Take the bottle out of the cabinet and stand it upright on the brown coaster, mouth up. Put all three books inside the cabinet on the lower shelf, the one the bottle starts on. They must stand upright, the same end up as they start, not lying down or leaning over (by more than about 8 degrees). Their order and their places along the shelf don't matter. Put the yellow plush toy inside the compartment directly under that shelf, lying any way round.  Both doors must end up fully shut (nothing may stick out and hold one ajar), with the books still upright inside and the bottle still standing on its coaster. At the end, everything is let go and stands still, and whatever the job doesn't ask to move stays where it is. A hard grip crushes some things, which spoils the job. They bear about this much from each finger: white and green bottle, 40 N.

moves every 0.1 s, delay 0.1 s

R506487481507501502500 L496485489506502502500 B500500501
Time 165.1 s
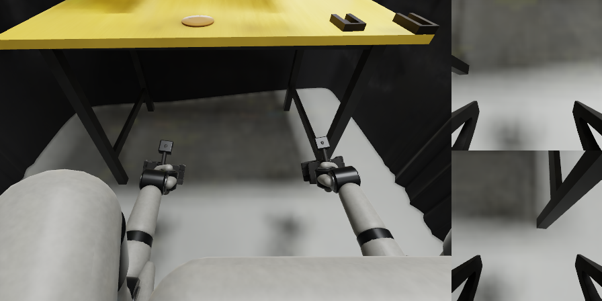C546 R583657382512567573598478504089e575603262 L444659380488569572598519499089e454602262

R512474462514502504500 L493466481512505505500
R520473447516502504500 L488460474513506507500
R519478444514502504500 L487463473511507507500
R514471449514500505500 L490460477510507507500
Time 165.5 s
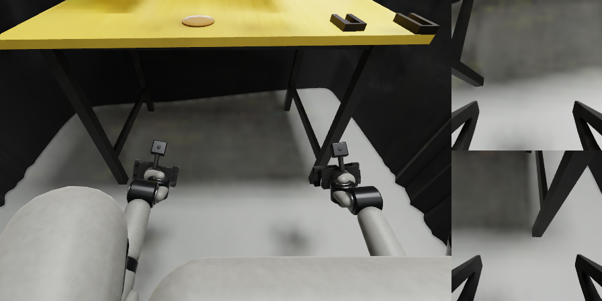C546 R589645366511551586599484497089e576606243 L440645372489555583596527495089e448603249

R511464455515499506500 L490457479509507508500
R512459459515499505500e489496448 L491456481508508508500
R510458461514499505500 L491456482507508509500
R509454466513498504500 L491457484506507509500
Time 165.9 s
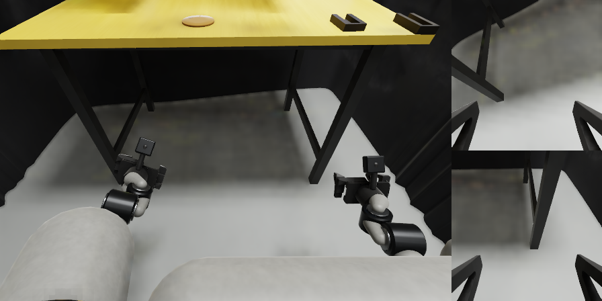C546 R594628350507532594600492496089e573605222 L434627364490544589591540490089e441601236

R508450471513498503500 L492456485506507509500
R507446477512498503500 L491455486505507510500
R506443481511498503500 L492456487505508510500
R506442486509498502500 L492456488504507511500
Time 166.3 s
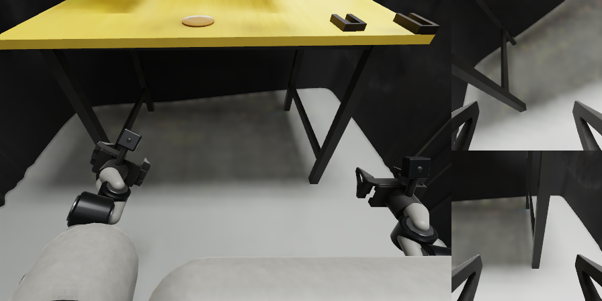C546 R597610342504517598600497497089e572600211 L429611359492537592585552486089e435596228

R503441491507496500500e573429482 L492456488504507511500
R496459495503496499500e529449492 L498471493502505506500
R499461497503497500500 L495466494502504508500
R499473494501500501500 L498477496501503505500
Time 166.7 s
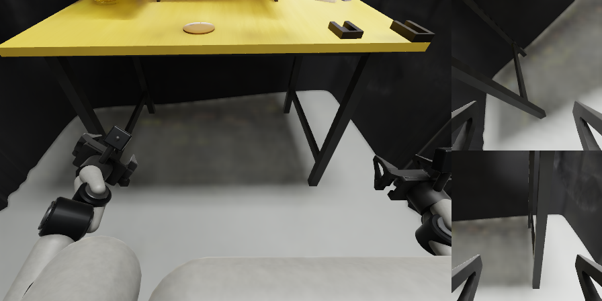C546 R601598337500509600600499500089e593588204 L429604353496533594576563481089e435593221

R505458497504500501500 L491466494502503508500
R501467496502501501500 L497476496501502505500
R504455499504499500500 L492465495502503508500
R499467496501500500500 L497476497501503505500
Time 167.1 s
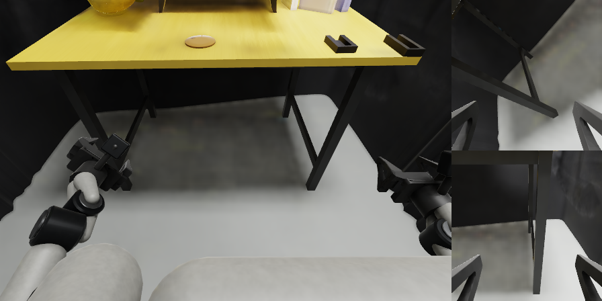C546 R601596336501506600600500499089e589589203 L425605353498531595569569479089e433591219

R503456499504499500500 L490464496502503509500
R500468498502500501500 L496476497501503505500
R500478497500501500500 L498483499501501503500
R501468499502500500500 L496476497501502506500
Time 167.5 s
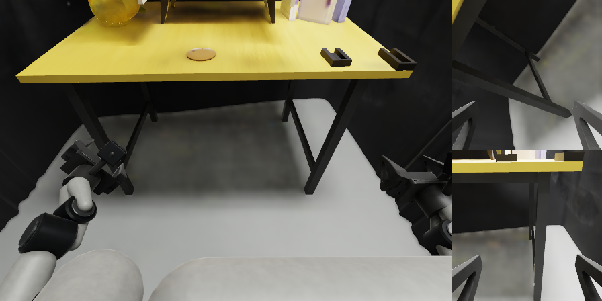C546 R599598333499504600600499501089e586592200 L419610346497530595563575479089e431592212

R500469498501501500500 L496474498502502506500
R502457501503499500500 L491463497502503509500
R499467498500500500500 L497476498501503505500
R502456501503498500500 L491464497502504509500e505471497
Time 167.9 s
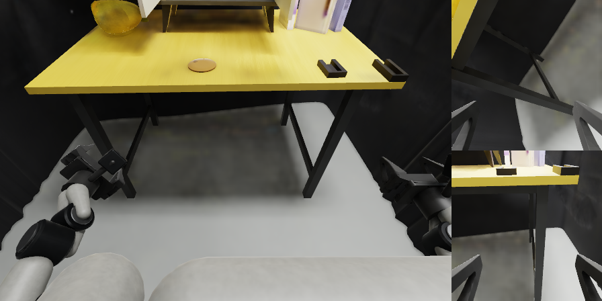C546 R602596336499503600600500501089e588592203 L419609347496529596556580478089e433590214

R499468499501500500500 L496476498501503506500e508475499
R499479497499502500500 L496482499502500503500
R500468499501500500500 L494476497501501505500
R502468498501501500500 L495473498502502506500
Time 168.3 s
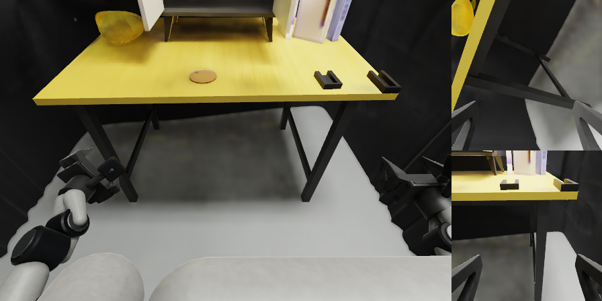C546 R598596336499503600600500501089e583591203 L414612348499528596548584476089e429590215

R503456502503499499500 L490461498502503510500e504473498
R499468499500500500500 L497476499501503506500e507477500
R502457502502499500500e508466501 L490464497502502509500
R500467500501500500500 L495476498501501505500
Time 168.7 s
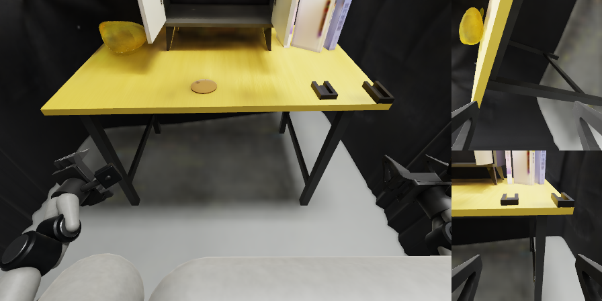C546 R603592336499502600600501501089e586590203 L415611347500528596537589474089e434588215

R499478498500501499500 L497481500501501503500
R501468499501500500500 L498476499501503506500e505476501
R501470498500501500500 L496474499501502507500e508477502
R501457502502499499500 L490463498502502509500
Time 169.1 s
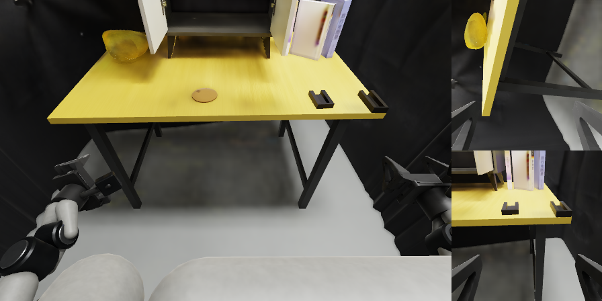C546 R603592336499501600600500501089e586590202 L412613345499527596528593474089e434589215

R498469500500500500500 L495475499501502506500
R499478498 L497483501501501503500
R500468500501500500500 L496476499501502506500e505477503
R500470498500501501500 L497475500502503506500e508478504
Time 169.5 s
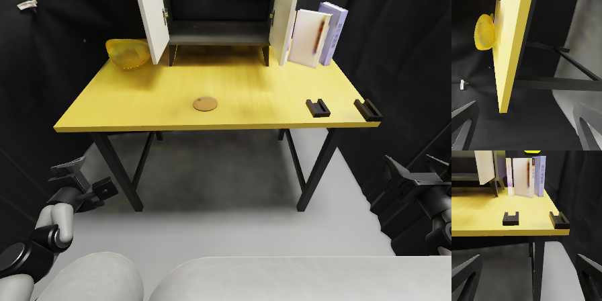C546 R600593337501501600600500499089e581590204 L408617349501527596521594473089e430590219

R501457502502499499500 L491464499502503510500
R500468499500501500500 L495475500501502506500
R498479498 L498482501502501503500
R500468500501500500500 L497478499500502506500e504475504
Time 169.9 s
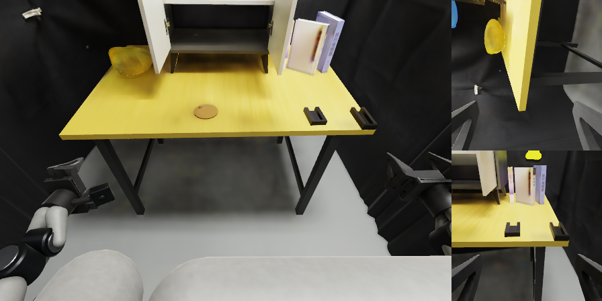C546 R603594335500501600600499500089e587591202 L408620344500526597511596474089e435592216

R500469498500501501500 L498477500501502506500e506476505
R502455502502499499500 L491465500502502510500
R499469499500500500500 L496475500501502506500
R498479498499501499500 L499483501501501503500
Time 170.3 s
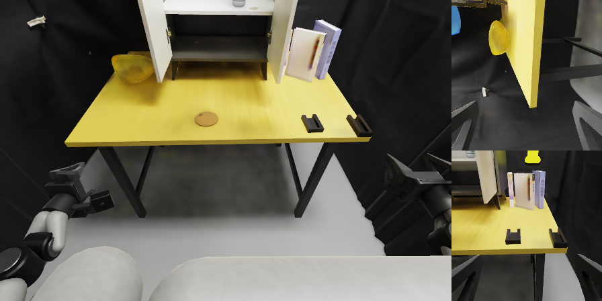C546 R603593337498500600600500502089e587592204 L405622344499526596501596474089e436594218

R497492498 L501493501e505486506
R500493498 L504494502e506495504
R500496500 L501492503
R500498500 L501496502
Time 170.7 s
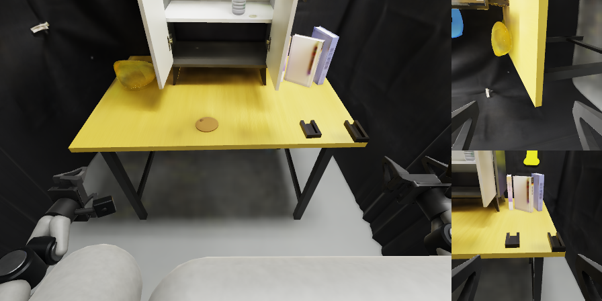C546 R599600332501501600600500499089e581598199 L402631341500527596499596473089e431599217

L501498501
hold
hold
hold
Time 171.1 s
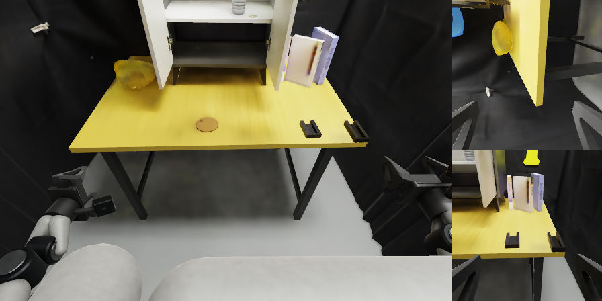C546 R602596337500501600600500500089e584594204 L404627345499526597500597474089e435595220

hold
B505501500
B510501500
B515502500
B518502500
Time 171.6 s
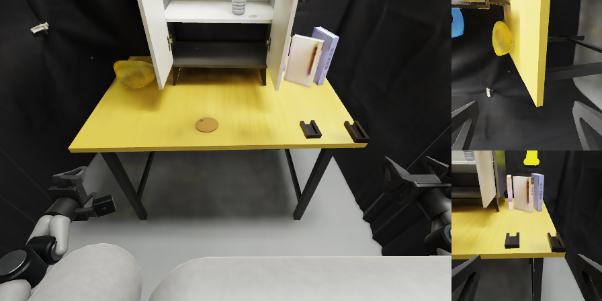C546 R602596338500501600600500500089e584594205 L404627346499526597500597474089e435595221

B519503500
B519503500
B519503500
B519503500
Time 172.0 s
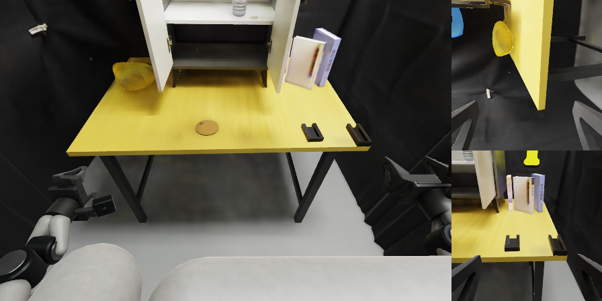C546 R604593336500501600600500500089e586591203 L406624344499526597500597474089e437592219

B519503500
B519503500
B519503500
B519502500
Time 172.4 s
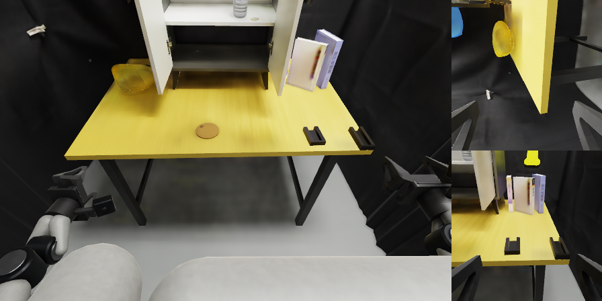C546 R602596338499501600600500501089e585593204 L405626344499526597500597474089e436594219

B519502500
B519502500
B518503500
B518503499
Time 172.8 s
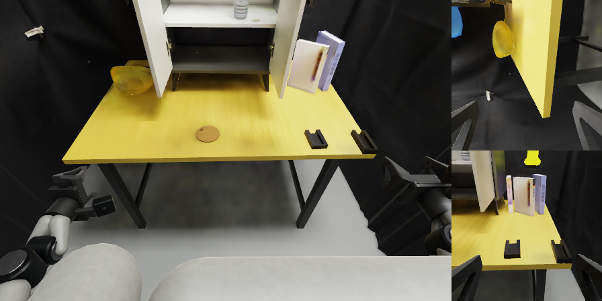C546 R601596339500501600600500500089e584593205 L404626346499526597500597474089e435595221

B519503500
B519503500
B519503500
B519503500
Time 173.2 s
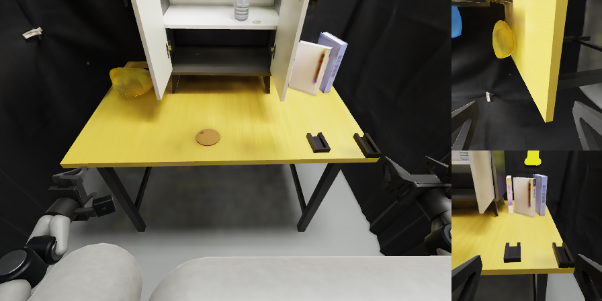C546 R606595335500501600600500500089e587592202 L408625343500526597499597474089e438593219

B519503500
B519503500
B519503500
B519503500
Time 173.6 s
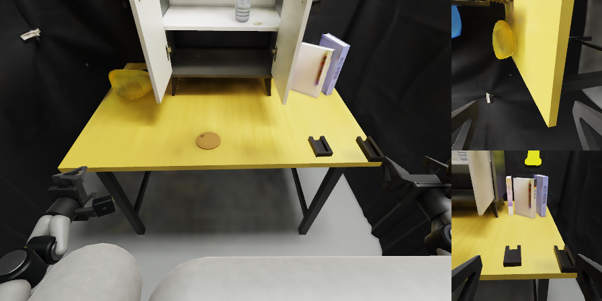C545 R602597337500501600600500500089e583594204 L404627345500526597500597474089e435596221

B519503500
B519503500
B519503499
B519503500
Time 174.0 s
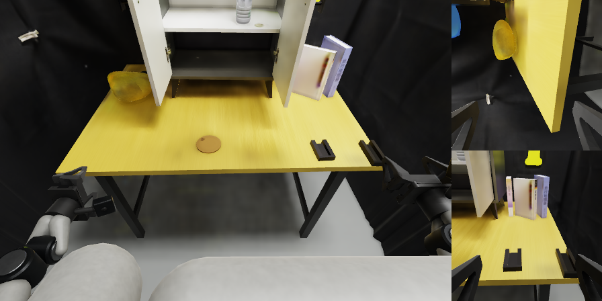C546 R599596339500501600600500500089e582593206 L402626346499526597500597474089e433594221

B519503500
B519502500
B519502500
B519502500
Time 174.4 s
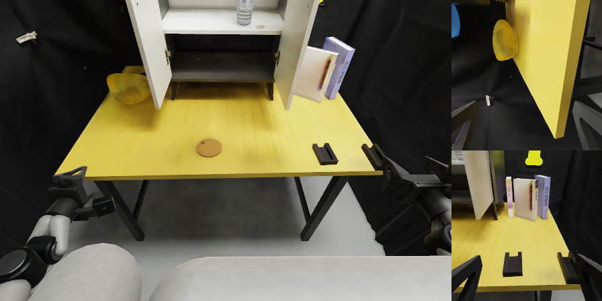C546 R603598337500501600600500500089e585595204 L406628345500526597500597474089e436597220

B519503500
B519503500
B519503499
B519503499
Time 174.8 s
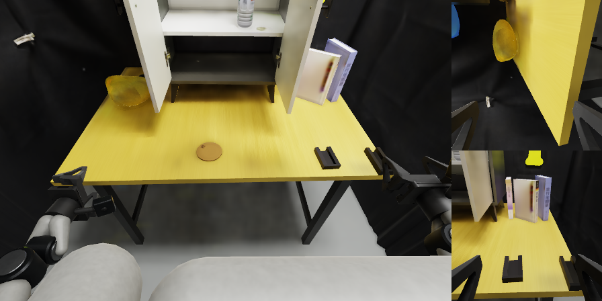C546 R599595337501501600600500499089e580593204 L401626346500526597499597474089e431594222

B519503500
B519503500
B519503500
B519503500
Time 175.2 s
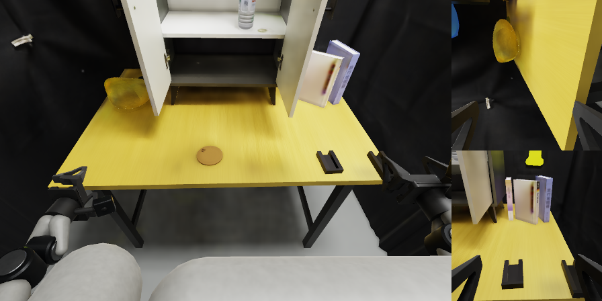C546 R603595337501501600600500499089e583592205 L405625347501526597499597474089e435594222

B518503500
B518503500
B518503500
B519503500
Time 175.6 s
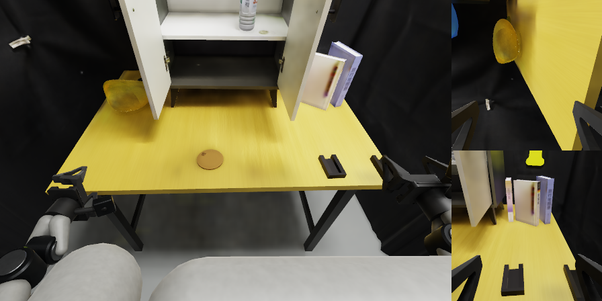C546 R601595340500501600600500500089e583593207 L404626348499526597500597474089e434594223

B519503500
B519503500
B519503500
B519503500
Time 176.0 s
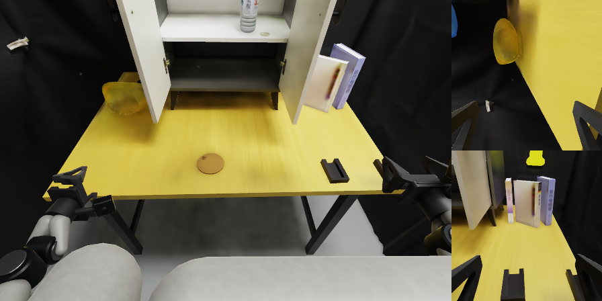C545 R604593339500501600600500500089e585591206 L406624348500526597499597474089e436592223

B519502500
B519502500
B519502500
B519503500
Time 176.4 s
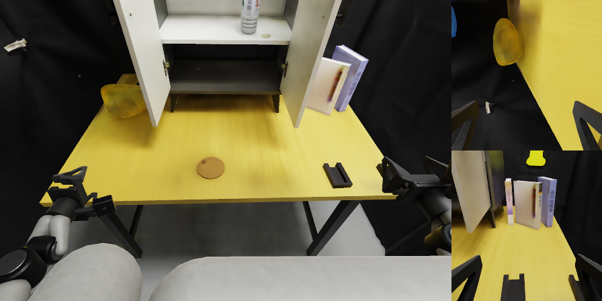C546 R602598336499501600600500501089e585595203 L404628342499526597500597474089e436596218

B519503499
B519503500
B519503500
B519503500
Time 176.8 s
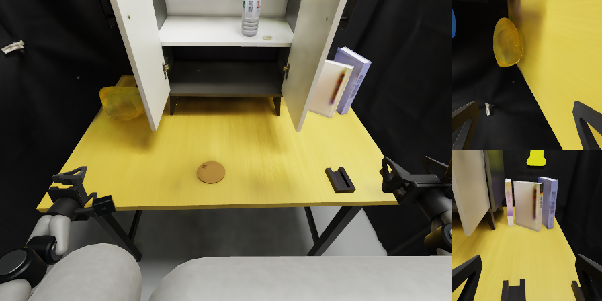C546 R604597335500501600600500500089e586595202 L406627344500526597500597474089e437596219

B519503500
B519503500
B519503499
B519503500
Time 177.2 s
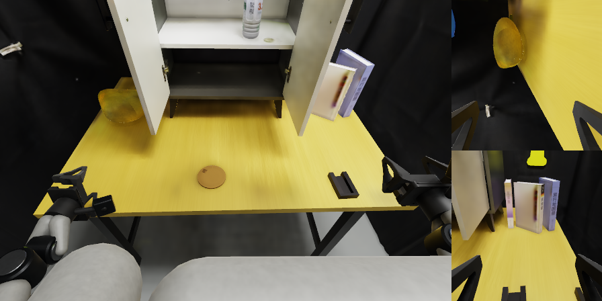C546 R602596335500501600600500500089e583593202 L404626343500526597500597474089e434595219

B519503500
B519503499
B519503500
B519503500
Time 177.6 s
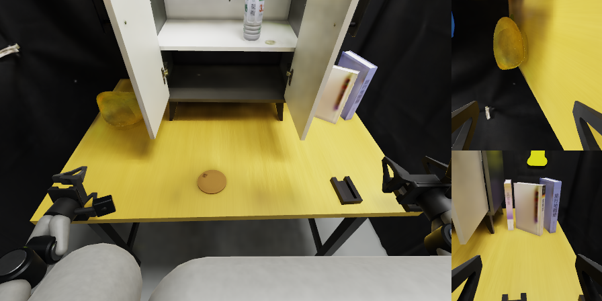C546 R600597336500501600600500500089e581594203 L402627345500526597499597474089e433595220

B519503500
B519503500
B519502499
B519502500
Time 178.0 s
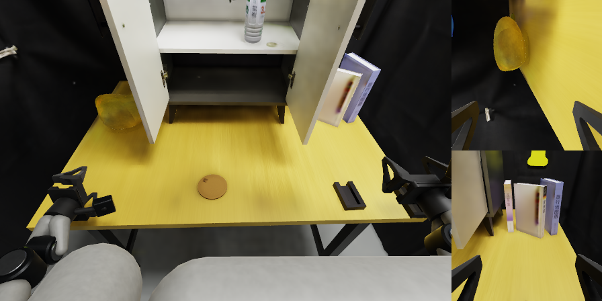C546 R602595336500501600600500500089e584592203 L404625344499526597500597474089e435593219

B519502500
B519503499
B519503500
B519503500
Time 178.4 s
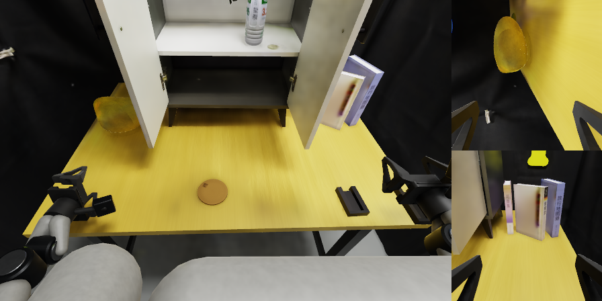C546 R601597334500501600600500500089e583595201 L404627342500526597500597474089e434596217

B519503500
B519503500
B519503500
B519503500
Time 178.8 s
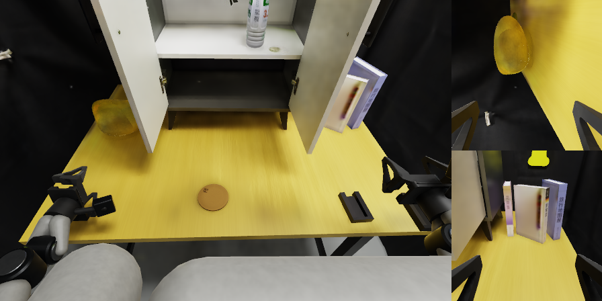C547 R604599332500501600600500500089e586596199 L407629340499526597500597474089e438598215

B519503499
B519503499
B519503500
B519503500
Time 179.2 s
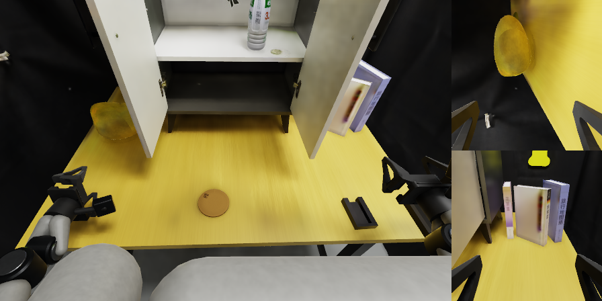C546 R600595335500501600600500500089e582592202 L403625344500526597499597474089e433593219

B519503500
B519503500
B519503500
B519503500
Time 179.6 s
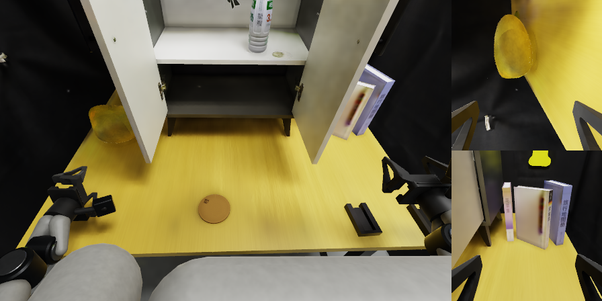C546 R605598339499501600600500501089e588595206 L407628345499526597500597474089e439597221

B519503500
B519503499
B519502500
B518502500
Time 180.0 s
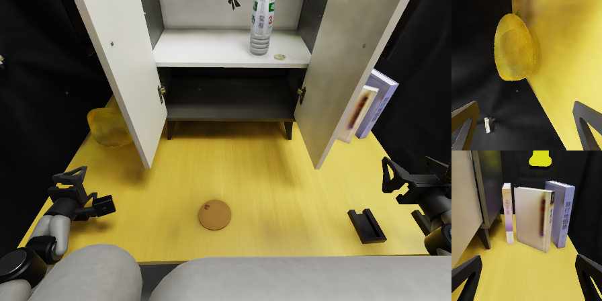C546 R603593342500501600600500500089e584590209 L405623350500526597499597474089e435592226

B518502500
B518503500
B519503500
B519503499
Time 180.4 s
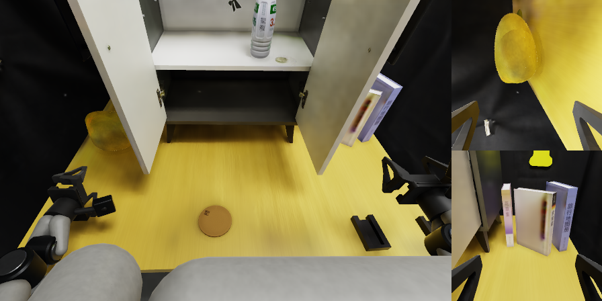C546 R601592338500501600600500500089e583589204 L403622345499526597500597474089e434591220

B514502500
B509502500
hold
hold
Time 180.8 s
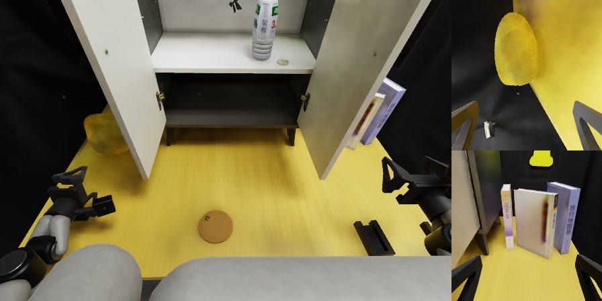C546 R601596334501501600600500499089e582594201 L404626343500526597499597474089e433595219

hold
hold
L501501515500500498500
L503503530501500497500
L504502538501499497500
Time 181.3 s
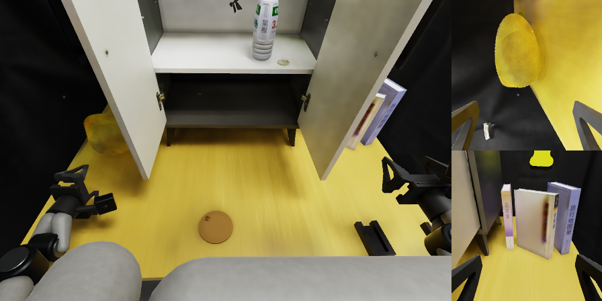C546 R601596334501501600600500499089e582594201 L405627347501526597501597474089e433595221

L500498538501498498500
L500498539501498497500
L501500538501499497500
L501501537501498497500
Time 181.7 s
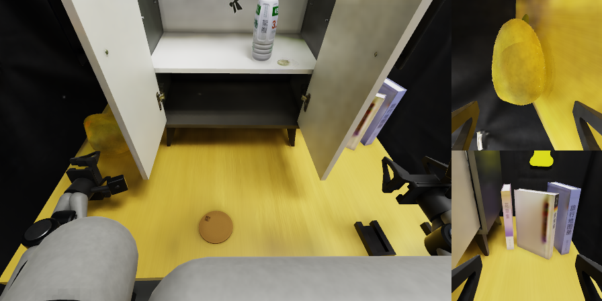C546 R601596334501501600600500499089e582594201 L407629363502526597506596474089e431596236

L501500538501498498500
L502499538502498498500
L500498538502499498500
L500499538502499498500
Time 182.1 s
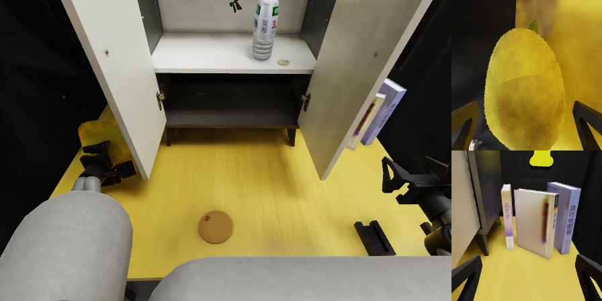C546 R601596334501501600600500499089e582594201 L407632377501526597510596474089e431595251

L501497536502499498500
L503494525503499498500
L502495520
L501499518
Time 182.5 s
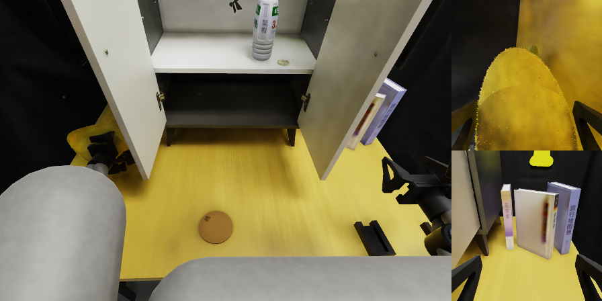C546 R601596334501501600600500499089e582594201 L407632387499524597512596476089e433592264

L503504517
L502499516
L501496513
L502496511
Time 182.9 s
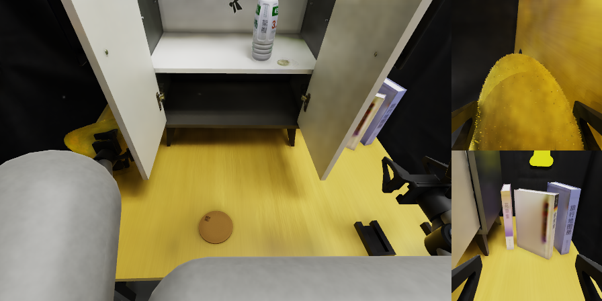C546 R601596334501501600600500499089e582594201 L407634392499525597513596475089e435590272

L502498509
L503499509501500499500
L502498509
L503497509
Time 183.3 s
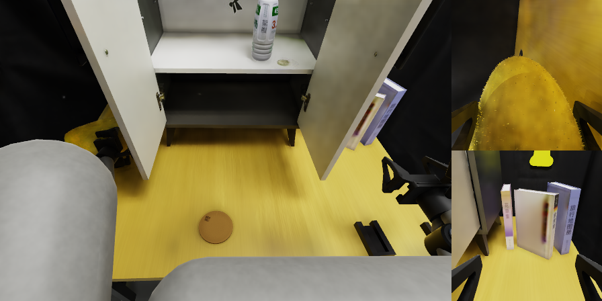C546 R601596334501501600600500499089e582594201 L407635395499525597513596476089e436587277

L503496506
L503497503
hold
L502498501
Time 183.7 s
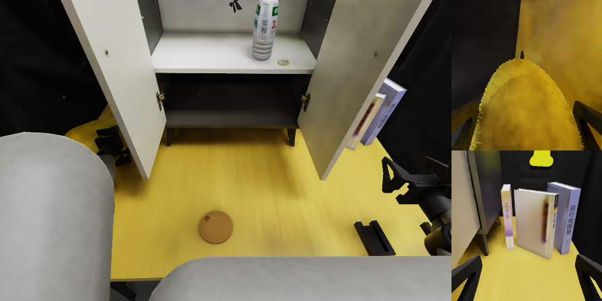C546 R601596334501501600600500499089e582594201 L407635397499524597514596476089e437585281

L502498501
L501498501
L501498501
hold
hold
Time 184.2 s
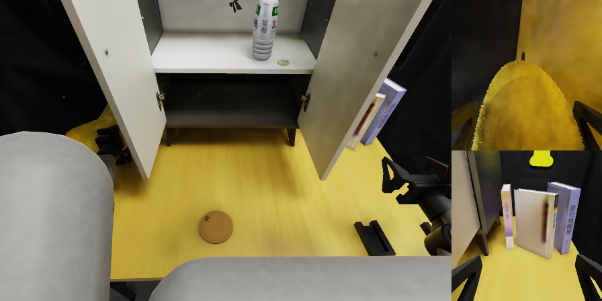C546 R601596334501501600600500499089e582594201 L407634397499524597514596476089e437586279

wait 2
L500496485
L500492471
L496499462
L489503459492497504500
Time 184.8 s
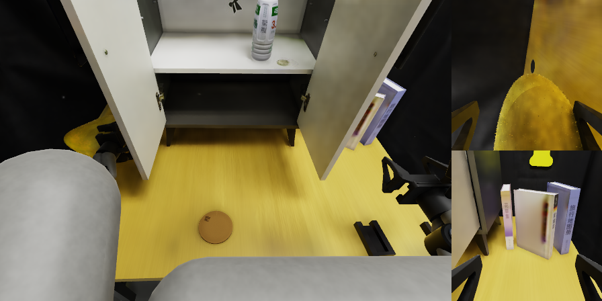C546 R601596334501501600600500499089e582594201 L411629391502521598513597479089e433591267

L490489462491497508500
L490477490492499509500
L485478516491499509500
L478484515494496506500
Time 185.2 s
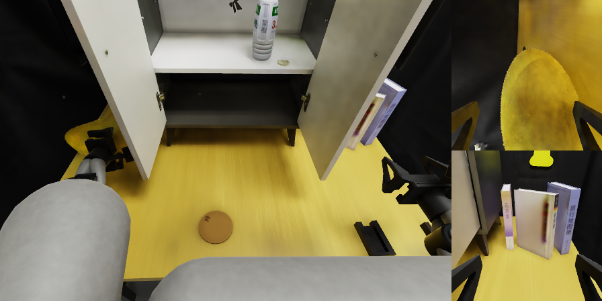C546 R601596334501501600600500499089e582594201 L407625385496533594505594467089e429593255

L476488503498494503500
L469501493497491501500
L465505491496490500500
L463501496497490500500
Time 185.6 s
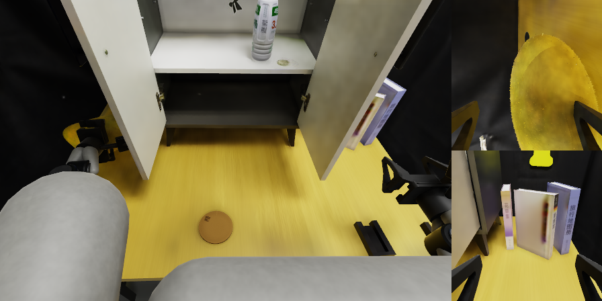C546 R601596334501501600600500499089e582594201 L400621387489534593504594466089e427590258

L463499500498491500500
L465498506498491499500
L466495510498491499500
L470495515499491499500
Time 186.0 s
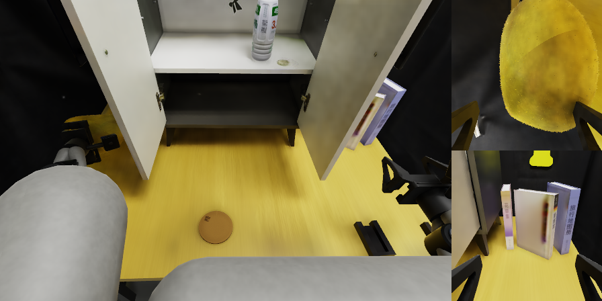C546 R601596334501501600600500499089e582594201 L384622387477538590510593463089e427587264

L473497517498491500500
L477497521499491499500
L478494524500491499500
L483493504500495500500
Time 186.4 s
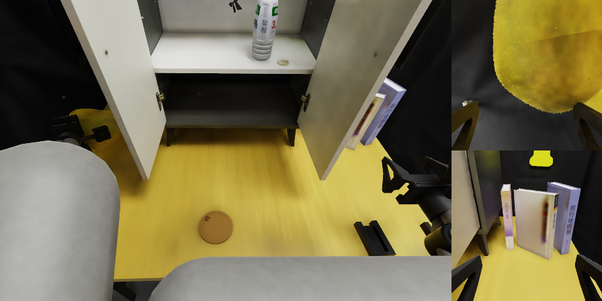C546 R601596334501501600600500499089e582594201 L374624392467541585514591462089e429583274

L489491483
L486500470
L495513467498499500500
L520510477500503500500
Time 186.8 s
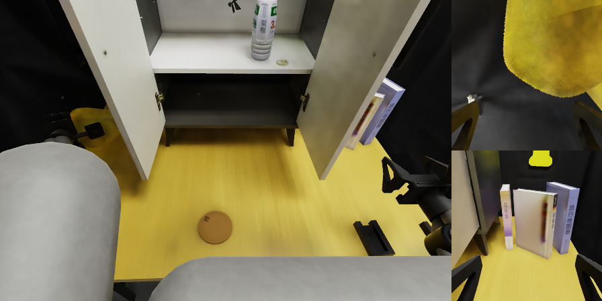C546 R601596334501501600600500499089e582594201 L371622387466539585514592463089e427584269

L532506483501506500500e495514465
L529508481500505500500e495509467
L525506481500504501500
L527505483501505501500
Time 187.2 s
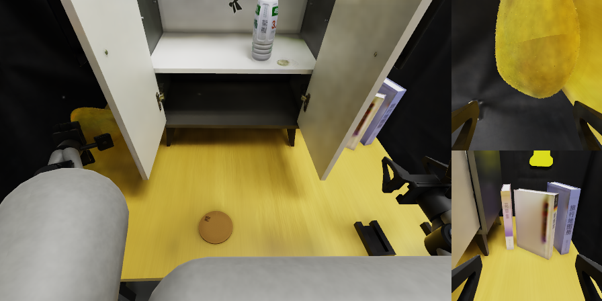C546 R601596334501501600600500499089e582594201 L386623382474537589511593464089e426589257

L515504488
L508501490501501501500
L510498491501501501500
L512497492501502500500
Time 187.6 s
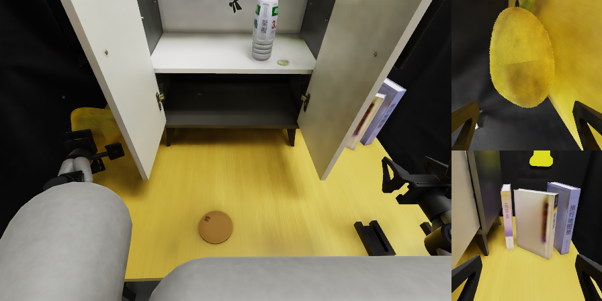C546 R601596334501501600600500499089e582594201 L394624378478535591509594466089e427592251

L507502492500501500500
L505501493
L504498495501501501500
L503498496
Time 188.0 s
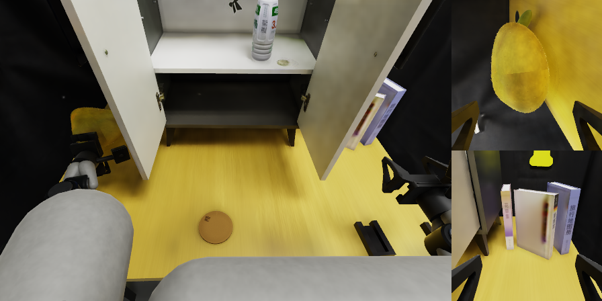C546 R601596334501501600600500499089e582594201 L398625376480535592508594466089e427593248

L502499495
L504499496500501501500
L502499496
L499498497
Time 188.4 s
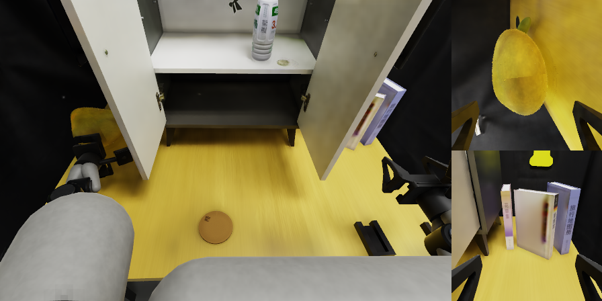C546 R601596334501501600600500499089e582594201 L400626375482535592508594466089e428594246

L498497498
L495498499
L495498499
L496497499
L496497499
L496498499
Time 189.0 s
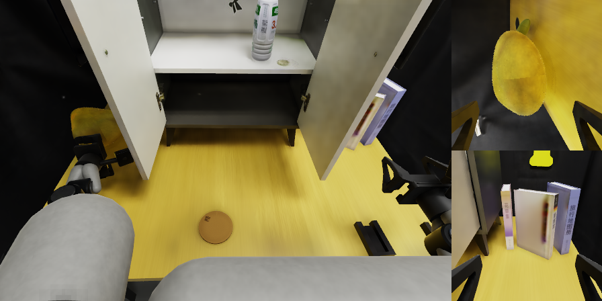C546 R601596334501501600600500499089e582594201 L400625375481534592507594467089e428594245

L498499499
hold
hold
hold
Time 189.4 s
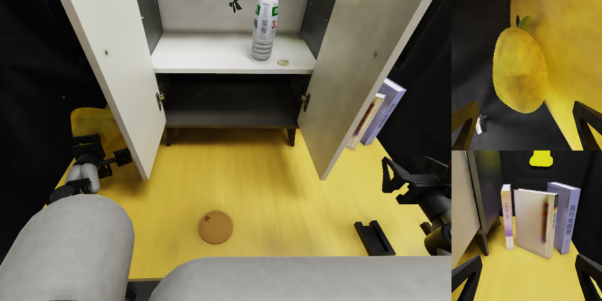C546 R601596334501501600600500499089e582594201 L400625374481534592507594467089e427594245

hold
B502505500
B503509500
B504514500
B505516500
B505517500
B505518500
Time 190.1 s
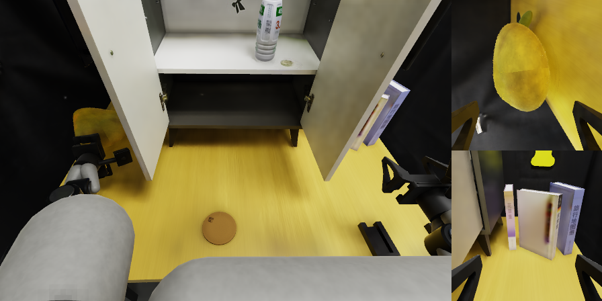C546 R601596336500501600600500500089e583593203 L400624375480534592507594467089e428593246

B505518500
B505518500
B505518500
B505517499
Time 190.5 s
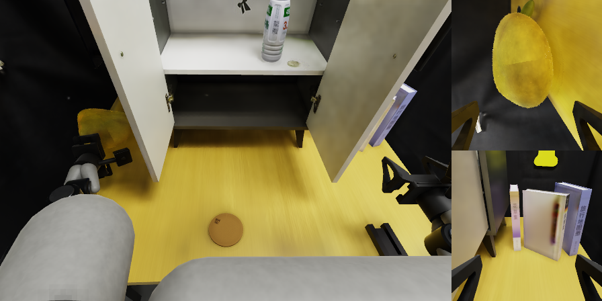C546 R600596339499501600600500501089e583593206 L398624377480534592507594467089e428593248

B505517499
B505517500
B503513500
B502509500
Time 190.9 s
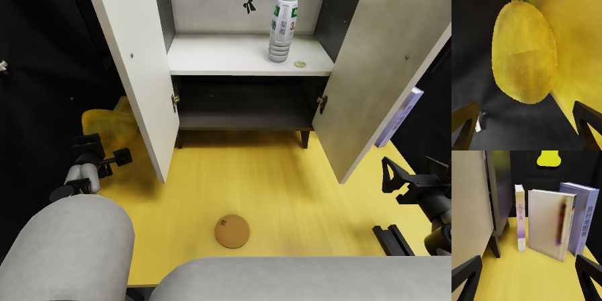C546 R603598336499501600600500501089e586595203 L401627374480534592507594467089e431595245

hold
hold
hold
hold
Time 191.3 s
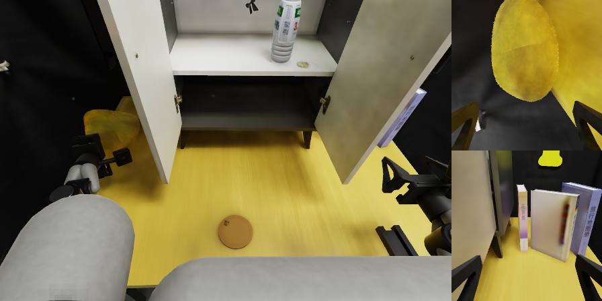C546 R601596336501501600600500499089e582593203 L400625377481534592507594466089e428594248

L505505514503497497500
L510510527507494495500
L514509529508494494500
L510505531507495495500
L504504533506495497500
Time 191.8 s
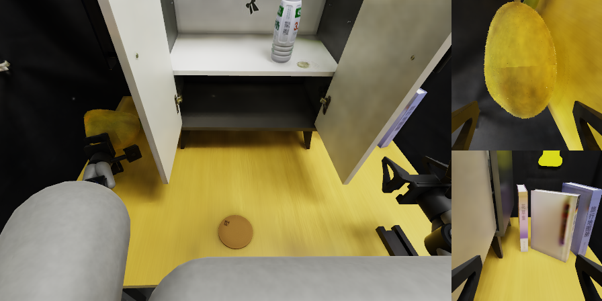C546 R601596336501501600600500499089e582593203 L402630386475529592515595474089e433595259

L506504533506496497500
L509500523505498498500
L506499519503500499500
L503500518502500499500
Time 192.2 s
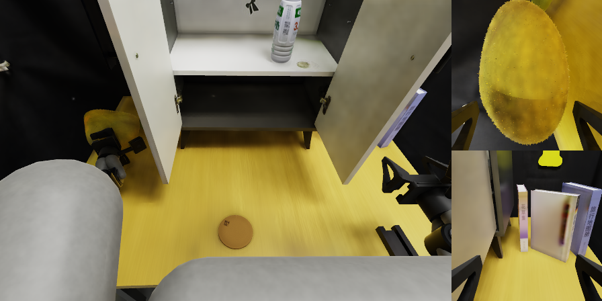C546 R601596336501501600600500499089e582593203 L402632394471526592519596479089e438594270

L503501518
L506498516
L506498514
L506499512502501500500
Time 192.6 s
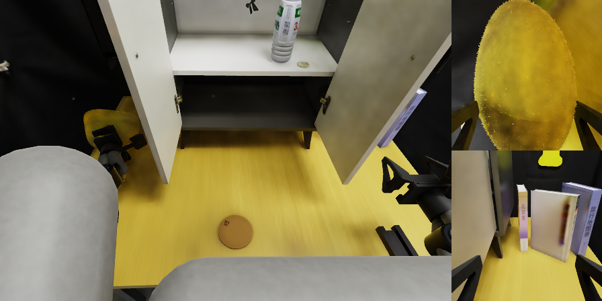C546 R601596336501501600600500499089e582593203 L401634399470526592520596479089e440591278

L506499511
L507498511
L505498511502501499500
L505498509
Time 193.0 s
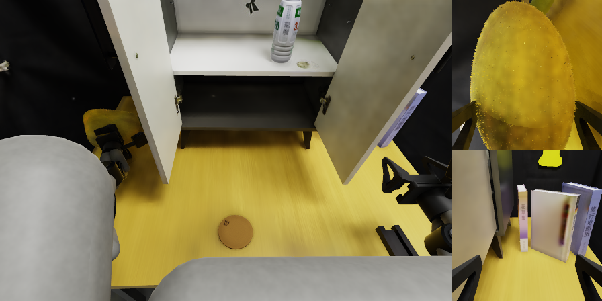C546 R601596336501501600600500499089e582593203 L401635402470525592519596480089e442587284

L505497506e509497509
L505497504e507501503
L505500502
L508500502
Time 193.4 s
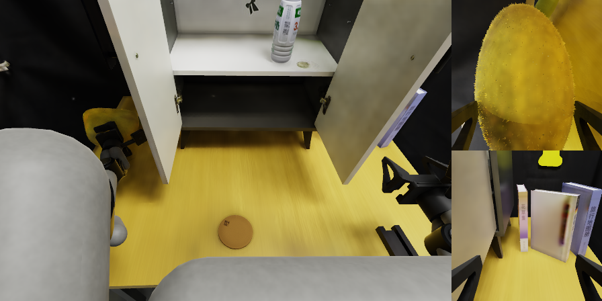C546 R601596336501501600600500499089e582593203 L401634404470524592520596482089e444586288

L505500501
L503501500
hold
L502499501
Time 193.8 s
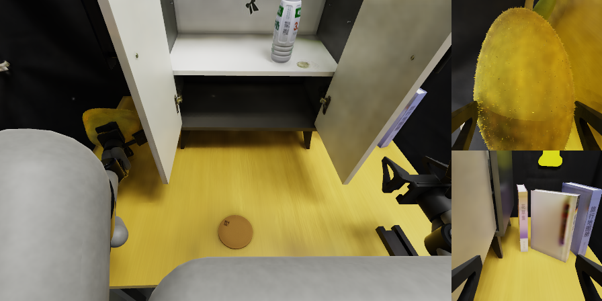C546 R601596336501501600600500499089e582593203 L401634404470524592520596481089e444586287

L501498501
hold
hold
hold
L501499500500500500460
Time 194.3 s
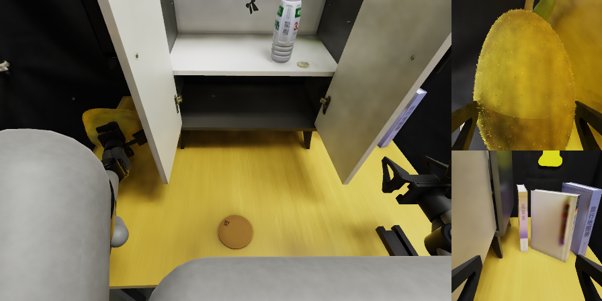C546 R601596336501501600600500499089e582593203 L402634404471524593520596481089e445586288

L501500500500500500460
L499500500500500500460
L499499500500500500460
L501500500500500500460
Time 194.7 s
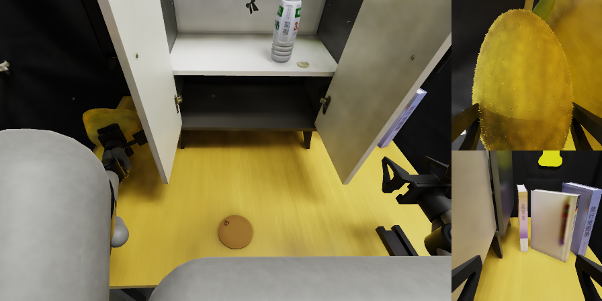C546 R601596336501501600600500499089e582593203 L402634404471524593520596481077e444587286

L500489495
L499479490
L496485478501504501490
L492499469501507502490
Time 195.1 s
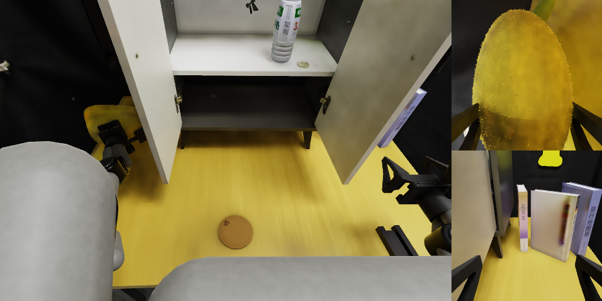C546 R601596336501501600600500499089e582593203 L404628401474523594520596482077e442592277

L492504466501508502490
L494504467501508501490
L497500471501508501490
L495496476501506501490
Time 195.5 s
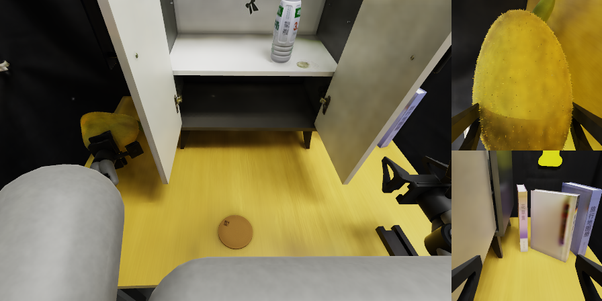C546 R601596336501501600600500499089e582593203 L403631388484522596518597481077e437596264

L497495482501505501490
L498497485501504501490
L498496488501504501490
L497495491501503500490
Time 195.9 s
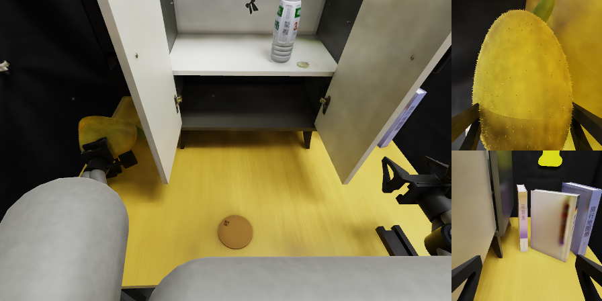C546 R601596336501501600600500499089e582593203 L403632382490522597516597480077e434597257

L497494493
L498493494502502501490
L498494493502503501490
L497494493
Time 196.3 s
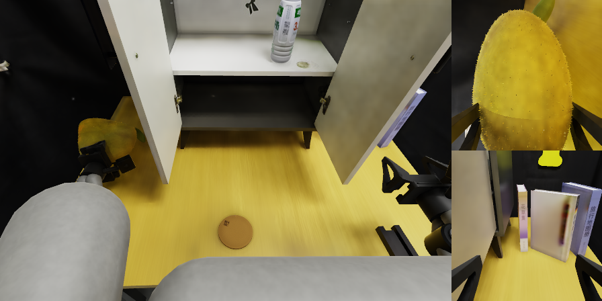C546 R601596336501501600600500499089e582593203 L403632379493521597516597480077e433597254

L497493496e501501496
L498493499
L498493501
L500495501
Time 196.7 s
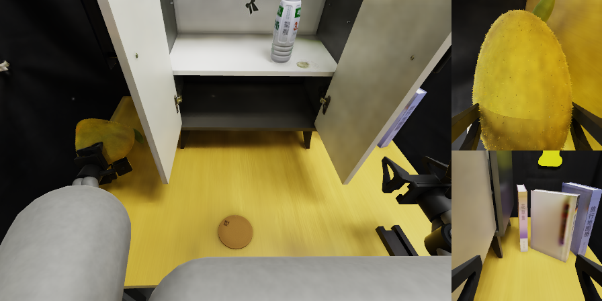C546 R601596336501501600600500499089e582593203 L402631377494520598515597481077e433597253

L500495501
L500496501
L499496501
L499497501
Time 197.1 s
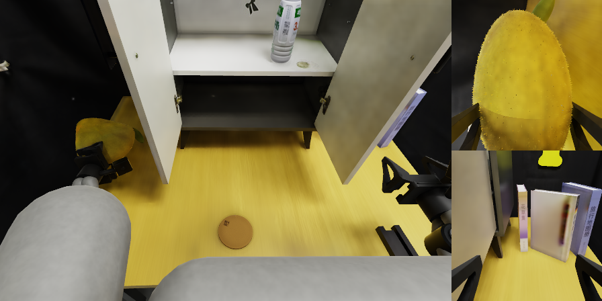C546 R601596336501501600600500499089e582593203 L402630377494520598515597481077e433597253

L499497501
L500498501
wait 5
L501499485500504500490
L502500470500508500490
L500502460499510500490
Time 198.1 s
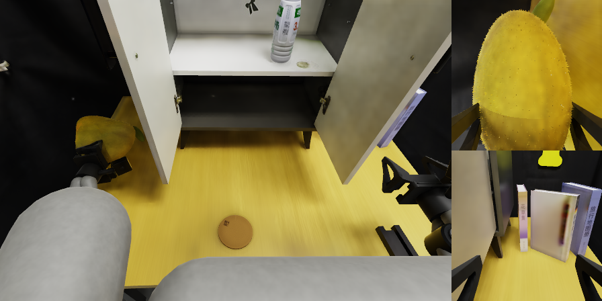C546 R601596336501501600600500499089e582593203 L404627374500517598513598483076e432597249

L499507470499506500490
L502503471500506500490
L504498468500508500490
L502497462500509500490
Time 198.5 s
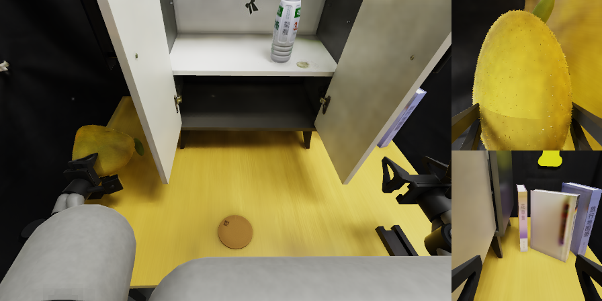C546 R601596336501501600600500499089e582593203 L404629363508519598512597480076e430595241

L503503472499506500490
L505505472499506499490e503499482
L506500467500508499490e503499480
L504498463499509500490
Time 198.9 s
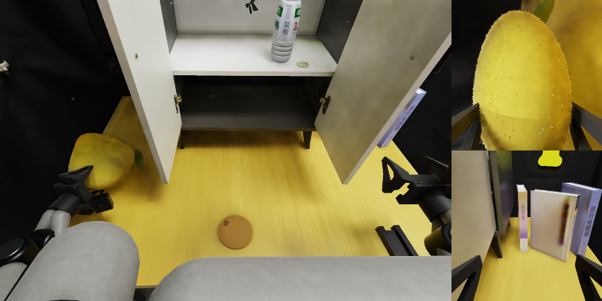C546 R601596336501501600600500499089e582593203 L405628349520519596508597479076e428593231

L505502474499506499490
L506503473499506499490
L508498468499508500490e507500483
L507497463499509500490e509501482
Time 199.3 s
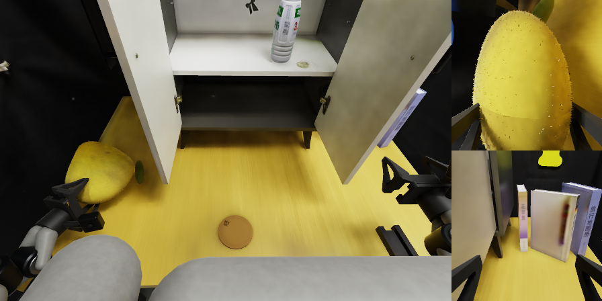C546 R601596336501501600600500499089e582593203 L408628337531520593506597477076e429592225

L506503474498505499490
L508506473498506499490
L509502467498508501490
L511499462498510501490e512503487
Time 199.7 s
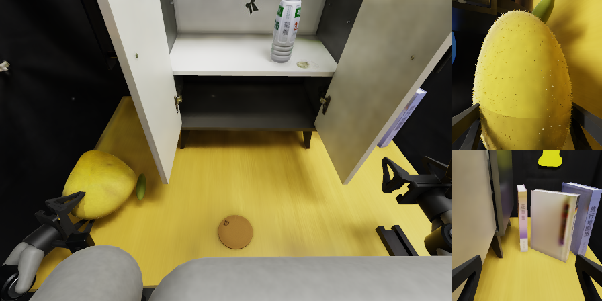C546 R601596336501501600600500499089e582593203 L410629328538522590504597474076e431592220

L509500475499507500490e515509495
L511502477499506499490
L513500472498509500490
L516498465498511501490
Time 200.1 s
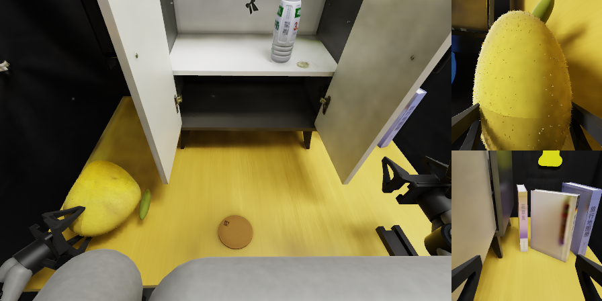C546 R601596336501501600600500499089e582593203 L416628315551524583499596472076e435594217

L512500476498507500490e509503495
L516499479499509500490e510505498
L520497477500511500490
L520497475499512500490
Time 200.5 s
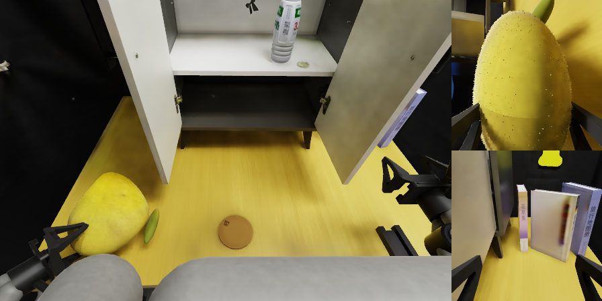C546 R601596336501501600600500499089e582593203 L423628305562529573492595470076e437594214

L525496477499513500490
L529499476498514501490
L525497481499512500490
L527497485500512499490
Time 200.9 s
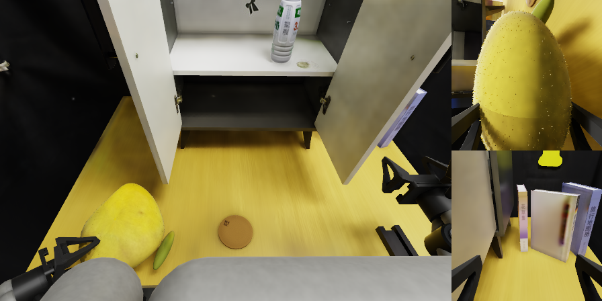C546 R601596336501501600600500499089e582593203 L432627297573531561485594470076e438593212

L532497485499514500490
L530497487499513500490
L531498490499513499490
L535499491499514499490
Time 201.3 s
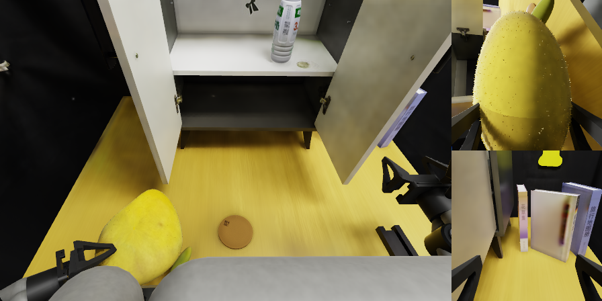C546 R601596336501501600600500499089e582593203 L444627292582533547478594473076e437591209

L537495493499514499490
L535495498499512499490
L536496501499511498490
L538496503500511498490e491498508
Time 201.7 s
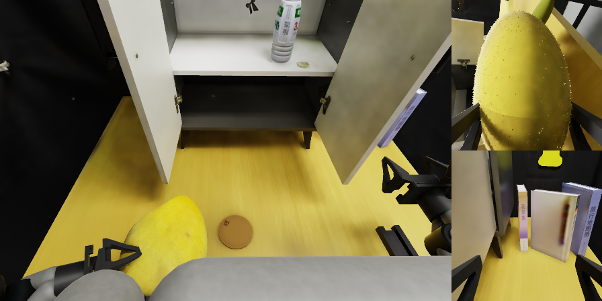C546 R601596336501501600600500499089e582593203 L459625291590532531475594477075e434589210

L525496502500507499490e496500506
L523494508500504498490
L528493514500503497490
L536491515500505496490
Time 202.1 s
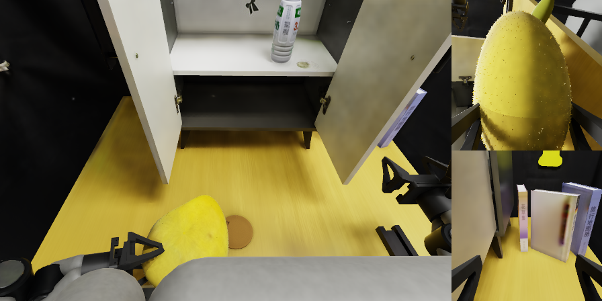C546 R601596336501501600600500499089e582593203 L470624294593530523475594479075e431588212

L522494510500503497490
L518493514501500497490
L523492521501497496490
L528488525501496494490
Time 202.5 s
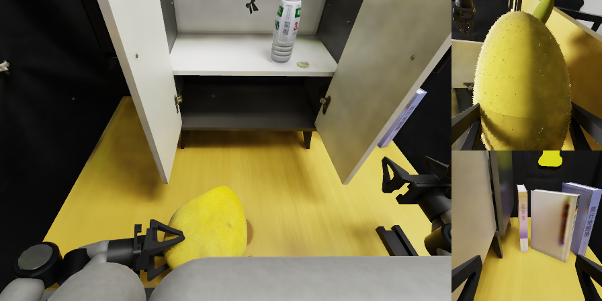C546 R601596336501501600600500499089e582593203 L479622300594526523478596480075e428588217

L518491517501497496490
L514491519501495496490
L516490526501492495490
L520486531501490493490
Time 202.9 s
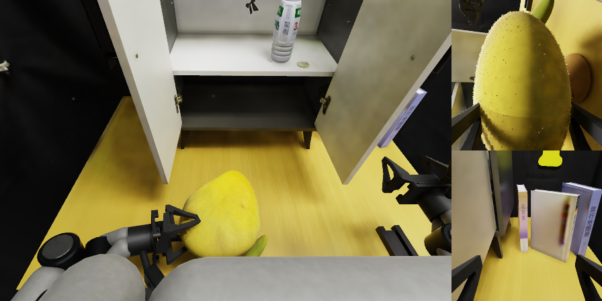C546 R601596336501501600600500499089e582593203 L487619309593521530484597481075e428590220

L513490521501493495490e513513503
L511490522501492496490e516514503
L512488529501490495490
L515485535501488495490
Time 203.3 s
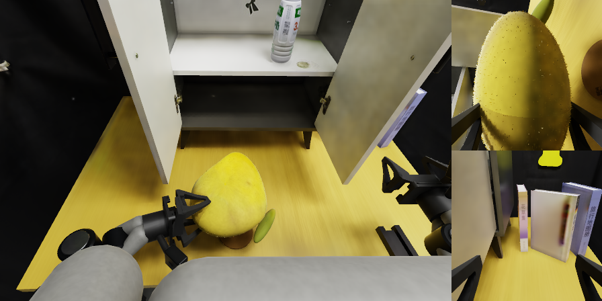C546 R601596336501501600600500499089e582593203 L492616319590516541491598481075e432595222

L509489524501492497490
L509491523501492497490
L510492529500490498490e520514506
L512487534501488498490
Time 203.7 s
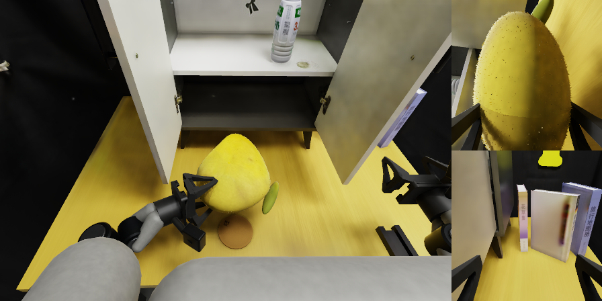C546 R601596336501501600600500499089e582593203 L496613330584514552496598481075e438599224

L507488524501491498490
L507490524500492498490
L509491530499491499490
L511487535500489499490
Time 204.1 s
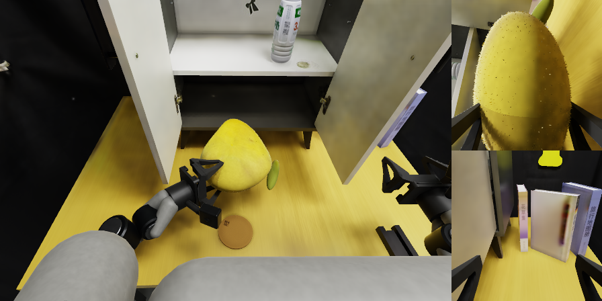C546 R601596336501501600600500499089e582593203 L499609341577513563499598481075e444604228

L507489524500493500490
L507490523499493500490
L509491530498491500490
L512487535499490500490
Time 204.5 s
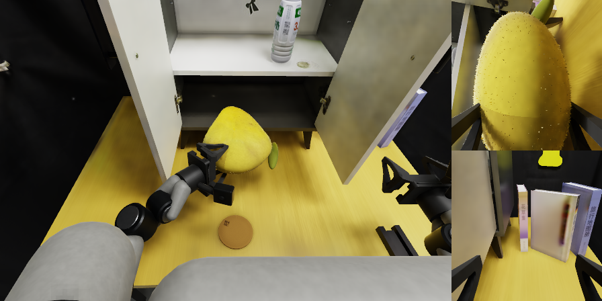C546 R601596336501501600600500499089e582593203 L501607351570515570499598480075e449606233

L506490524500493500490
L505492525499493500490
L508495531497491500490
L511491536497490500490
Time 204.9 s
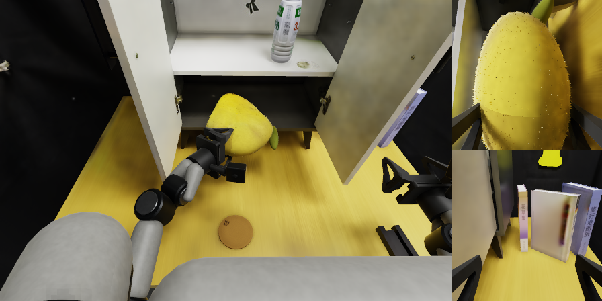C546 R601596336501501600600500499089e582593203 L504604362561517577500598479075e455609240

L507490524499494500490
L506493524498494500490
L508497530497491501490
L511495536497490500490
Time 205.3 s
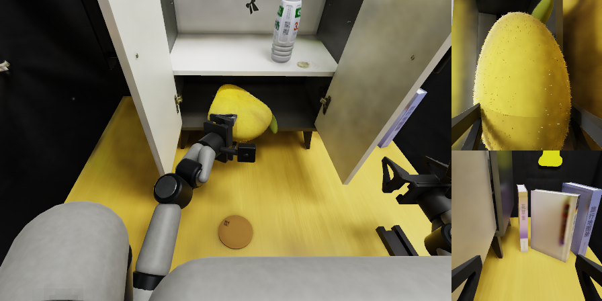C546 R601596336501501600600500499089e582593203 L507601375550521584500597476075e462610249

L508493524499493499490
L507494525499493499490
L510500530498492500490
L512500537498491500490
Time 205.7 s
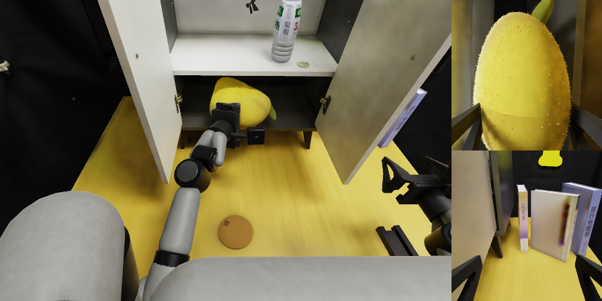C546 R601596336501501600600500499089e582593203 L510601387540523589503596473074e469609258

L509496524499494499490
L509494524501495499490e508491523
L511499530500495499490e509488528
L513501535500494500490
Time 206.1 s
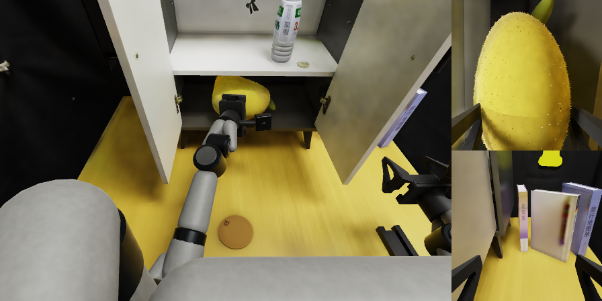C546 R601596336501501600600500499089e582593203 L512602398532525591505596472074e474606268

L510496524501496499490
L510497520
L508499520
L507497521501499499490
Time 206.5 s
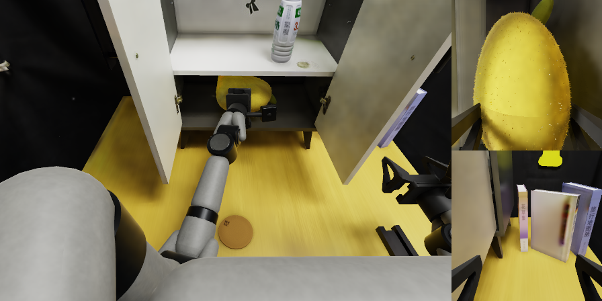C546 R601596336501501600600500499089e582593203 L516602408529525592506596472074e478602277

L504498516
L506498512
L503499511500499500490
L502498509
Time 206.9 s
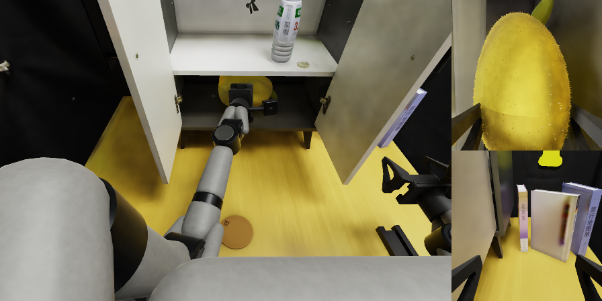C546 R601596336501501600600500499089e582593203 L517602413528525593506596473074e480599282

L503499508
L502499507
L501502504
L501505501
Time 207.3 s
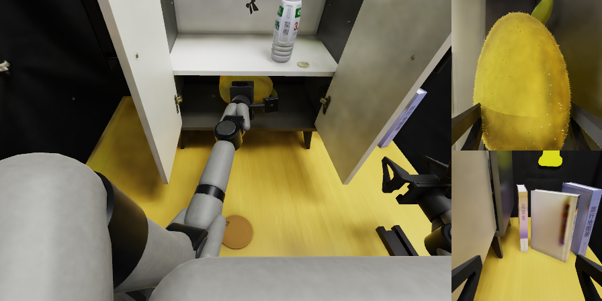C546 R601596336501501600600500499089e582593203 L518602416528525593506596473074e481597285

L500505500
L500504499
L500504499
L500504499
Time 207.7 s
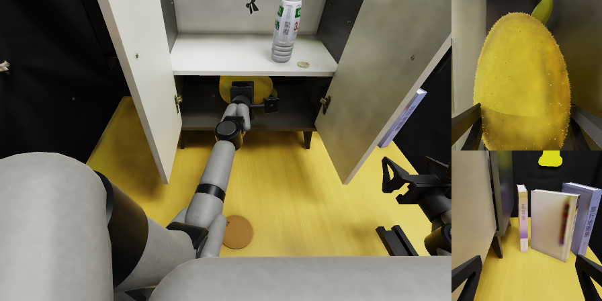C546 R601596336501501600600500499089e582593203 L518602416528524593507596474074e481596286

L500504499
L500504499
L500503499
L500502500
hold
L500501500500499500517
L500501499500499500517
L500501499500500500516
hold
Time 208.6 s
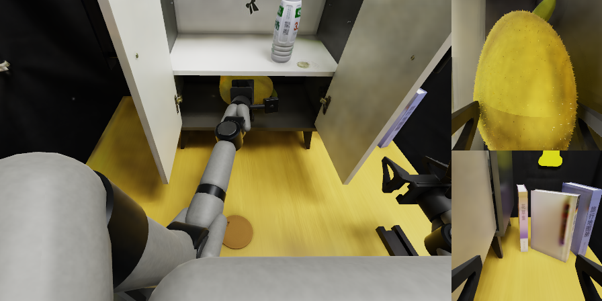C546 R601596336501501600600500499089e582593203 L518603416527524593507596473088e481596285

L501498500
L501498500
hold
L496498485
L493497471
L491501463500501499500
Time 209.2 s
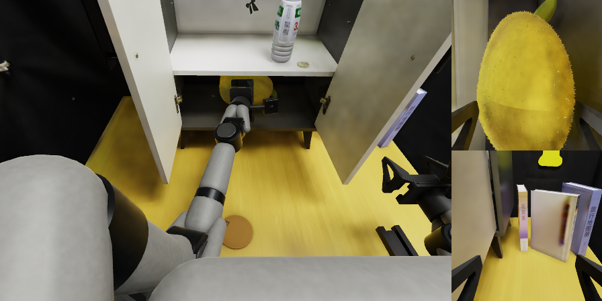C546 R601596336501501600600500499089e582593203 L517600411528522594507597476089e480599281

L492508474
L496505473501504497500
L502497467505507494500
L502495471506507495500
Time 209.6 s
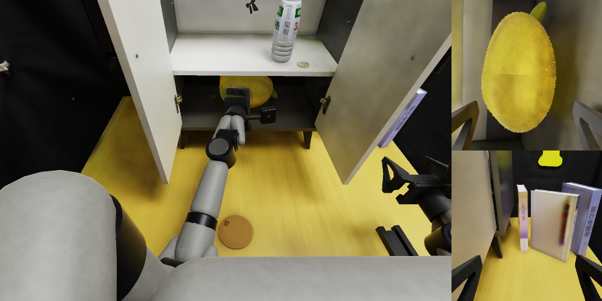C546 R601596336501501600600500499089e582593203 L515600402531519593510597477089e477605272

L506501479506509493500
L510496483508511489500
L508493487509512488500
L509494489508512488500e487498503
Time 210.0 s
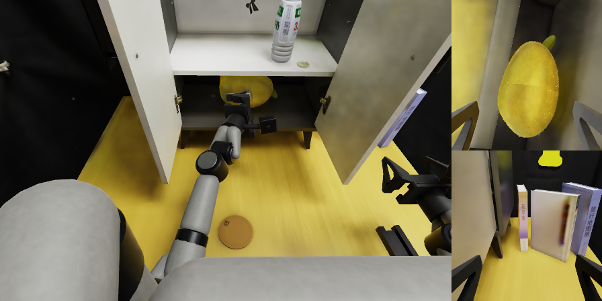C546 R601596336501501600600500499089e582593203 L518597393545503589520597487089e473607266

L510495492507513487500
L510491494507513487500
L509488495505513487500
L510488495504513486500
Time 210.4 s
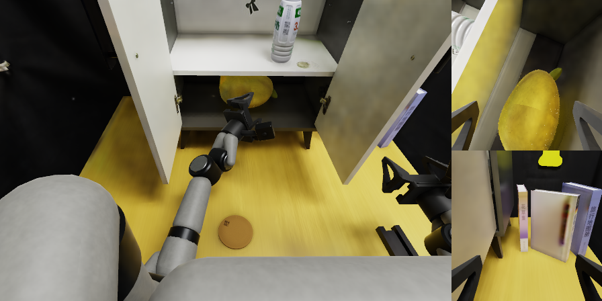C546 R601596336501501600600500499089e582593203 L523595389561483578539592490089e470606269

L509486496503513485500
L508486497501513485500
L509481497500513485500
L508480498498513486500
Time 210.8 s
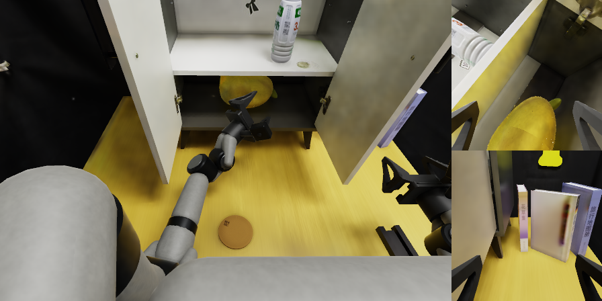C546 R601596336501501600600500499089e582593203 L527591386568470567553583484089e469603274

L507479498495513487500
L505479498492512487500
L504476498489511489500
L504476498486510491500
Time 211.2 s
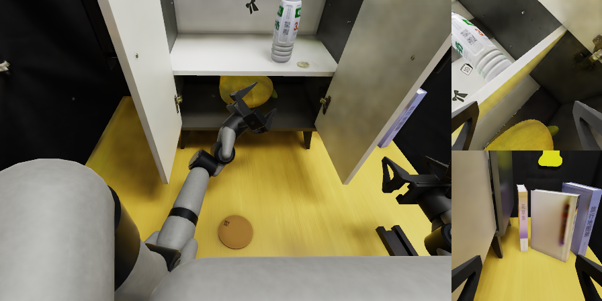C546 R601596336501501600600500499089e582593203 L528583386572462558565567464089e469602277

L502474498484508493500
L498478499482506495500
L498481499481505496500
L497479500481504497500
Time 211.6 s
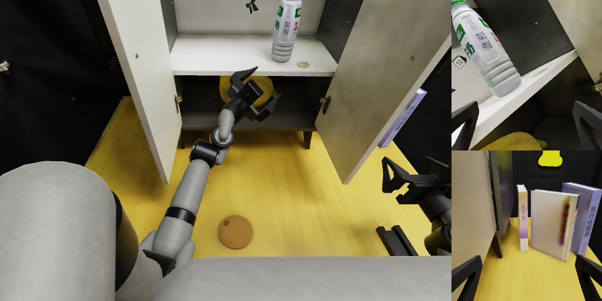C546 R601596336501501600600500499089e582593203 L527572387573469561567549445089e467602275

L497477502481502497500e491497501
L497476503481501498500e492495506
L497477505481500498500
L495471506482499498500
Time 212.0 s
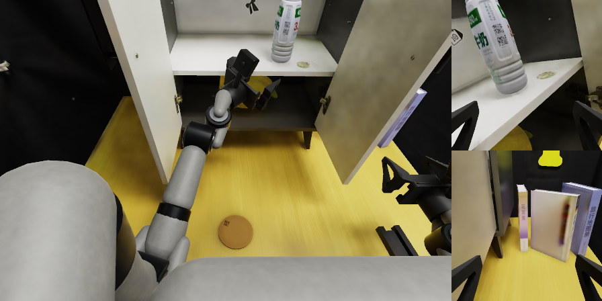C546 R601596336501501600600500499089e582593203 L526564389572485568568529433089e465601277

L495472509481498498500
L494468511482497497500
L495466512483497497500
L494466514483496497500
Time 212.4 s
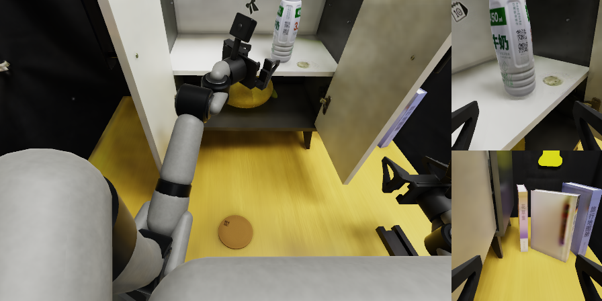C546 R601596336501501600600500499089e582593203 L524557393570502572571510431089e467597284

L497475509491497498500
L502484502
hold
hold
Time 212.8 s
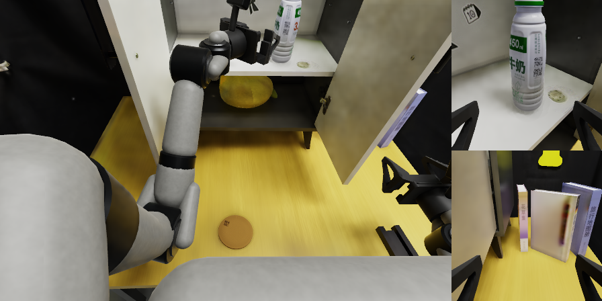C546 R601596336501501600600500499089e582593203 L522548396567507574574501433089e471591292

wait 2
L511502511
L521502522
L524499521
L524489520
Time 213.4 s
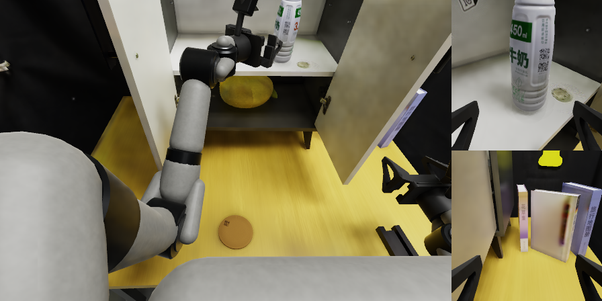C546 R601596336501501600600500499089e582593203 L527553401567510573574499433089e473589294

L523491522
L523495520
L514494510
L511493509
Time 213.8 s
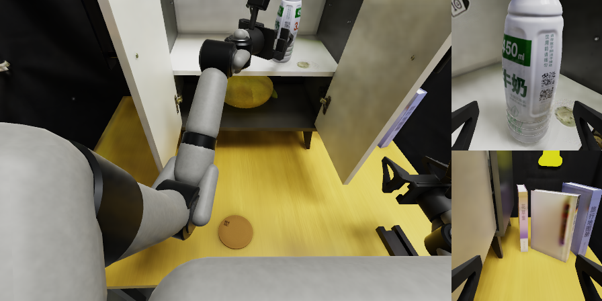C546 R601596336501501600600500499089e582593203 L534552409567509573574499433089e479583299

L511495510
L511495511
L509493509
L507494507
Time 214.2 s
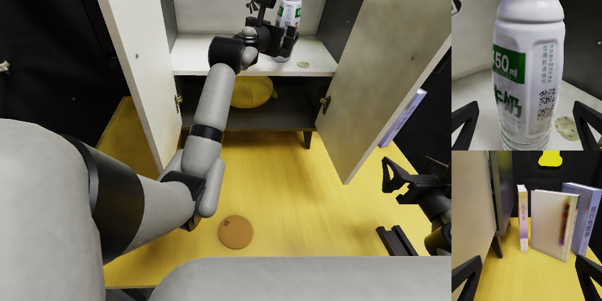C546 R601596336501501600600500499089e582593203 L539552413568509573573499432089e481580301

L504494506
L503495507
L504495507
L504494507
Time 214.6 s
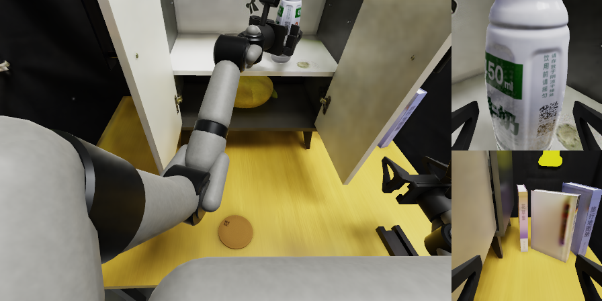C546 R601596336501501600600500499089e582593203 L541552415568509573573499432089e483578302

L503493504
L500494502
L499495501
L499495501
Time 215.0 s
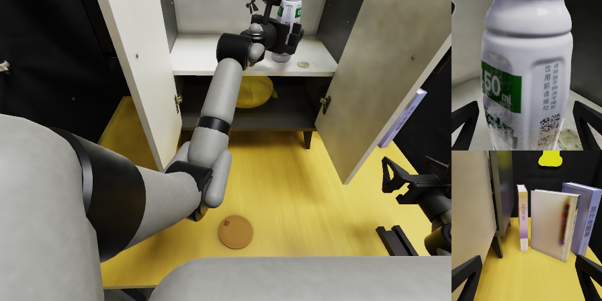C546 R601596336501501600600500499089e582593203 L542552416568509573573500432089e484577303

L499495501
L499496501
L499497501
hold
hold
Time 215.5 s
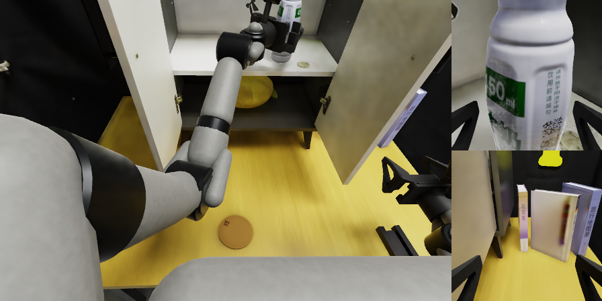C546 R601596336501501600600500499089e582593203 L542551416567508573574500432089e484577303

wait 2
L501500500500500500495
L501500500500500500495
L500500500500500500490
L500500500500500500490
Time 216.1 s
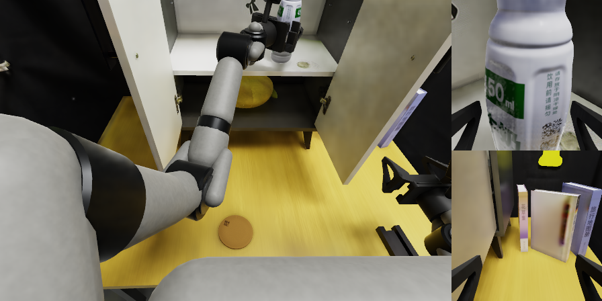C546 R601596336501501600600500499089e582593203 L542551416567508573574500432082e484576303

L500500500500500500490
L500500500500500500490
L500500500500500500490
L500500500500500500490
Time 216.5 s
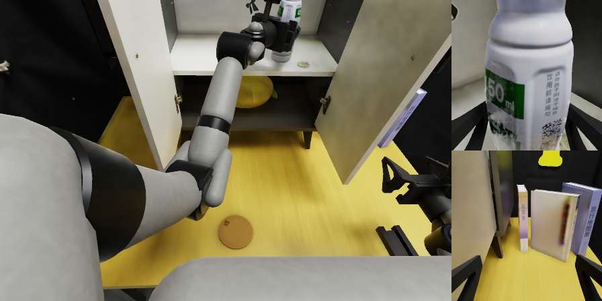C546 R601596336501501600600500499089e582593203 L542550416567508573574500432064e484576303

L500500500500500500490
L500500500500500500490
L500500500500500500495
L500499500500500500495
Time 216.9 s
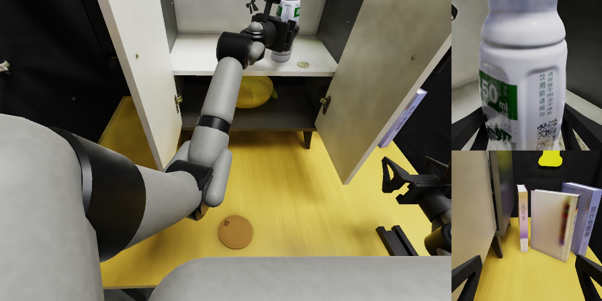C546 R601596336501501600600500499089e582593203 L542550416567508573574500432061e484577303

L491485490500500500495
L482471480500500500505
L487476485
L497494495
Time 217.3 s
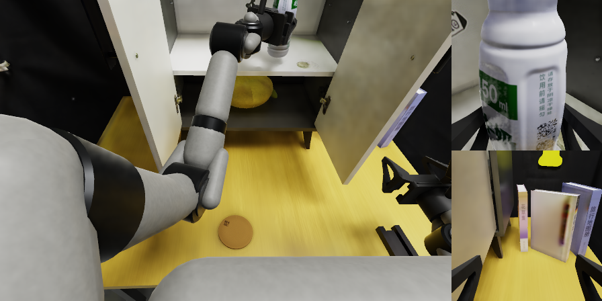C546 R601596336501501600600500499089e582593203 L538541412567506574574502433061e482577303

L501504499
L500504499
L501501499
hold
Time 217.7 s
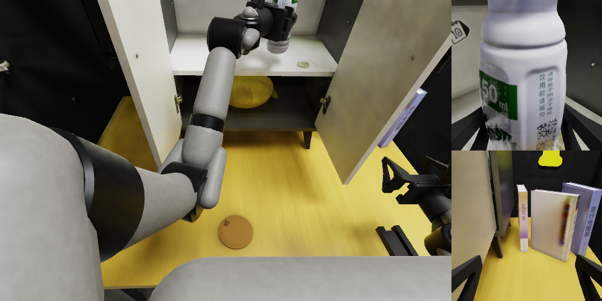C546 R601596336501501600600500499089e582593203 L538542412567507574574501433061e481578302

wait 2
L497500485501502499500
L495500470502504497500
L494502462503505497500
L498504474502503498500
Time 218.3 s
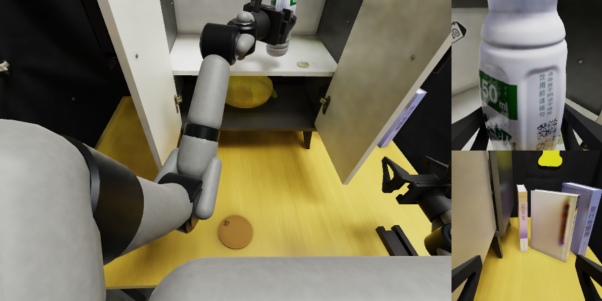C546 R601596336501501600600500499089e582593203 L536542405570504572572500430061e479582299

L496507475502503498500
L496509469503505497500
L495510463504506496500
L496512476502503497500
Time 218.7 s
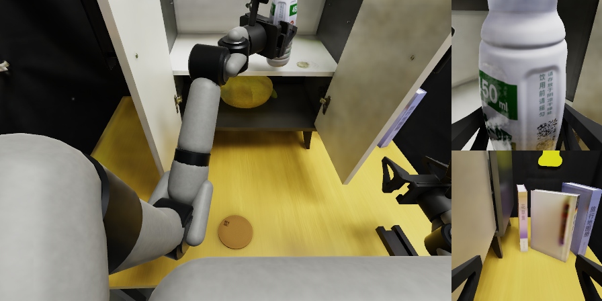C546 R601596336501501600600500499089e582593203 L533545391574498567567500426061e475592291

L497513476502504497500
L497513471504505496500
L496517467504506496500
L497518477501505497500
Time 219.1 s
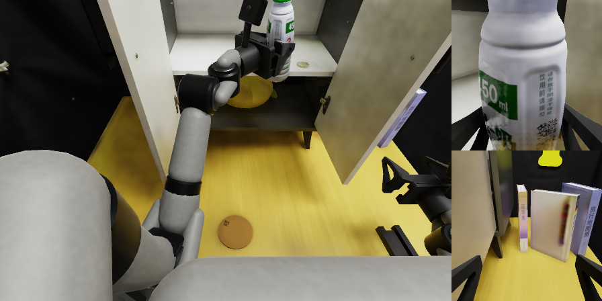C546 R601596336501501600600500499089e582593203 L532551381578492562562500422061e471599281

L496517479502505497500
L495517475504506496500
L494523472503506496500e482513467
L494521482501503498500e484507476
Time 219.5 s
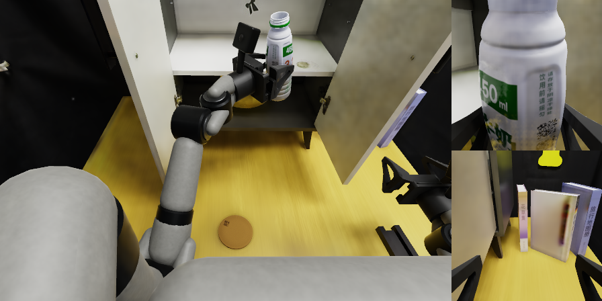C546 R601596336501501600600500499089e582593203 L531559371583486554555499416061e467605270

L493519482501504499500
L492519478502506498500
L491524475502506498500
L494522483501504498500
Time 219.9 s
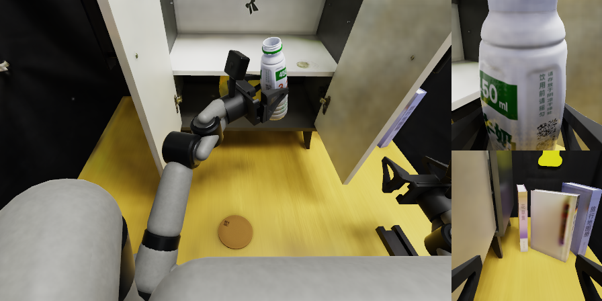C546 R601596336501501600600500499089e582593203 L529565364586484549549500413061e462607262

L494520482501505499500
L492520479501506499500e482499480
L490525476500507500500e479498477
L494521482500505501500
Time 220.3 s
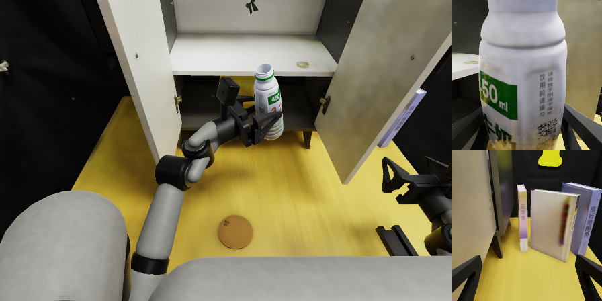C546 R601596336501501600600500499089e582593203 L525576354590482540541500409061e457608252

L493519482500505501500
L490520477500507502500
L487525475499508503500
L493517480499506502500e482494487
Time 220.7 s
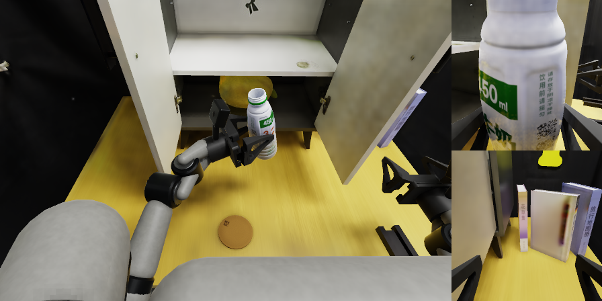C546 R601596336501501600600500499089e582593203 L522585346594485532532499405061e452608245

L493515481500506502500e480492488
L490520477500507504500
L487524474499508505500
L492518480499505503500
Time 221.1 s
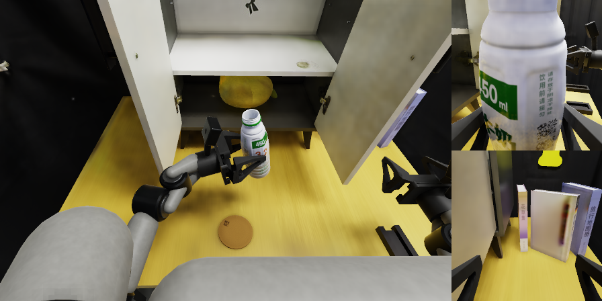C546 R601596336501501600600500499089e582593203 L518593337597490523523499403061e445605240

L491516482500505504500
L490520478500507505500e480488491
L487525475500508506500e477486490
L492519482500506505500
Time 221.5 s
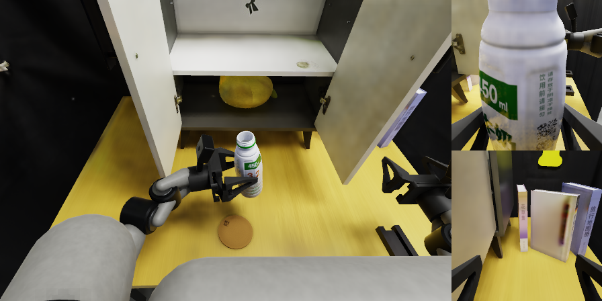C546 R601596336501501600600500499089e582593203 L514600329599496513513501401061e439602235

L491522485499505505500
L491525483500506505500
L489532481500506506500
L493523486500504505500
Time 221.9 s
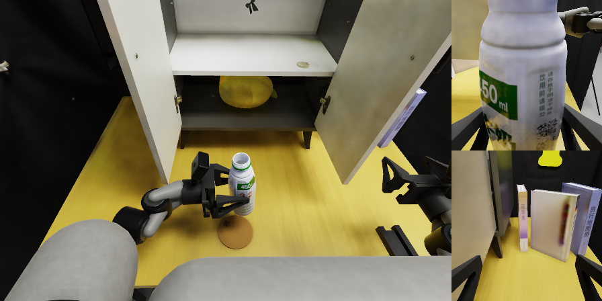C546 R601596336501501600600500499089e582593203 L511608323600501506506500400061e435599233

L495521492500502503500e494495499
L496522495501502502500e496497502
L498525495
L500517495501501502500
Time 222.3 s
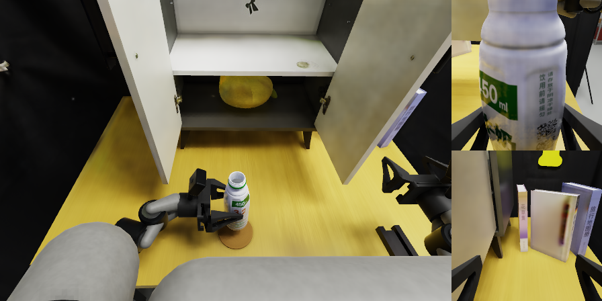C546 R601596336501501600600500499089e582593203 L508618320600506503503499400061e434598232

L500512497
L500510498501501501500
L500510498
L501504499
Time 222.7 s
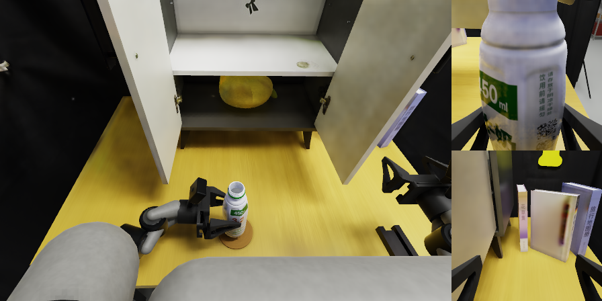C546 R601596336501501600600500499089e582593203 L507625318600508502502499400061e434598232

L502502500
L502504500
L502507500
L502506501
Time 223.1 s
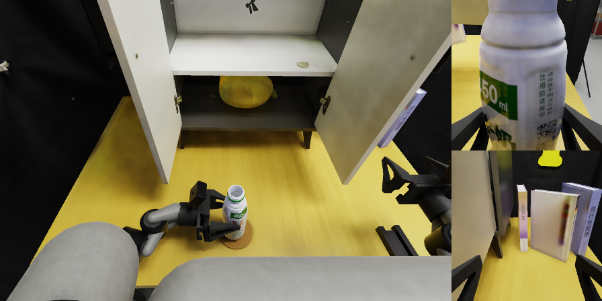C546 R601596336501501600600500499089e582593203 L507627318600508502502499400061e435599232

L502502501
L502499501
L502499500
L502498500
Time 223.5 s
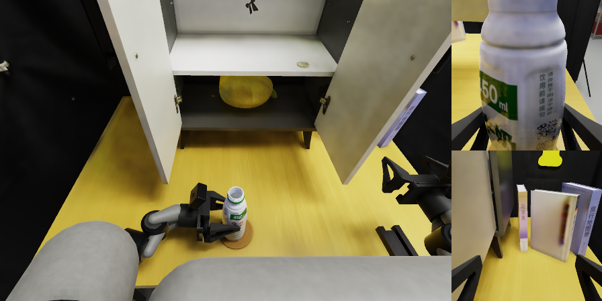C546 R601596336501501600600500499089e582593203 L507628318600508502502499400061e436599232

L502498500
L502499500
hold
hold
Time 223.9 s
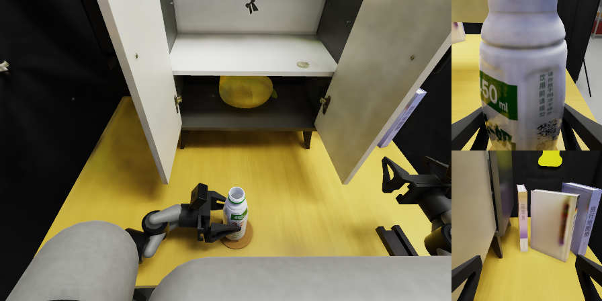C546 R601596336501501600600500499089e582593203 L508628318600508502502500400061e436599232

hold
hold
L499500500500500500530
L499499500500500500530
L500499500500500500520
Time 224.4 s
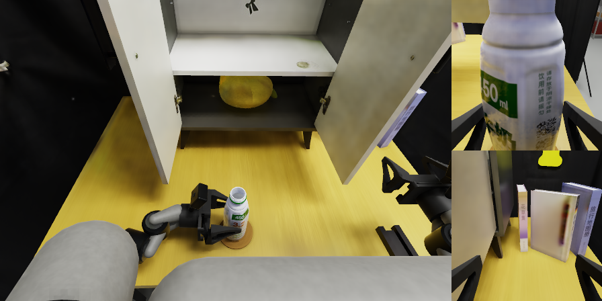C546 R601596336501501600600500499089e582593203 L508628318600508502502500400086e436599232

hold
hold
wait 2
L485499499
L470499498
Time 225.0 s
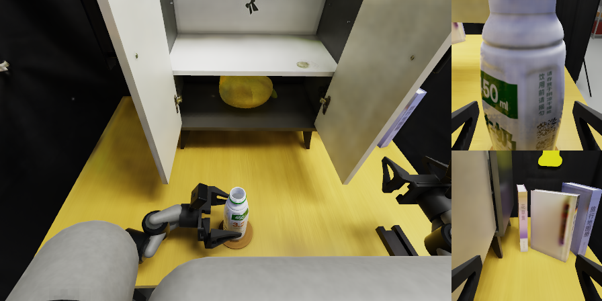C546 R601596336501501600600500499089e582593203 L507627318600507501501500400089e435599232

L460500499
L474502496
L483505483499498498500
L484507472499495496500
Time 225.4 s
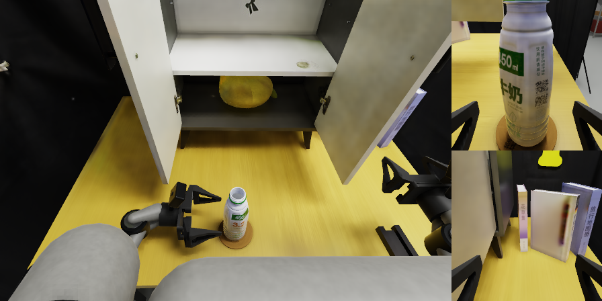C546 R601596336501501600600500499089e582593203 L496627318600507503502501400089e432597230

L483511466498494496500
L482509468499492496500e497486468
L477506472500489496500e498485468
L475507475500488497500
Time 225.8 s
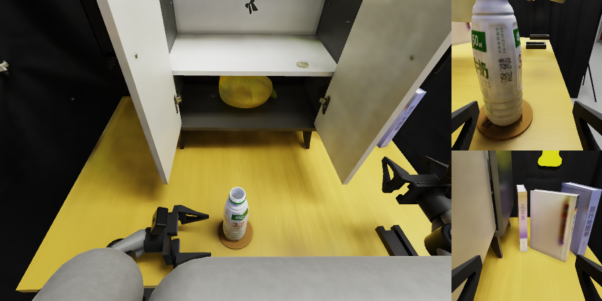C546 R601596336501501600600500499089e582593203 L487630305599501515515501401089e433593217

L471504484499489498500
L466500493499489498500
L462498498500489499500
L475498498500493499500
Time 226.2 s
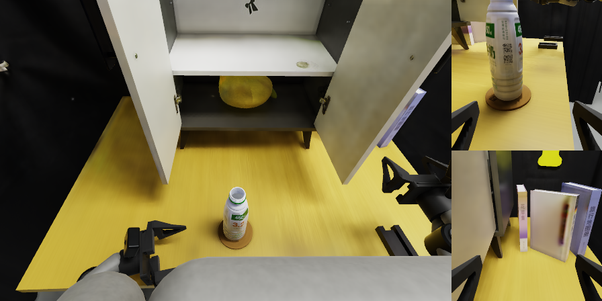C546 R601596336501501600600500499089e582593203 L474630302596499529529501404089e435591209

L475498499499493499500
L469496502500492499500
L461495505500489499500
L475498502499494499500
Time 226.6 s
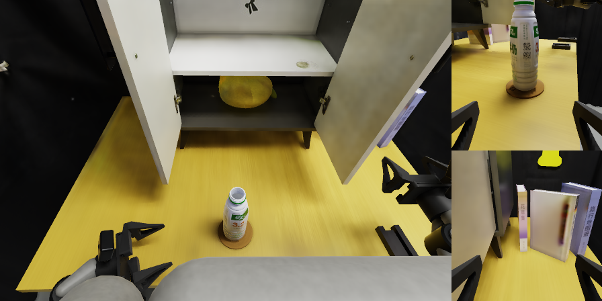C546 R601596336501501600600500499089e582593203 L462629302592499538538501408089e439592206

L474496503499494499500
L469495505499493499500
L461494506500491500500
L475497504500494500500
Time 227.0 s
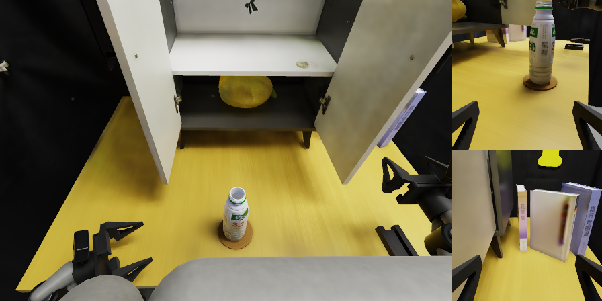C546 R601596336501501600600500499089e582593203 L450627304588498547547501412089e439592206

L474496505499494500500
L469494507499493500500
L461493508500492500500e502505507
L475495506500495499500e504506507
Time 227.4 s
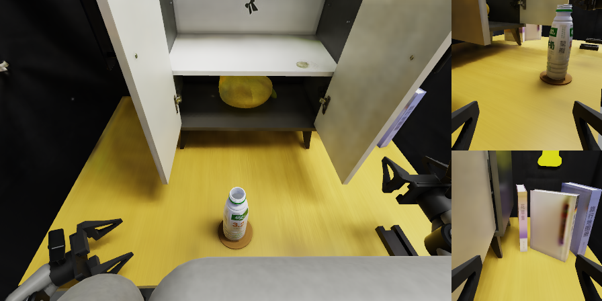C546 R601596336501501600600500499089e582593203 L439626306584499554554500416089e439592207

L474494507500494499500
L469493507500493500500
L463492508500492501500
L474494507500495500500
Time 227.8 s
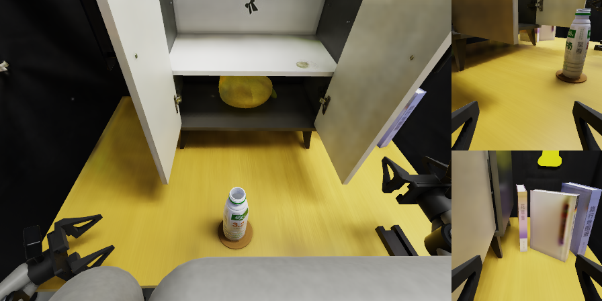C546 R601596336501501600600500499089e582593203 L427623309578499562562501422089e439593210

L479495506500496500500
L480494506500497500500
L480495505500497500500
L484496505499497500500e499502507
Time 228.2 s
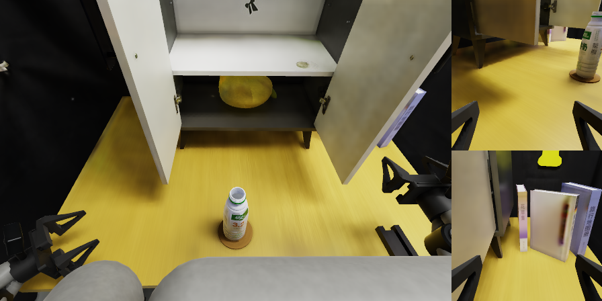C546 R601596336501501600600500499089e582593203 L419622311575499566566501425089e437594213

L487496504e501502505
L489496503500498500500
L491499501
L492499501500498500500
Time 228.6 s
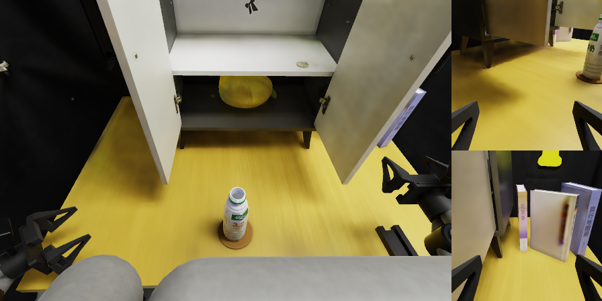C546 R601596336501501600600500499089e582593203 L415621312574499568568501426089e436594215

L491498502
L491497502500498500500
L493498501
L496498501
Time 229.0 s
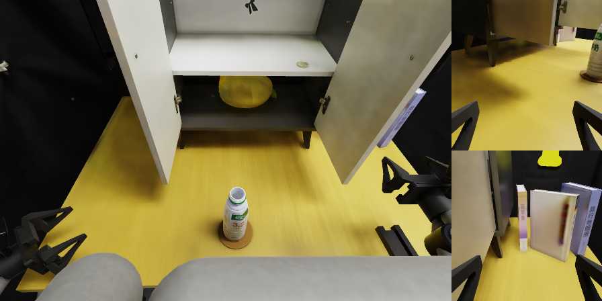C546 R601596336501501600600500499089e582593203 L413621313573499569569501427089e436594216

L497498501
L498498500
L498498500
hold
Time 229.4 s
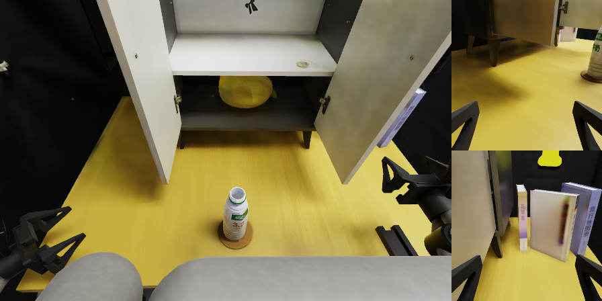C546 R601596336501501600600500499089e583593203 L412621313572499569569501428089e436594216

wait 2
B501495500
B501490500
B501485500
B501482500
B501481500
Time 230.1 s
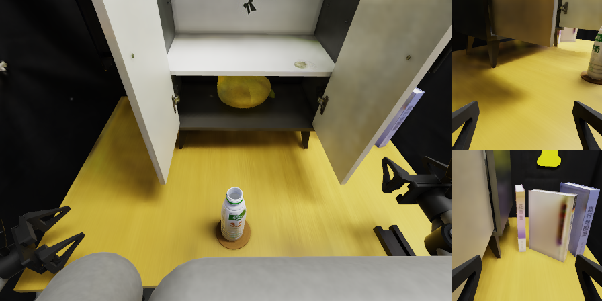C546 R604598336499501600600500501089e587595203 L416622310571499570570501429089e441596213

B501481500
B501481500
B501481500
B502481500
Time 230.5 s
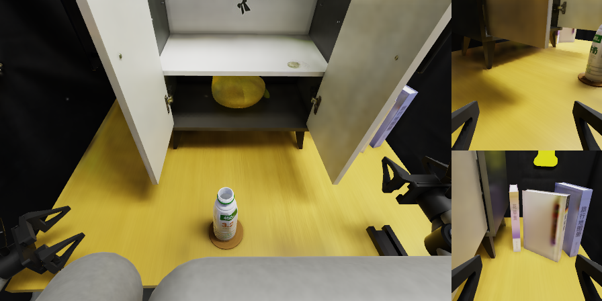C546 R602596339499501600600500501089e585593206 L413620313571499570570501429089e438594216

B502482500
B502482500
B501482500
B501481500
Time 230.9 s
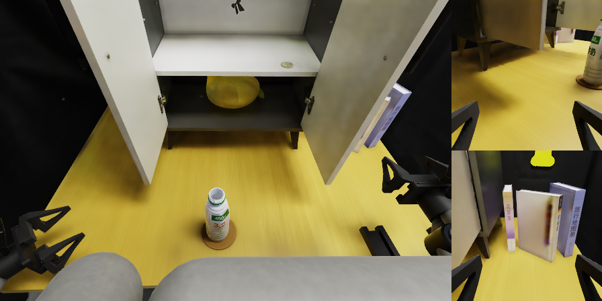C546 R599592335500501600600500500089e581589203 L410616311572499570570501428089e435590215

B501481500
B501481500
B501481500
B501481500
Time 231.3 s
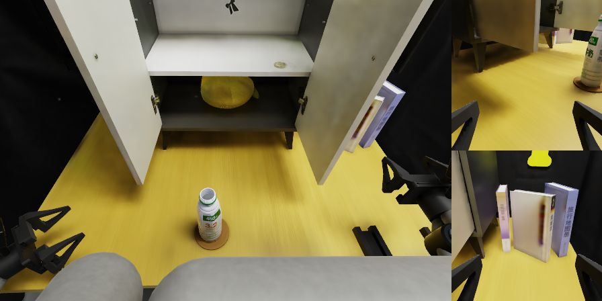C546 R603595337500501600600500500089e585592204 L414619312572499570570501428089e438593216

B502481500
B502481500
B502481500
B501481500
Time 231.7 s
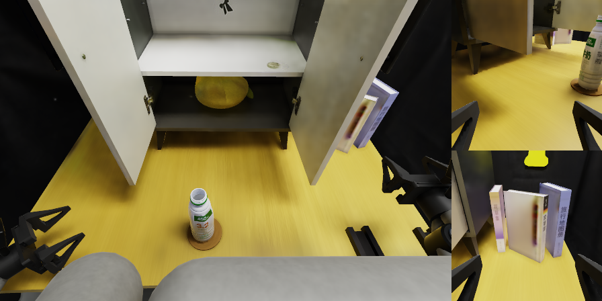C546 R603596334501501600600500499089e584593201 L414620311572499569569501428089e438594214

B501481500
B501481500
B501481500
B501482500
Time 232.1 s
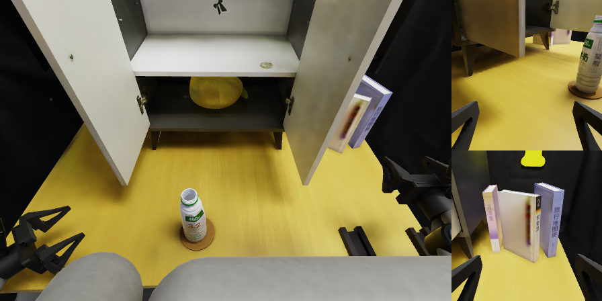C545 R602595337500501600600500500089e584592204 L413619313572499570570501428089e437593216

B501482500
B502482500
B502481500
B502481500
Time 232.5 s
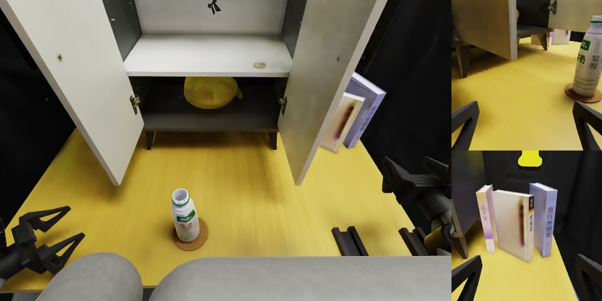C546 R601599338500501600600500500089e583596205 L412623313572499570570501428089e436597217

B501481500
B501481500
B501481500
B501481500
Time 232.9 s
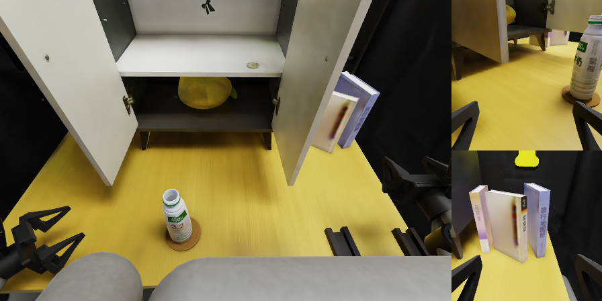C546 R602597337500501600600500500089e584594204 L413621312572499570570501428089e438595215

B501481500
B501481500
B502481500
B502481500
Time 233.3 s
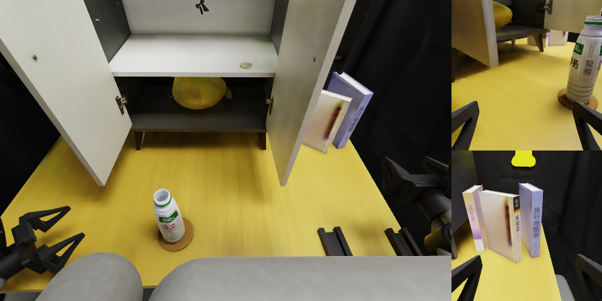C546 R604597337499501600600500501089e587595204 L415622311571499570570501429089e440595215

B502481500
B501482500
B501482500
B501482500
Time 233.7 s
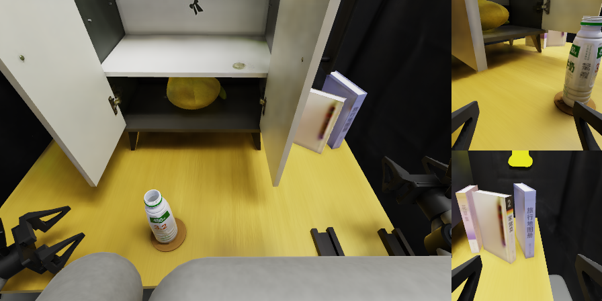C546 R602596335500501600600500500089e584593202 L413620310571499570570501429089e437594214

B501481500
B501481500
B501481500
B501486500
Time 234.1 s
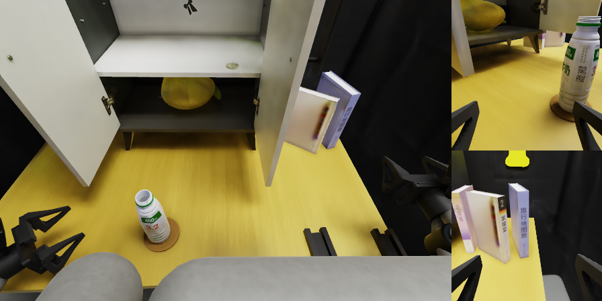C546 R600593336499501600600500501089e582590203 L411617310571499570570501429089e436591213

B501491500
hold
hold
hold
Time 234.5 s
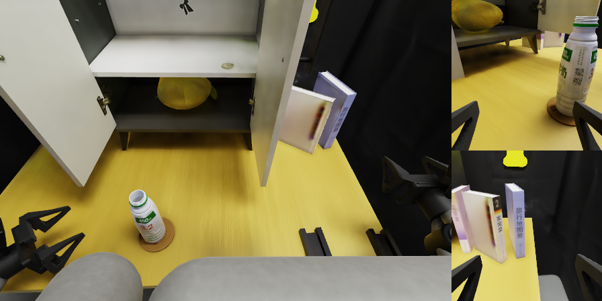C546 R603596336500501600600500500089e586594203 L414621310571499570570501429089e439594213

hold
R504506512502496500464
R508512525504491500464
R511515533504489500478
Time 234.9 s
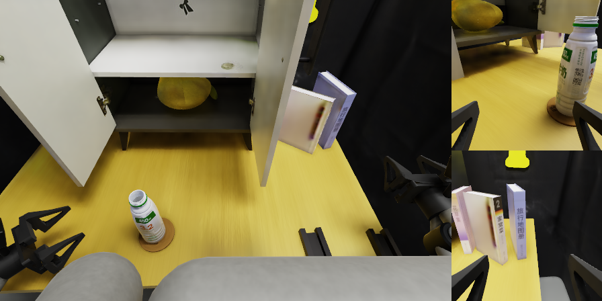C546 R605600340494499600600501506055e588595207 L414621310571499570570501429089e439594213

R508510534505489500500
R506509535505489500500e511510539
R507510534504489500500e508509540
R506507535504490500500
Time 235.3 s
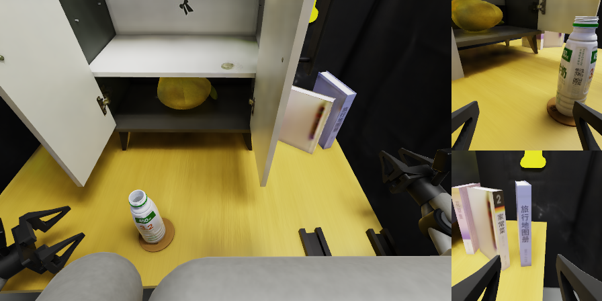C546 R607606351480495598598501520053e594597220 L414621310571499570570501429089e439594213

R505507535504491500500
R503507536503491500500
R501504537501494499500
R497500535499496498500
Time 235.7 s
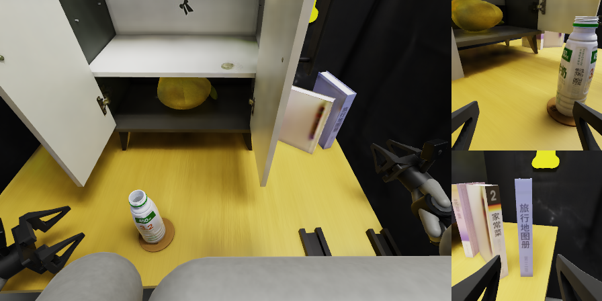C546 R610612366469492595595502531053e597598237 L414621310571499570570501429089e439594213

R493497530499496498500
R495499524499497499500
R494501517496500499500
R490499511495502499500
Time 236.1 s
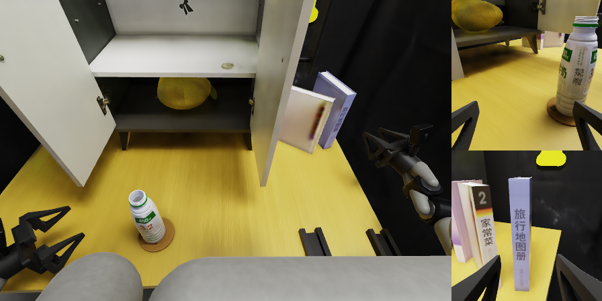C546 R608611376466495594594500534053e599597247 L414621310571499570570501429089e439594213

R489496508496503499500
R491498507496502499500
R492500506496502498500
R493498505497502498500
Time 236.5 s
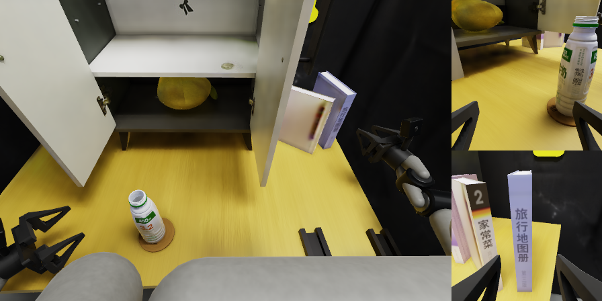C546 R605611379470501595595501530053e600596248 L414621310571499570570501429089e439594213

R493497505497501499500
R493499505497501499500
R494498505
R496498503
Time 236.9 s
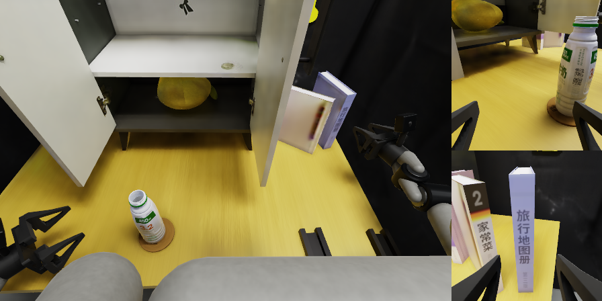C546 R603610380471504596596501529053e600596248 L414621310571499570570501429089e439594213

hold
hold
hold
hold
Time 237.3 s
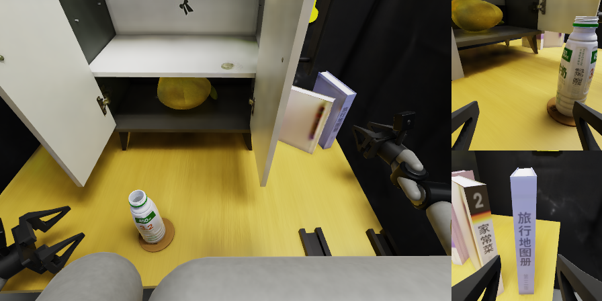C546 R602609381471504596596500529053e600596249 L414621310571499570570501429089e439594213

hold
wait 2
R496511510497500499500
R493522520495500499500
R494526525495501499500
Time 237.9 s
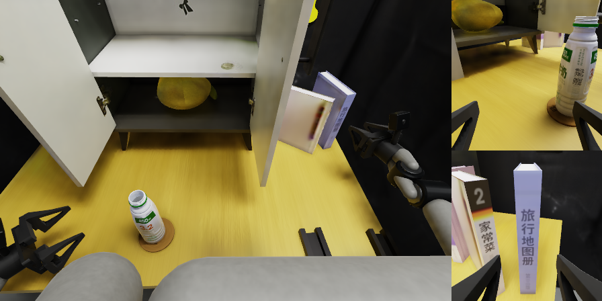C546 R600614384470508595595500530053e599595253 L414621310571499570570501429089e439594213

R495521527497501499500
R493517529498501500500
R492513528499501500500
R493506519
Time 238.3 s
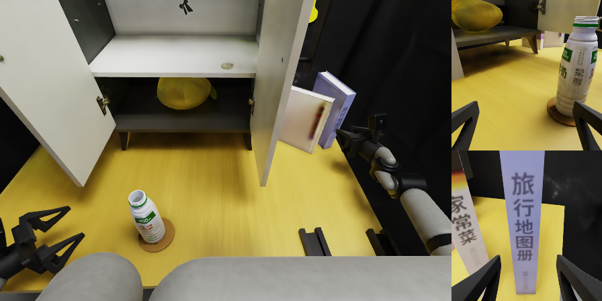C546 R598624394473515595596500527053e595595264 L414621310571499570570501429089e439594213

R494504516
R495505516500499500500
R493506516
R493501514
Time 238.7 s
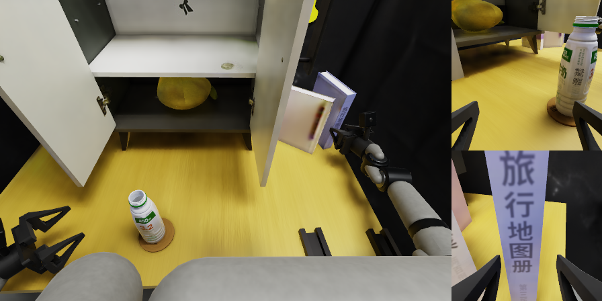C546 R597627400473516595596500527053e592593271 L414621310571499570570501429089e439594213

R495500511
R495502508
R495502507
R495502507
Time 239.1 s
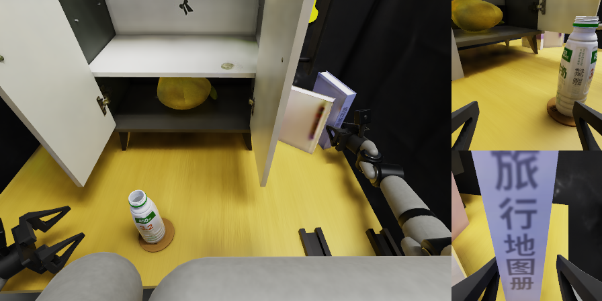C546 R596628404473516595596500528053e589592277 L414621310571499570570501429089e439594213

R495501507
R496501507
R497500504
R498498502
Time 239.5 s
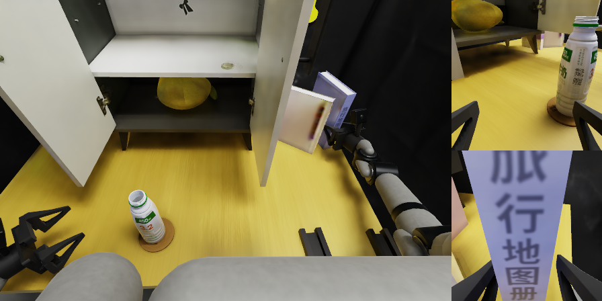C546 R594630406472516595596500528053e587590280 L414621310571499570570501429089e439594213

R499498500
R500498500
hold
hold
hold
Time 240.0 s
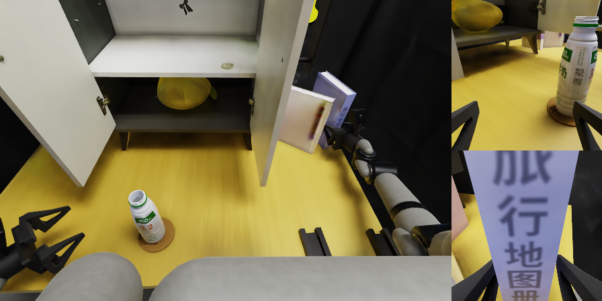C546 R594629406472515595596500528053e587590281 L414621310571499570570501429089e439594213

hold
hold
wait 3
R501499500499500500460
R501499500499500500460
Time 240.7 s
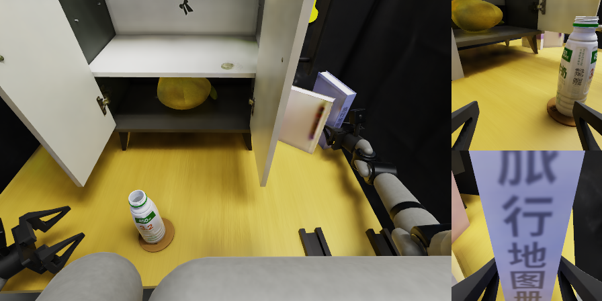C546 R594629406472515595596500529039e587590281 L414621310571499570570501429089e439594213

R501500500499500500461
R501500500500500500468
R501500500500501500468
R500499500500500500468
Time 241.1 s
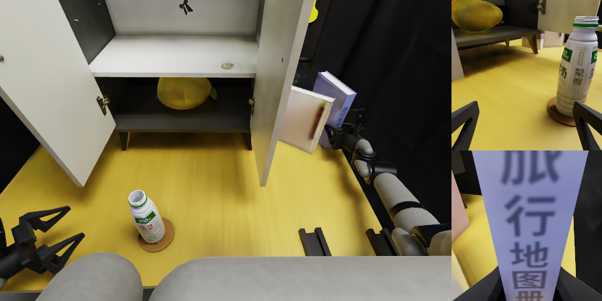C546 R593629406472515595596500529032e589591277 L414621310571499570570501429089e439594213

R506485482
R511472463
R514471457503499499490
R515476464504499499490
R513478469504499500490
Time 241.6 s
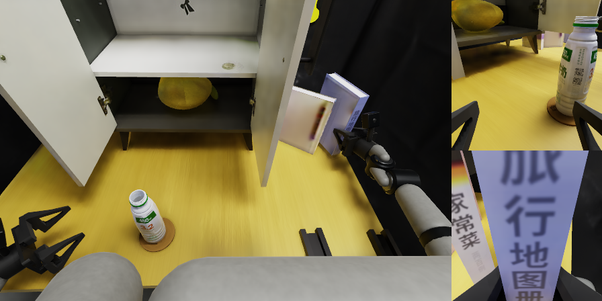C546 R597624393470517594595501530032e596594263 L414621310571499570570501429089e439594213

R506480480503499500490
R506480480504499500490
R508477474506498501490
R510476468507497501490
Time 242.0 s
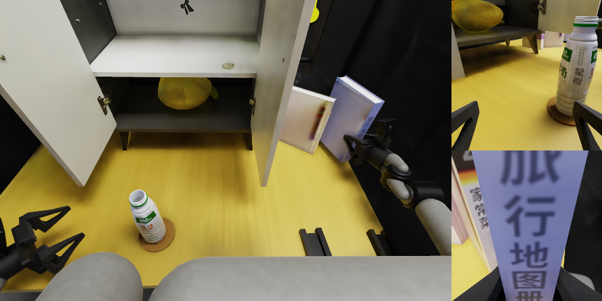C546 R601620380469515594595502531032e601595250 L414621310571499570570501429089e439594213

R506482478505497500490
R503483478506496500490
R504478473508495501490
R507476470509495501490
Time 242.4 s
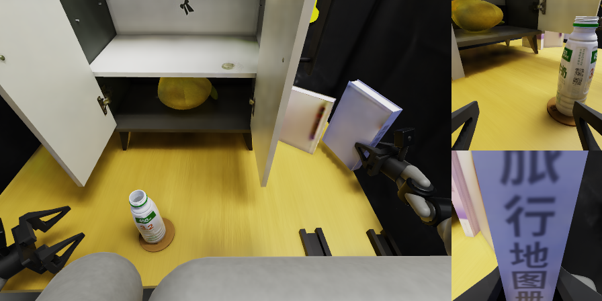C546 R604617369464510593593502536032e602595240 L414621310571499570570501429089e439594213

R504483478506496501490
R499486481506496502490
R499482483507496502490
R501480485507496501490
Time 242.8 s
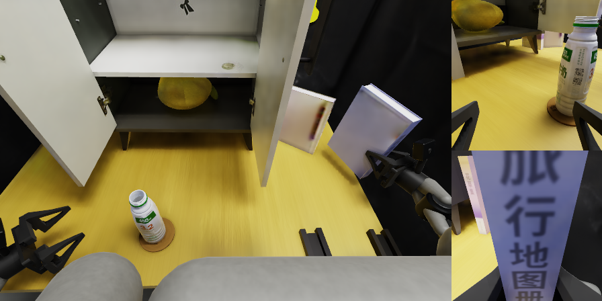C546 R605616359459505591591503541032e602594232 L414621310571499570570501429089e439594213

R501482489506497501490
R500484491506497501490
R499484493506498500490
R500484495506498500490
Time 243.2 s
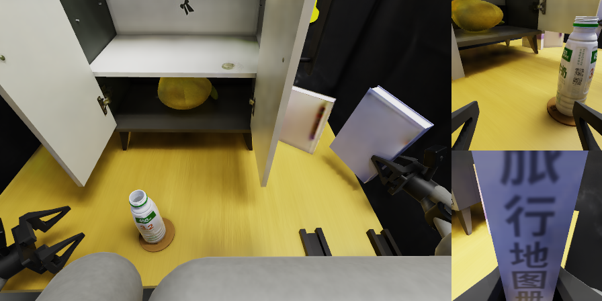C546 R606615354456502590590503544032e601594228 L414621310571499570570501429089e439594213

R500483495506498500490
R501483495506498501490
R502484495505499501490
R501486497504499500490
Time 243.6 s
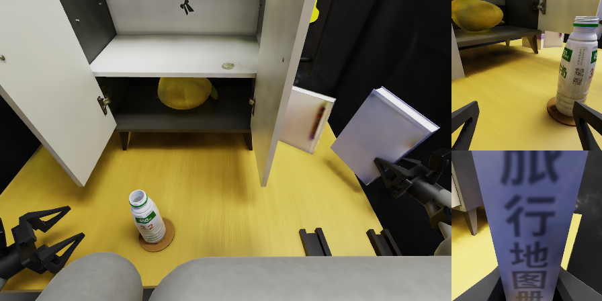C546 R606614352453500588588503547032e601594226 L414621310571499570570501429089e439594213

R501486500504500500490e495503500
R499486502505500500490e495503501
R499486503504500500490
R499486504504500499490
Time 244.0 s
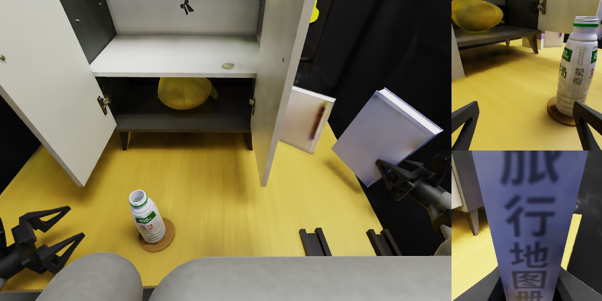C546 R606614351454499589589503546032e600595225 L414621310571499570570501429089e439594213

R499486504504500499490
R500488503503500500490
R500492501
R501496500
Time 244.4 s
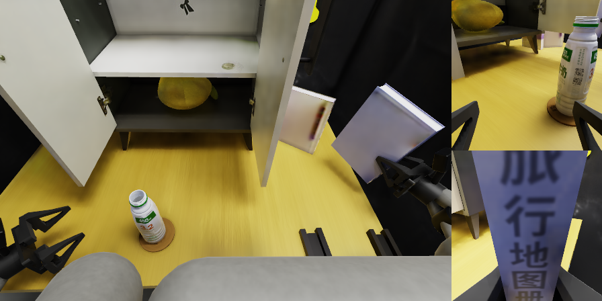C546 R606611352453497588588501547032e600595226 L414621310571499570570501429089e439594213

hold
hold
hold
R497497485503495502490
R494494471506491503490
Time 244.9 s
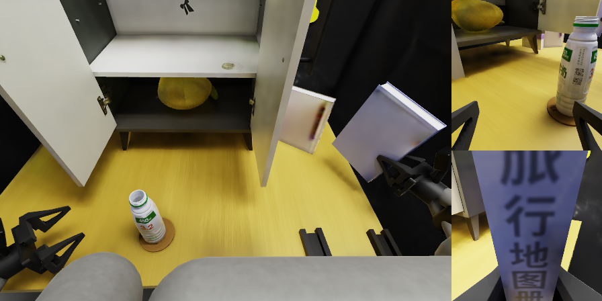C546 R605609350451495587587501549032e599595224 L414621310571499570570501429089e439594213

R494494462507490504490
R498500476503495503490
R493498478503494503490
R486493474505490504490e485506489
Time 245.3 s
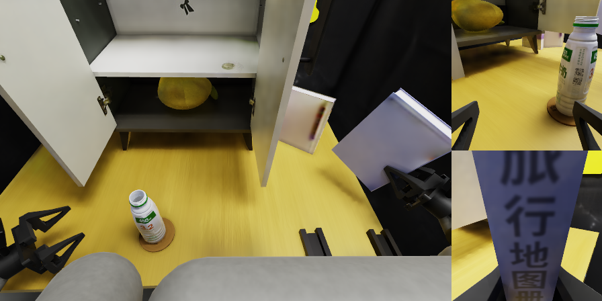C546 R603607339442486580581501558032e596595219 L414621310571499570570501429089e439594213

R484492471506489505490e482507488
R482495473504489506490
R479494472504488506490
R478493475504489505490
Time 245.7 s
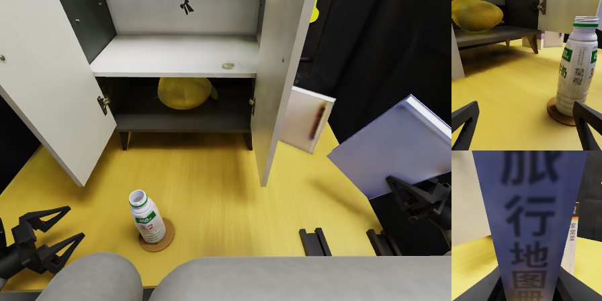C546 R595603328430476568570501572032e592597215 L414621310571499570570501429089e439594213

R477493478504489505490e484506492
R474493478504488506490e483507493
R474493480503489506490
R472494482502489507490
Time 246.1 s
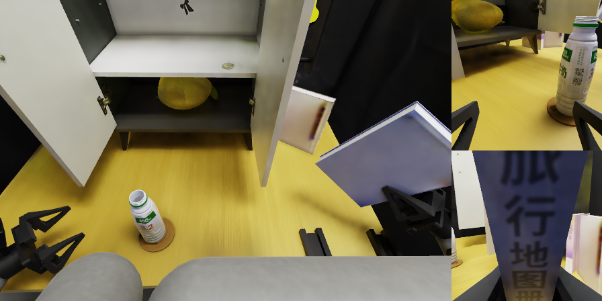C546 R586599320423467555558499581032e588598212 L414621310571499570570501429089e439594213

R468494481501487508490
R466494481501487508490
R467493484501488507490
R465494486501488507490
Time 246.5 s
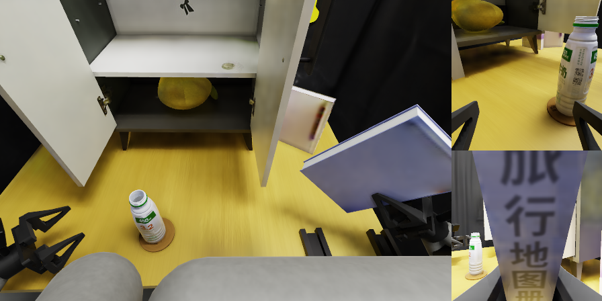C546 R576596314419460542546499589032e587598210 L414621310571499570570501429089e439594213

R463493486501488507490
R476496490500492505490
R475496492499492505490
R469496493498491505490
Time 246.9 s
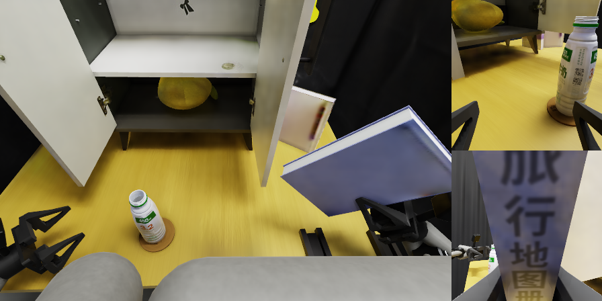C546 R565592310417453530535499594032e586598209 L414621310571499570570501429089e439594213

R460493491499488506490
R474496494499492504490
R473496496499493504490
R467494497499493504490e511496505
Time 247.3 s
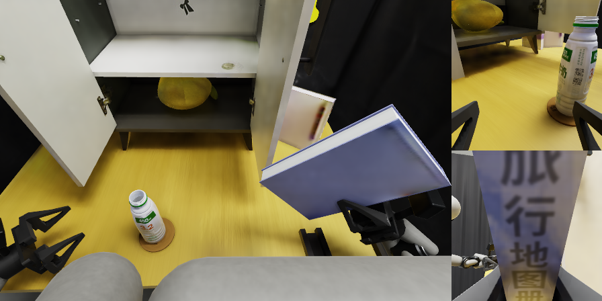C546 R552589307417448520524500597032e586598209 L414621310571499570570501429089e439594213

R460491496499491505490e514496508
R474494497499494502490
R474494498500495502490
R468493499499495502490
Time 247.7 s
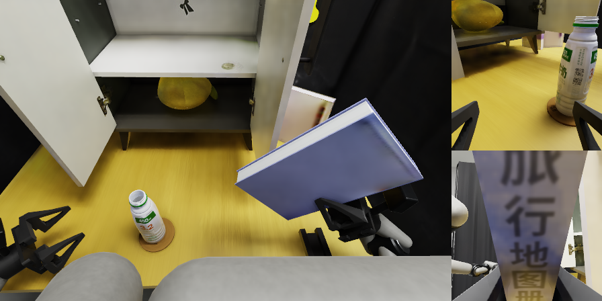C546 R540587307418445513515501599032e590598212 L414621310571499570570501429089e439594213

R461490499500493503490e508501515
R474492500500496502490e512498514
R474494501499496500490
R468493502498497501490
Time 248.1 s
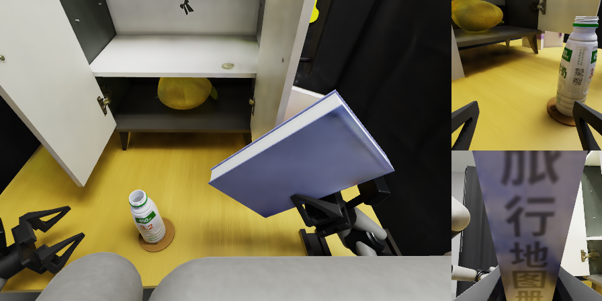C546 R529584307418443508510501600032e591599217 L414621310571499570570501429089e439594213

R461489501499495501490
R474492502e502502515
R475492504e504501517
R468492504499499499490
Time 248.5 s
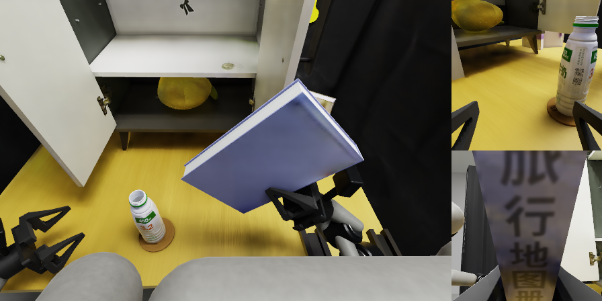C546 R517580308418443506506501600032e590601223 L414621310571499570570501429089e439594213

R462491505
R475491505499499500490
R475490506500500499490e496504517
R469491509499500497490e496504521
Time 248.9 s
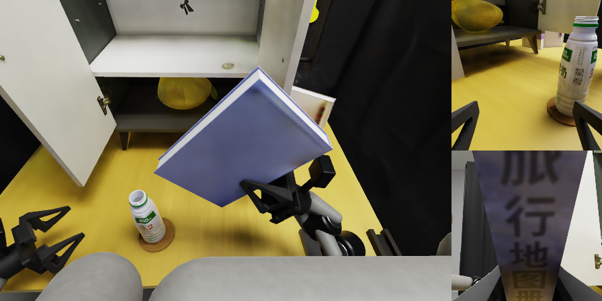C546 R506577310417445506506501600032e588603229 L414621310571499570570501429089e439594213

R463488509499500496490
R476490508
R476489509499502497490
R471488512499503494490e495501523
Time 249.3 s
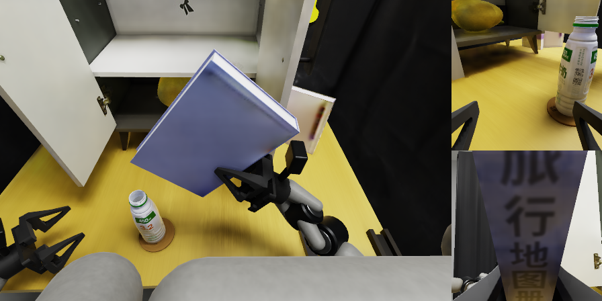C546 R495574314414450508508501600032e586604236 L414621310571499570570501429089e439594213

R466483514499503494490e495501529
R478484509500502497490
R478487512499504495490
R473488516498506492490
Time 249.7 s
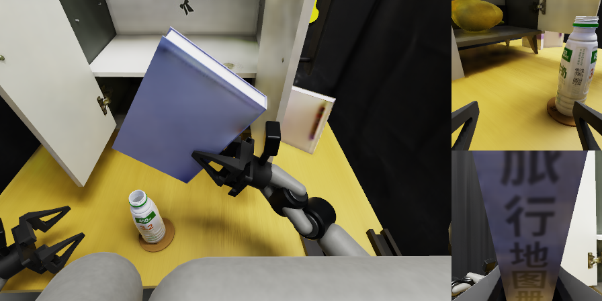C546 R485571320410458514514502599032e584604246 L414621310571499570570501429089e439594213

R470479518499506492490e491497534
R481479511501504497490e497495528
R482482513500505495490
R477487519498508492490
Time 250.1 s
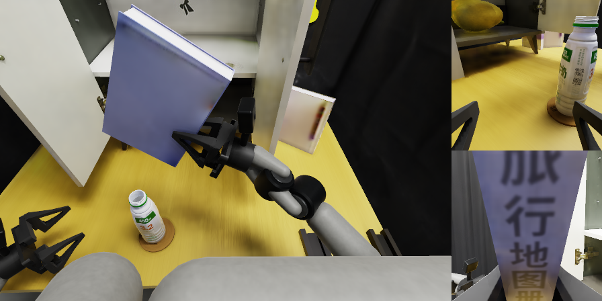C546 R477565327408468522523501597032e581604256 L414621310571499570570501429089e439594213

R475482522498509492490
R477476522499510494490
R477478524498511493490e480490537
R479482521498509494490e482489534
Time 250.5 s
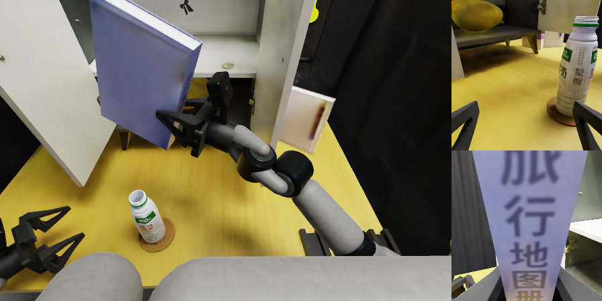C546 R470561336409480535536501593032e575602265 L414621310571499570570501429089e439594213

R481481522498510494490
R480480524497512494490
R482482520498510496490
R484480522499511497490
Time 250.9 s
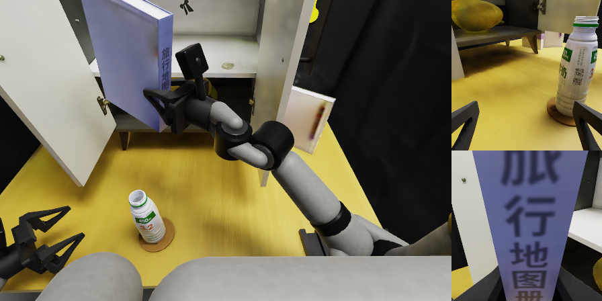C546 R463556348415491552552501585032e565598278 L414621310571499570570501429089e439594213

R483482525498512495490
R484484522498511495490
R486480522499511497490
R485481526498513497490e453489508
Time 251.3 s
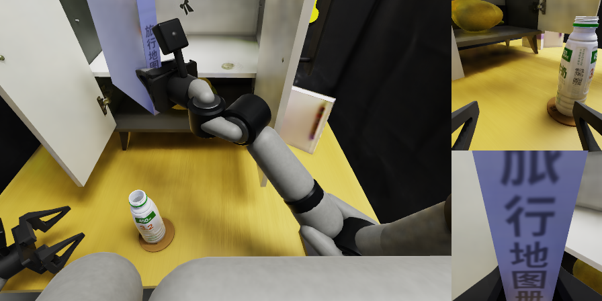C546 R459553357423499564564501577032e554594285 L414621310571499570570501429089e439594213

R487485524498511497490e454491503
R489483524497511499490
R489484528497512499490
R492486530498513498490
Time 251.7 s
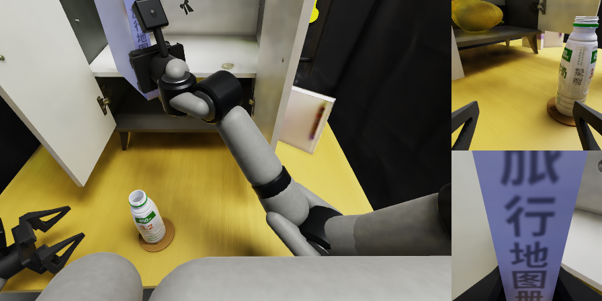C546 R454550370437507577577500564032e538589288 L414621310571499570570501429089e439594213

R493484530499512499490e462480503
R490485530499511499490e461477502
R490487533497511499490
R492488521499507500490
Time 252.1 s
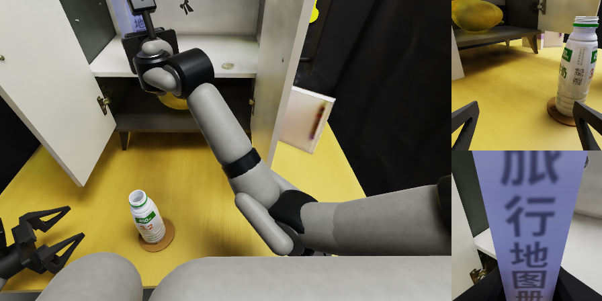C546 R451549384451513586587500550032e526581290 L414621310571499570570501429089e439594213

R491484521501505500490
R488485526502505500490
R487488533501506500490
R490486520502504500490
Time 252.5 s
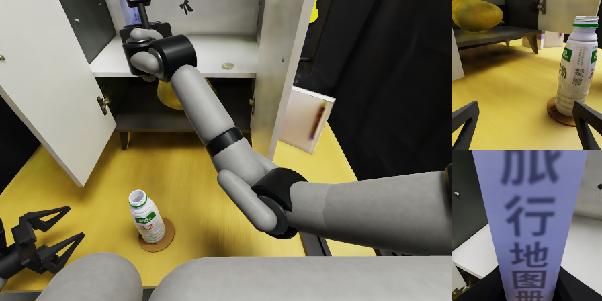C546 R449549396458515590591500542032e521570295 L414621310571499570570501429089e439594213

R487485515502502500490
R485488517
R488489518503501499490
R489489513503501498490
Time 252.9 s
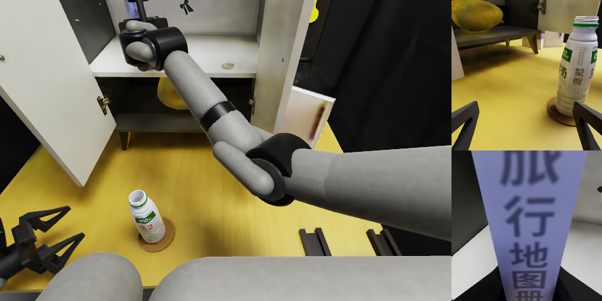C546 R446549404461515591592501540032e520558300 L414621310571499570570501429089e439594213

R488490509
R490489507
R491490504
R492493500
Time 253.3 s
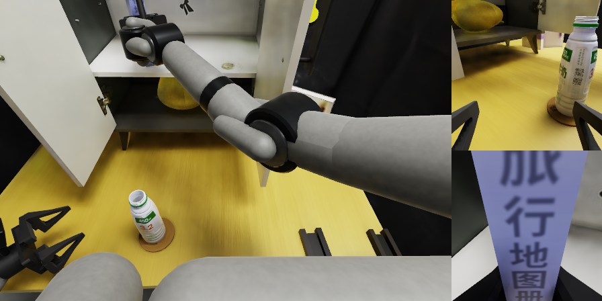C546 R445549409461516591592501539032e519546303 L414621310571499570570501429089e439594213

R493496497
R495499497
R496501497e496485498
R496502497e497487498
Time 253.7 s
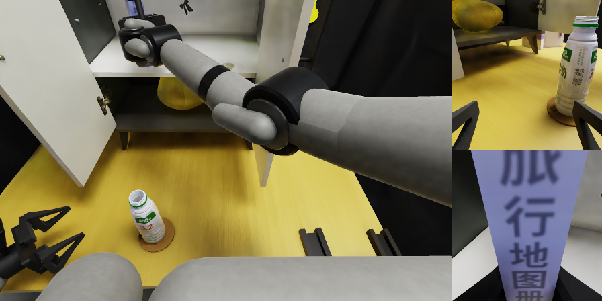C546 R444550409461514591592500539032e518539303 L414621310571499570570501429089e439595213

R496500497
R496500498
R497500498
R497501498e499498499 Le500499501
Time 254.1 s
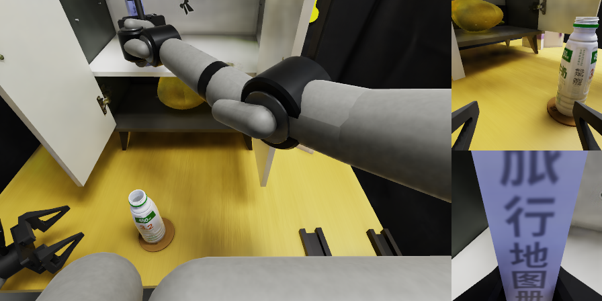C546 R445547409463514592593501537032e517535301 L412618310573499569569501427089e436592213

R497501498e499495499 L500502500e500496502
R497500498 Le501495502
R498500499 Le502496503
hold
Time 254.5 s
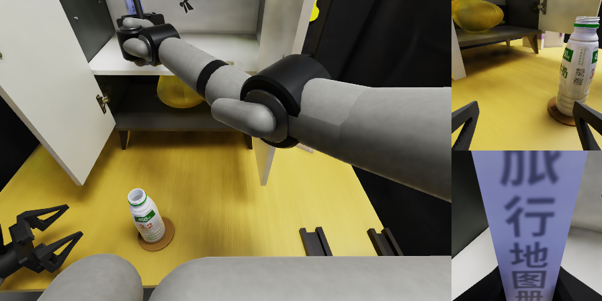C546 R444546409463514592593500537032e516534301 L412617310572499569569500428089e435591213

L500498500
hold
hold
hold
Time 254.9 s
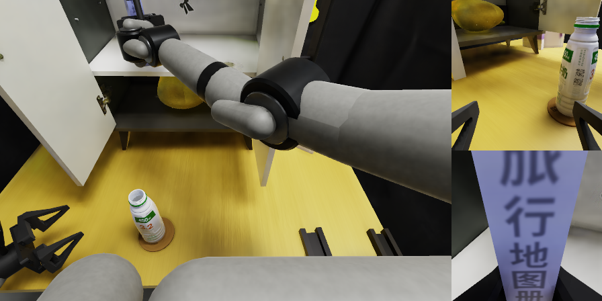C546 R444547408463514592593500537032e516535301 L412618310572499569569500428089e435592213

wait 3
R500500500500500500527
R500500500500500500527
R500500500500500500525
R503504501499500500506
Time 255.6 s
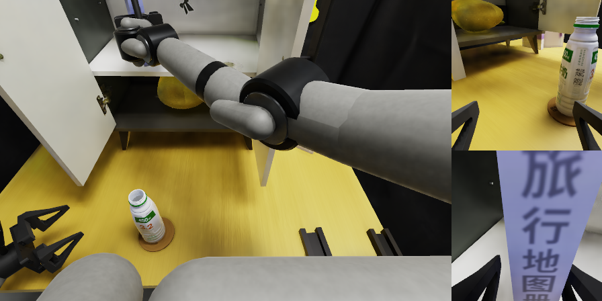C546 R443546408462513592592500538058e516534301 L412618310573499569569501427089e435592213

R503504502
R504502502
R503502502
R501502501500496500500e509504504
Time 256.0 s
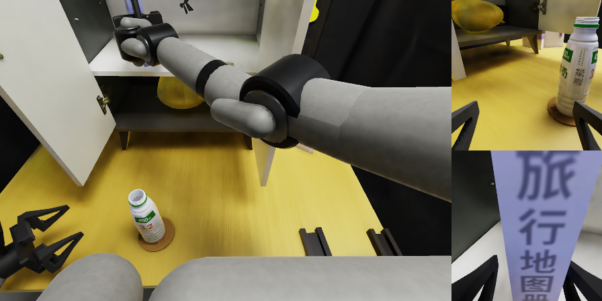C546 R444546408462513592592499538058e517535301 L412618310573499569569501427089e435592213

R500500500500491500500e518508508
R504501499499493500500
R510502499
R506501495
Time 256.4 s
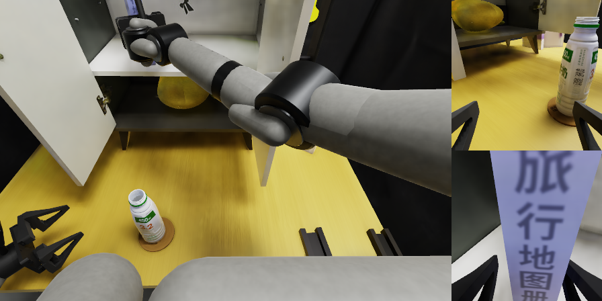C546 R444546407455513588589500545058e522539303 L412618310573499569569501427089e435592213

R503502496
R504506500
R503504501
R503501501
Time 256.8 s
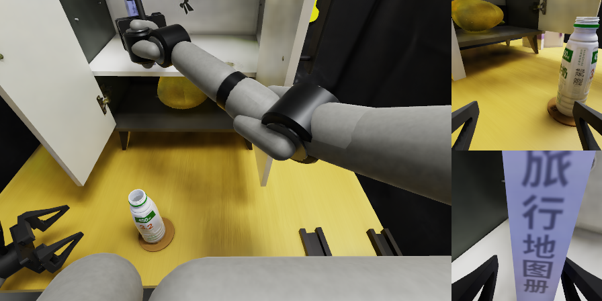C546 R444547405454513588589499546058e524544304 L412618310573499569569501427089e435592213

R502500501
hold
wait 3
R504499493
R508499486
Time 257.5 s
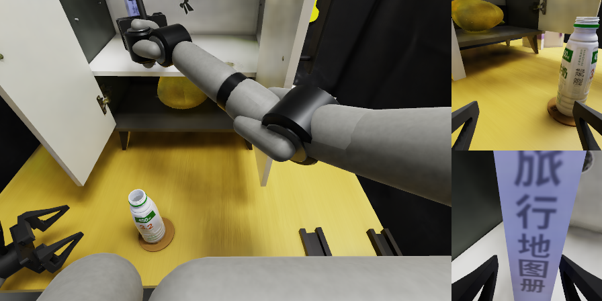C546 R445546405455514588589499546058e525547303 L412618310573499569569501427089e435592213

R513502477
R514507470
R517509468501499501500
R519509469502499502500
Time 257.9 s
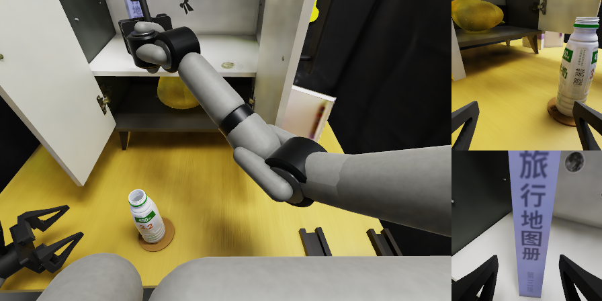C546 R450545394454512588589500546058e527567298 L412618310573499569569501427089e435592213

R520511469503499501500
R513509477
R512510477503498501500
R515509473505497503500e512534473
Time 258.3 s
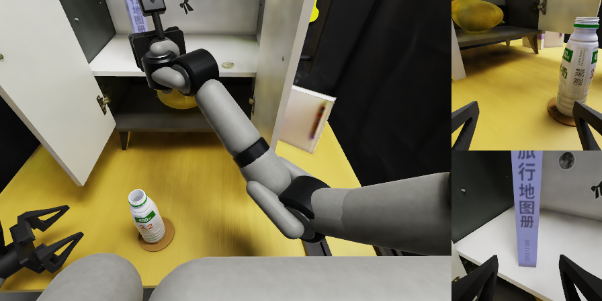C546 R456547385453508588588500547058e532579291 L412618310573499569569501427089e435592213

R518510467507496504500e514538466
R512513477503497503500
R511512477504497503500
R514506472507497504500
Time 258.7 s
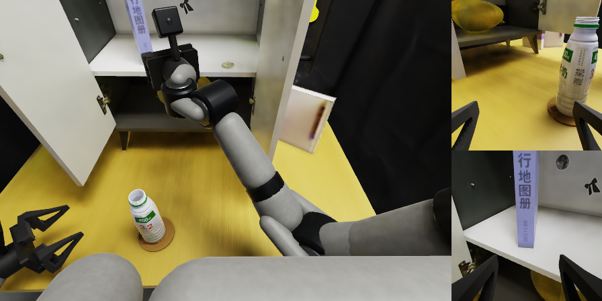C546 R464551375451499587587500549058e538592280 L412618310573499569569501427089e435592213

R517509466508496504500e516529460
R512513476505497502500e504523463
R512512476504498504500
R513508472507497505500
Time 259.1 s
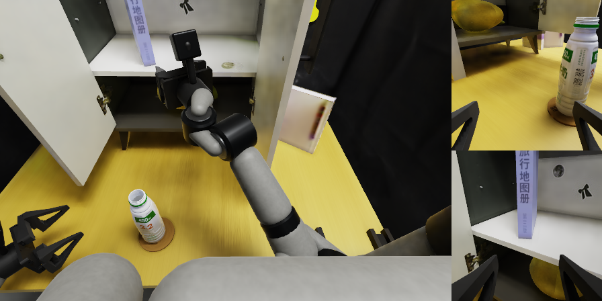C546 R470555365449489585586500551058e544600268 L412618310573499569569501427089e435592213

R517510467508497505500
R510513476504497502500e509513464
R510511475504498503500e505511462
R515507472506499505500
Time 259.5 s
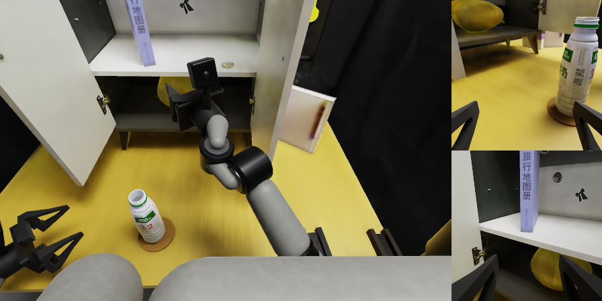C546 R476558357448481583585499553058e550605257 L412618310573499569569501427089e435592213

R518511467507498505500
R511513476504498502500
R504506489e510501489 Le500499499
R510503486504501502500e512500486
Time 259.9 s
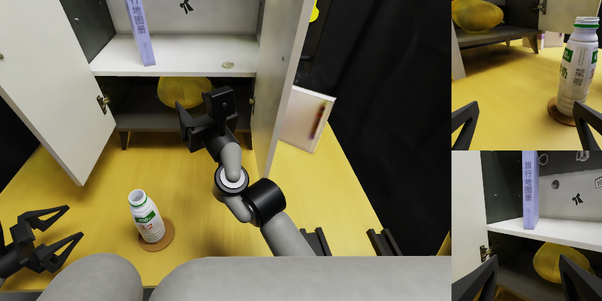C546 R481563347448474581584500554058e557608244 L412618310573499569569501427089e435592213

R518505477507502504500
R521517471506502504500
R514515480503501502500
R516512480503502502500
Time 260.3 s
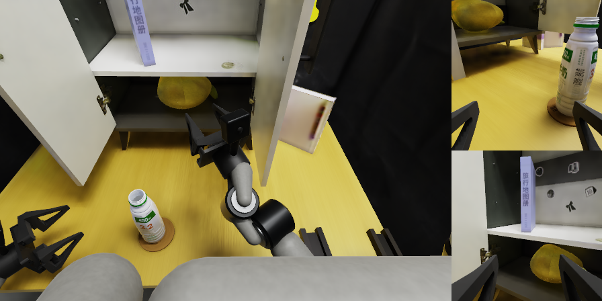C546 R487566339451465580585500552058e562607237 L412618310573499569569501427089e435592213

R512502487503502502500e511497488 Le501499499
R514510483503502501500
R518511478504503502500
R515513481503503502500e508495475
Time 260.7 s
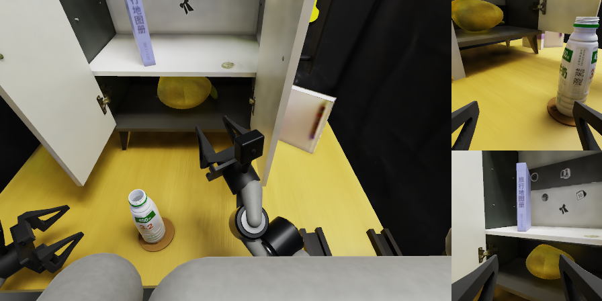C546 R495570332456459580588500548058e567606229 L412618310573499569569501427089e435592213

R516513481502503502500e507494475
R522513481504504502500
R525517477503505501500
R516513483502503501500
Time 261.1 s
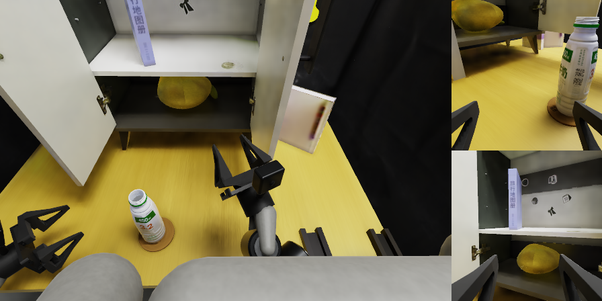C546 R503576325462455581590500543058e571604221 L412618310573499569569501427089e435592213

R518512485501503501500
R525513487502505501500
R529518484501506501500e499491470
R519512488500503501500e490494473
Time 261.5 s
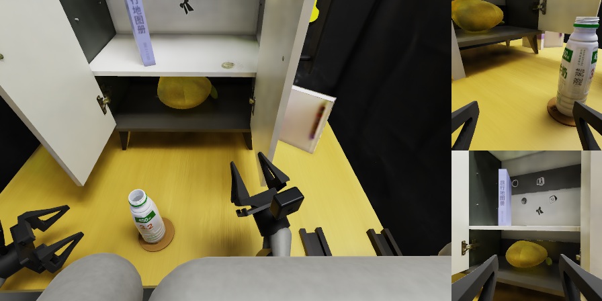C546 R511581321467453582593499537058e575601215 L412618310573499569569501427089e435592213

R520512494498502501500
R528509499500503501500
R533513501500503499500
R521510499e503495491
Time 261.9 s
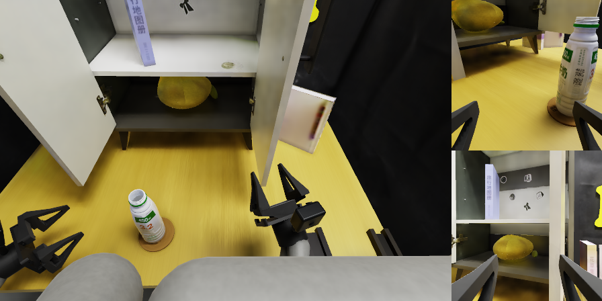C546 R522586319471454584595500532058e576599208 L412618310573499569569501427089e435592213

R520509504498500500500e504496494
R525510509496499501500
R530511513496498499500
R518507509498498498500
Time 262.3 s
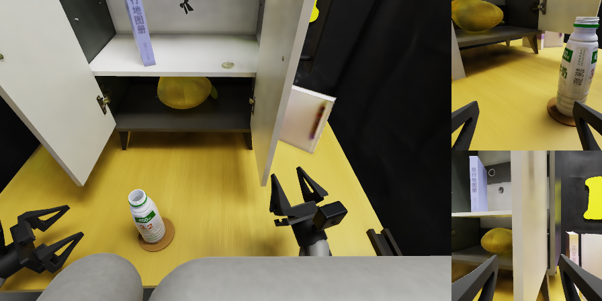C546 R533591322473458587595501530058e580597207 L412618310573499569569501427089e435592213

R517507511498497498500
R522508517497496498500
R527508521496495497500
R516504514497496498500
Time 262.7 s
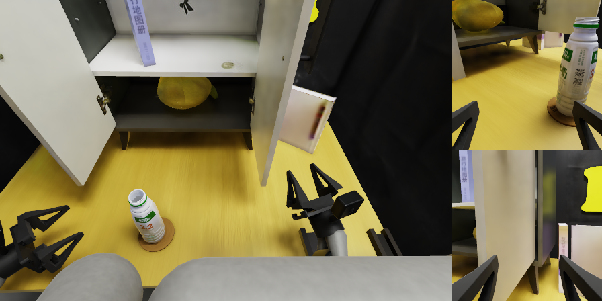C546 R544595329469463587594501534058e589595212 L412618310573499569569501427089e435592213

R515506515497495498500e517493513
R520508520496494498500
R526507525496494497500
R515502517497495498500
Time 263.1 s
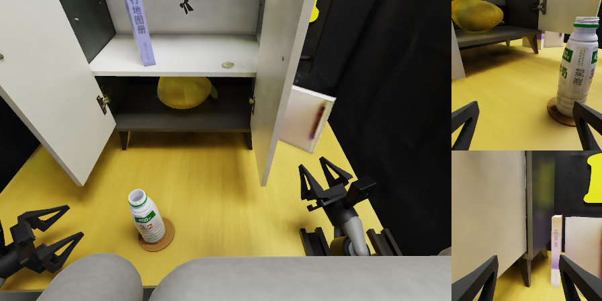C546 R553598337463468587592501540058e597591219 L412618310573499569569501427089e435592213

R515505517497494497500e522485521
R519507521496492497500e524483525
R524506526496492497500
R516499518498494498500
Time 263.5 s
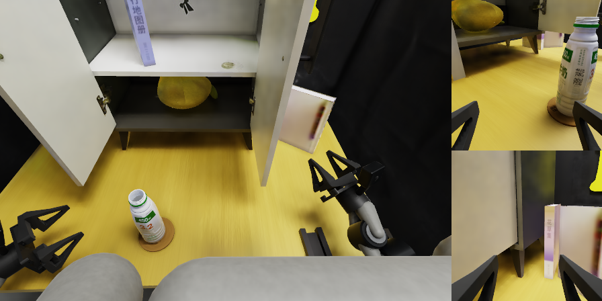C546 R560602343456475586589501546058e604587226 L412618310573499569569501427089e435592213

R516502518498493497500
R519505522497491497500
R525506527496491497500
R515501519497493498500
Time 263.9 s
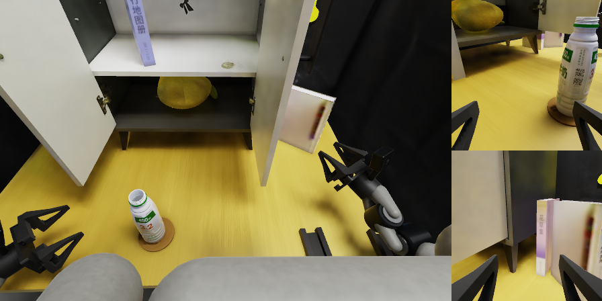C546 R570603353445480581583500556058e608583234 L412618310573499569569501427089e435592213

R514503518497492497500
R516506520496490497500
R525505527495491497500
R514498520498493498500
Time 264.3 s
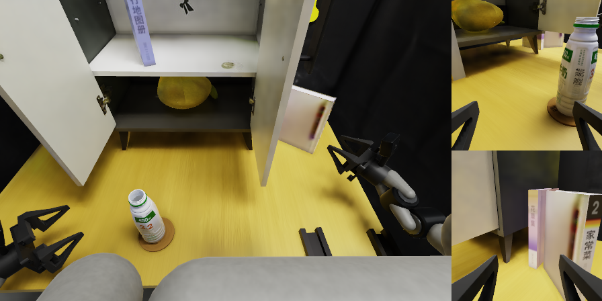C546 R578606361436488576576500565058e610581243 L412618310573499569569501427089e435592213

R513498519498492498500
R517503521496490497500
R524501525496491496500
R515494521498493498500
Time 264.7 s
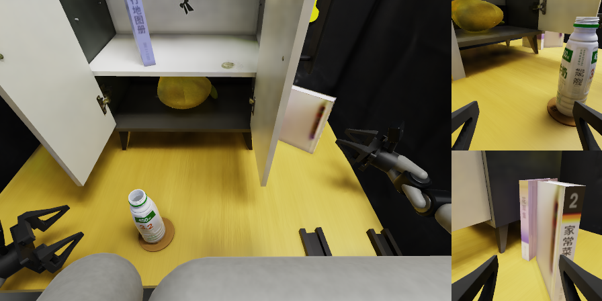C546 R586607368429494570570500572058e609579252 L412618310573499569569501427089e435592213

R509495516498493498500
R507500512497493497500
R510500511497495497500
R506496510499496498500
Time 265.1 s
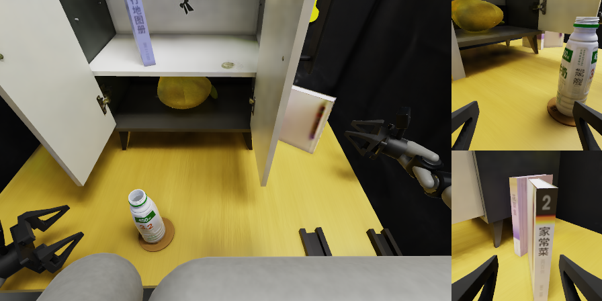C546 R593606375423500564564500577058e608577262 L412618310573499569569501427089e435592213

R503498508499496499500
R502500506498496499500
R502500505499497499500
R501498505499497499500
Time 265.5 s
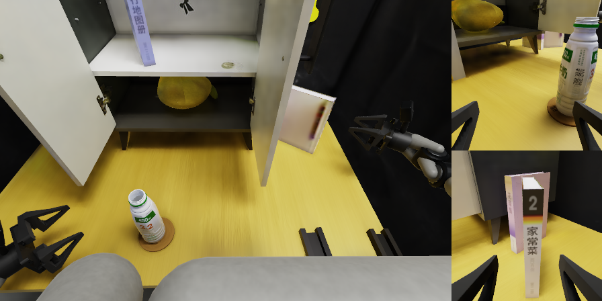C546 R596605378421503561561500579058e606575268 L412618310573499569569501427089e435592213

R501499504499497499500
R502499504499497498500
R500499503
R499498502
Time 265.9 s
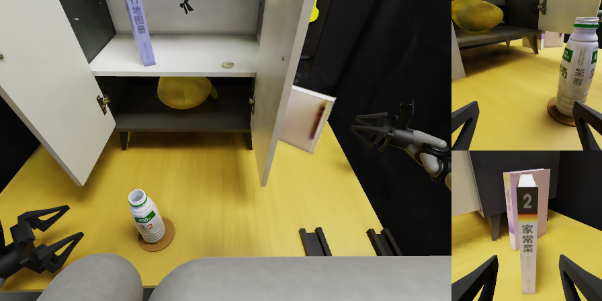C546 R598605379420505559559500581058e605574272 L412618310573499569569501427089e435592213

R498498500
hold
hold
R487505508499499498500
R475509516497499496500
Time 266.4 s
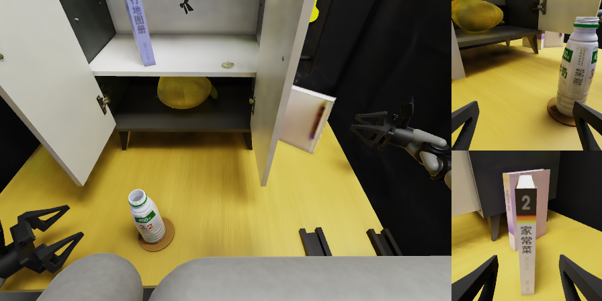C546 R597606380419507559559500581058e604573273 L412618310573499569569501427089e435592213

R473506517497500496500
R472506516498499497500
R475506516498499497500
R474506517
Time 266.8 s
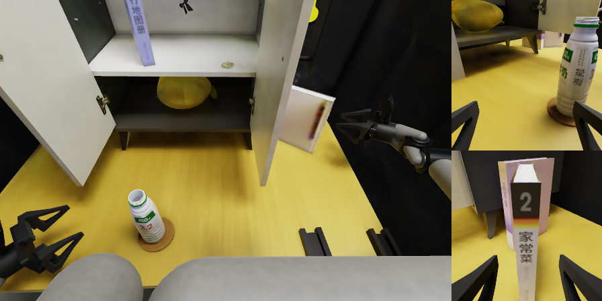C546 R588609387420513558559499581058e601573277 L412618310573499569569501427089e435592213

R482504510
R487503507499500499500
R488503507
R487502508
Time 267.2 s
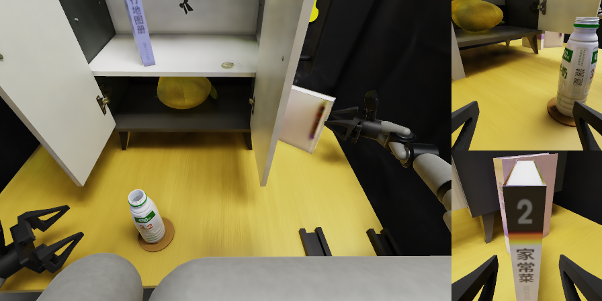C546 R582610391420514558559500581058e597573281 L412618310573499569569501427089e435592213

R486502507
R489503505
R491503505
R491502504
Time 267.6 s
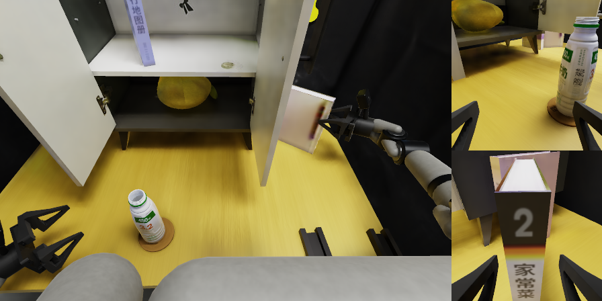C546 R579612393420515558559501581058e595573284 L412618310573499569569501427089e435592213

R490500505
R492499505
R494499503
R497498501
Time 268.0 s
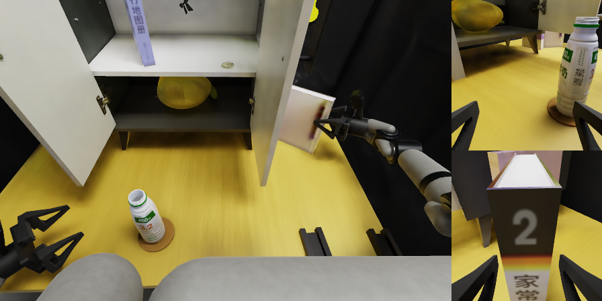C546 R576612395419515557558501581058e593573285 L412618310573499569569501427089e435592213

hold
hold
hold
hold
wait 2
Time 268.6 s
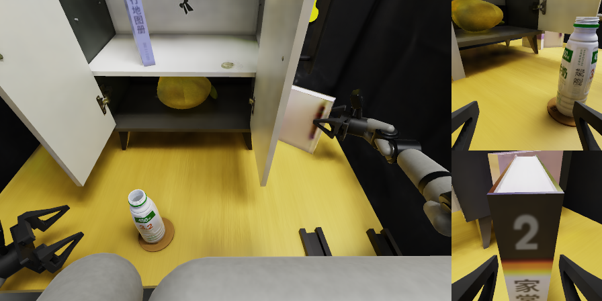C546 R576612395420514558558500581058e593573285 L412618310573499569569501427089e435592213

hold
R500499500500500499460
R500499500500500499460
R499500500499500500460
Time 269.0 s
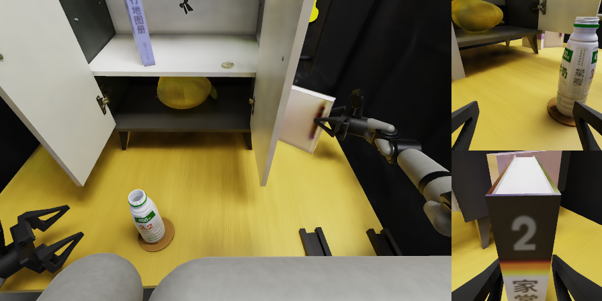C546 R576611395420515558559500581028e593573285 L412618310573499569569501427089e435592213

R499501499499500500473
R499501500499500500473
R499501500499500500473
R515486488
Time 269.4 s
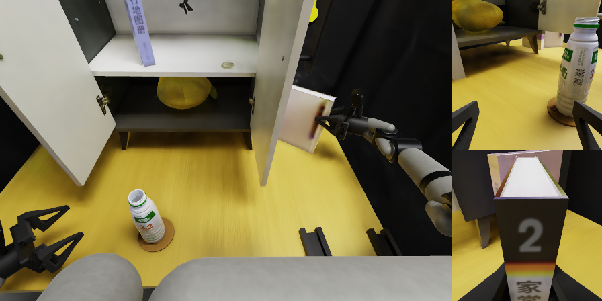C546 R576611395420515558559500581028e595573284 L412618310573499569569501427089e435592213

R530471476500499501490
R538470471
R537472475503500500490
R526475478504500502490
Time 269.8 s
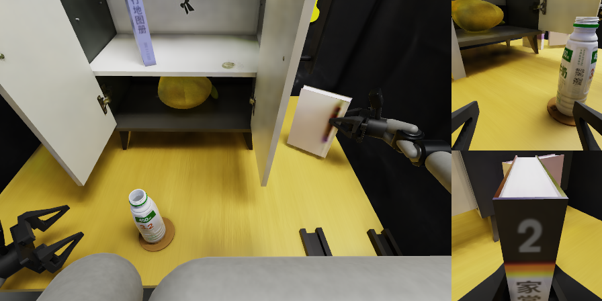C546 R587605384419516557558502582028e605571273 L413618310573499569569501427089e435592213

R516481484503499502490
R511482485504498501490
R509480486505498502490
R508479486505498502490
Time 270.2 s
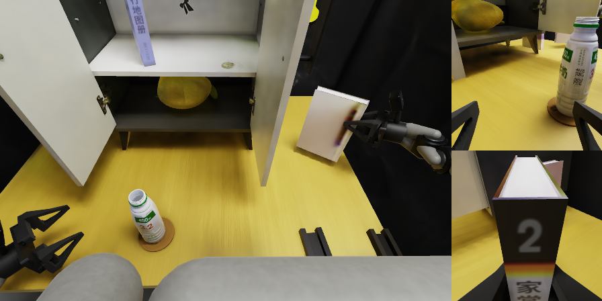C546 R591602377418513555556503583028e610569266 L412618310573499569569501427089e435592213

R508482489504499502490
R506483491504499502490
R505483494504499501490
R505484496504499501490
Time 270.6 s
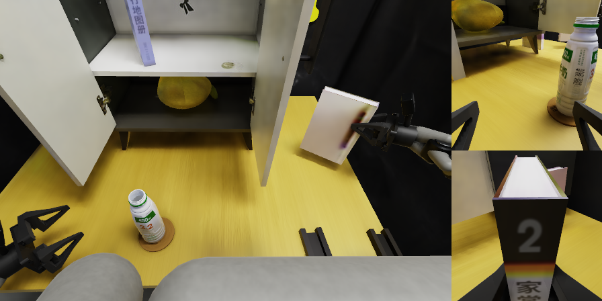C546 R593601372417511554555504583028e613568262 L412618310573499569569501427089e435592213

R504483497505499501490
R503483496505499501490
R503483496504499501490
R503484498504500501490
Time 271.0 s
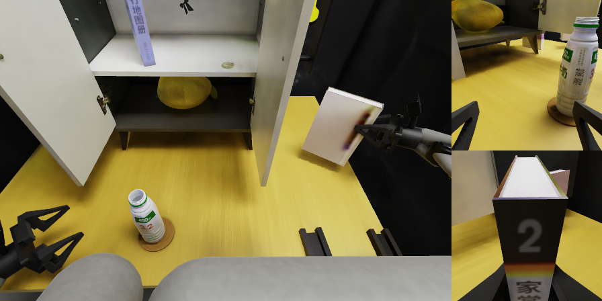C546 R594600369416509554554504584028e614568260 L412618310573499569569501427089e435592213

R503485501504500501490
R501486503504500500490
R502486503504500500490
R502486503504500500490
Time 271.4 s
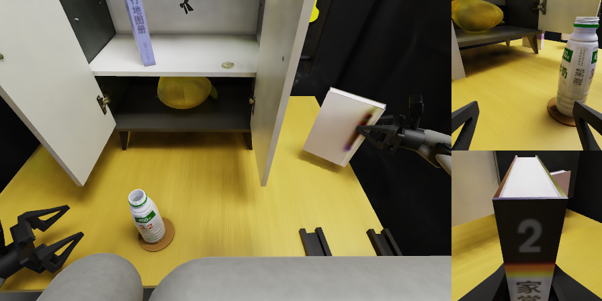C546 R594600369416509554554503584028e614567259 L412618310573499569569501427089e435592213

R502486503504500500490
R500489503
R500492502
R500494501
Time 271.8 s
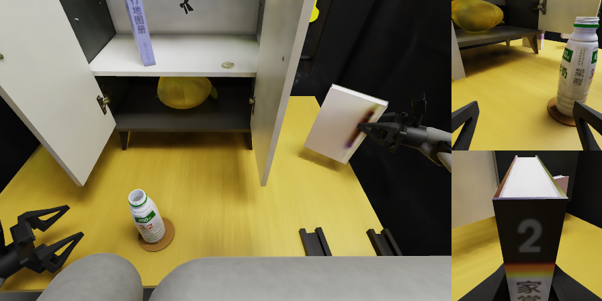C546 R594597369416508554554501584028e615567259 L412618310573499569569501427089e435592213

R500496501
hold
hold
hold
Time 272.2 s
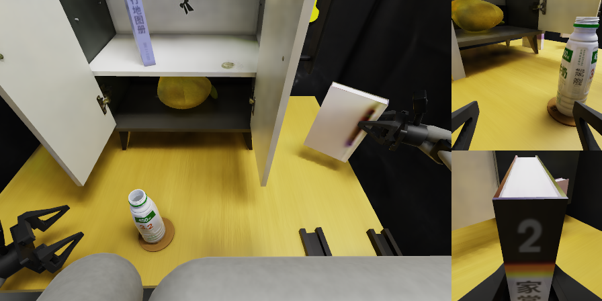C546 R594596370416507554554500584028e615566258 L412618310573499569569501427089e435592213

R500496485501498503490
R500492471502496505490
R500494462502495505490
R501502472500497503490
R497503471500496504490
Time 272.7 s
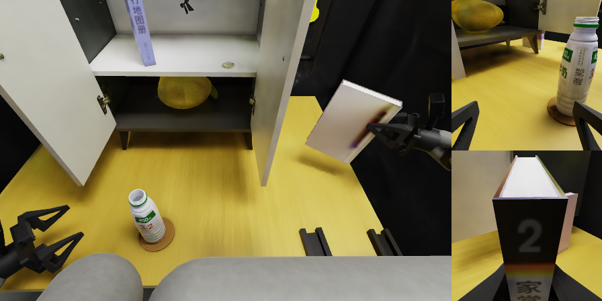C546 R594591360414499550550499586028e618564252 L412618310573499569569501427089e435592213

R493498466501495506490
R491496462502493506490
R494503472499495503490
R493505472499496504490
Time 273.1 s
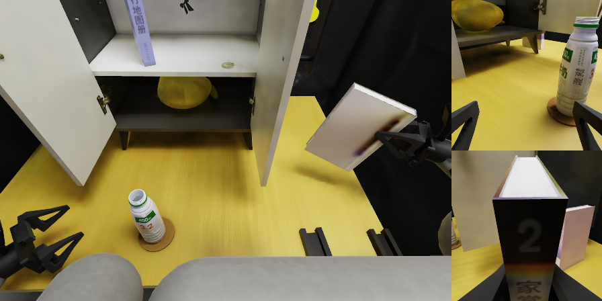C546 R592588348410490543543499590028e620562244 L412618310573499569569501427089e435592213

R491500467500495505490e499508473
R488500461500493506490e492522465
R492510469497495505490
R493510470497496506490
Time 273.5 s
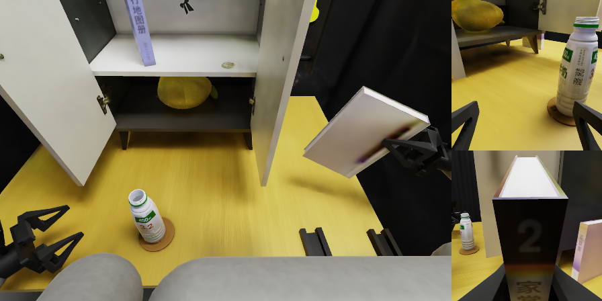C546 R588585336408483536536498593028e619565235 L412618310573499569569501427089e435592213

R489500469499494506490
R485493465501493507490e482526468
R490501474498496506490e483524475
R488501476499497507490
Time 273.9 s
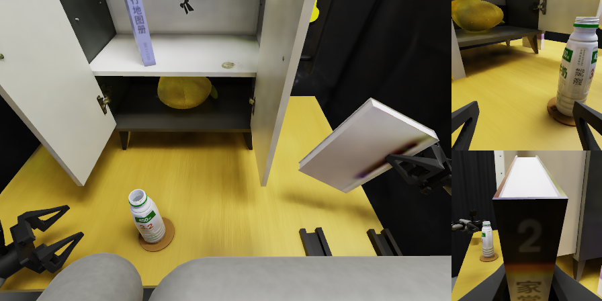C546 R583583326407477528529499596028e615571227 L412618310573499569569501427089e435592213

R482495475500495507490
R475493470500492508490
R485499479498495506490e483518483
R481500484498496507490e481520486
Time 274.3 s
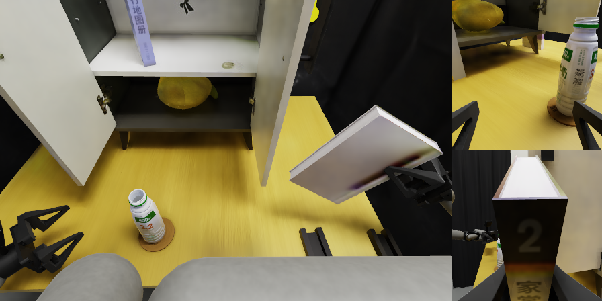C546 R575581315407469519520500598028e610577219 L412618310573499569569501427089e435592213

R474496486500496509490
R464494484500494510490
R476498489499496506490
R476500493499497506490e487512495
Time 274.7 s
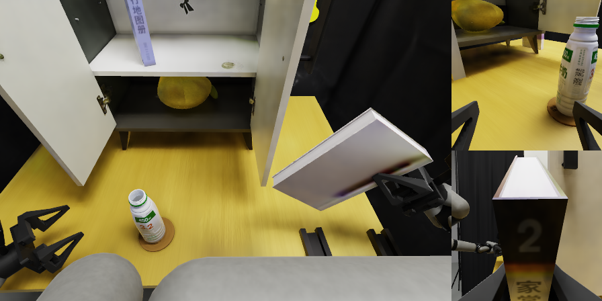C546 R565577310409459512514499599028e605582216 L412618310573499569569501427089e435592213

R470500494499497508490e486515497
R462495493499496510490
R475496497499498506490
R475496498499498505490
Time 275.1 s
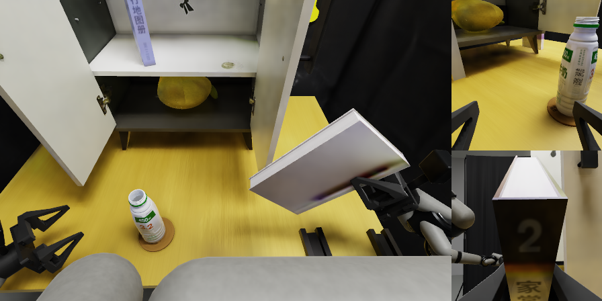C546 R553576308413451508509500600028e602586216 L412618310573499569569501427089e435592213

R468497499499498506490
R460494497499497507490
R474494499500499505490
R475494500500500505490
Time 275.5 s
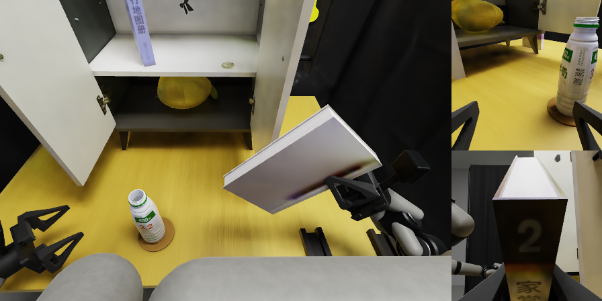C546 R541574308416446506507500600028e601588218 L412618310573499569569501427089e435592213

R469495501499500505490
R461492498499498506490
R475492500500500504490
R475492501500501503490
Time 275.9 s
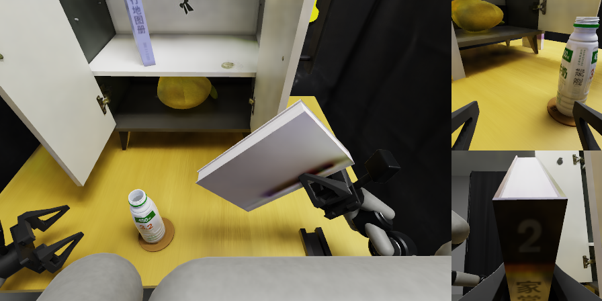C546 R530573309419442506506501600028e598592221 L412618310573499569569501427089e435592213

R469492502500501503490e492508511
R461489500500500504490e488510513
R475490501
R475490503500502502490
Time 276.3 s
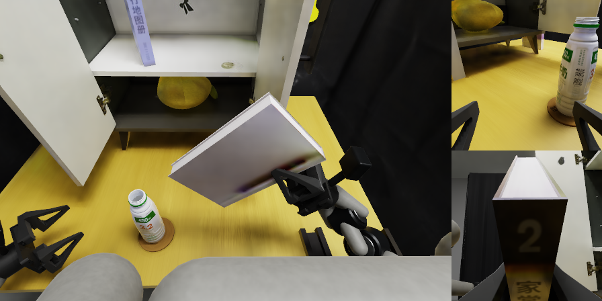C546 R519571309420440506507500600028e594595225 L412618310573499569569501427089e435592213

R468490504499503501490
R462488503499503502490
R475489503e492505511
R475488506499503500490e494503514
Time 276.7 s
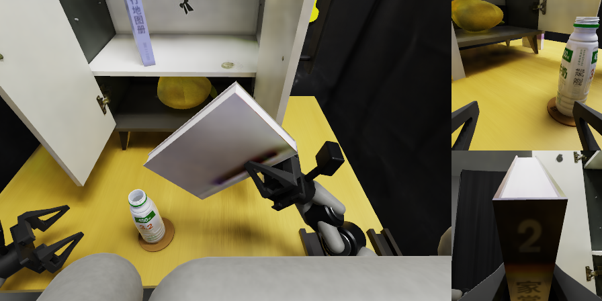C546 R506566312422439510512500599028e588600229 L412618310573499569569501427089e435592213

R470489509499505497490
R464486509499505498490
R476487506499504500490
R478486510499505499490e492502517
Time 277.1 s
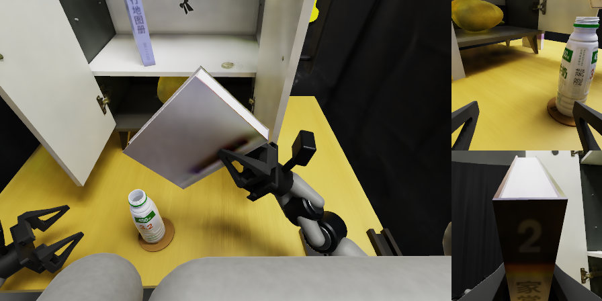C546 R496563316420442516519500598028e584602235 L412618310573499569569501427089e435592213

R473485515498507497490e493501523
R469481517499508495490
R480484512499506498490
R481484513498506497490
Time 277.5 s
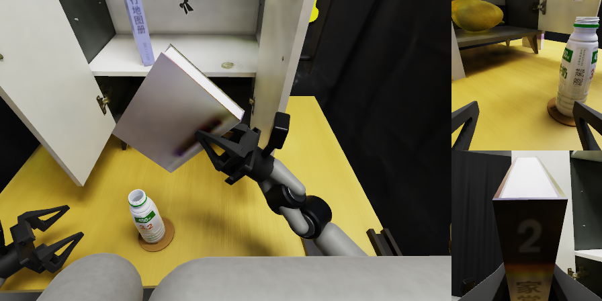C546 R488559322419447525529500596028e581602242 L412618310573499569569501427089e435592213

R478482518497509495490e491498526
R477476521498511494490e489497533
R479471525498512494490
R479470530497515492490
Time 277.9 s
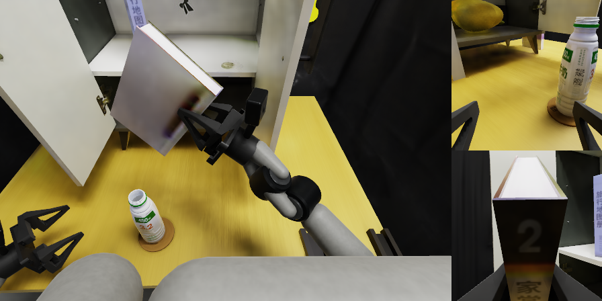C546 R479553333419458541544501590028e576602254 L412618310573499569569501427089e435592213

R483467531496516492490
R488465529496516493490e477488542
R493466527496516493490e475487539
R494468526495516493490
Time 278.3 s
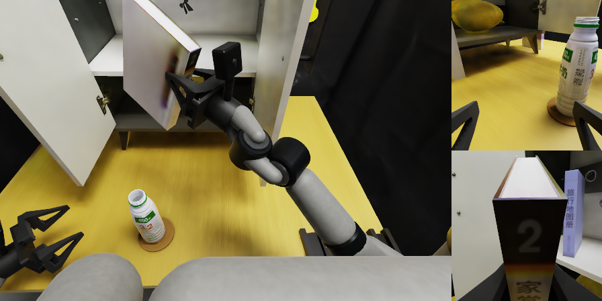C546 R476543347426473562564500577028e567599269 L412618310573499569569501427089e435592213

R497470527494517494490
R498470527494516494490
R499471527494516494490e447486522
R500472529493515495490e442484518
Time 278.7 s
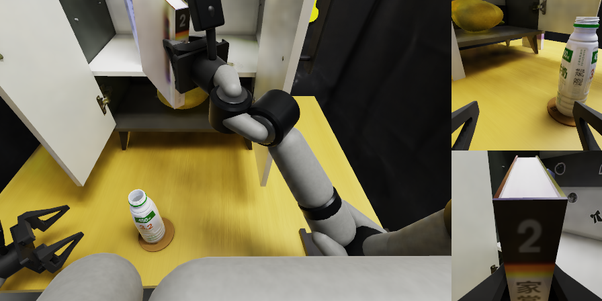C546 R475535358440488579580498560028e554593280 L412618310573499569569501427089e435592213

R501479520495510498490
R497483521495508498490
R495487529493510496490e461478512
R495486533493511496490e456474511
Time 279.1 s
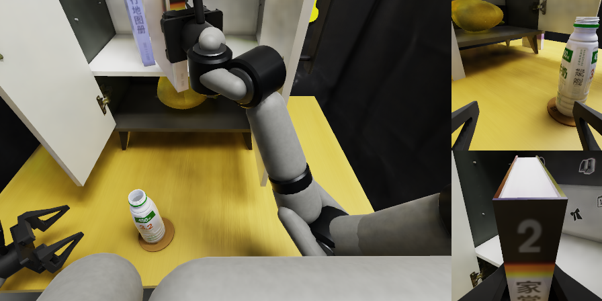C546 R475531370453500588588498547028e538587287 L412618310573499569569501427089e435592213

R490485528495507499490
R485489529495505499490
R485493532495505498490
R490490520498503499490
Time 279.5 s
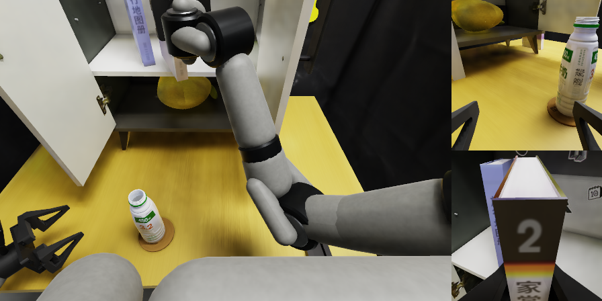C546 R471530382460509591591500540028e528578291 L412618310573499569569501427089e435592213

R489488519500502499490e480481503
R486492525499502499490e480477504
R482497531497501500490
R487496519
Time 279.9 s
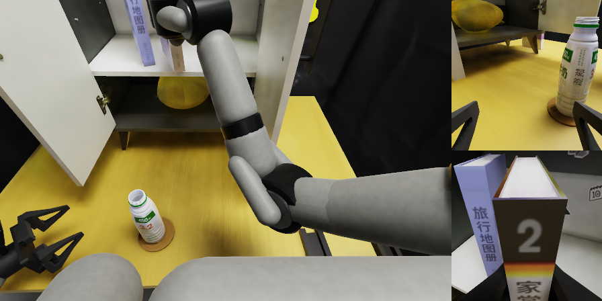C546 R467531395464515592593500536028e521569294 L412618310573499569569501427089e435592213

R486490515
R486489516
R488493518501501500490
R490494514
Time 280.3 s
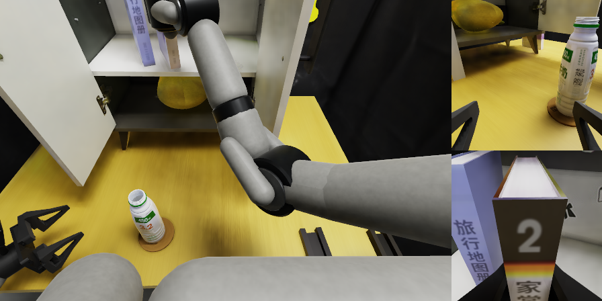C546 R464532403464515592593500536028e519562297 L412618310573499569569501427089e435592213

R489491509
R491492506
R493492505
R494495501
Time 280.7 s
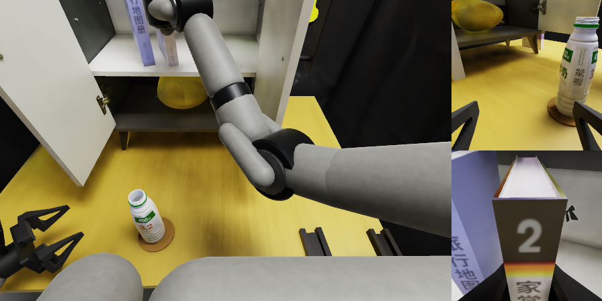C546 R462532408464515592593500536028e519557299 L412618310573499569569501427089e435592213

R495498498
R497502498
R497504497e507502502
R496504497e507501503
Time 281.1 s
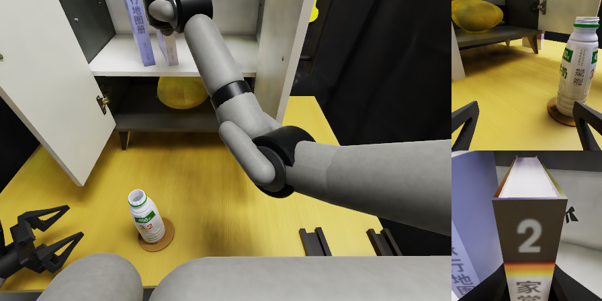C546 R462532408465514593594502535028e520557299 L412618310573499569569501427089e435592213

R496503497
R496502497
R496503497
R496503498
R496503498
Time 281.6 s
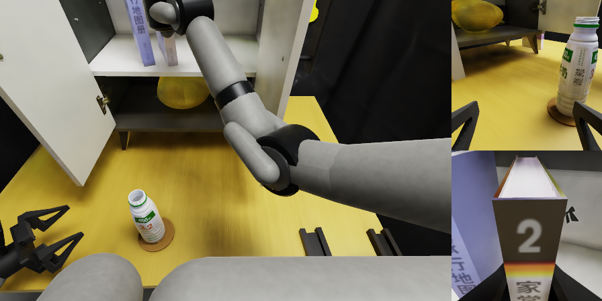C546 R462532408465513593593501536028e521557300 L412618310573499569569501427089e435592213

R497502498
R498501498
hold
hold
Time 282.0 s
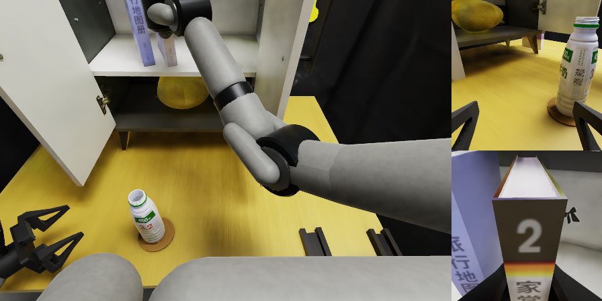C546 R461532407464513593593500536028e521557300 L412618310573499569569501427089e435592213

hold
R500501500500500499528
R500501500500500499528
R500500500500500500525
R502500501500500500506
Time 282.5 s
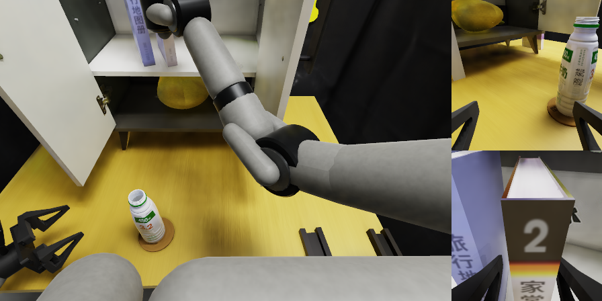C546 R460532407464513592593500536054e521557300 L412618310573499569569501427089e435592213

hold
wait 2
R504501494
R506500488
R509502478
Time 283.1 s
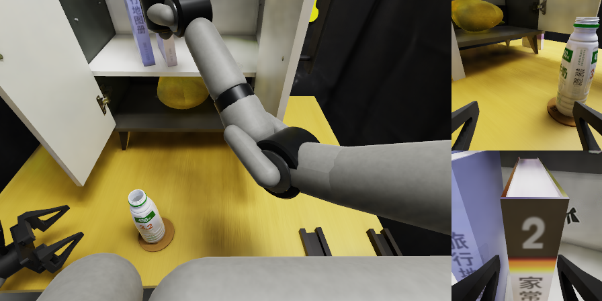C546 R461532405464512593593499536054e522560299 L412618310573499569569501427089e435592213

R513503472
R515506468500499501500
R516509468502499501500
R516512468502499501500
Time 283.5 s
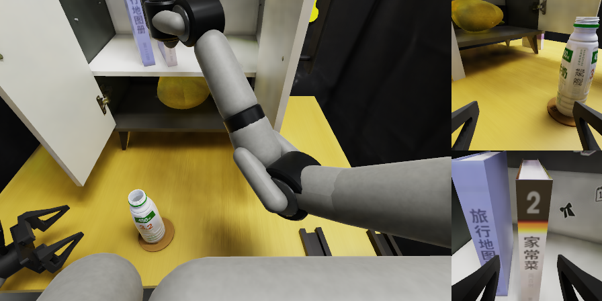C546 R466531392463510592593499537054e525571295 L412618310573499569569501427089e435592213

R511511480e500524482
R510511480503498501500e500527478
R510511473505496504500
R514514467507495504500
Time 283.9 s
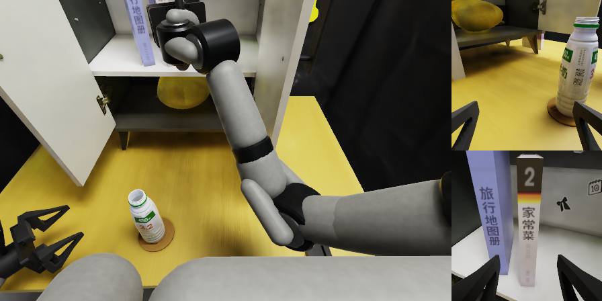C546 R470534381460504592592500540054e528582288 L412618310573499569569501427089e435592213

R511514481504497502500
R508514480505497502500e507524473
R509510473508496504500e507527465
R514515467508495505500
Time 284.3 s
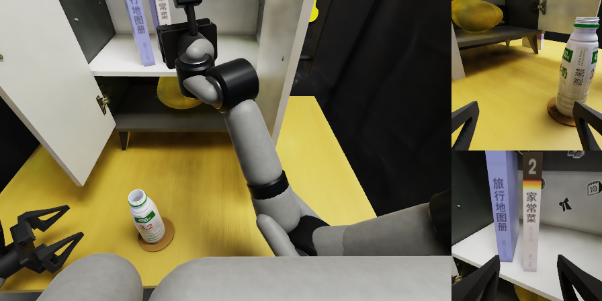C546 R475538371456493590590500544054e534592278 L412618310573499569569501427089e435592213

R510517481504497502500
R508514480505497502500
R510509473508496505500e514519464
R513517467509495505500e519521454
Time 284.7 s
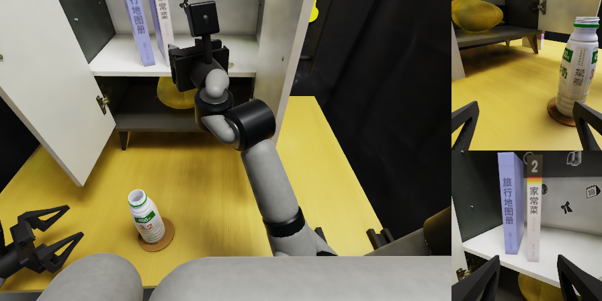C546 R480543362453482586588500548054e541600267 L412618310573499569569501427089e435592213

R508518479504497503500
R502509491e511504491 Le500499499
R505503486504498502500
R512506474509497505500
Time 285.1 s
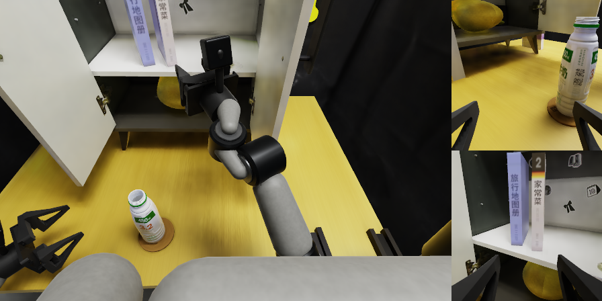C546 R483547356451476584586500550054e547605255 L412618310573499569569501427089e435592213

R515518469508496505500
R508518480504497503500
R505508493e508501489 Le501500499
R509504488504499503500e510501484
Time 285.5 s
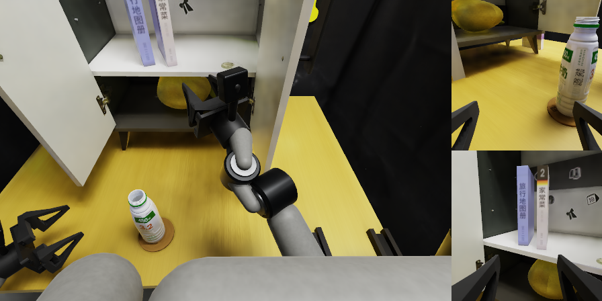C546 R486553347449467580584500554054e555608244 L412618310573499569569501427089e435592213

R515510477507498504500
R517520471507498504500
R510516480504498503500
R512512481504499503500
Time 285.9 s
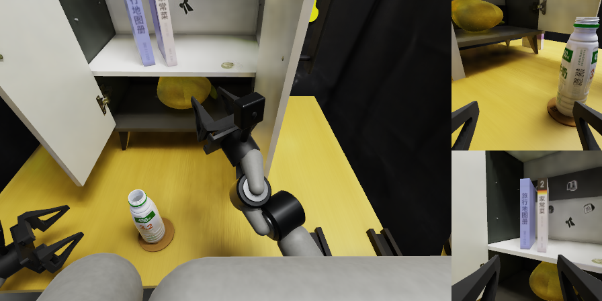C546 R491558338450458576583500555054e560608235 L412618310573499569569501427089e435592213

R518510477506500505500
R520518473506499504500
R512515482503499502500
R513513483503500502500
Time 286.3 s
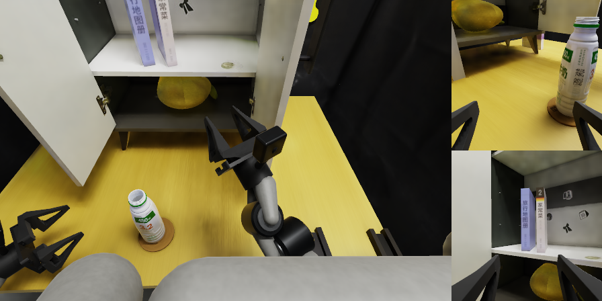C546 R497562330452450572583500556054e566606226 L412618310573499569569501427089e436592213

R520512480505501504500
R524520477504501503500
R515514484e519492491
R517514488501500501500e522491494
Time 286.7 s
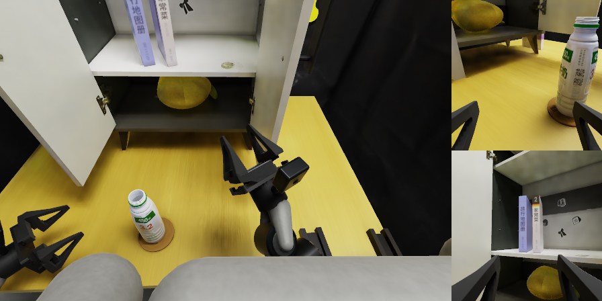C546 R505567322455443569584501555054e572604219 L412618310573499569569501427089e436592213

R525513488503501501500
R530518486502502501500
R518514489
R520514495e521490498
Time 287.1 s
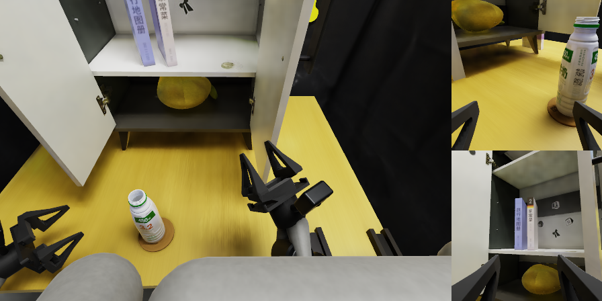C546 R514572317457441568584500554054e580600216 L412618310573499569569501427089e436592213

R529514499499502499500e527487501
R534518499498502497500
R521510498
R520511504497501499500
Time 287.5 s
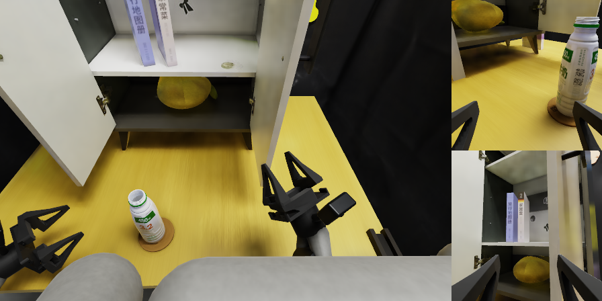C546 R524577317458443570586500552054e588596216 L412618310573499569569501427089e436592213

R526513511496503498500
R532516514495504497500
R520510508497502498500
R516510513496502497500
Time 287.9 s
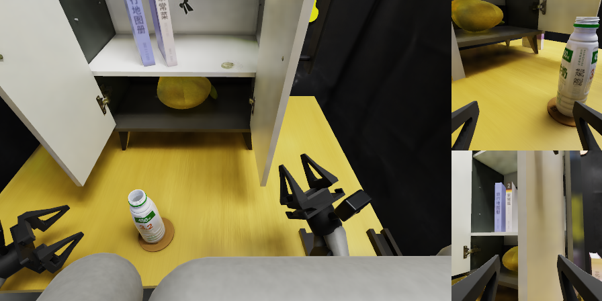C546 R534582321459448575587501549054e595592217 L412618310573499569569501427089e436592213

R519512521494504496500
R523516528492505495500
R514509518495503497500
R510508522495503497500e497504505
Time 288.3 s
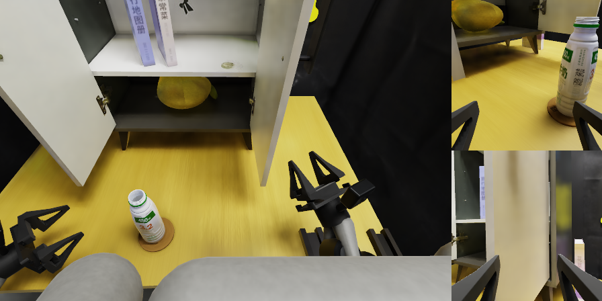C546 R540587328460456580589501545054e598591220 L412618310573499569569501427089e436592213

R510510530493505496500e492508507
R513510536493506496500
R509504523496504498500
R507505524495504498500
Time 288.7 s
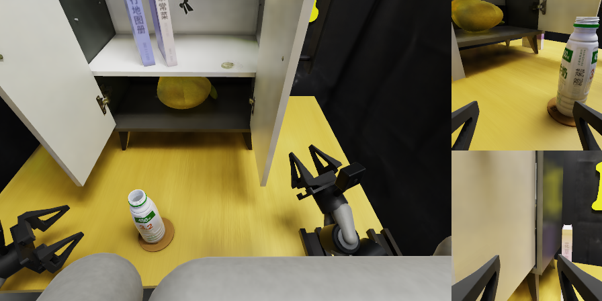C546 R544592340463466586592500540054e595594224 L412618310573499569569501427089e436592213

R507509531493505497500e486512511
R507509538493506497500e482515515
R505504525496504499500
R504503525495504498500
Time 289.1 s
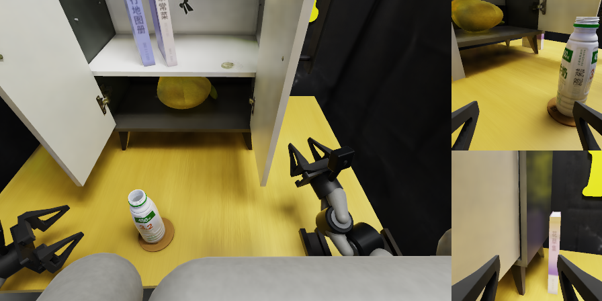C546 R547596350468475591594500533054e592597228 L412618310573499569569501427089e436592213

R502508530493505498500
R502508537492506498500e479514522
R501503525496504498500e478513512
R501502525496504499500
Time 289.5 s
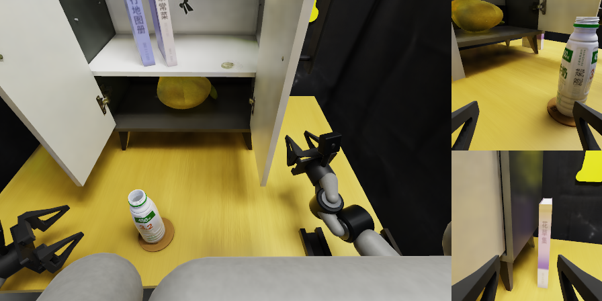C546 R547599361473485595596500528054e588600235 L412618310573499569569501427089e436592213

R503508531493505498500
R502506536493506498500
R499500525496504499500e477509517
R500502521496503499500e474509512
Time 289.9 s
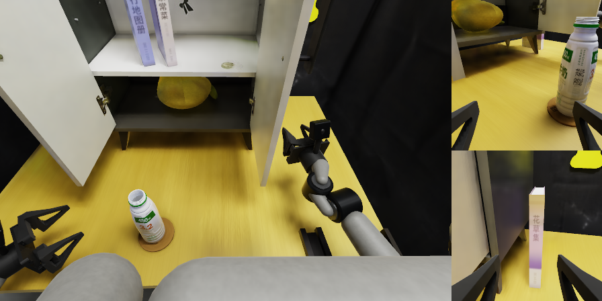C546 R548603373479495598598499521054e582603244 L412618310573499569569501427089e436592213

R501505519496503500500
R502505519496503500500
R501501516497503500500
R500500513498502500500e483504509
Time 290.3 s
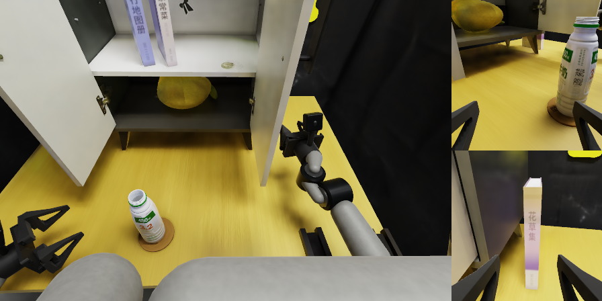C546 R548605379483501598598500517054e575605248 L412618310573499569569501427089e436592213

R500501510498502499500e481504505
R501501508
R503503508498502500500
R502503509
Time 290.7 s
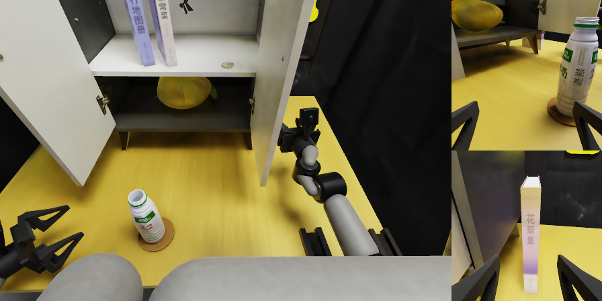C546 R547607382484504599599500516054e570606251 L412618310573499569569501427089e436592213

R502499509499502499500
R502498506e487502503
R501499503e488502500
hold
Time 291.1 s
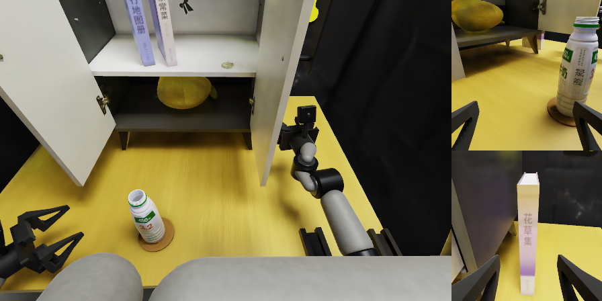C546 R548606385486504599599499514054e568606253 L412618310573499569569501427089e436592213

hold
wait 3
R500511510497501500500
R498522520496502500500
R496527526495502499500
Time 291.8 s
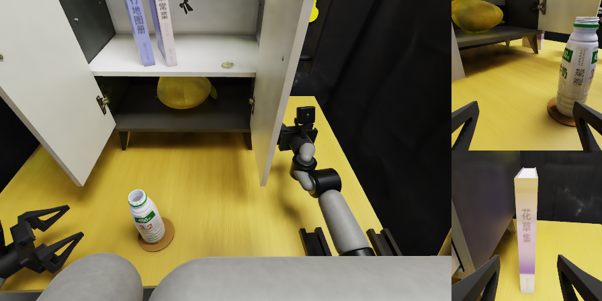C546 R548613388487509599599500513054e566606255 L412618310573499569569501427089e436592213

R497509517
R496504519500501500500e485496518
R496511525499502500500e481493524
R494516529
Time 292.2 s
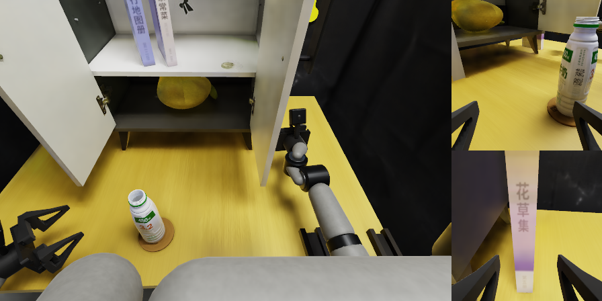C546 R547619395489513599599499511054e562605262 L412618310573499569569501427089e436592213

R495506520500500501500
R498499518
R498500518501501500500
R497502518
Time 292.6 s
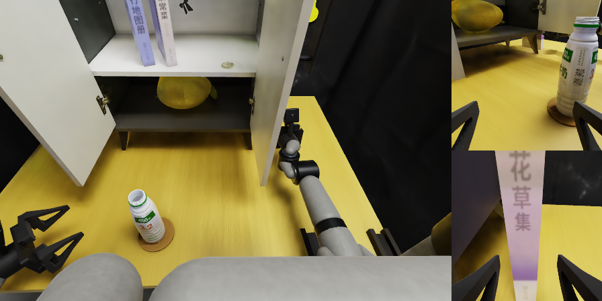C546 R546625402490515598600500510054e558602270 L412618310573499569569501427089e436592213

R497499515
R499497513
R499497510
R498497509500500500500
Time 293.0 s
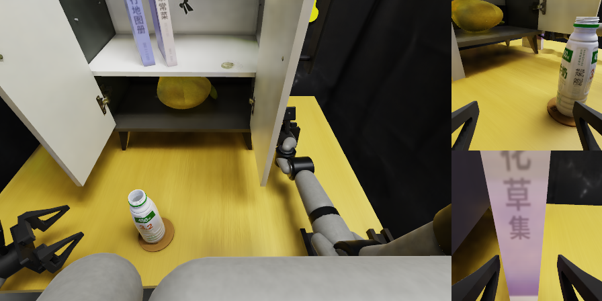C546 R546627407491515598600500509054e556599277 L412618310573499569569501427089e436592213

R498498509
R498498509
R498498508
R499496505
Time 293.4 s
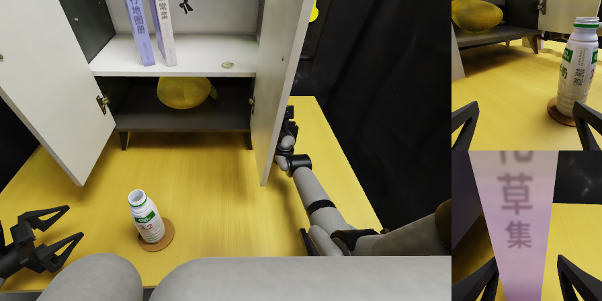C546 R545628410491517598600500509054e555596280 L412618310573499569569501427089e436592213

R499494503
R499495502
R499495502
R499495502
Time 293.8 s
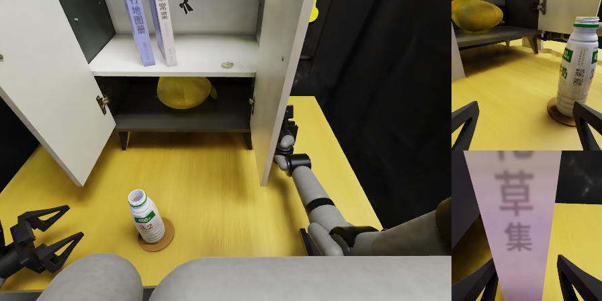C546 R545628411491516598600500509054e555596281 L412618310573499569569501427089e436592213

R500496502
R500498501
hold
hold
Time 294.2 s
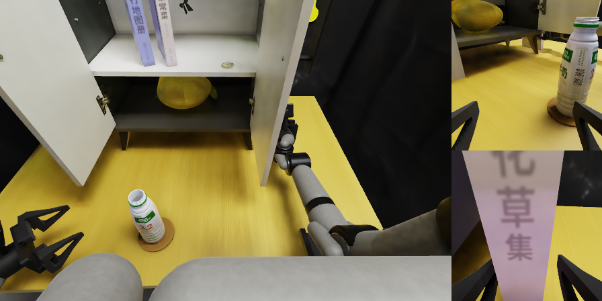C546 R545627411491516598600500509054e555595281 L412618310573499569569501427089e436592213

hold
R500500500500500500460
R500499500500500500460
R500499500500500500460
R501500500500500499473
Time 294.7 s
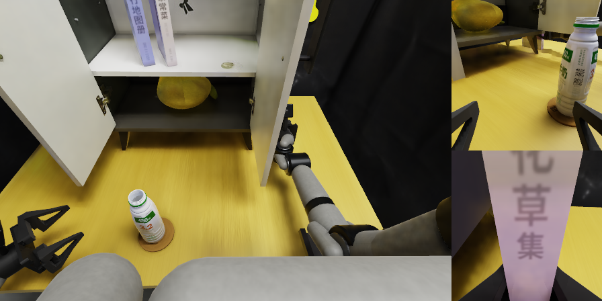C546 R545627411491515598600500509028e555595281 L412618310573499569569501427089e436592213

R501500500500500499473
R500499500500500500473
R505485481
R510472462501499500490
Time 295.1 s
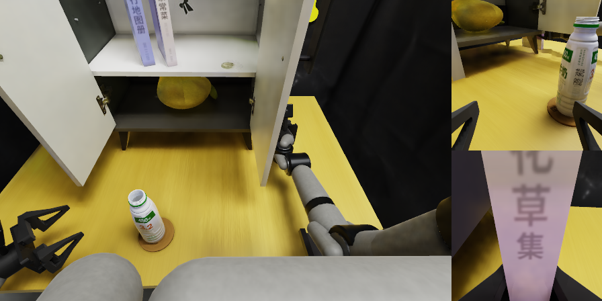C546 R546626409491517598600500509028e556598277 L412618310572499569569501428089e436592213

R512472456503497500490
R511482463502496500490
R507485466502495500490
R502485477503496501490
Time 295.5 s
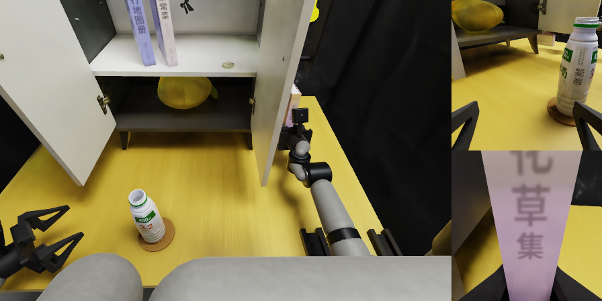C546 R551620393488516598599499513028e563605261 L412618310573499569569501427089e436592213

R504485477504495501490
R507484472504493501490
R512482467505492500490
R510488477503495500490
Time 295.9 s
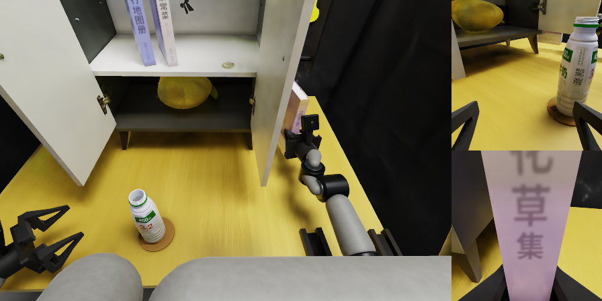C546 R554617382479513597598500521028e569607249 L412618310573499569569501427089e436592213

R507489476504492501490
R508485472506489502490
R513483471507490501490
R507489478505492501490
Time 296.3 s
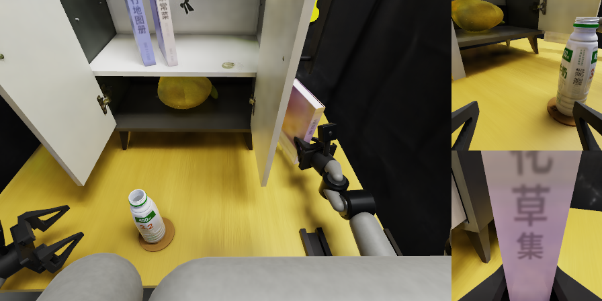C546 R559616371468509594595500532028e575607239 L412618310573499569569501427089e436592213

R502489482505492502490
R503486484505493502490
R504486486505494501490
R502487489505495501490
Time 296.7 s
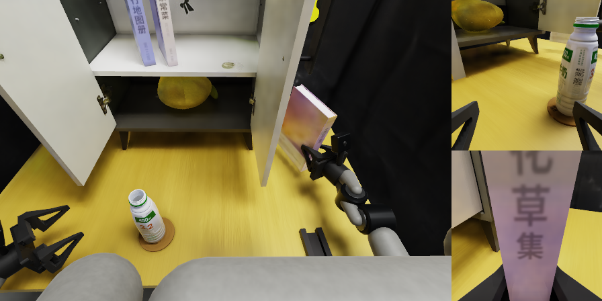C546 R560615365460507591592501540028e578606233 L412618310573499569569501427089e436592213

R501487492504495501490
R501487493504496501490
R501486494504496501490
R501487493504497502490
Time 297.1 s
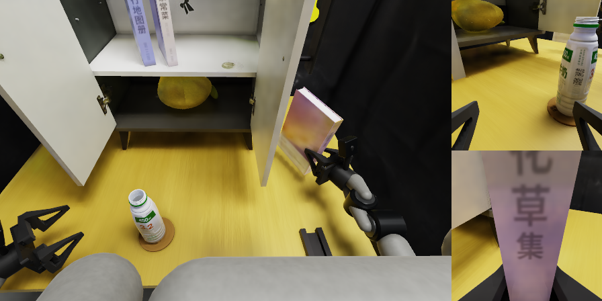C546 R562615361455505589589501545028e579605230 L412618310573499569569501427089e436592213

R501487494504497501490
R499487495504497501490
R499488498504498501490
R499488500503499501490
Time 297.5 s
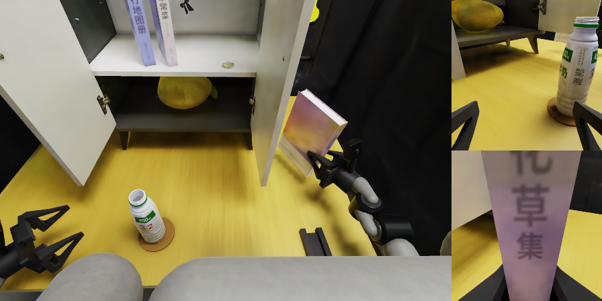C546 R562615359452503588588501548028e580604228 L412618310573499569569501427089e436592213

R499489501503499501490
R499489501
R499490501
R499490501
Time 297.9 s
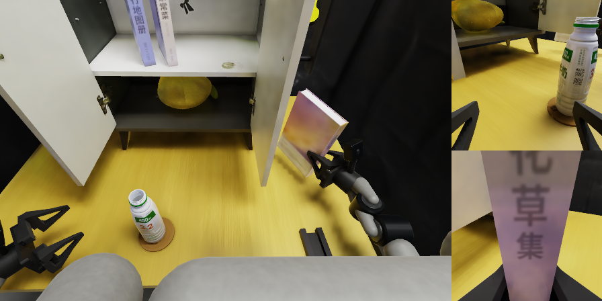C546 R562614359452503588588501548028e580604228 L412618310573499569569501427089e436592213

R499491501
R499492501
R500494501
R500496501
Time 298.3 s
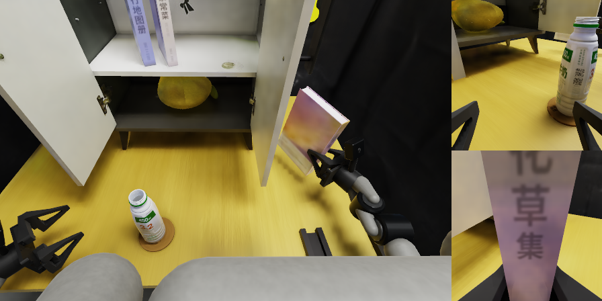C546 R562612359451501587587501549028e580604228 L412618310573499569569501427089e436592213

hold
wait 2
R504498486502494501490
R508496471504488502490
R511501469503489502490
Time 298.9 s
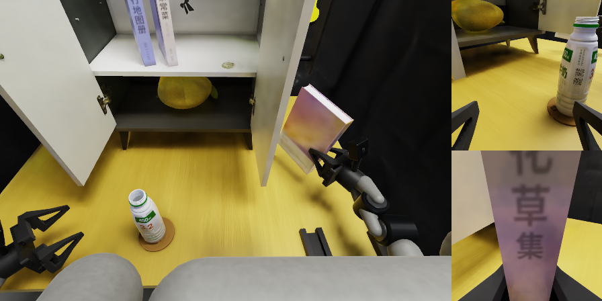C546 R564609354444496583583499556028e581603226 L412618310573499569569501427089e436592213

R507505468501489503490
R508503465502487504490
R509502468502488503490
R506502468501489503490
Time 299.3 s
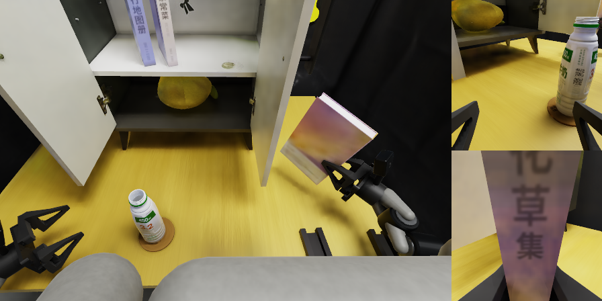C546 R567608342431489572572499569028e584600219 L412618310573499569569501427089e436592213

R504500464501488504490
R505499465502489504490
R502499465501489504490
R500497464501488505490
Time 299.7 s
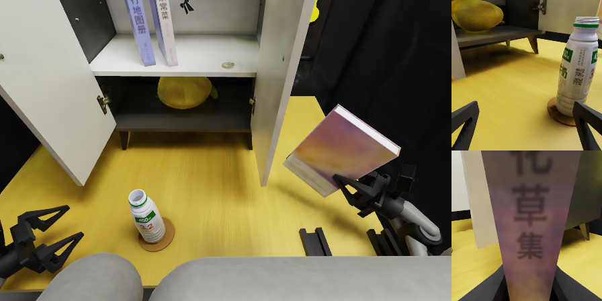C546 R567605328421482558560499580028e585598214 L412618310573499569569501427089e436592213

R498496465501488505490
R493494467501488506490
R489492467501488507490e494497486
R488492471501489506490e494497488
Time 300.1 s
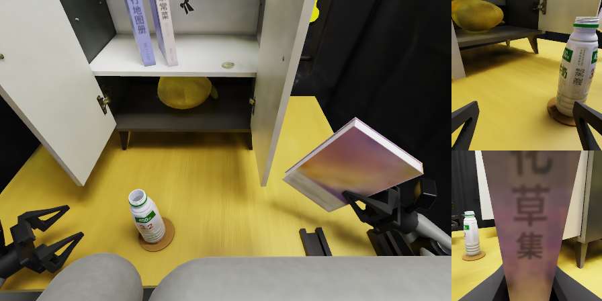C546 R565602317414474545546499589028e585596209 L412618310573499569569501427089e436592213

R482492477500490507490
R476491480500489508490
R471490481500488508490
R468492487499490507490
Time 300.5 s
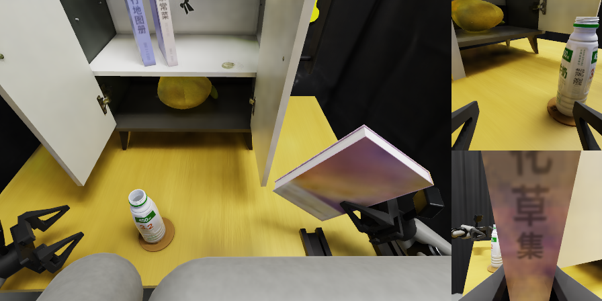C546 R556595307411464528531497595028e584595207 L412618310573499569569501427089e436592213

R466493493498491507490e508496501
R463493495498492506490e511496505
R476495498498495503490
R475494500499496503490
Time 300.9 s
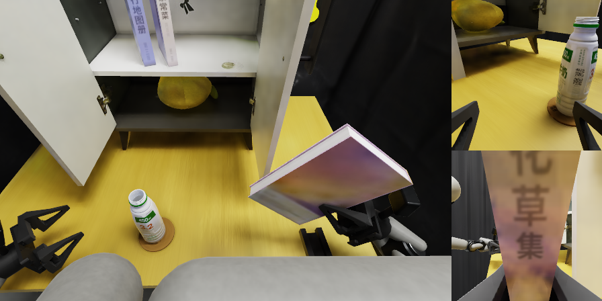C546 R543591305411458518520499598028e586595208 L412618310573499569569501427089e436592213

R470495503498496504490
R463492502499495504490e507501513
R476494503499498503490e510498511
R475496503499498501490
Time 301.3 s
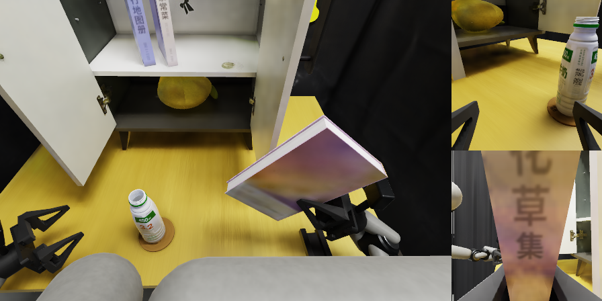C546 R532588306412454513516499599028e587596211 L412618310573499569569501427089e436592213

R469495505498498501490
R462492504498498502490
R475493505
R475495506e504501514
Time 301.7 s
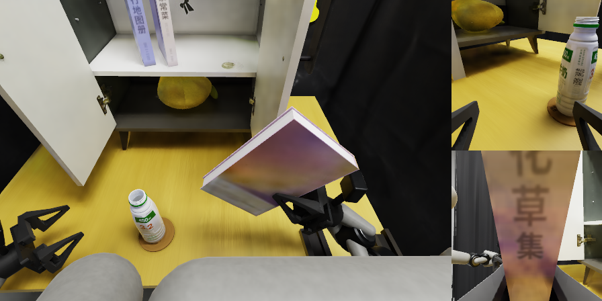C546 R520585307413452512514499599028e587598216 L412618310573499569569501427089e436592213

R469495508e505501518
R464494506
R476497506
R476496509498502499490
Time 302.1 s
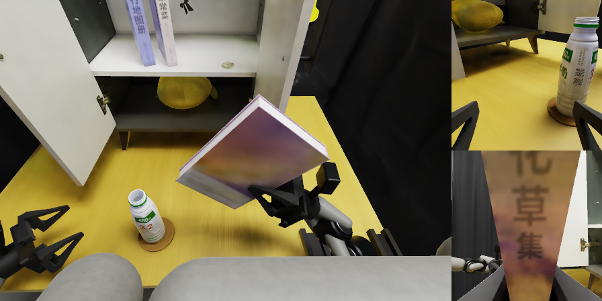C546 R509582310413452512514499599028e586599222 L412618310573499569569501427089e436592213

R470495512497503498490e493505515
R464491512497502498490e491506519
R476493509
R477494512498503498490
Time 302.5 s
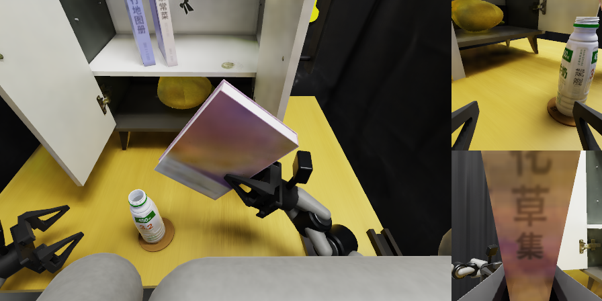C546 R498578314412455515517499599028e583602228 L412618310573499569569501427089e436592213

R472493516497505496490
R467489517497505496490e490504523
R479490513499504498490e497501520
R480491516498504496490
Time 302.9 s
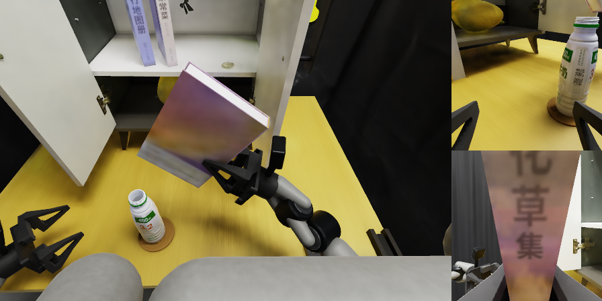C546 R489574320411459521524499597028e579604235 L412618310573499569569501427089e436592213

R477492522496506493490
R474486524497507493490
R483486517499506496490
R485485518498507496490e496497524
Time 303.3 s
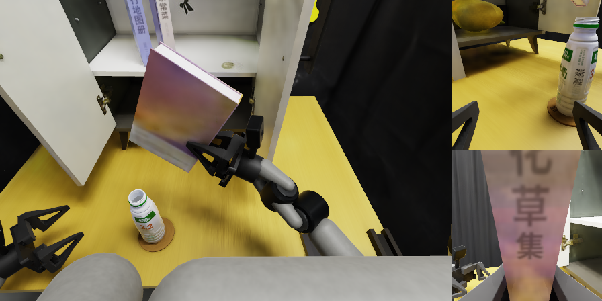C546 R482571328410467530532500595028e577604243 L412618310573499569569501427089e436592213

R484486524496509494490e496495530
R484483527497510492490
R487479530496513492490
R488477532495515491490
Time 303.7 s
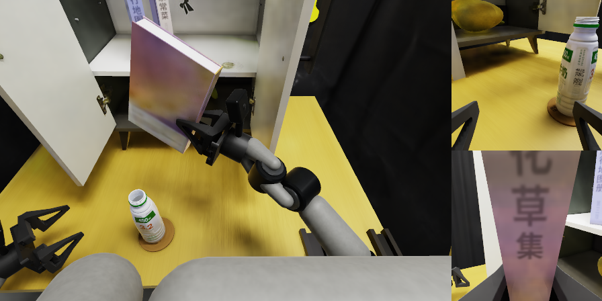C546 R477566340413480546546501589028e573603256 L412618310573499569569501427089e436592213

R493472532496517492490e480491537
R497470529496518493490e479489536
R500475525496518494490
R502477522496518495490
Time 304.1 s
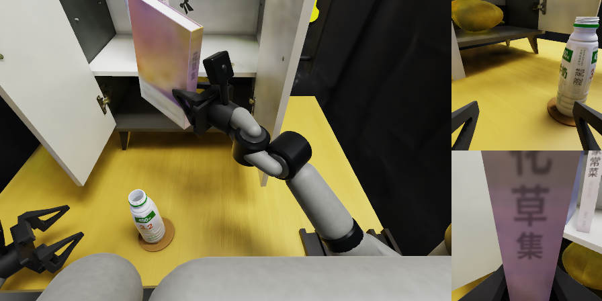C546 R476556352426493567567500574028e565600268 L412618310573499569569501427089e436592213

R505480521495519496490
R507482521495519496490
R508481521496519497490e452495509
R509481523496519497490e448493507
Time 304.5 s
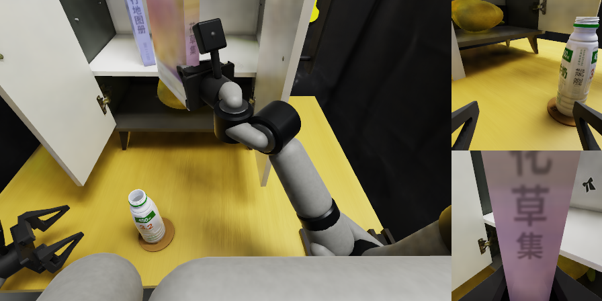C546 R479550360444501583583499556028e554597275 L412618310573499569569501427089e436592213

R509483526494517499490
R508486530494516498490
R507488527496512498490
R505490530497508498490e472485509
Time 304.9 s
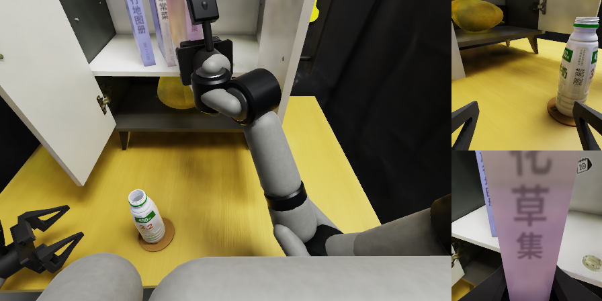C546 R483544372465508593594500535028e537592280 L412618310573499569569501427089e436592213

R500495533497504498490e473484508
R497499537496502499490
R498499525498502500490
R494496523500500500490
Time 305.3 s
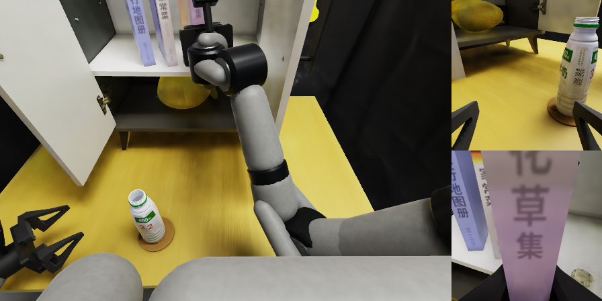C546 R485544385470513594595500530028e530586285 L412618310573499569569501427089e436592213

R489496528e486483510
R490500536499499499490e485479513
R492499524
R490496520
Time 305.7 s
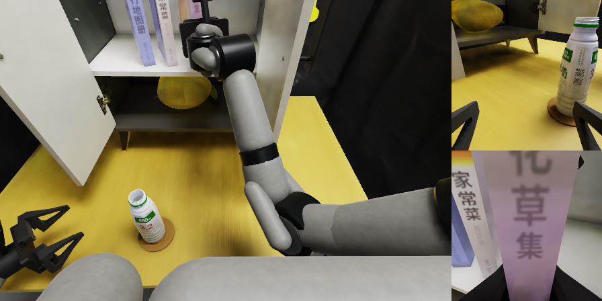C546 R482546397469515594595500531028e526581289 L412618310573499569569501427089e436592213

R488496520
R490498521
R492499517500499499490
R491497513
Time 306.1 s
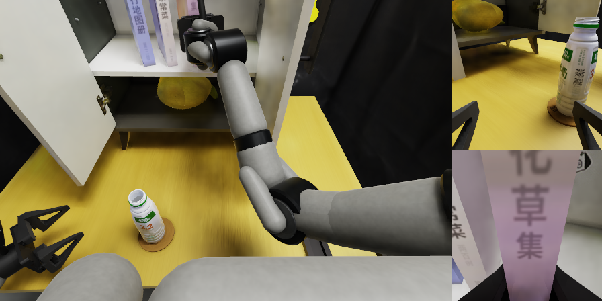C546 R479546405468515594595500532028e525576292 L412618310573499569569501427089e436592213

R492495509
R493496507e504490508
R495499504e507494506
R498503501
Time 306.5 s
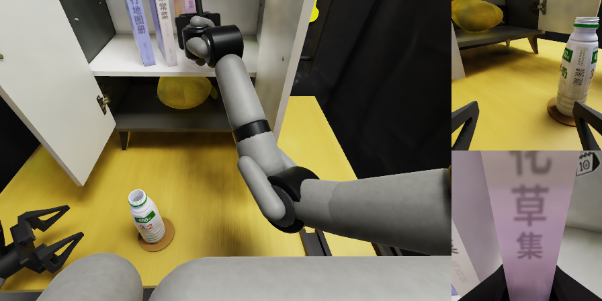C546 R477546408466514593594501534028e525573294 L412618310573499569569501427089e436592213

R500507500
R499509500
R499509500
R499505499
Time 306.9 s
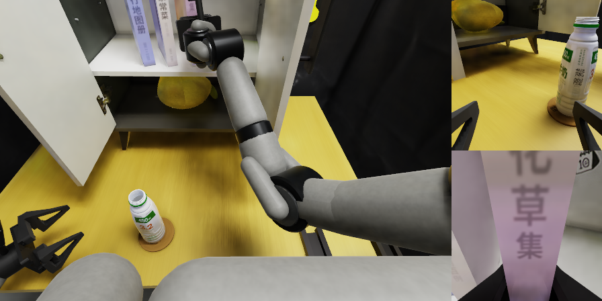C546 R478548408467514593594500533028e526573295 L412618310573499569569501427089e436592213

R498502499
R498502499
R498501499
R498502499
R498502498
R498502498
R497501499
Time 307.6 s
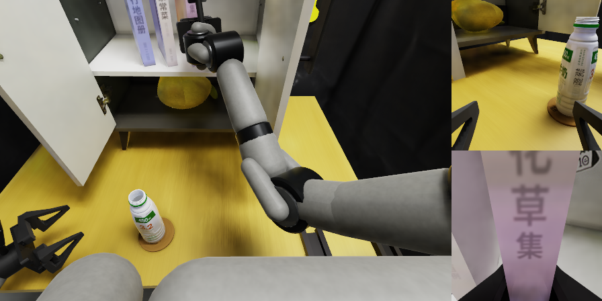C546 R478548408467513594594500533028e527574294 L412618310573499569569501427089e436592213

R498501499
R498501499
hold
hold
hold
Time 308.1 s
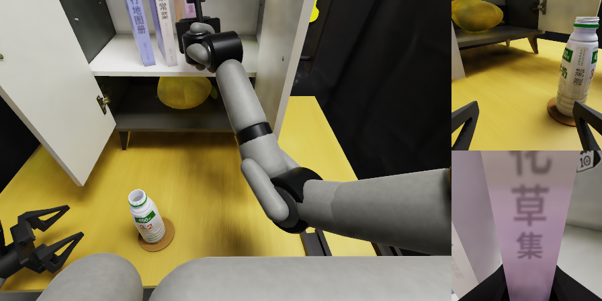C546 R477548408467513594594500533028e526574294 L412618310573499569569501427089e436592213

hold
R500501500499500500527
R500501500499500500527
R500501500500500500525
R502503501499500499505
R502503501
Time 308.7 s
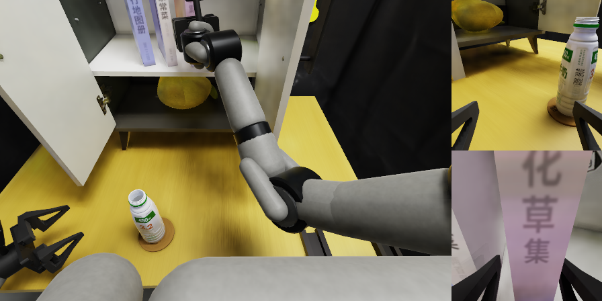C546 R477547408467513593594500533053e526574294 L412618310573499569569501427089e436592213

R502503501
R502502501
R504501494 L496498503499499501500
R506501488 L492497506
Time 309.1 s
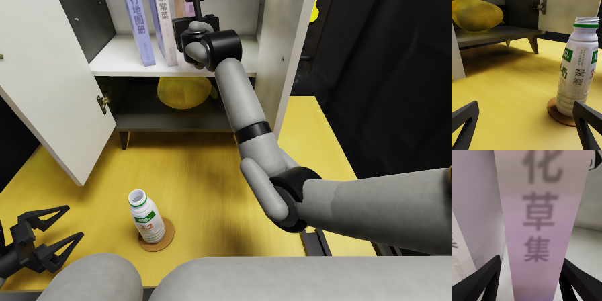C546 R477548407467514593594499533053e527575294 L412618310572499569569501428089e435592213

R509501477 L490497508498499502500
R511503470 L489496509498500502500
R509502466506502503500 L488496508498499502500
R505503465511502505500 L488496508498499502500
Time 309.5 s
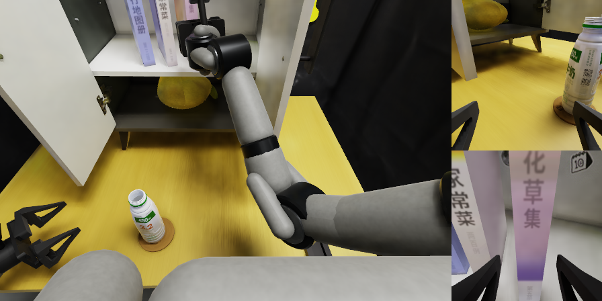C546 R481545396468509594595499532053e529582289 L409617313572501570570500428089e433591215

R502507477508501503500 L492497505
R501505487510502504500e498518477 L492497506498499502500
R496495488516502506500e493516476 L490497507
R488499485517500507500 L488496509498499502500
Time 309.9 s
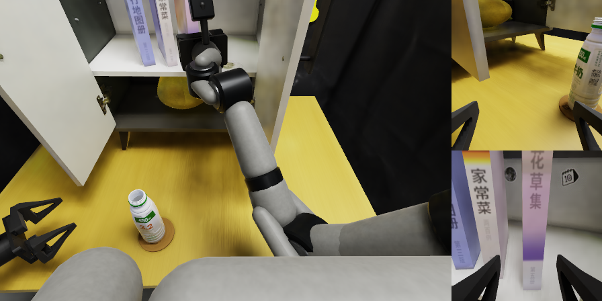C546 R480545388470490595595499530053e532591280 L406616315571504570570500429089e431590217

R490501487518500506500 L489495510498499502500
R492504487518500506500 L490496509498499502500
R492504485518499506500e493508482 L489497509498499502500
R493502482518498506500e489507481 L488497509498499503500
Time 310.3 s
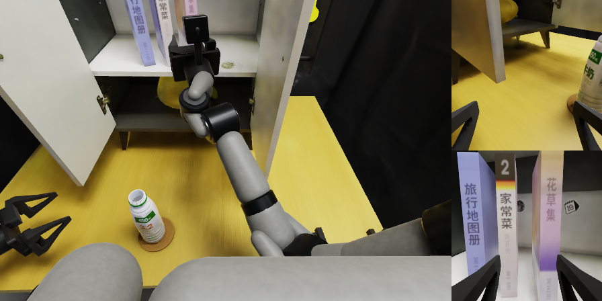C546 R477545384471465589595500530053e532595275 L403615318570506571571500429089e429589220

R494503481517497507500 L489496510498499503500
R499502476517495507500 L490496510498498502500
R504503472517494507500 L490497510497498502500
R503506483509496504500e502505491 L493498506e492492503
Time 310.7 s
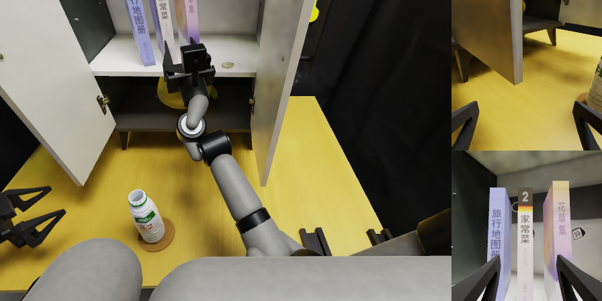C546 R475544374471440575593500536053e530597270 L399613322569510572572501431089e427588223

R500507496e502502497 L497499503e494494501
R506502487503497502500 L497499503
R505499487504497502500e510505496 L498501501e497497501
R507505478506494502500 L496499504
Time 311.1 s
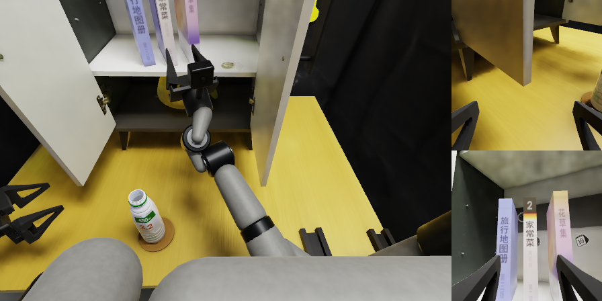C546 R477546368470434569592500540053e534600267 L397613323568512572573500431089e424586224

R503503484504495502500e513504496 L497498504e497497502
R504503480505495502500 L496498504499499501500
R502500487504497502500e508502497 L498498503e498497500
R506501479504494502500e510506487 L497498504
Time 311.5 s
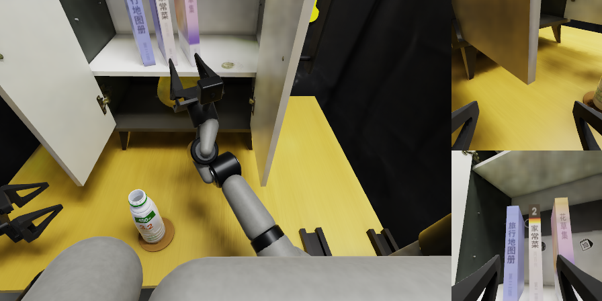C546 R478548363468430564589500545053e538602264 L396613324568513572573500432089e424586225

R511502470504491503500 L495498505499499501500
R514506463504490503500 L494496507
R508508475502493501500 L496498505
R510506476502493501500 L496499505498499501500
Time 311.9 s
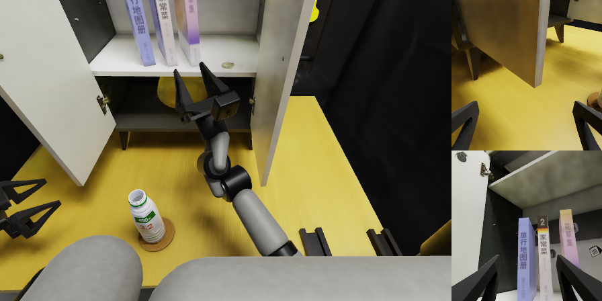C546 R482550352463426556583500555053e545605257 L394611326567513573573502432089e423585226

R513504470503491502500 L495500506
R517506464503490502500 L494499507498498501500
R510508476501493501500 L496499506
R512506476500493501500 L497499505
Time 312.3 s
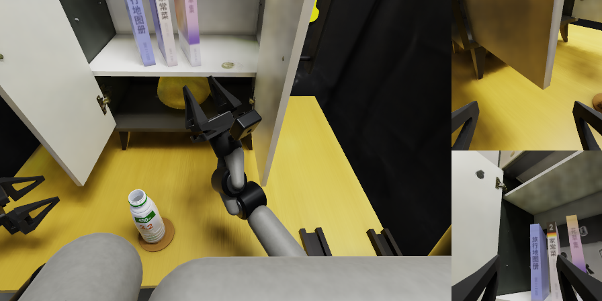C546 R488552341459424550577500564053e555607251 L393611328565515574575501434089e421584227

R516504472500492501500 L496498506498499501500
R520508466500491500500 L495498507498499502500e493491503
R512509477500493499500 L496499505e493492502
R514508479500493499500 L497498505499499501500
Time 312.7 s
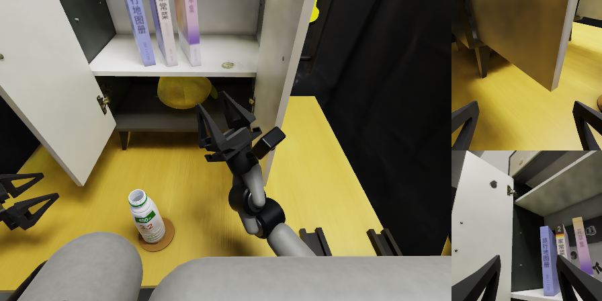C546 R493554332455424546570501571053e564607244 L392610330565517574575501434089e420583228

R520507477500493499500 L496499506
R525510471499492499500 L496498507498498501500
R517510481499494499500 L497499505
R519510484499495498500 L497498506
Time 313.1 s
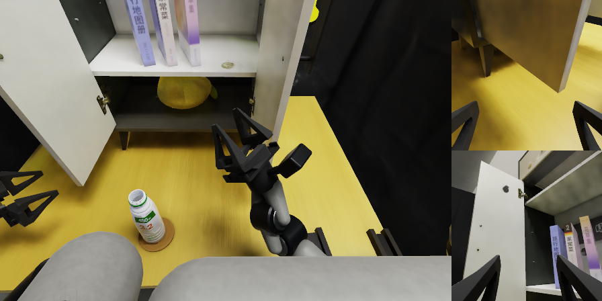C546 R500558321449425541562501579053e578603238 L390611332563519576577500436089e419581230

R525510484499495497500 L496497507499499501500
R530513480498494496500 L496496509
R519511485498495497500 L497499506
R521512492498497496500e535476504 L498500506498498501500
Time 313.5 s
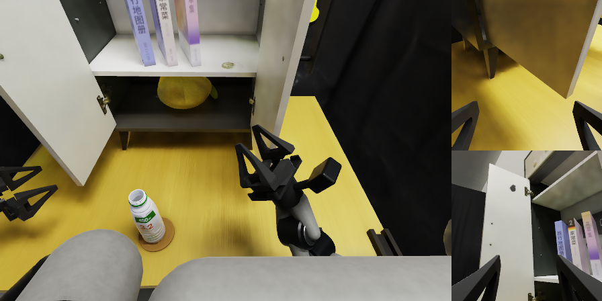C546 R510562315443428540556501583053e592596235 L389609335562519576577501436089e418580231

R528513497498498496500e539469509 L497500507498497501500
R534516498498498493500 L497499507498498501500
R522511499498499495500 L498498505
R520512505498500495500 L499498507499499501500
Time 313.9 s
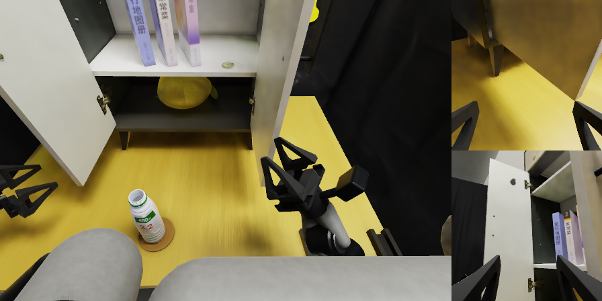C546 R520568315438434541554501584053e604586237 L388609337560521577579500439089e418580232

R525512511497502495500 L499499508498498501500
R530517515497502493500e523469515 L499499509498498501500
R519512509498501495500e516476514 L500498506
R516511515497503494500 L500498506499499501500
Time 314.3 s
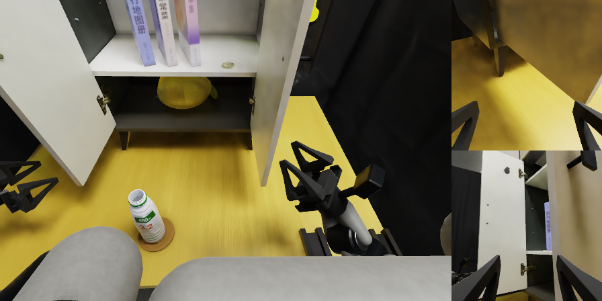C546 R529573318434439544556501583053e611579239 L387608339558522579581500441089e417579232

R518512521496504495500 L501500507498498501500
R522518527495505493500 L501499509498498501500
R515511519497503494500 L501499507
R510510520497503494500 L501499507499498501500
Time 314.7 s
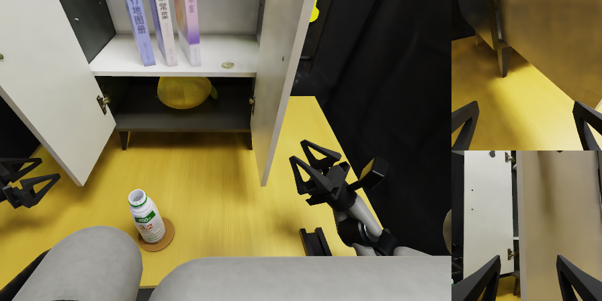C546 R537579327433448552560502580053e614573243 L387608342556523580582500443089e417579233

R510514527496505493500 L501499507
R513515532495506492500 L503499507499498501500
R509508523497504495500 L501500506
R504506521497503496500 L502499505
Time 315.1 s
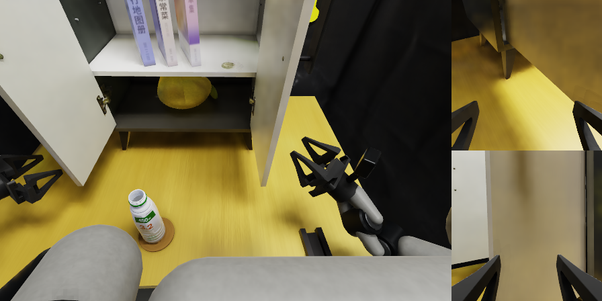C546 R539584335431457558564501577053e614572245 L388607344553524581584500445089e417579233

R501507520497503496500 L501500505499498501500
R501505519497503497500 L502500504
R501503516498503497500 L503500503
R501502513498502498500 L500501502
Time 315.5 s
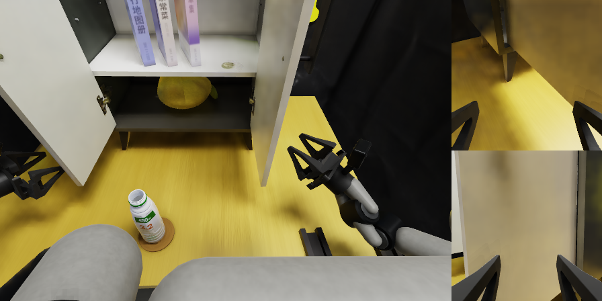C546 R540588342431464562567501575053e613573247 L389606346552524582584501446089e417579234

R502502511499502498500 L499501502
R501502510 L500501502499499500500
R501501510499502498500 L501501502
R501501509e499498505 L501501502
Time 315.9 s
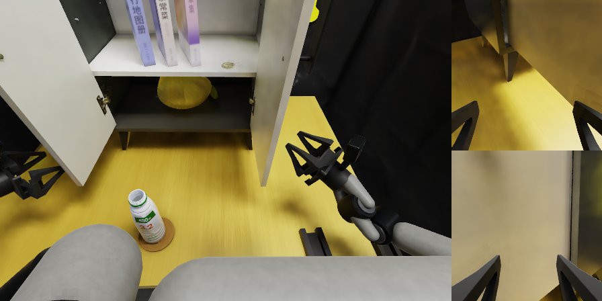C546 R540589345431467564568501574053e613574249 L389607346551524582585501447089e417579234

R501500509499501498500 L501500502499499500500
R500501506
R499500502
hold
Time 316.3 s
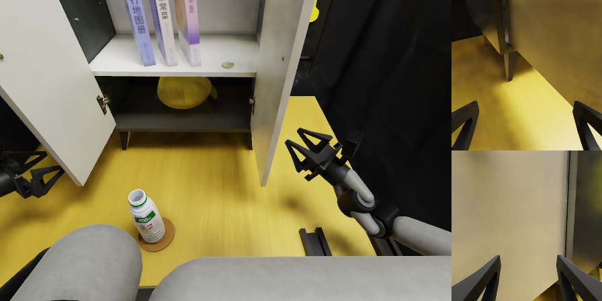C546 R540589348431469565568500573053e613573250 L389607347551525583585500448089e417579234

hold
hold
R494501505500501500536 L507500505
R489500509500501500536 L513500510
R487499508500501501523 L515500509500500500500
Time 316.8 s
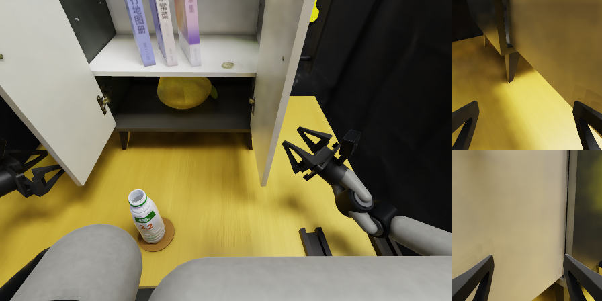C546 R539590349431469566569500572076e612574251 L390607348550525583586500448089e417579234

R489498507500501500505 L512501507
R488499506 L512500505500498500500
R488499505 L514502504
R484499505501501501500 L518501503500498500500
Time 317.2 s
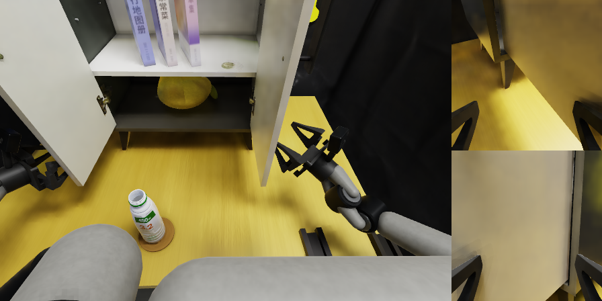C546 R534590352432469566570500572089e608579252 L396606352549525583586501449089e417579233

R481499505501502501500 L520502503
R475498505500503501500 L527501504500497500500
R471498505500504500500 L531500505500495500500
R467497507500504500500 L537501507500496499500
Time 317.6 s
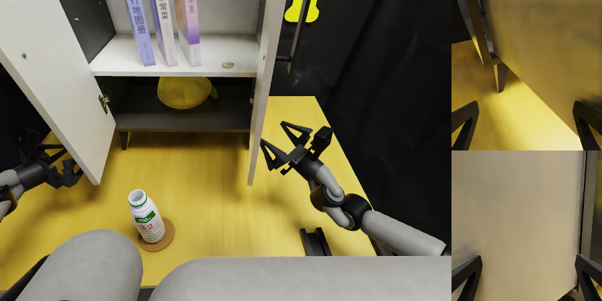C546 R525591354435469569573500568089e603584254 L406607354544526586589502454089e419581230

R466497508500505501500 L537500509500496499500
R474496507501503501500 L529501507500497499500
R475496510501503501500 L528500511500497499500e508510503
R473496515501504500500e469520506 L528501517500495499500e507510509
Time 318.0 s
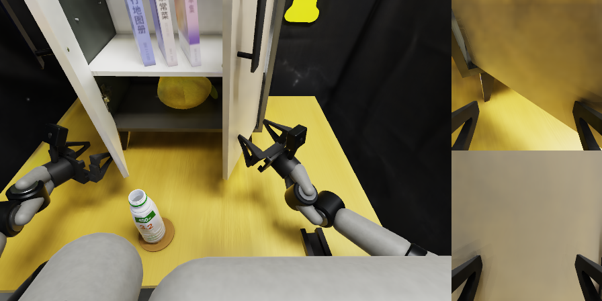C546 R515590357439469573577500564089e594592257 L417607357539526588592501460089e421584229

R469497517500505501500e463523506 L534500521501495499500
R472497519500505501500 L530498524501496500500
R474497522500506501500 L527497527500496499500
R475497524500506501500 L525497529500495499500
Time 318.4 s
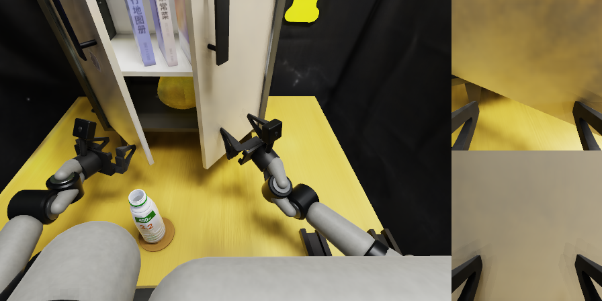C546 R504590364444469577581500558089e581598260 L429608366532527591594500466089e422586235

R476497526500506501500e458512510 L522495532501495500500
R478497527500506500500e456510509 L519495533501496500500
R478497527500506501500 L518494534501497499500
R492495512 L506491516
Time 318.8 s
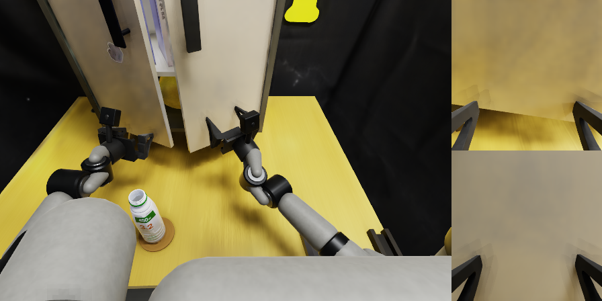C546 R496590375452468582586500550089e569601264 L437608379526527593596501472089e423587244

R506492498 L496488498
R517490487e508507479 L486490486
R518496487e506509475 L489496484
R517497488 L492497486
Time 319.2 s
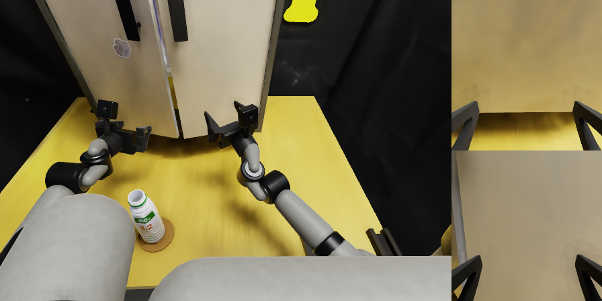C546 R497586373452468582586501551089e567602263 L434604377525525594597501474089e423587245

R514498491 L494497488
R510497496 L497498493
R509499497e498503489 L498499494
R508498496e497504488 L498498494
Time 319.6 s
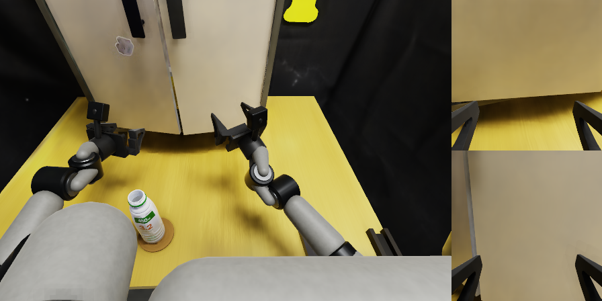C546 R502585369452469582586500551089e569604257 L431603373525526593597501474089e422586241

R508497496 L496497494
R507497496 L498498494
R509497497 L498497494
R508499496 L498497494
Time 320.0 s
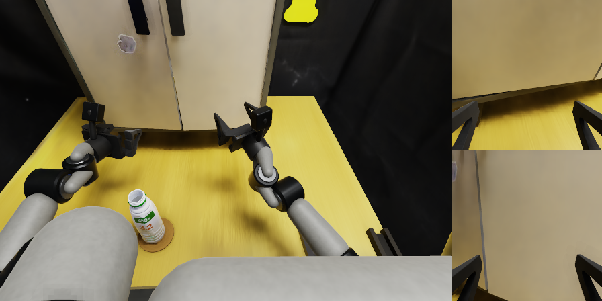C546 R504584367452468582586500550089e569605254 L429601371525525593597501474089e422586239

R506499497e498502491 L498498496
R504499499e496502493 L500500498
R503500501 Le503503499
R502498501
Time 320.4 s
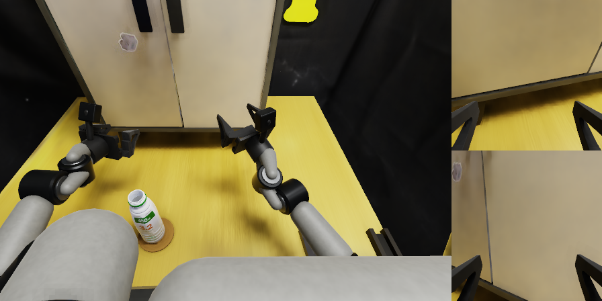C546 R505584367452469582586501550089e570605252 L428601370526526593596501473089e422586238

R502498500 L500498500
R502498501 L500498500
R502498501 L501498500
hold
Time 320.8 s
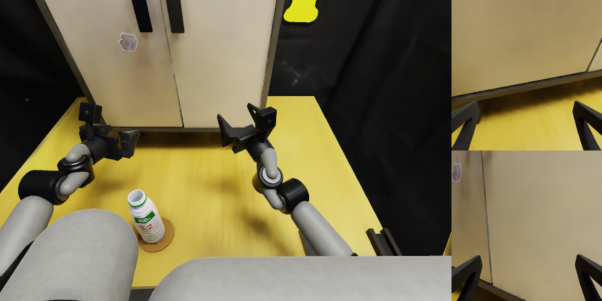C546 R505584367452469582586501550089e569605252 L428601370526526593596500473089e423587238

hold
hold
hold
hold
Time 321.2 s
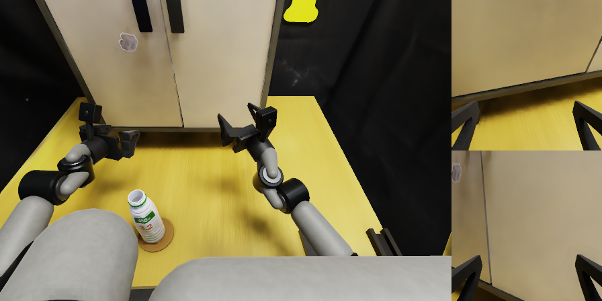C546 R505584367452469582586500550089e569605252 L429601370526526593596500473089e423587238

hold
hold
hold
hold
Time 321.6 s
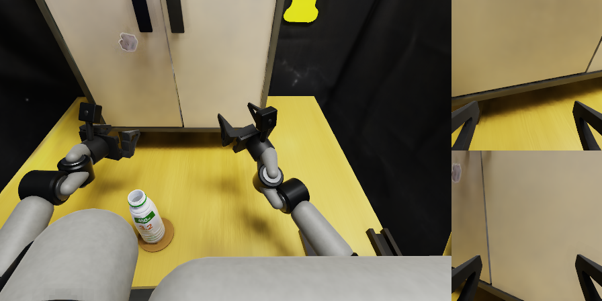C546 R505584367452469582586500550089e569605252 L429601370526526593596500473089e423587238

hold
hold
hold
hold
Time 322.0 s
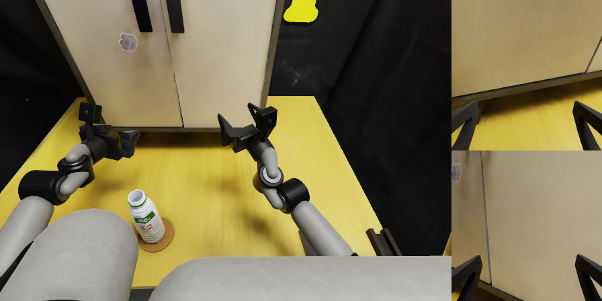C546 R505584367452469582586500550089e569605252 L429601370526526593596500473089e423587238

hold
hold
hold
hold
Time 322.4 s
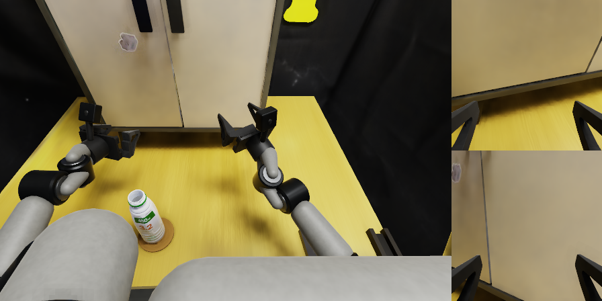C546 R505584367452469582586500550089e569605252 L429601370526526593596500473089e423587238

done
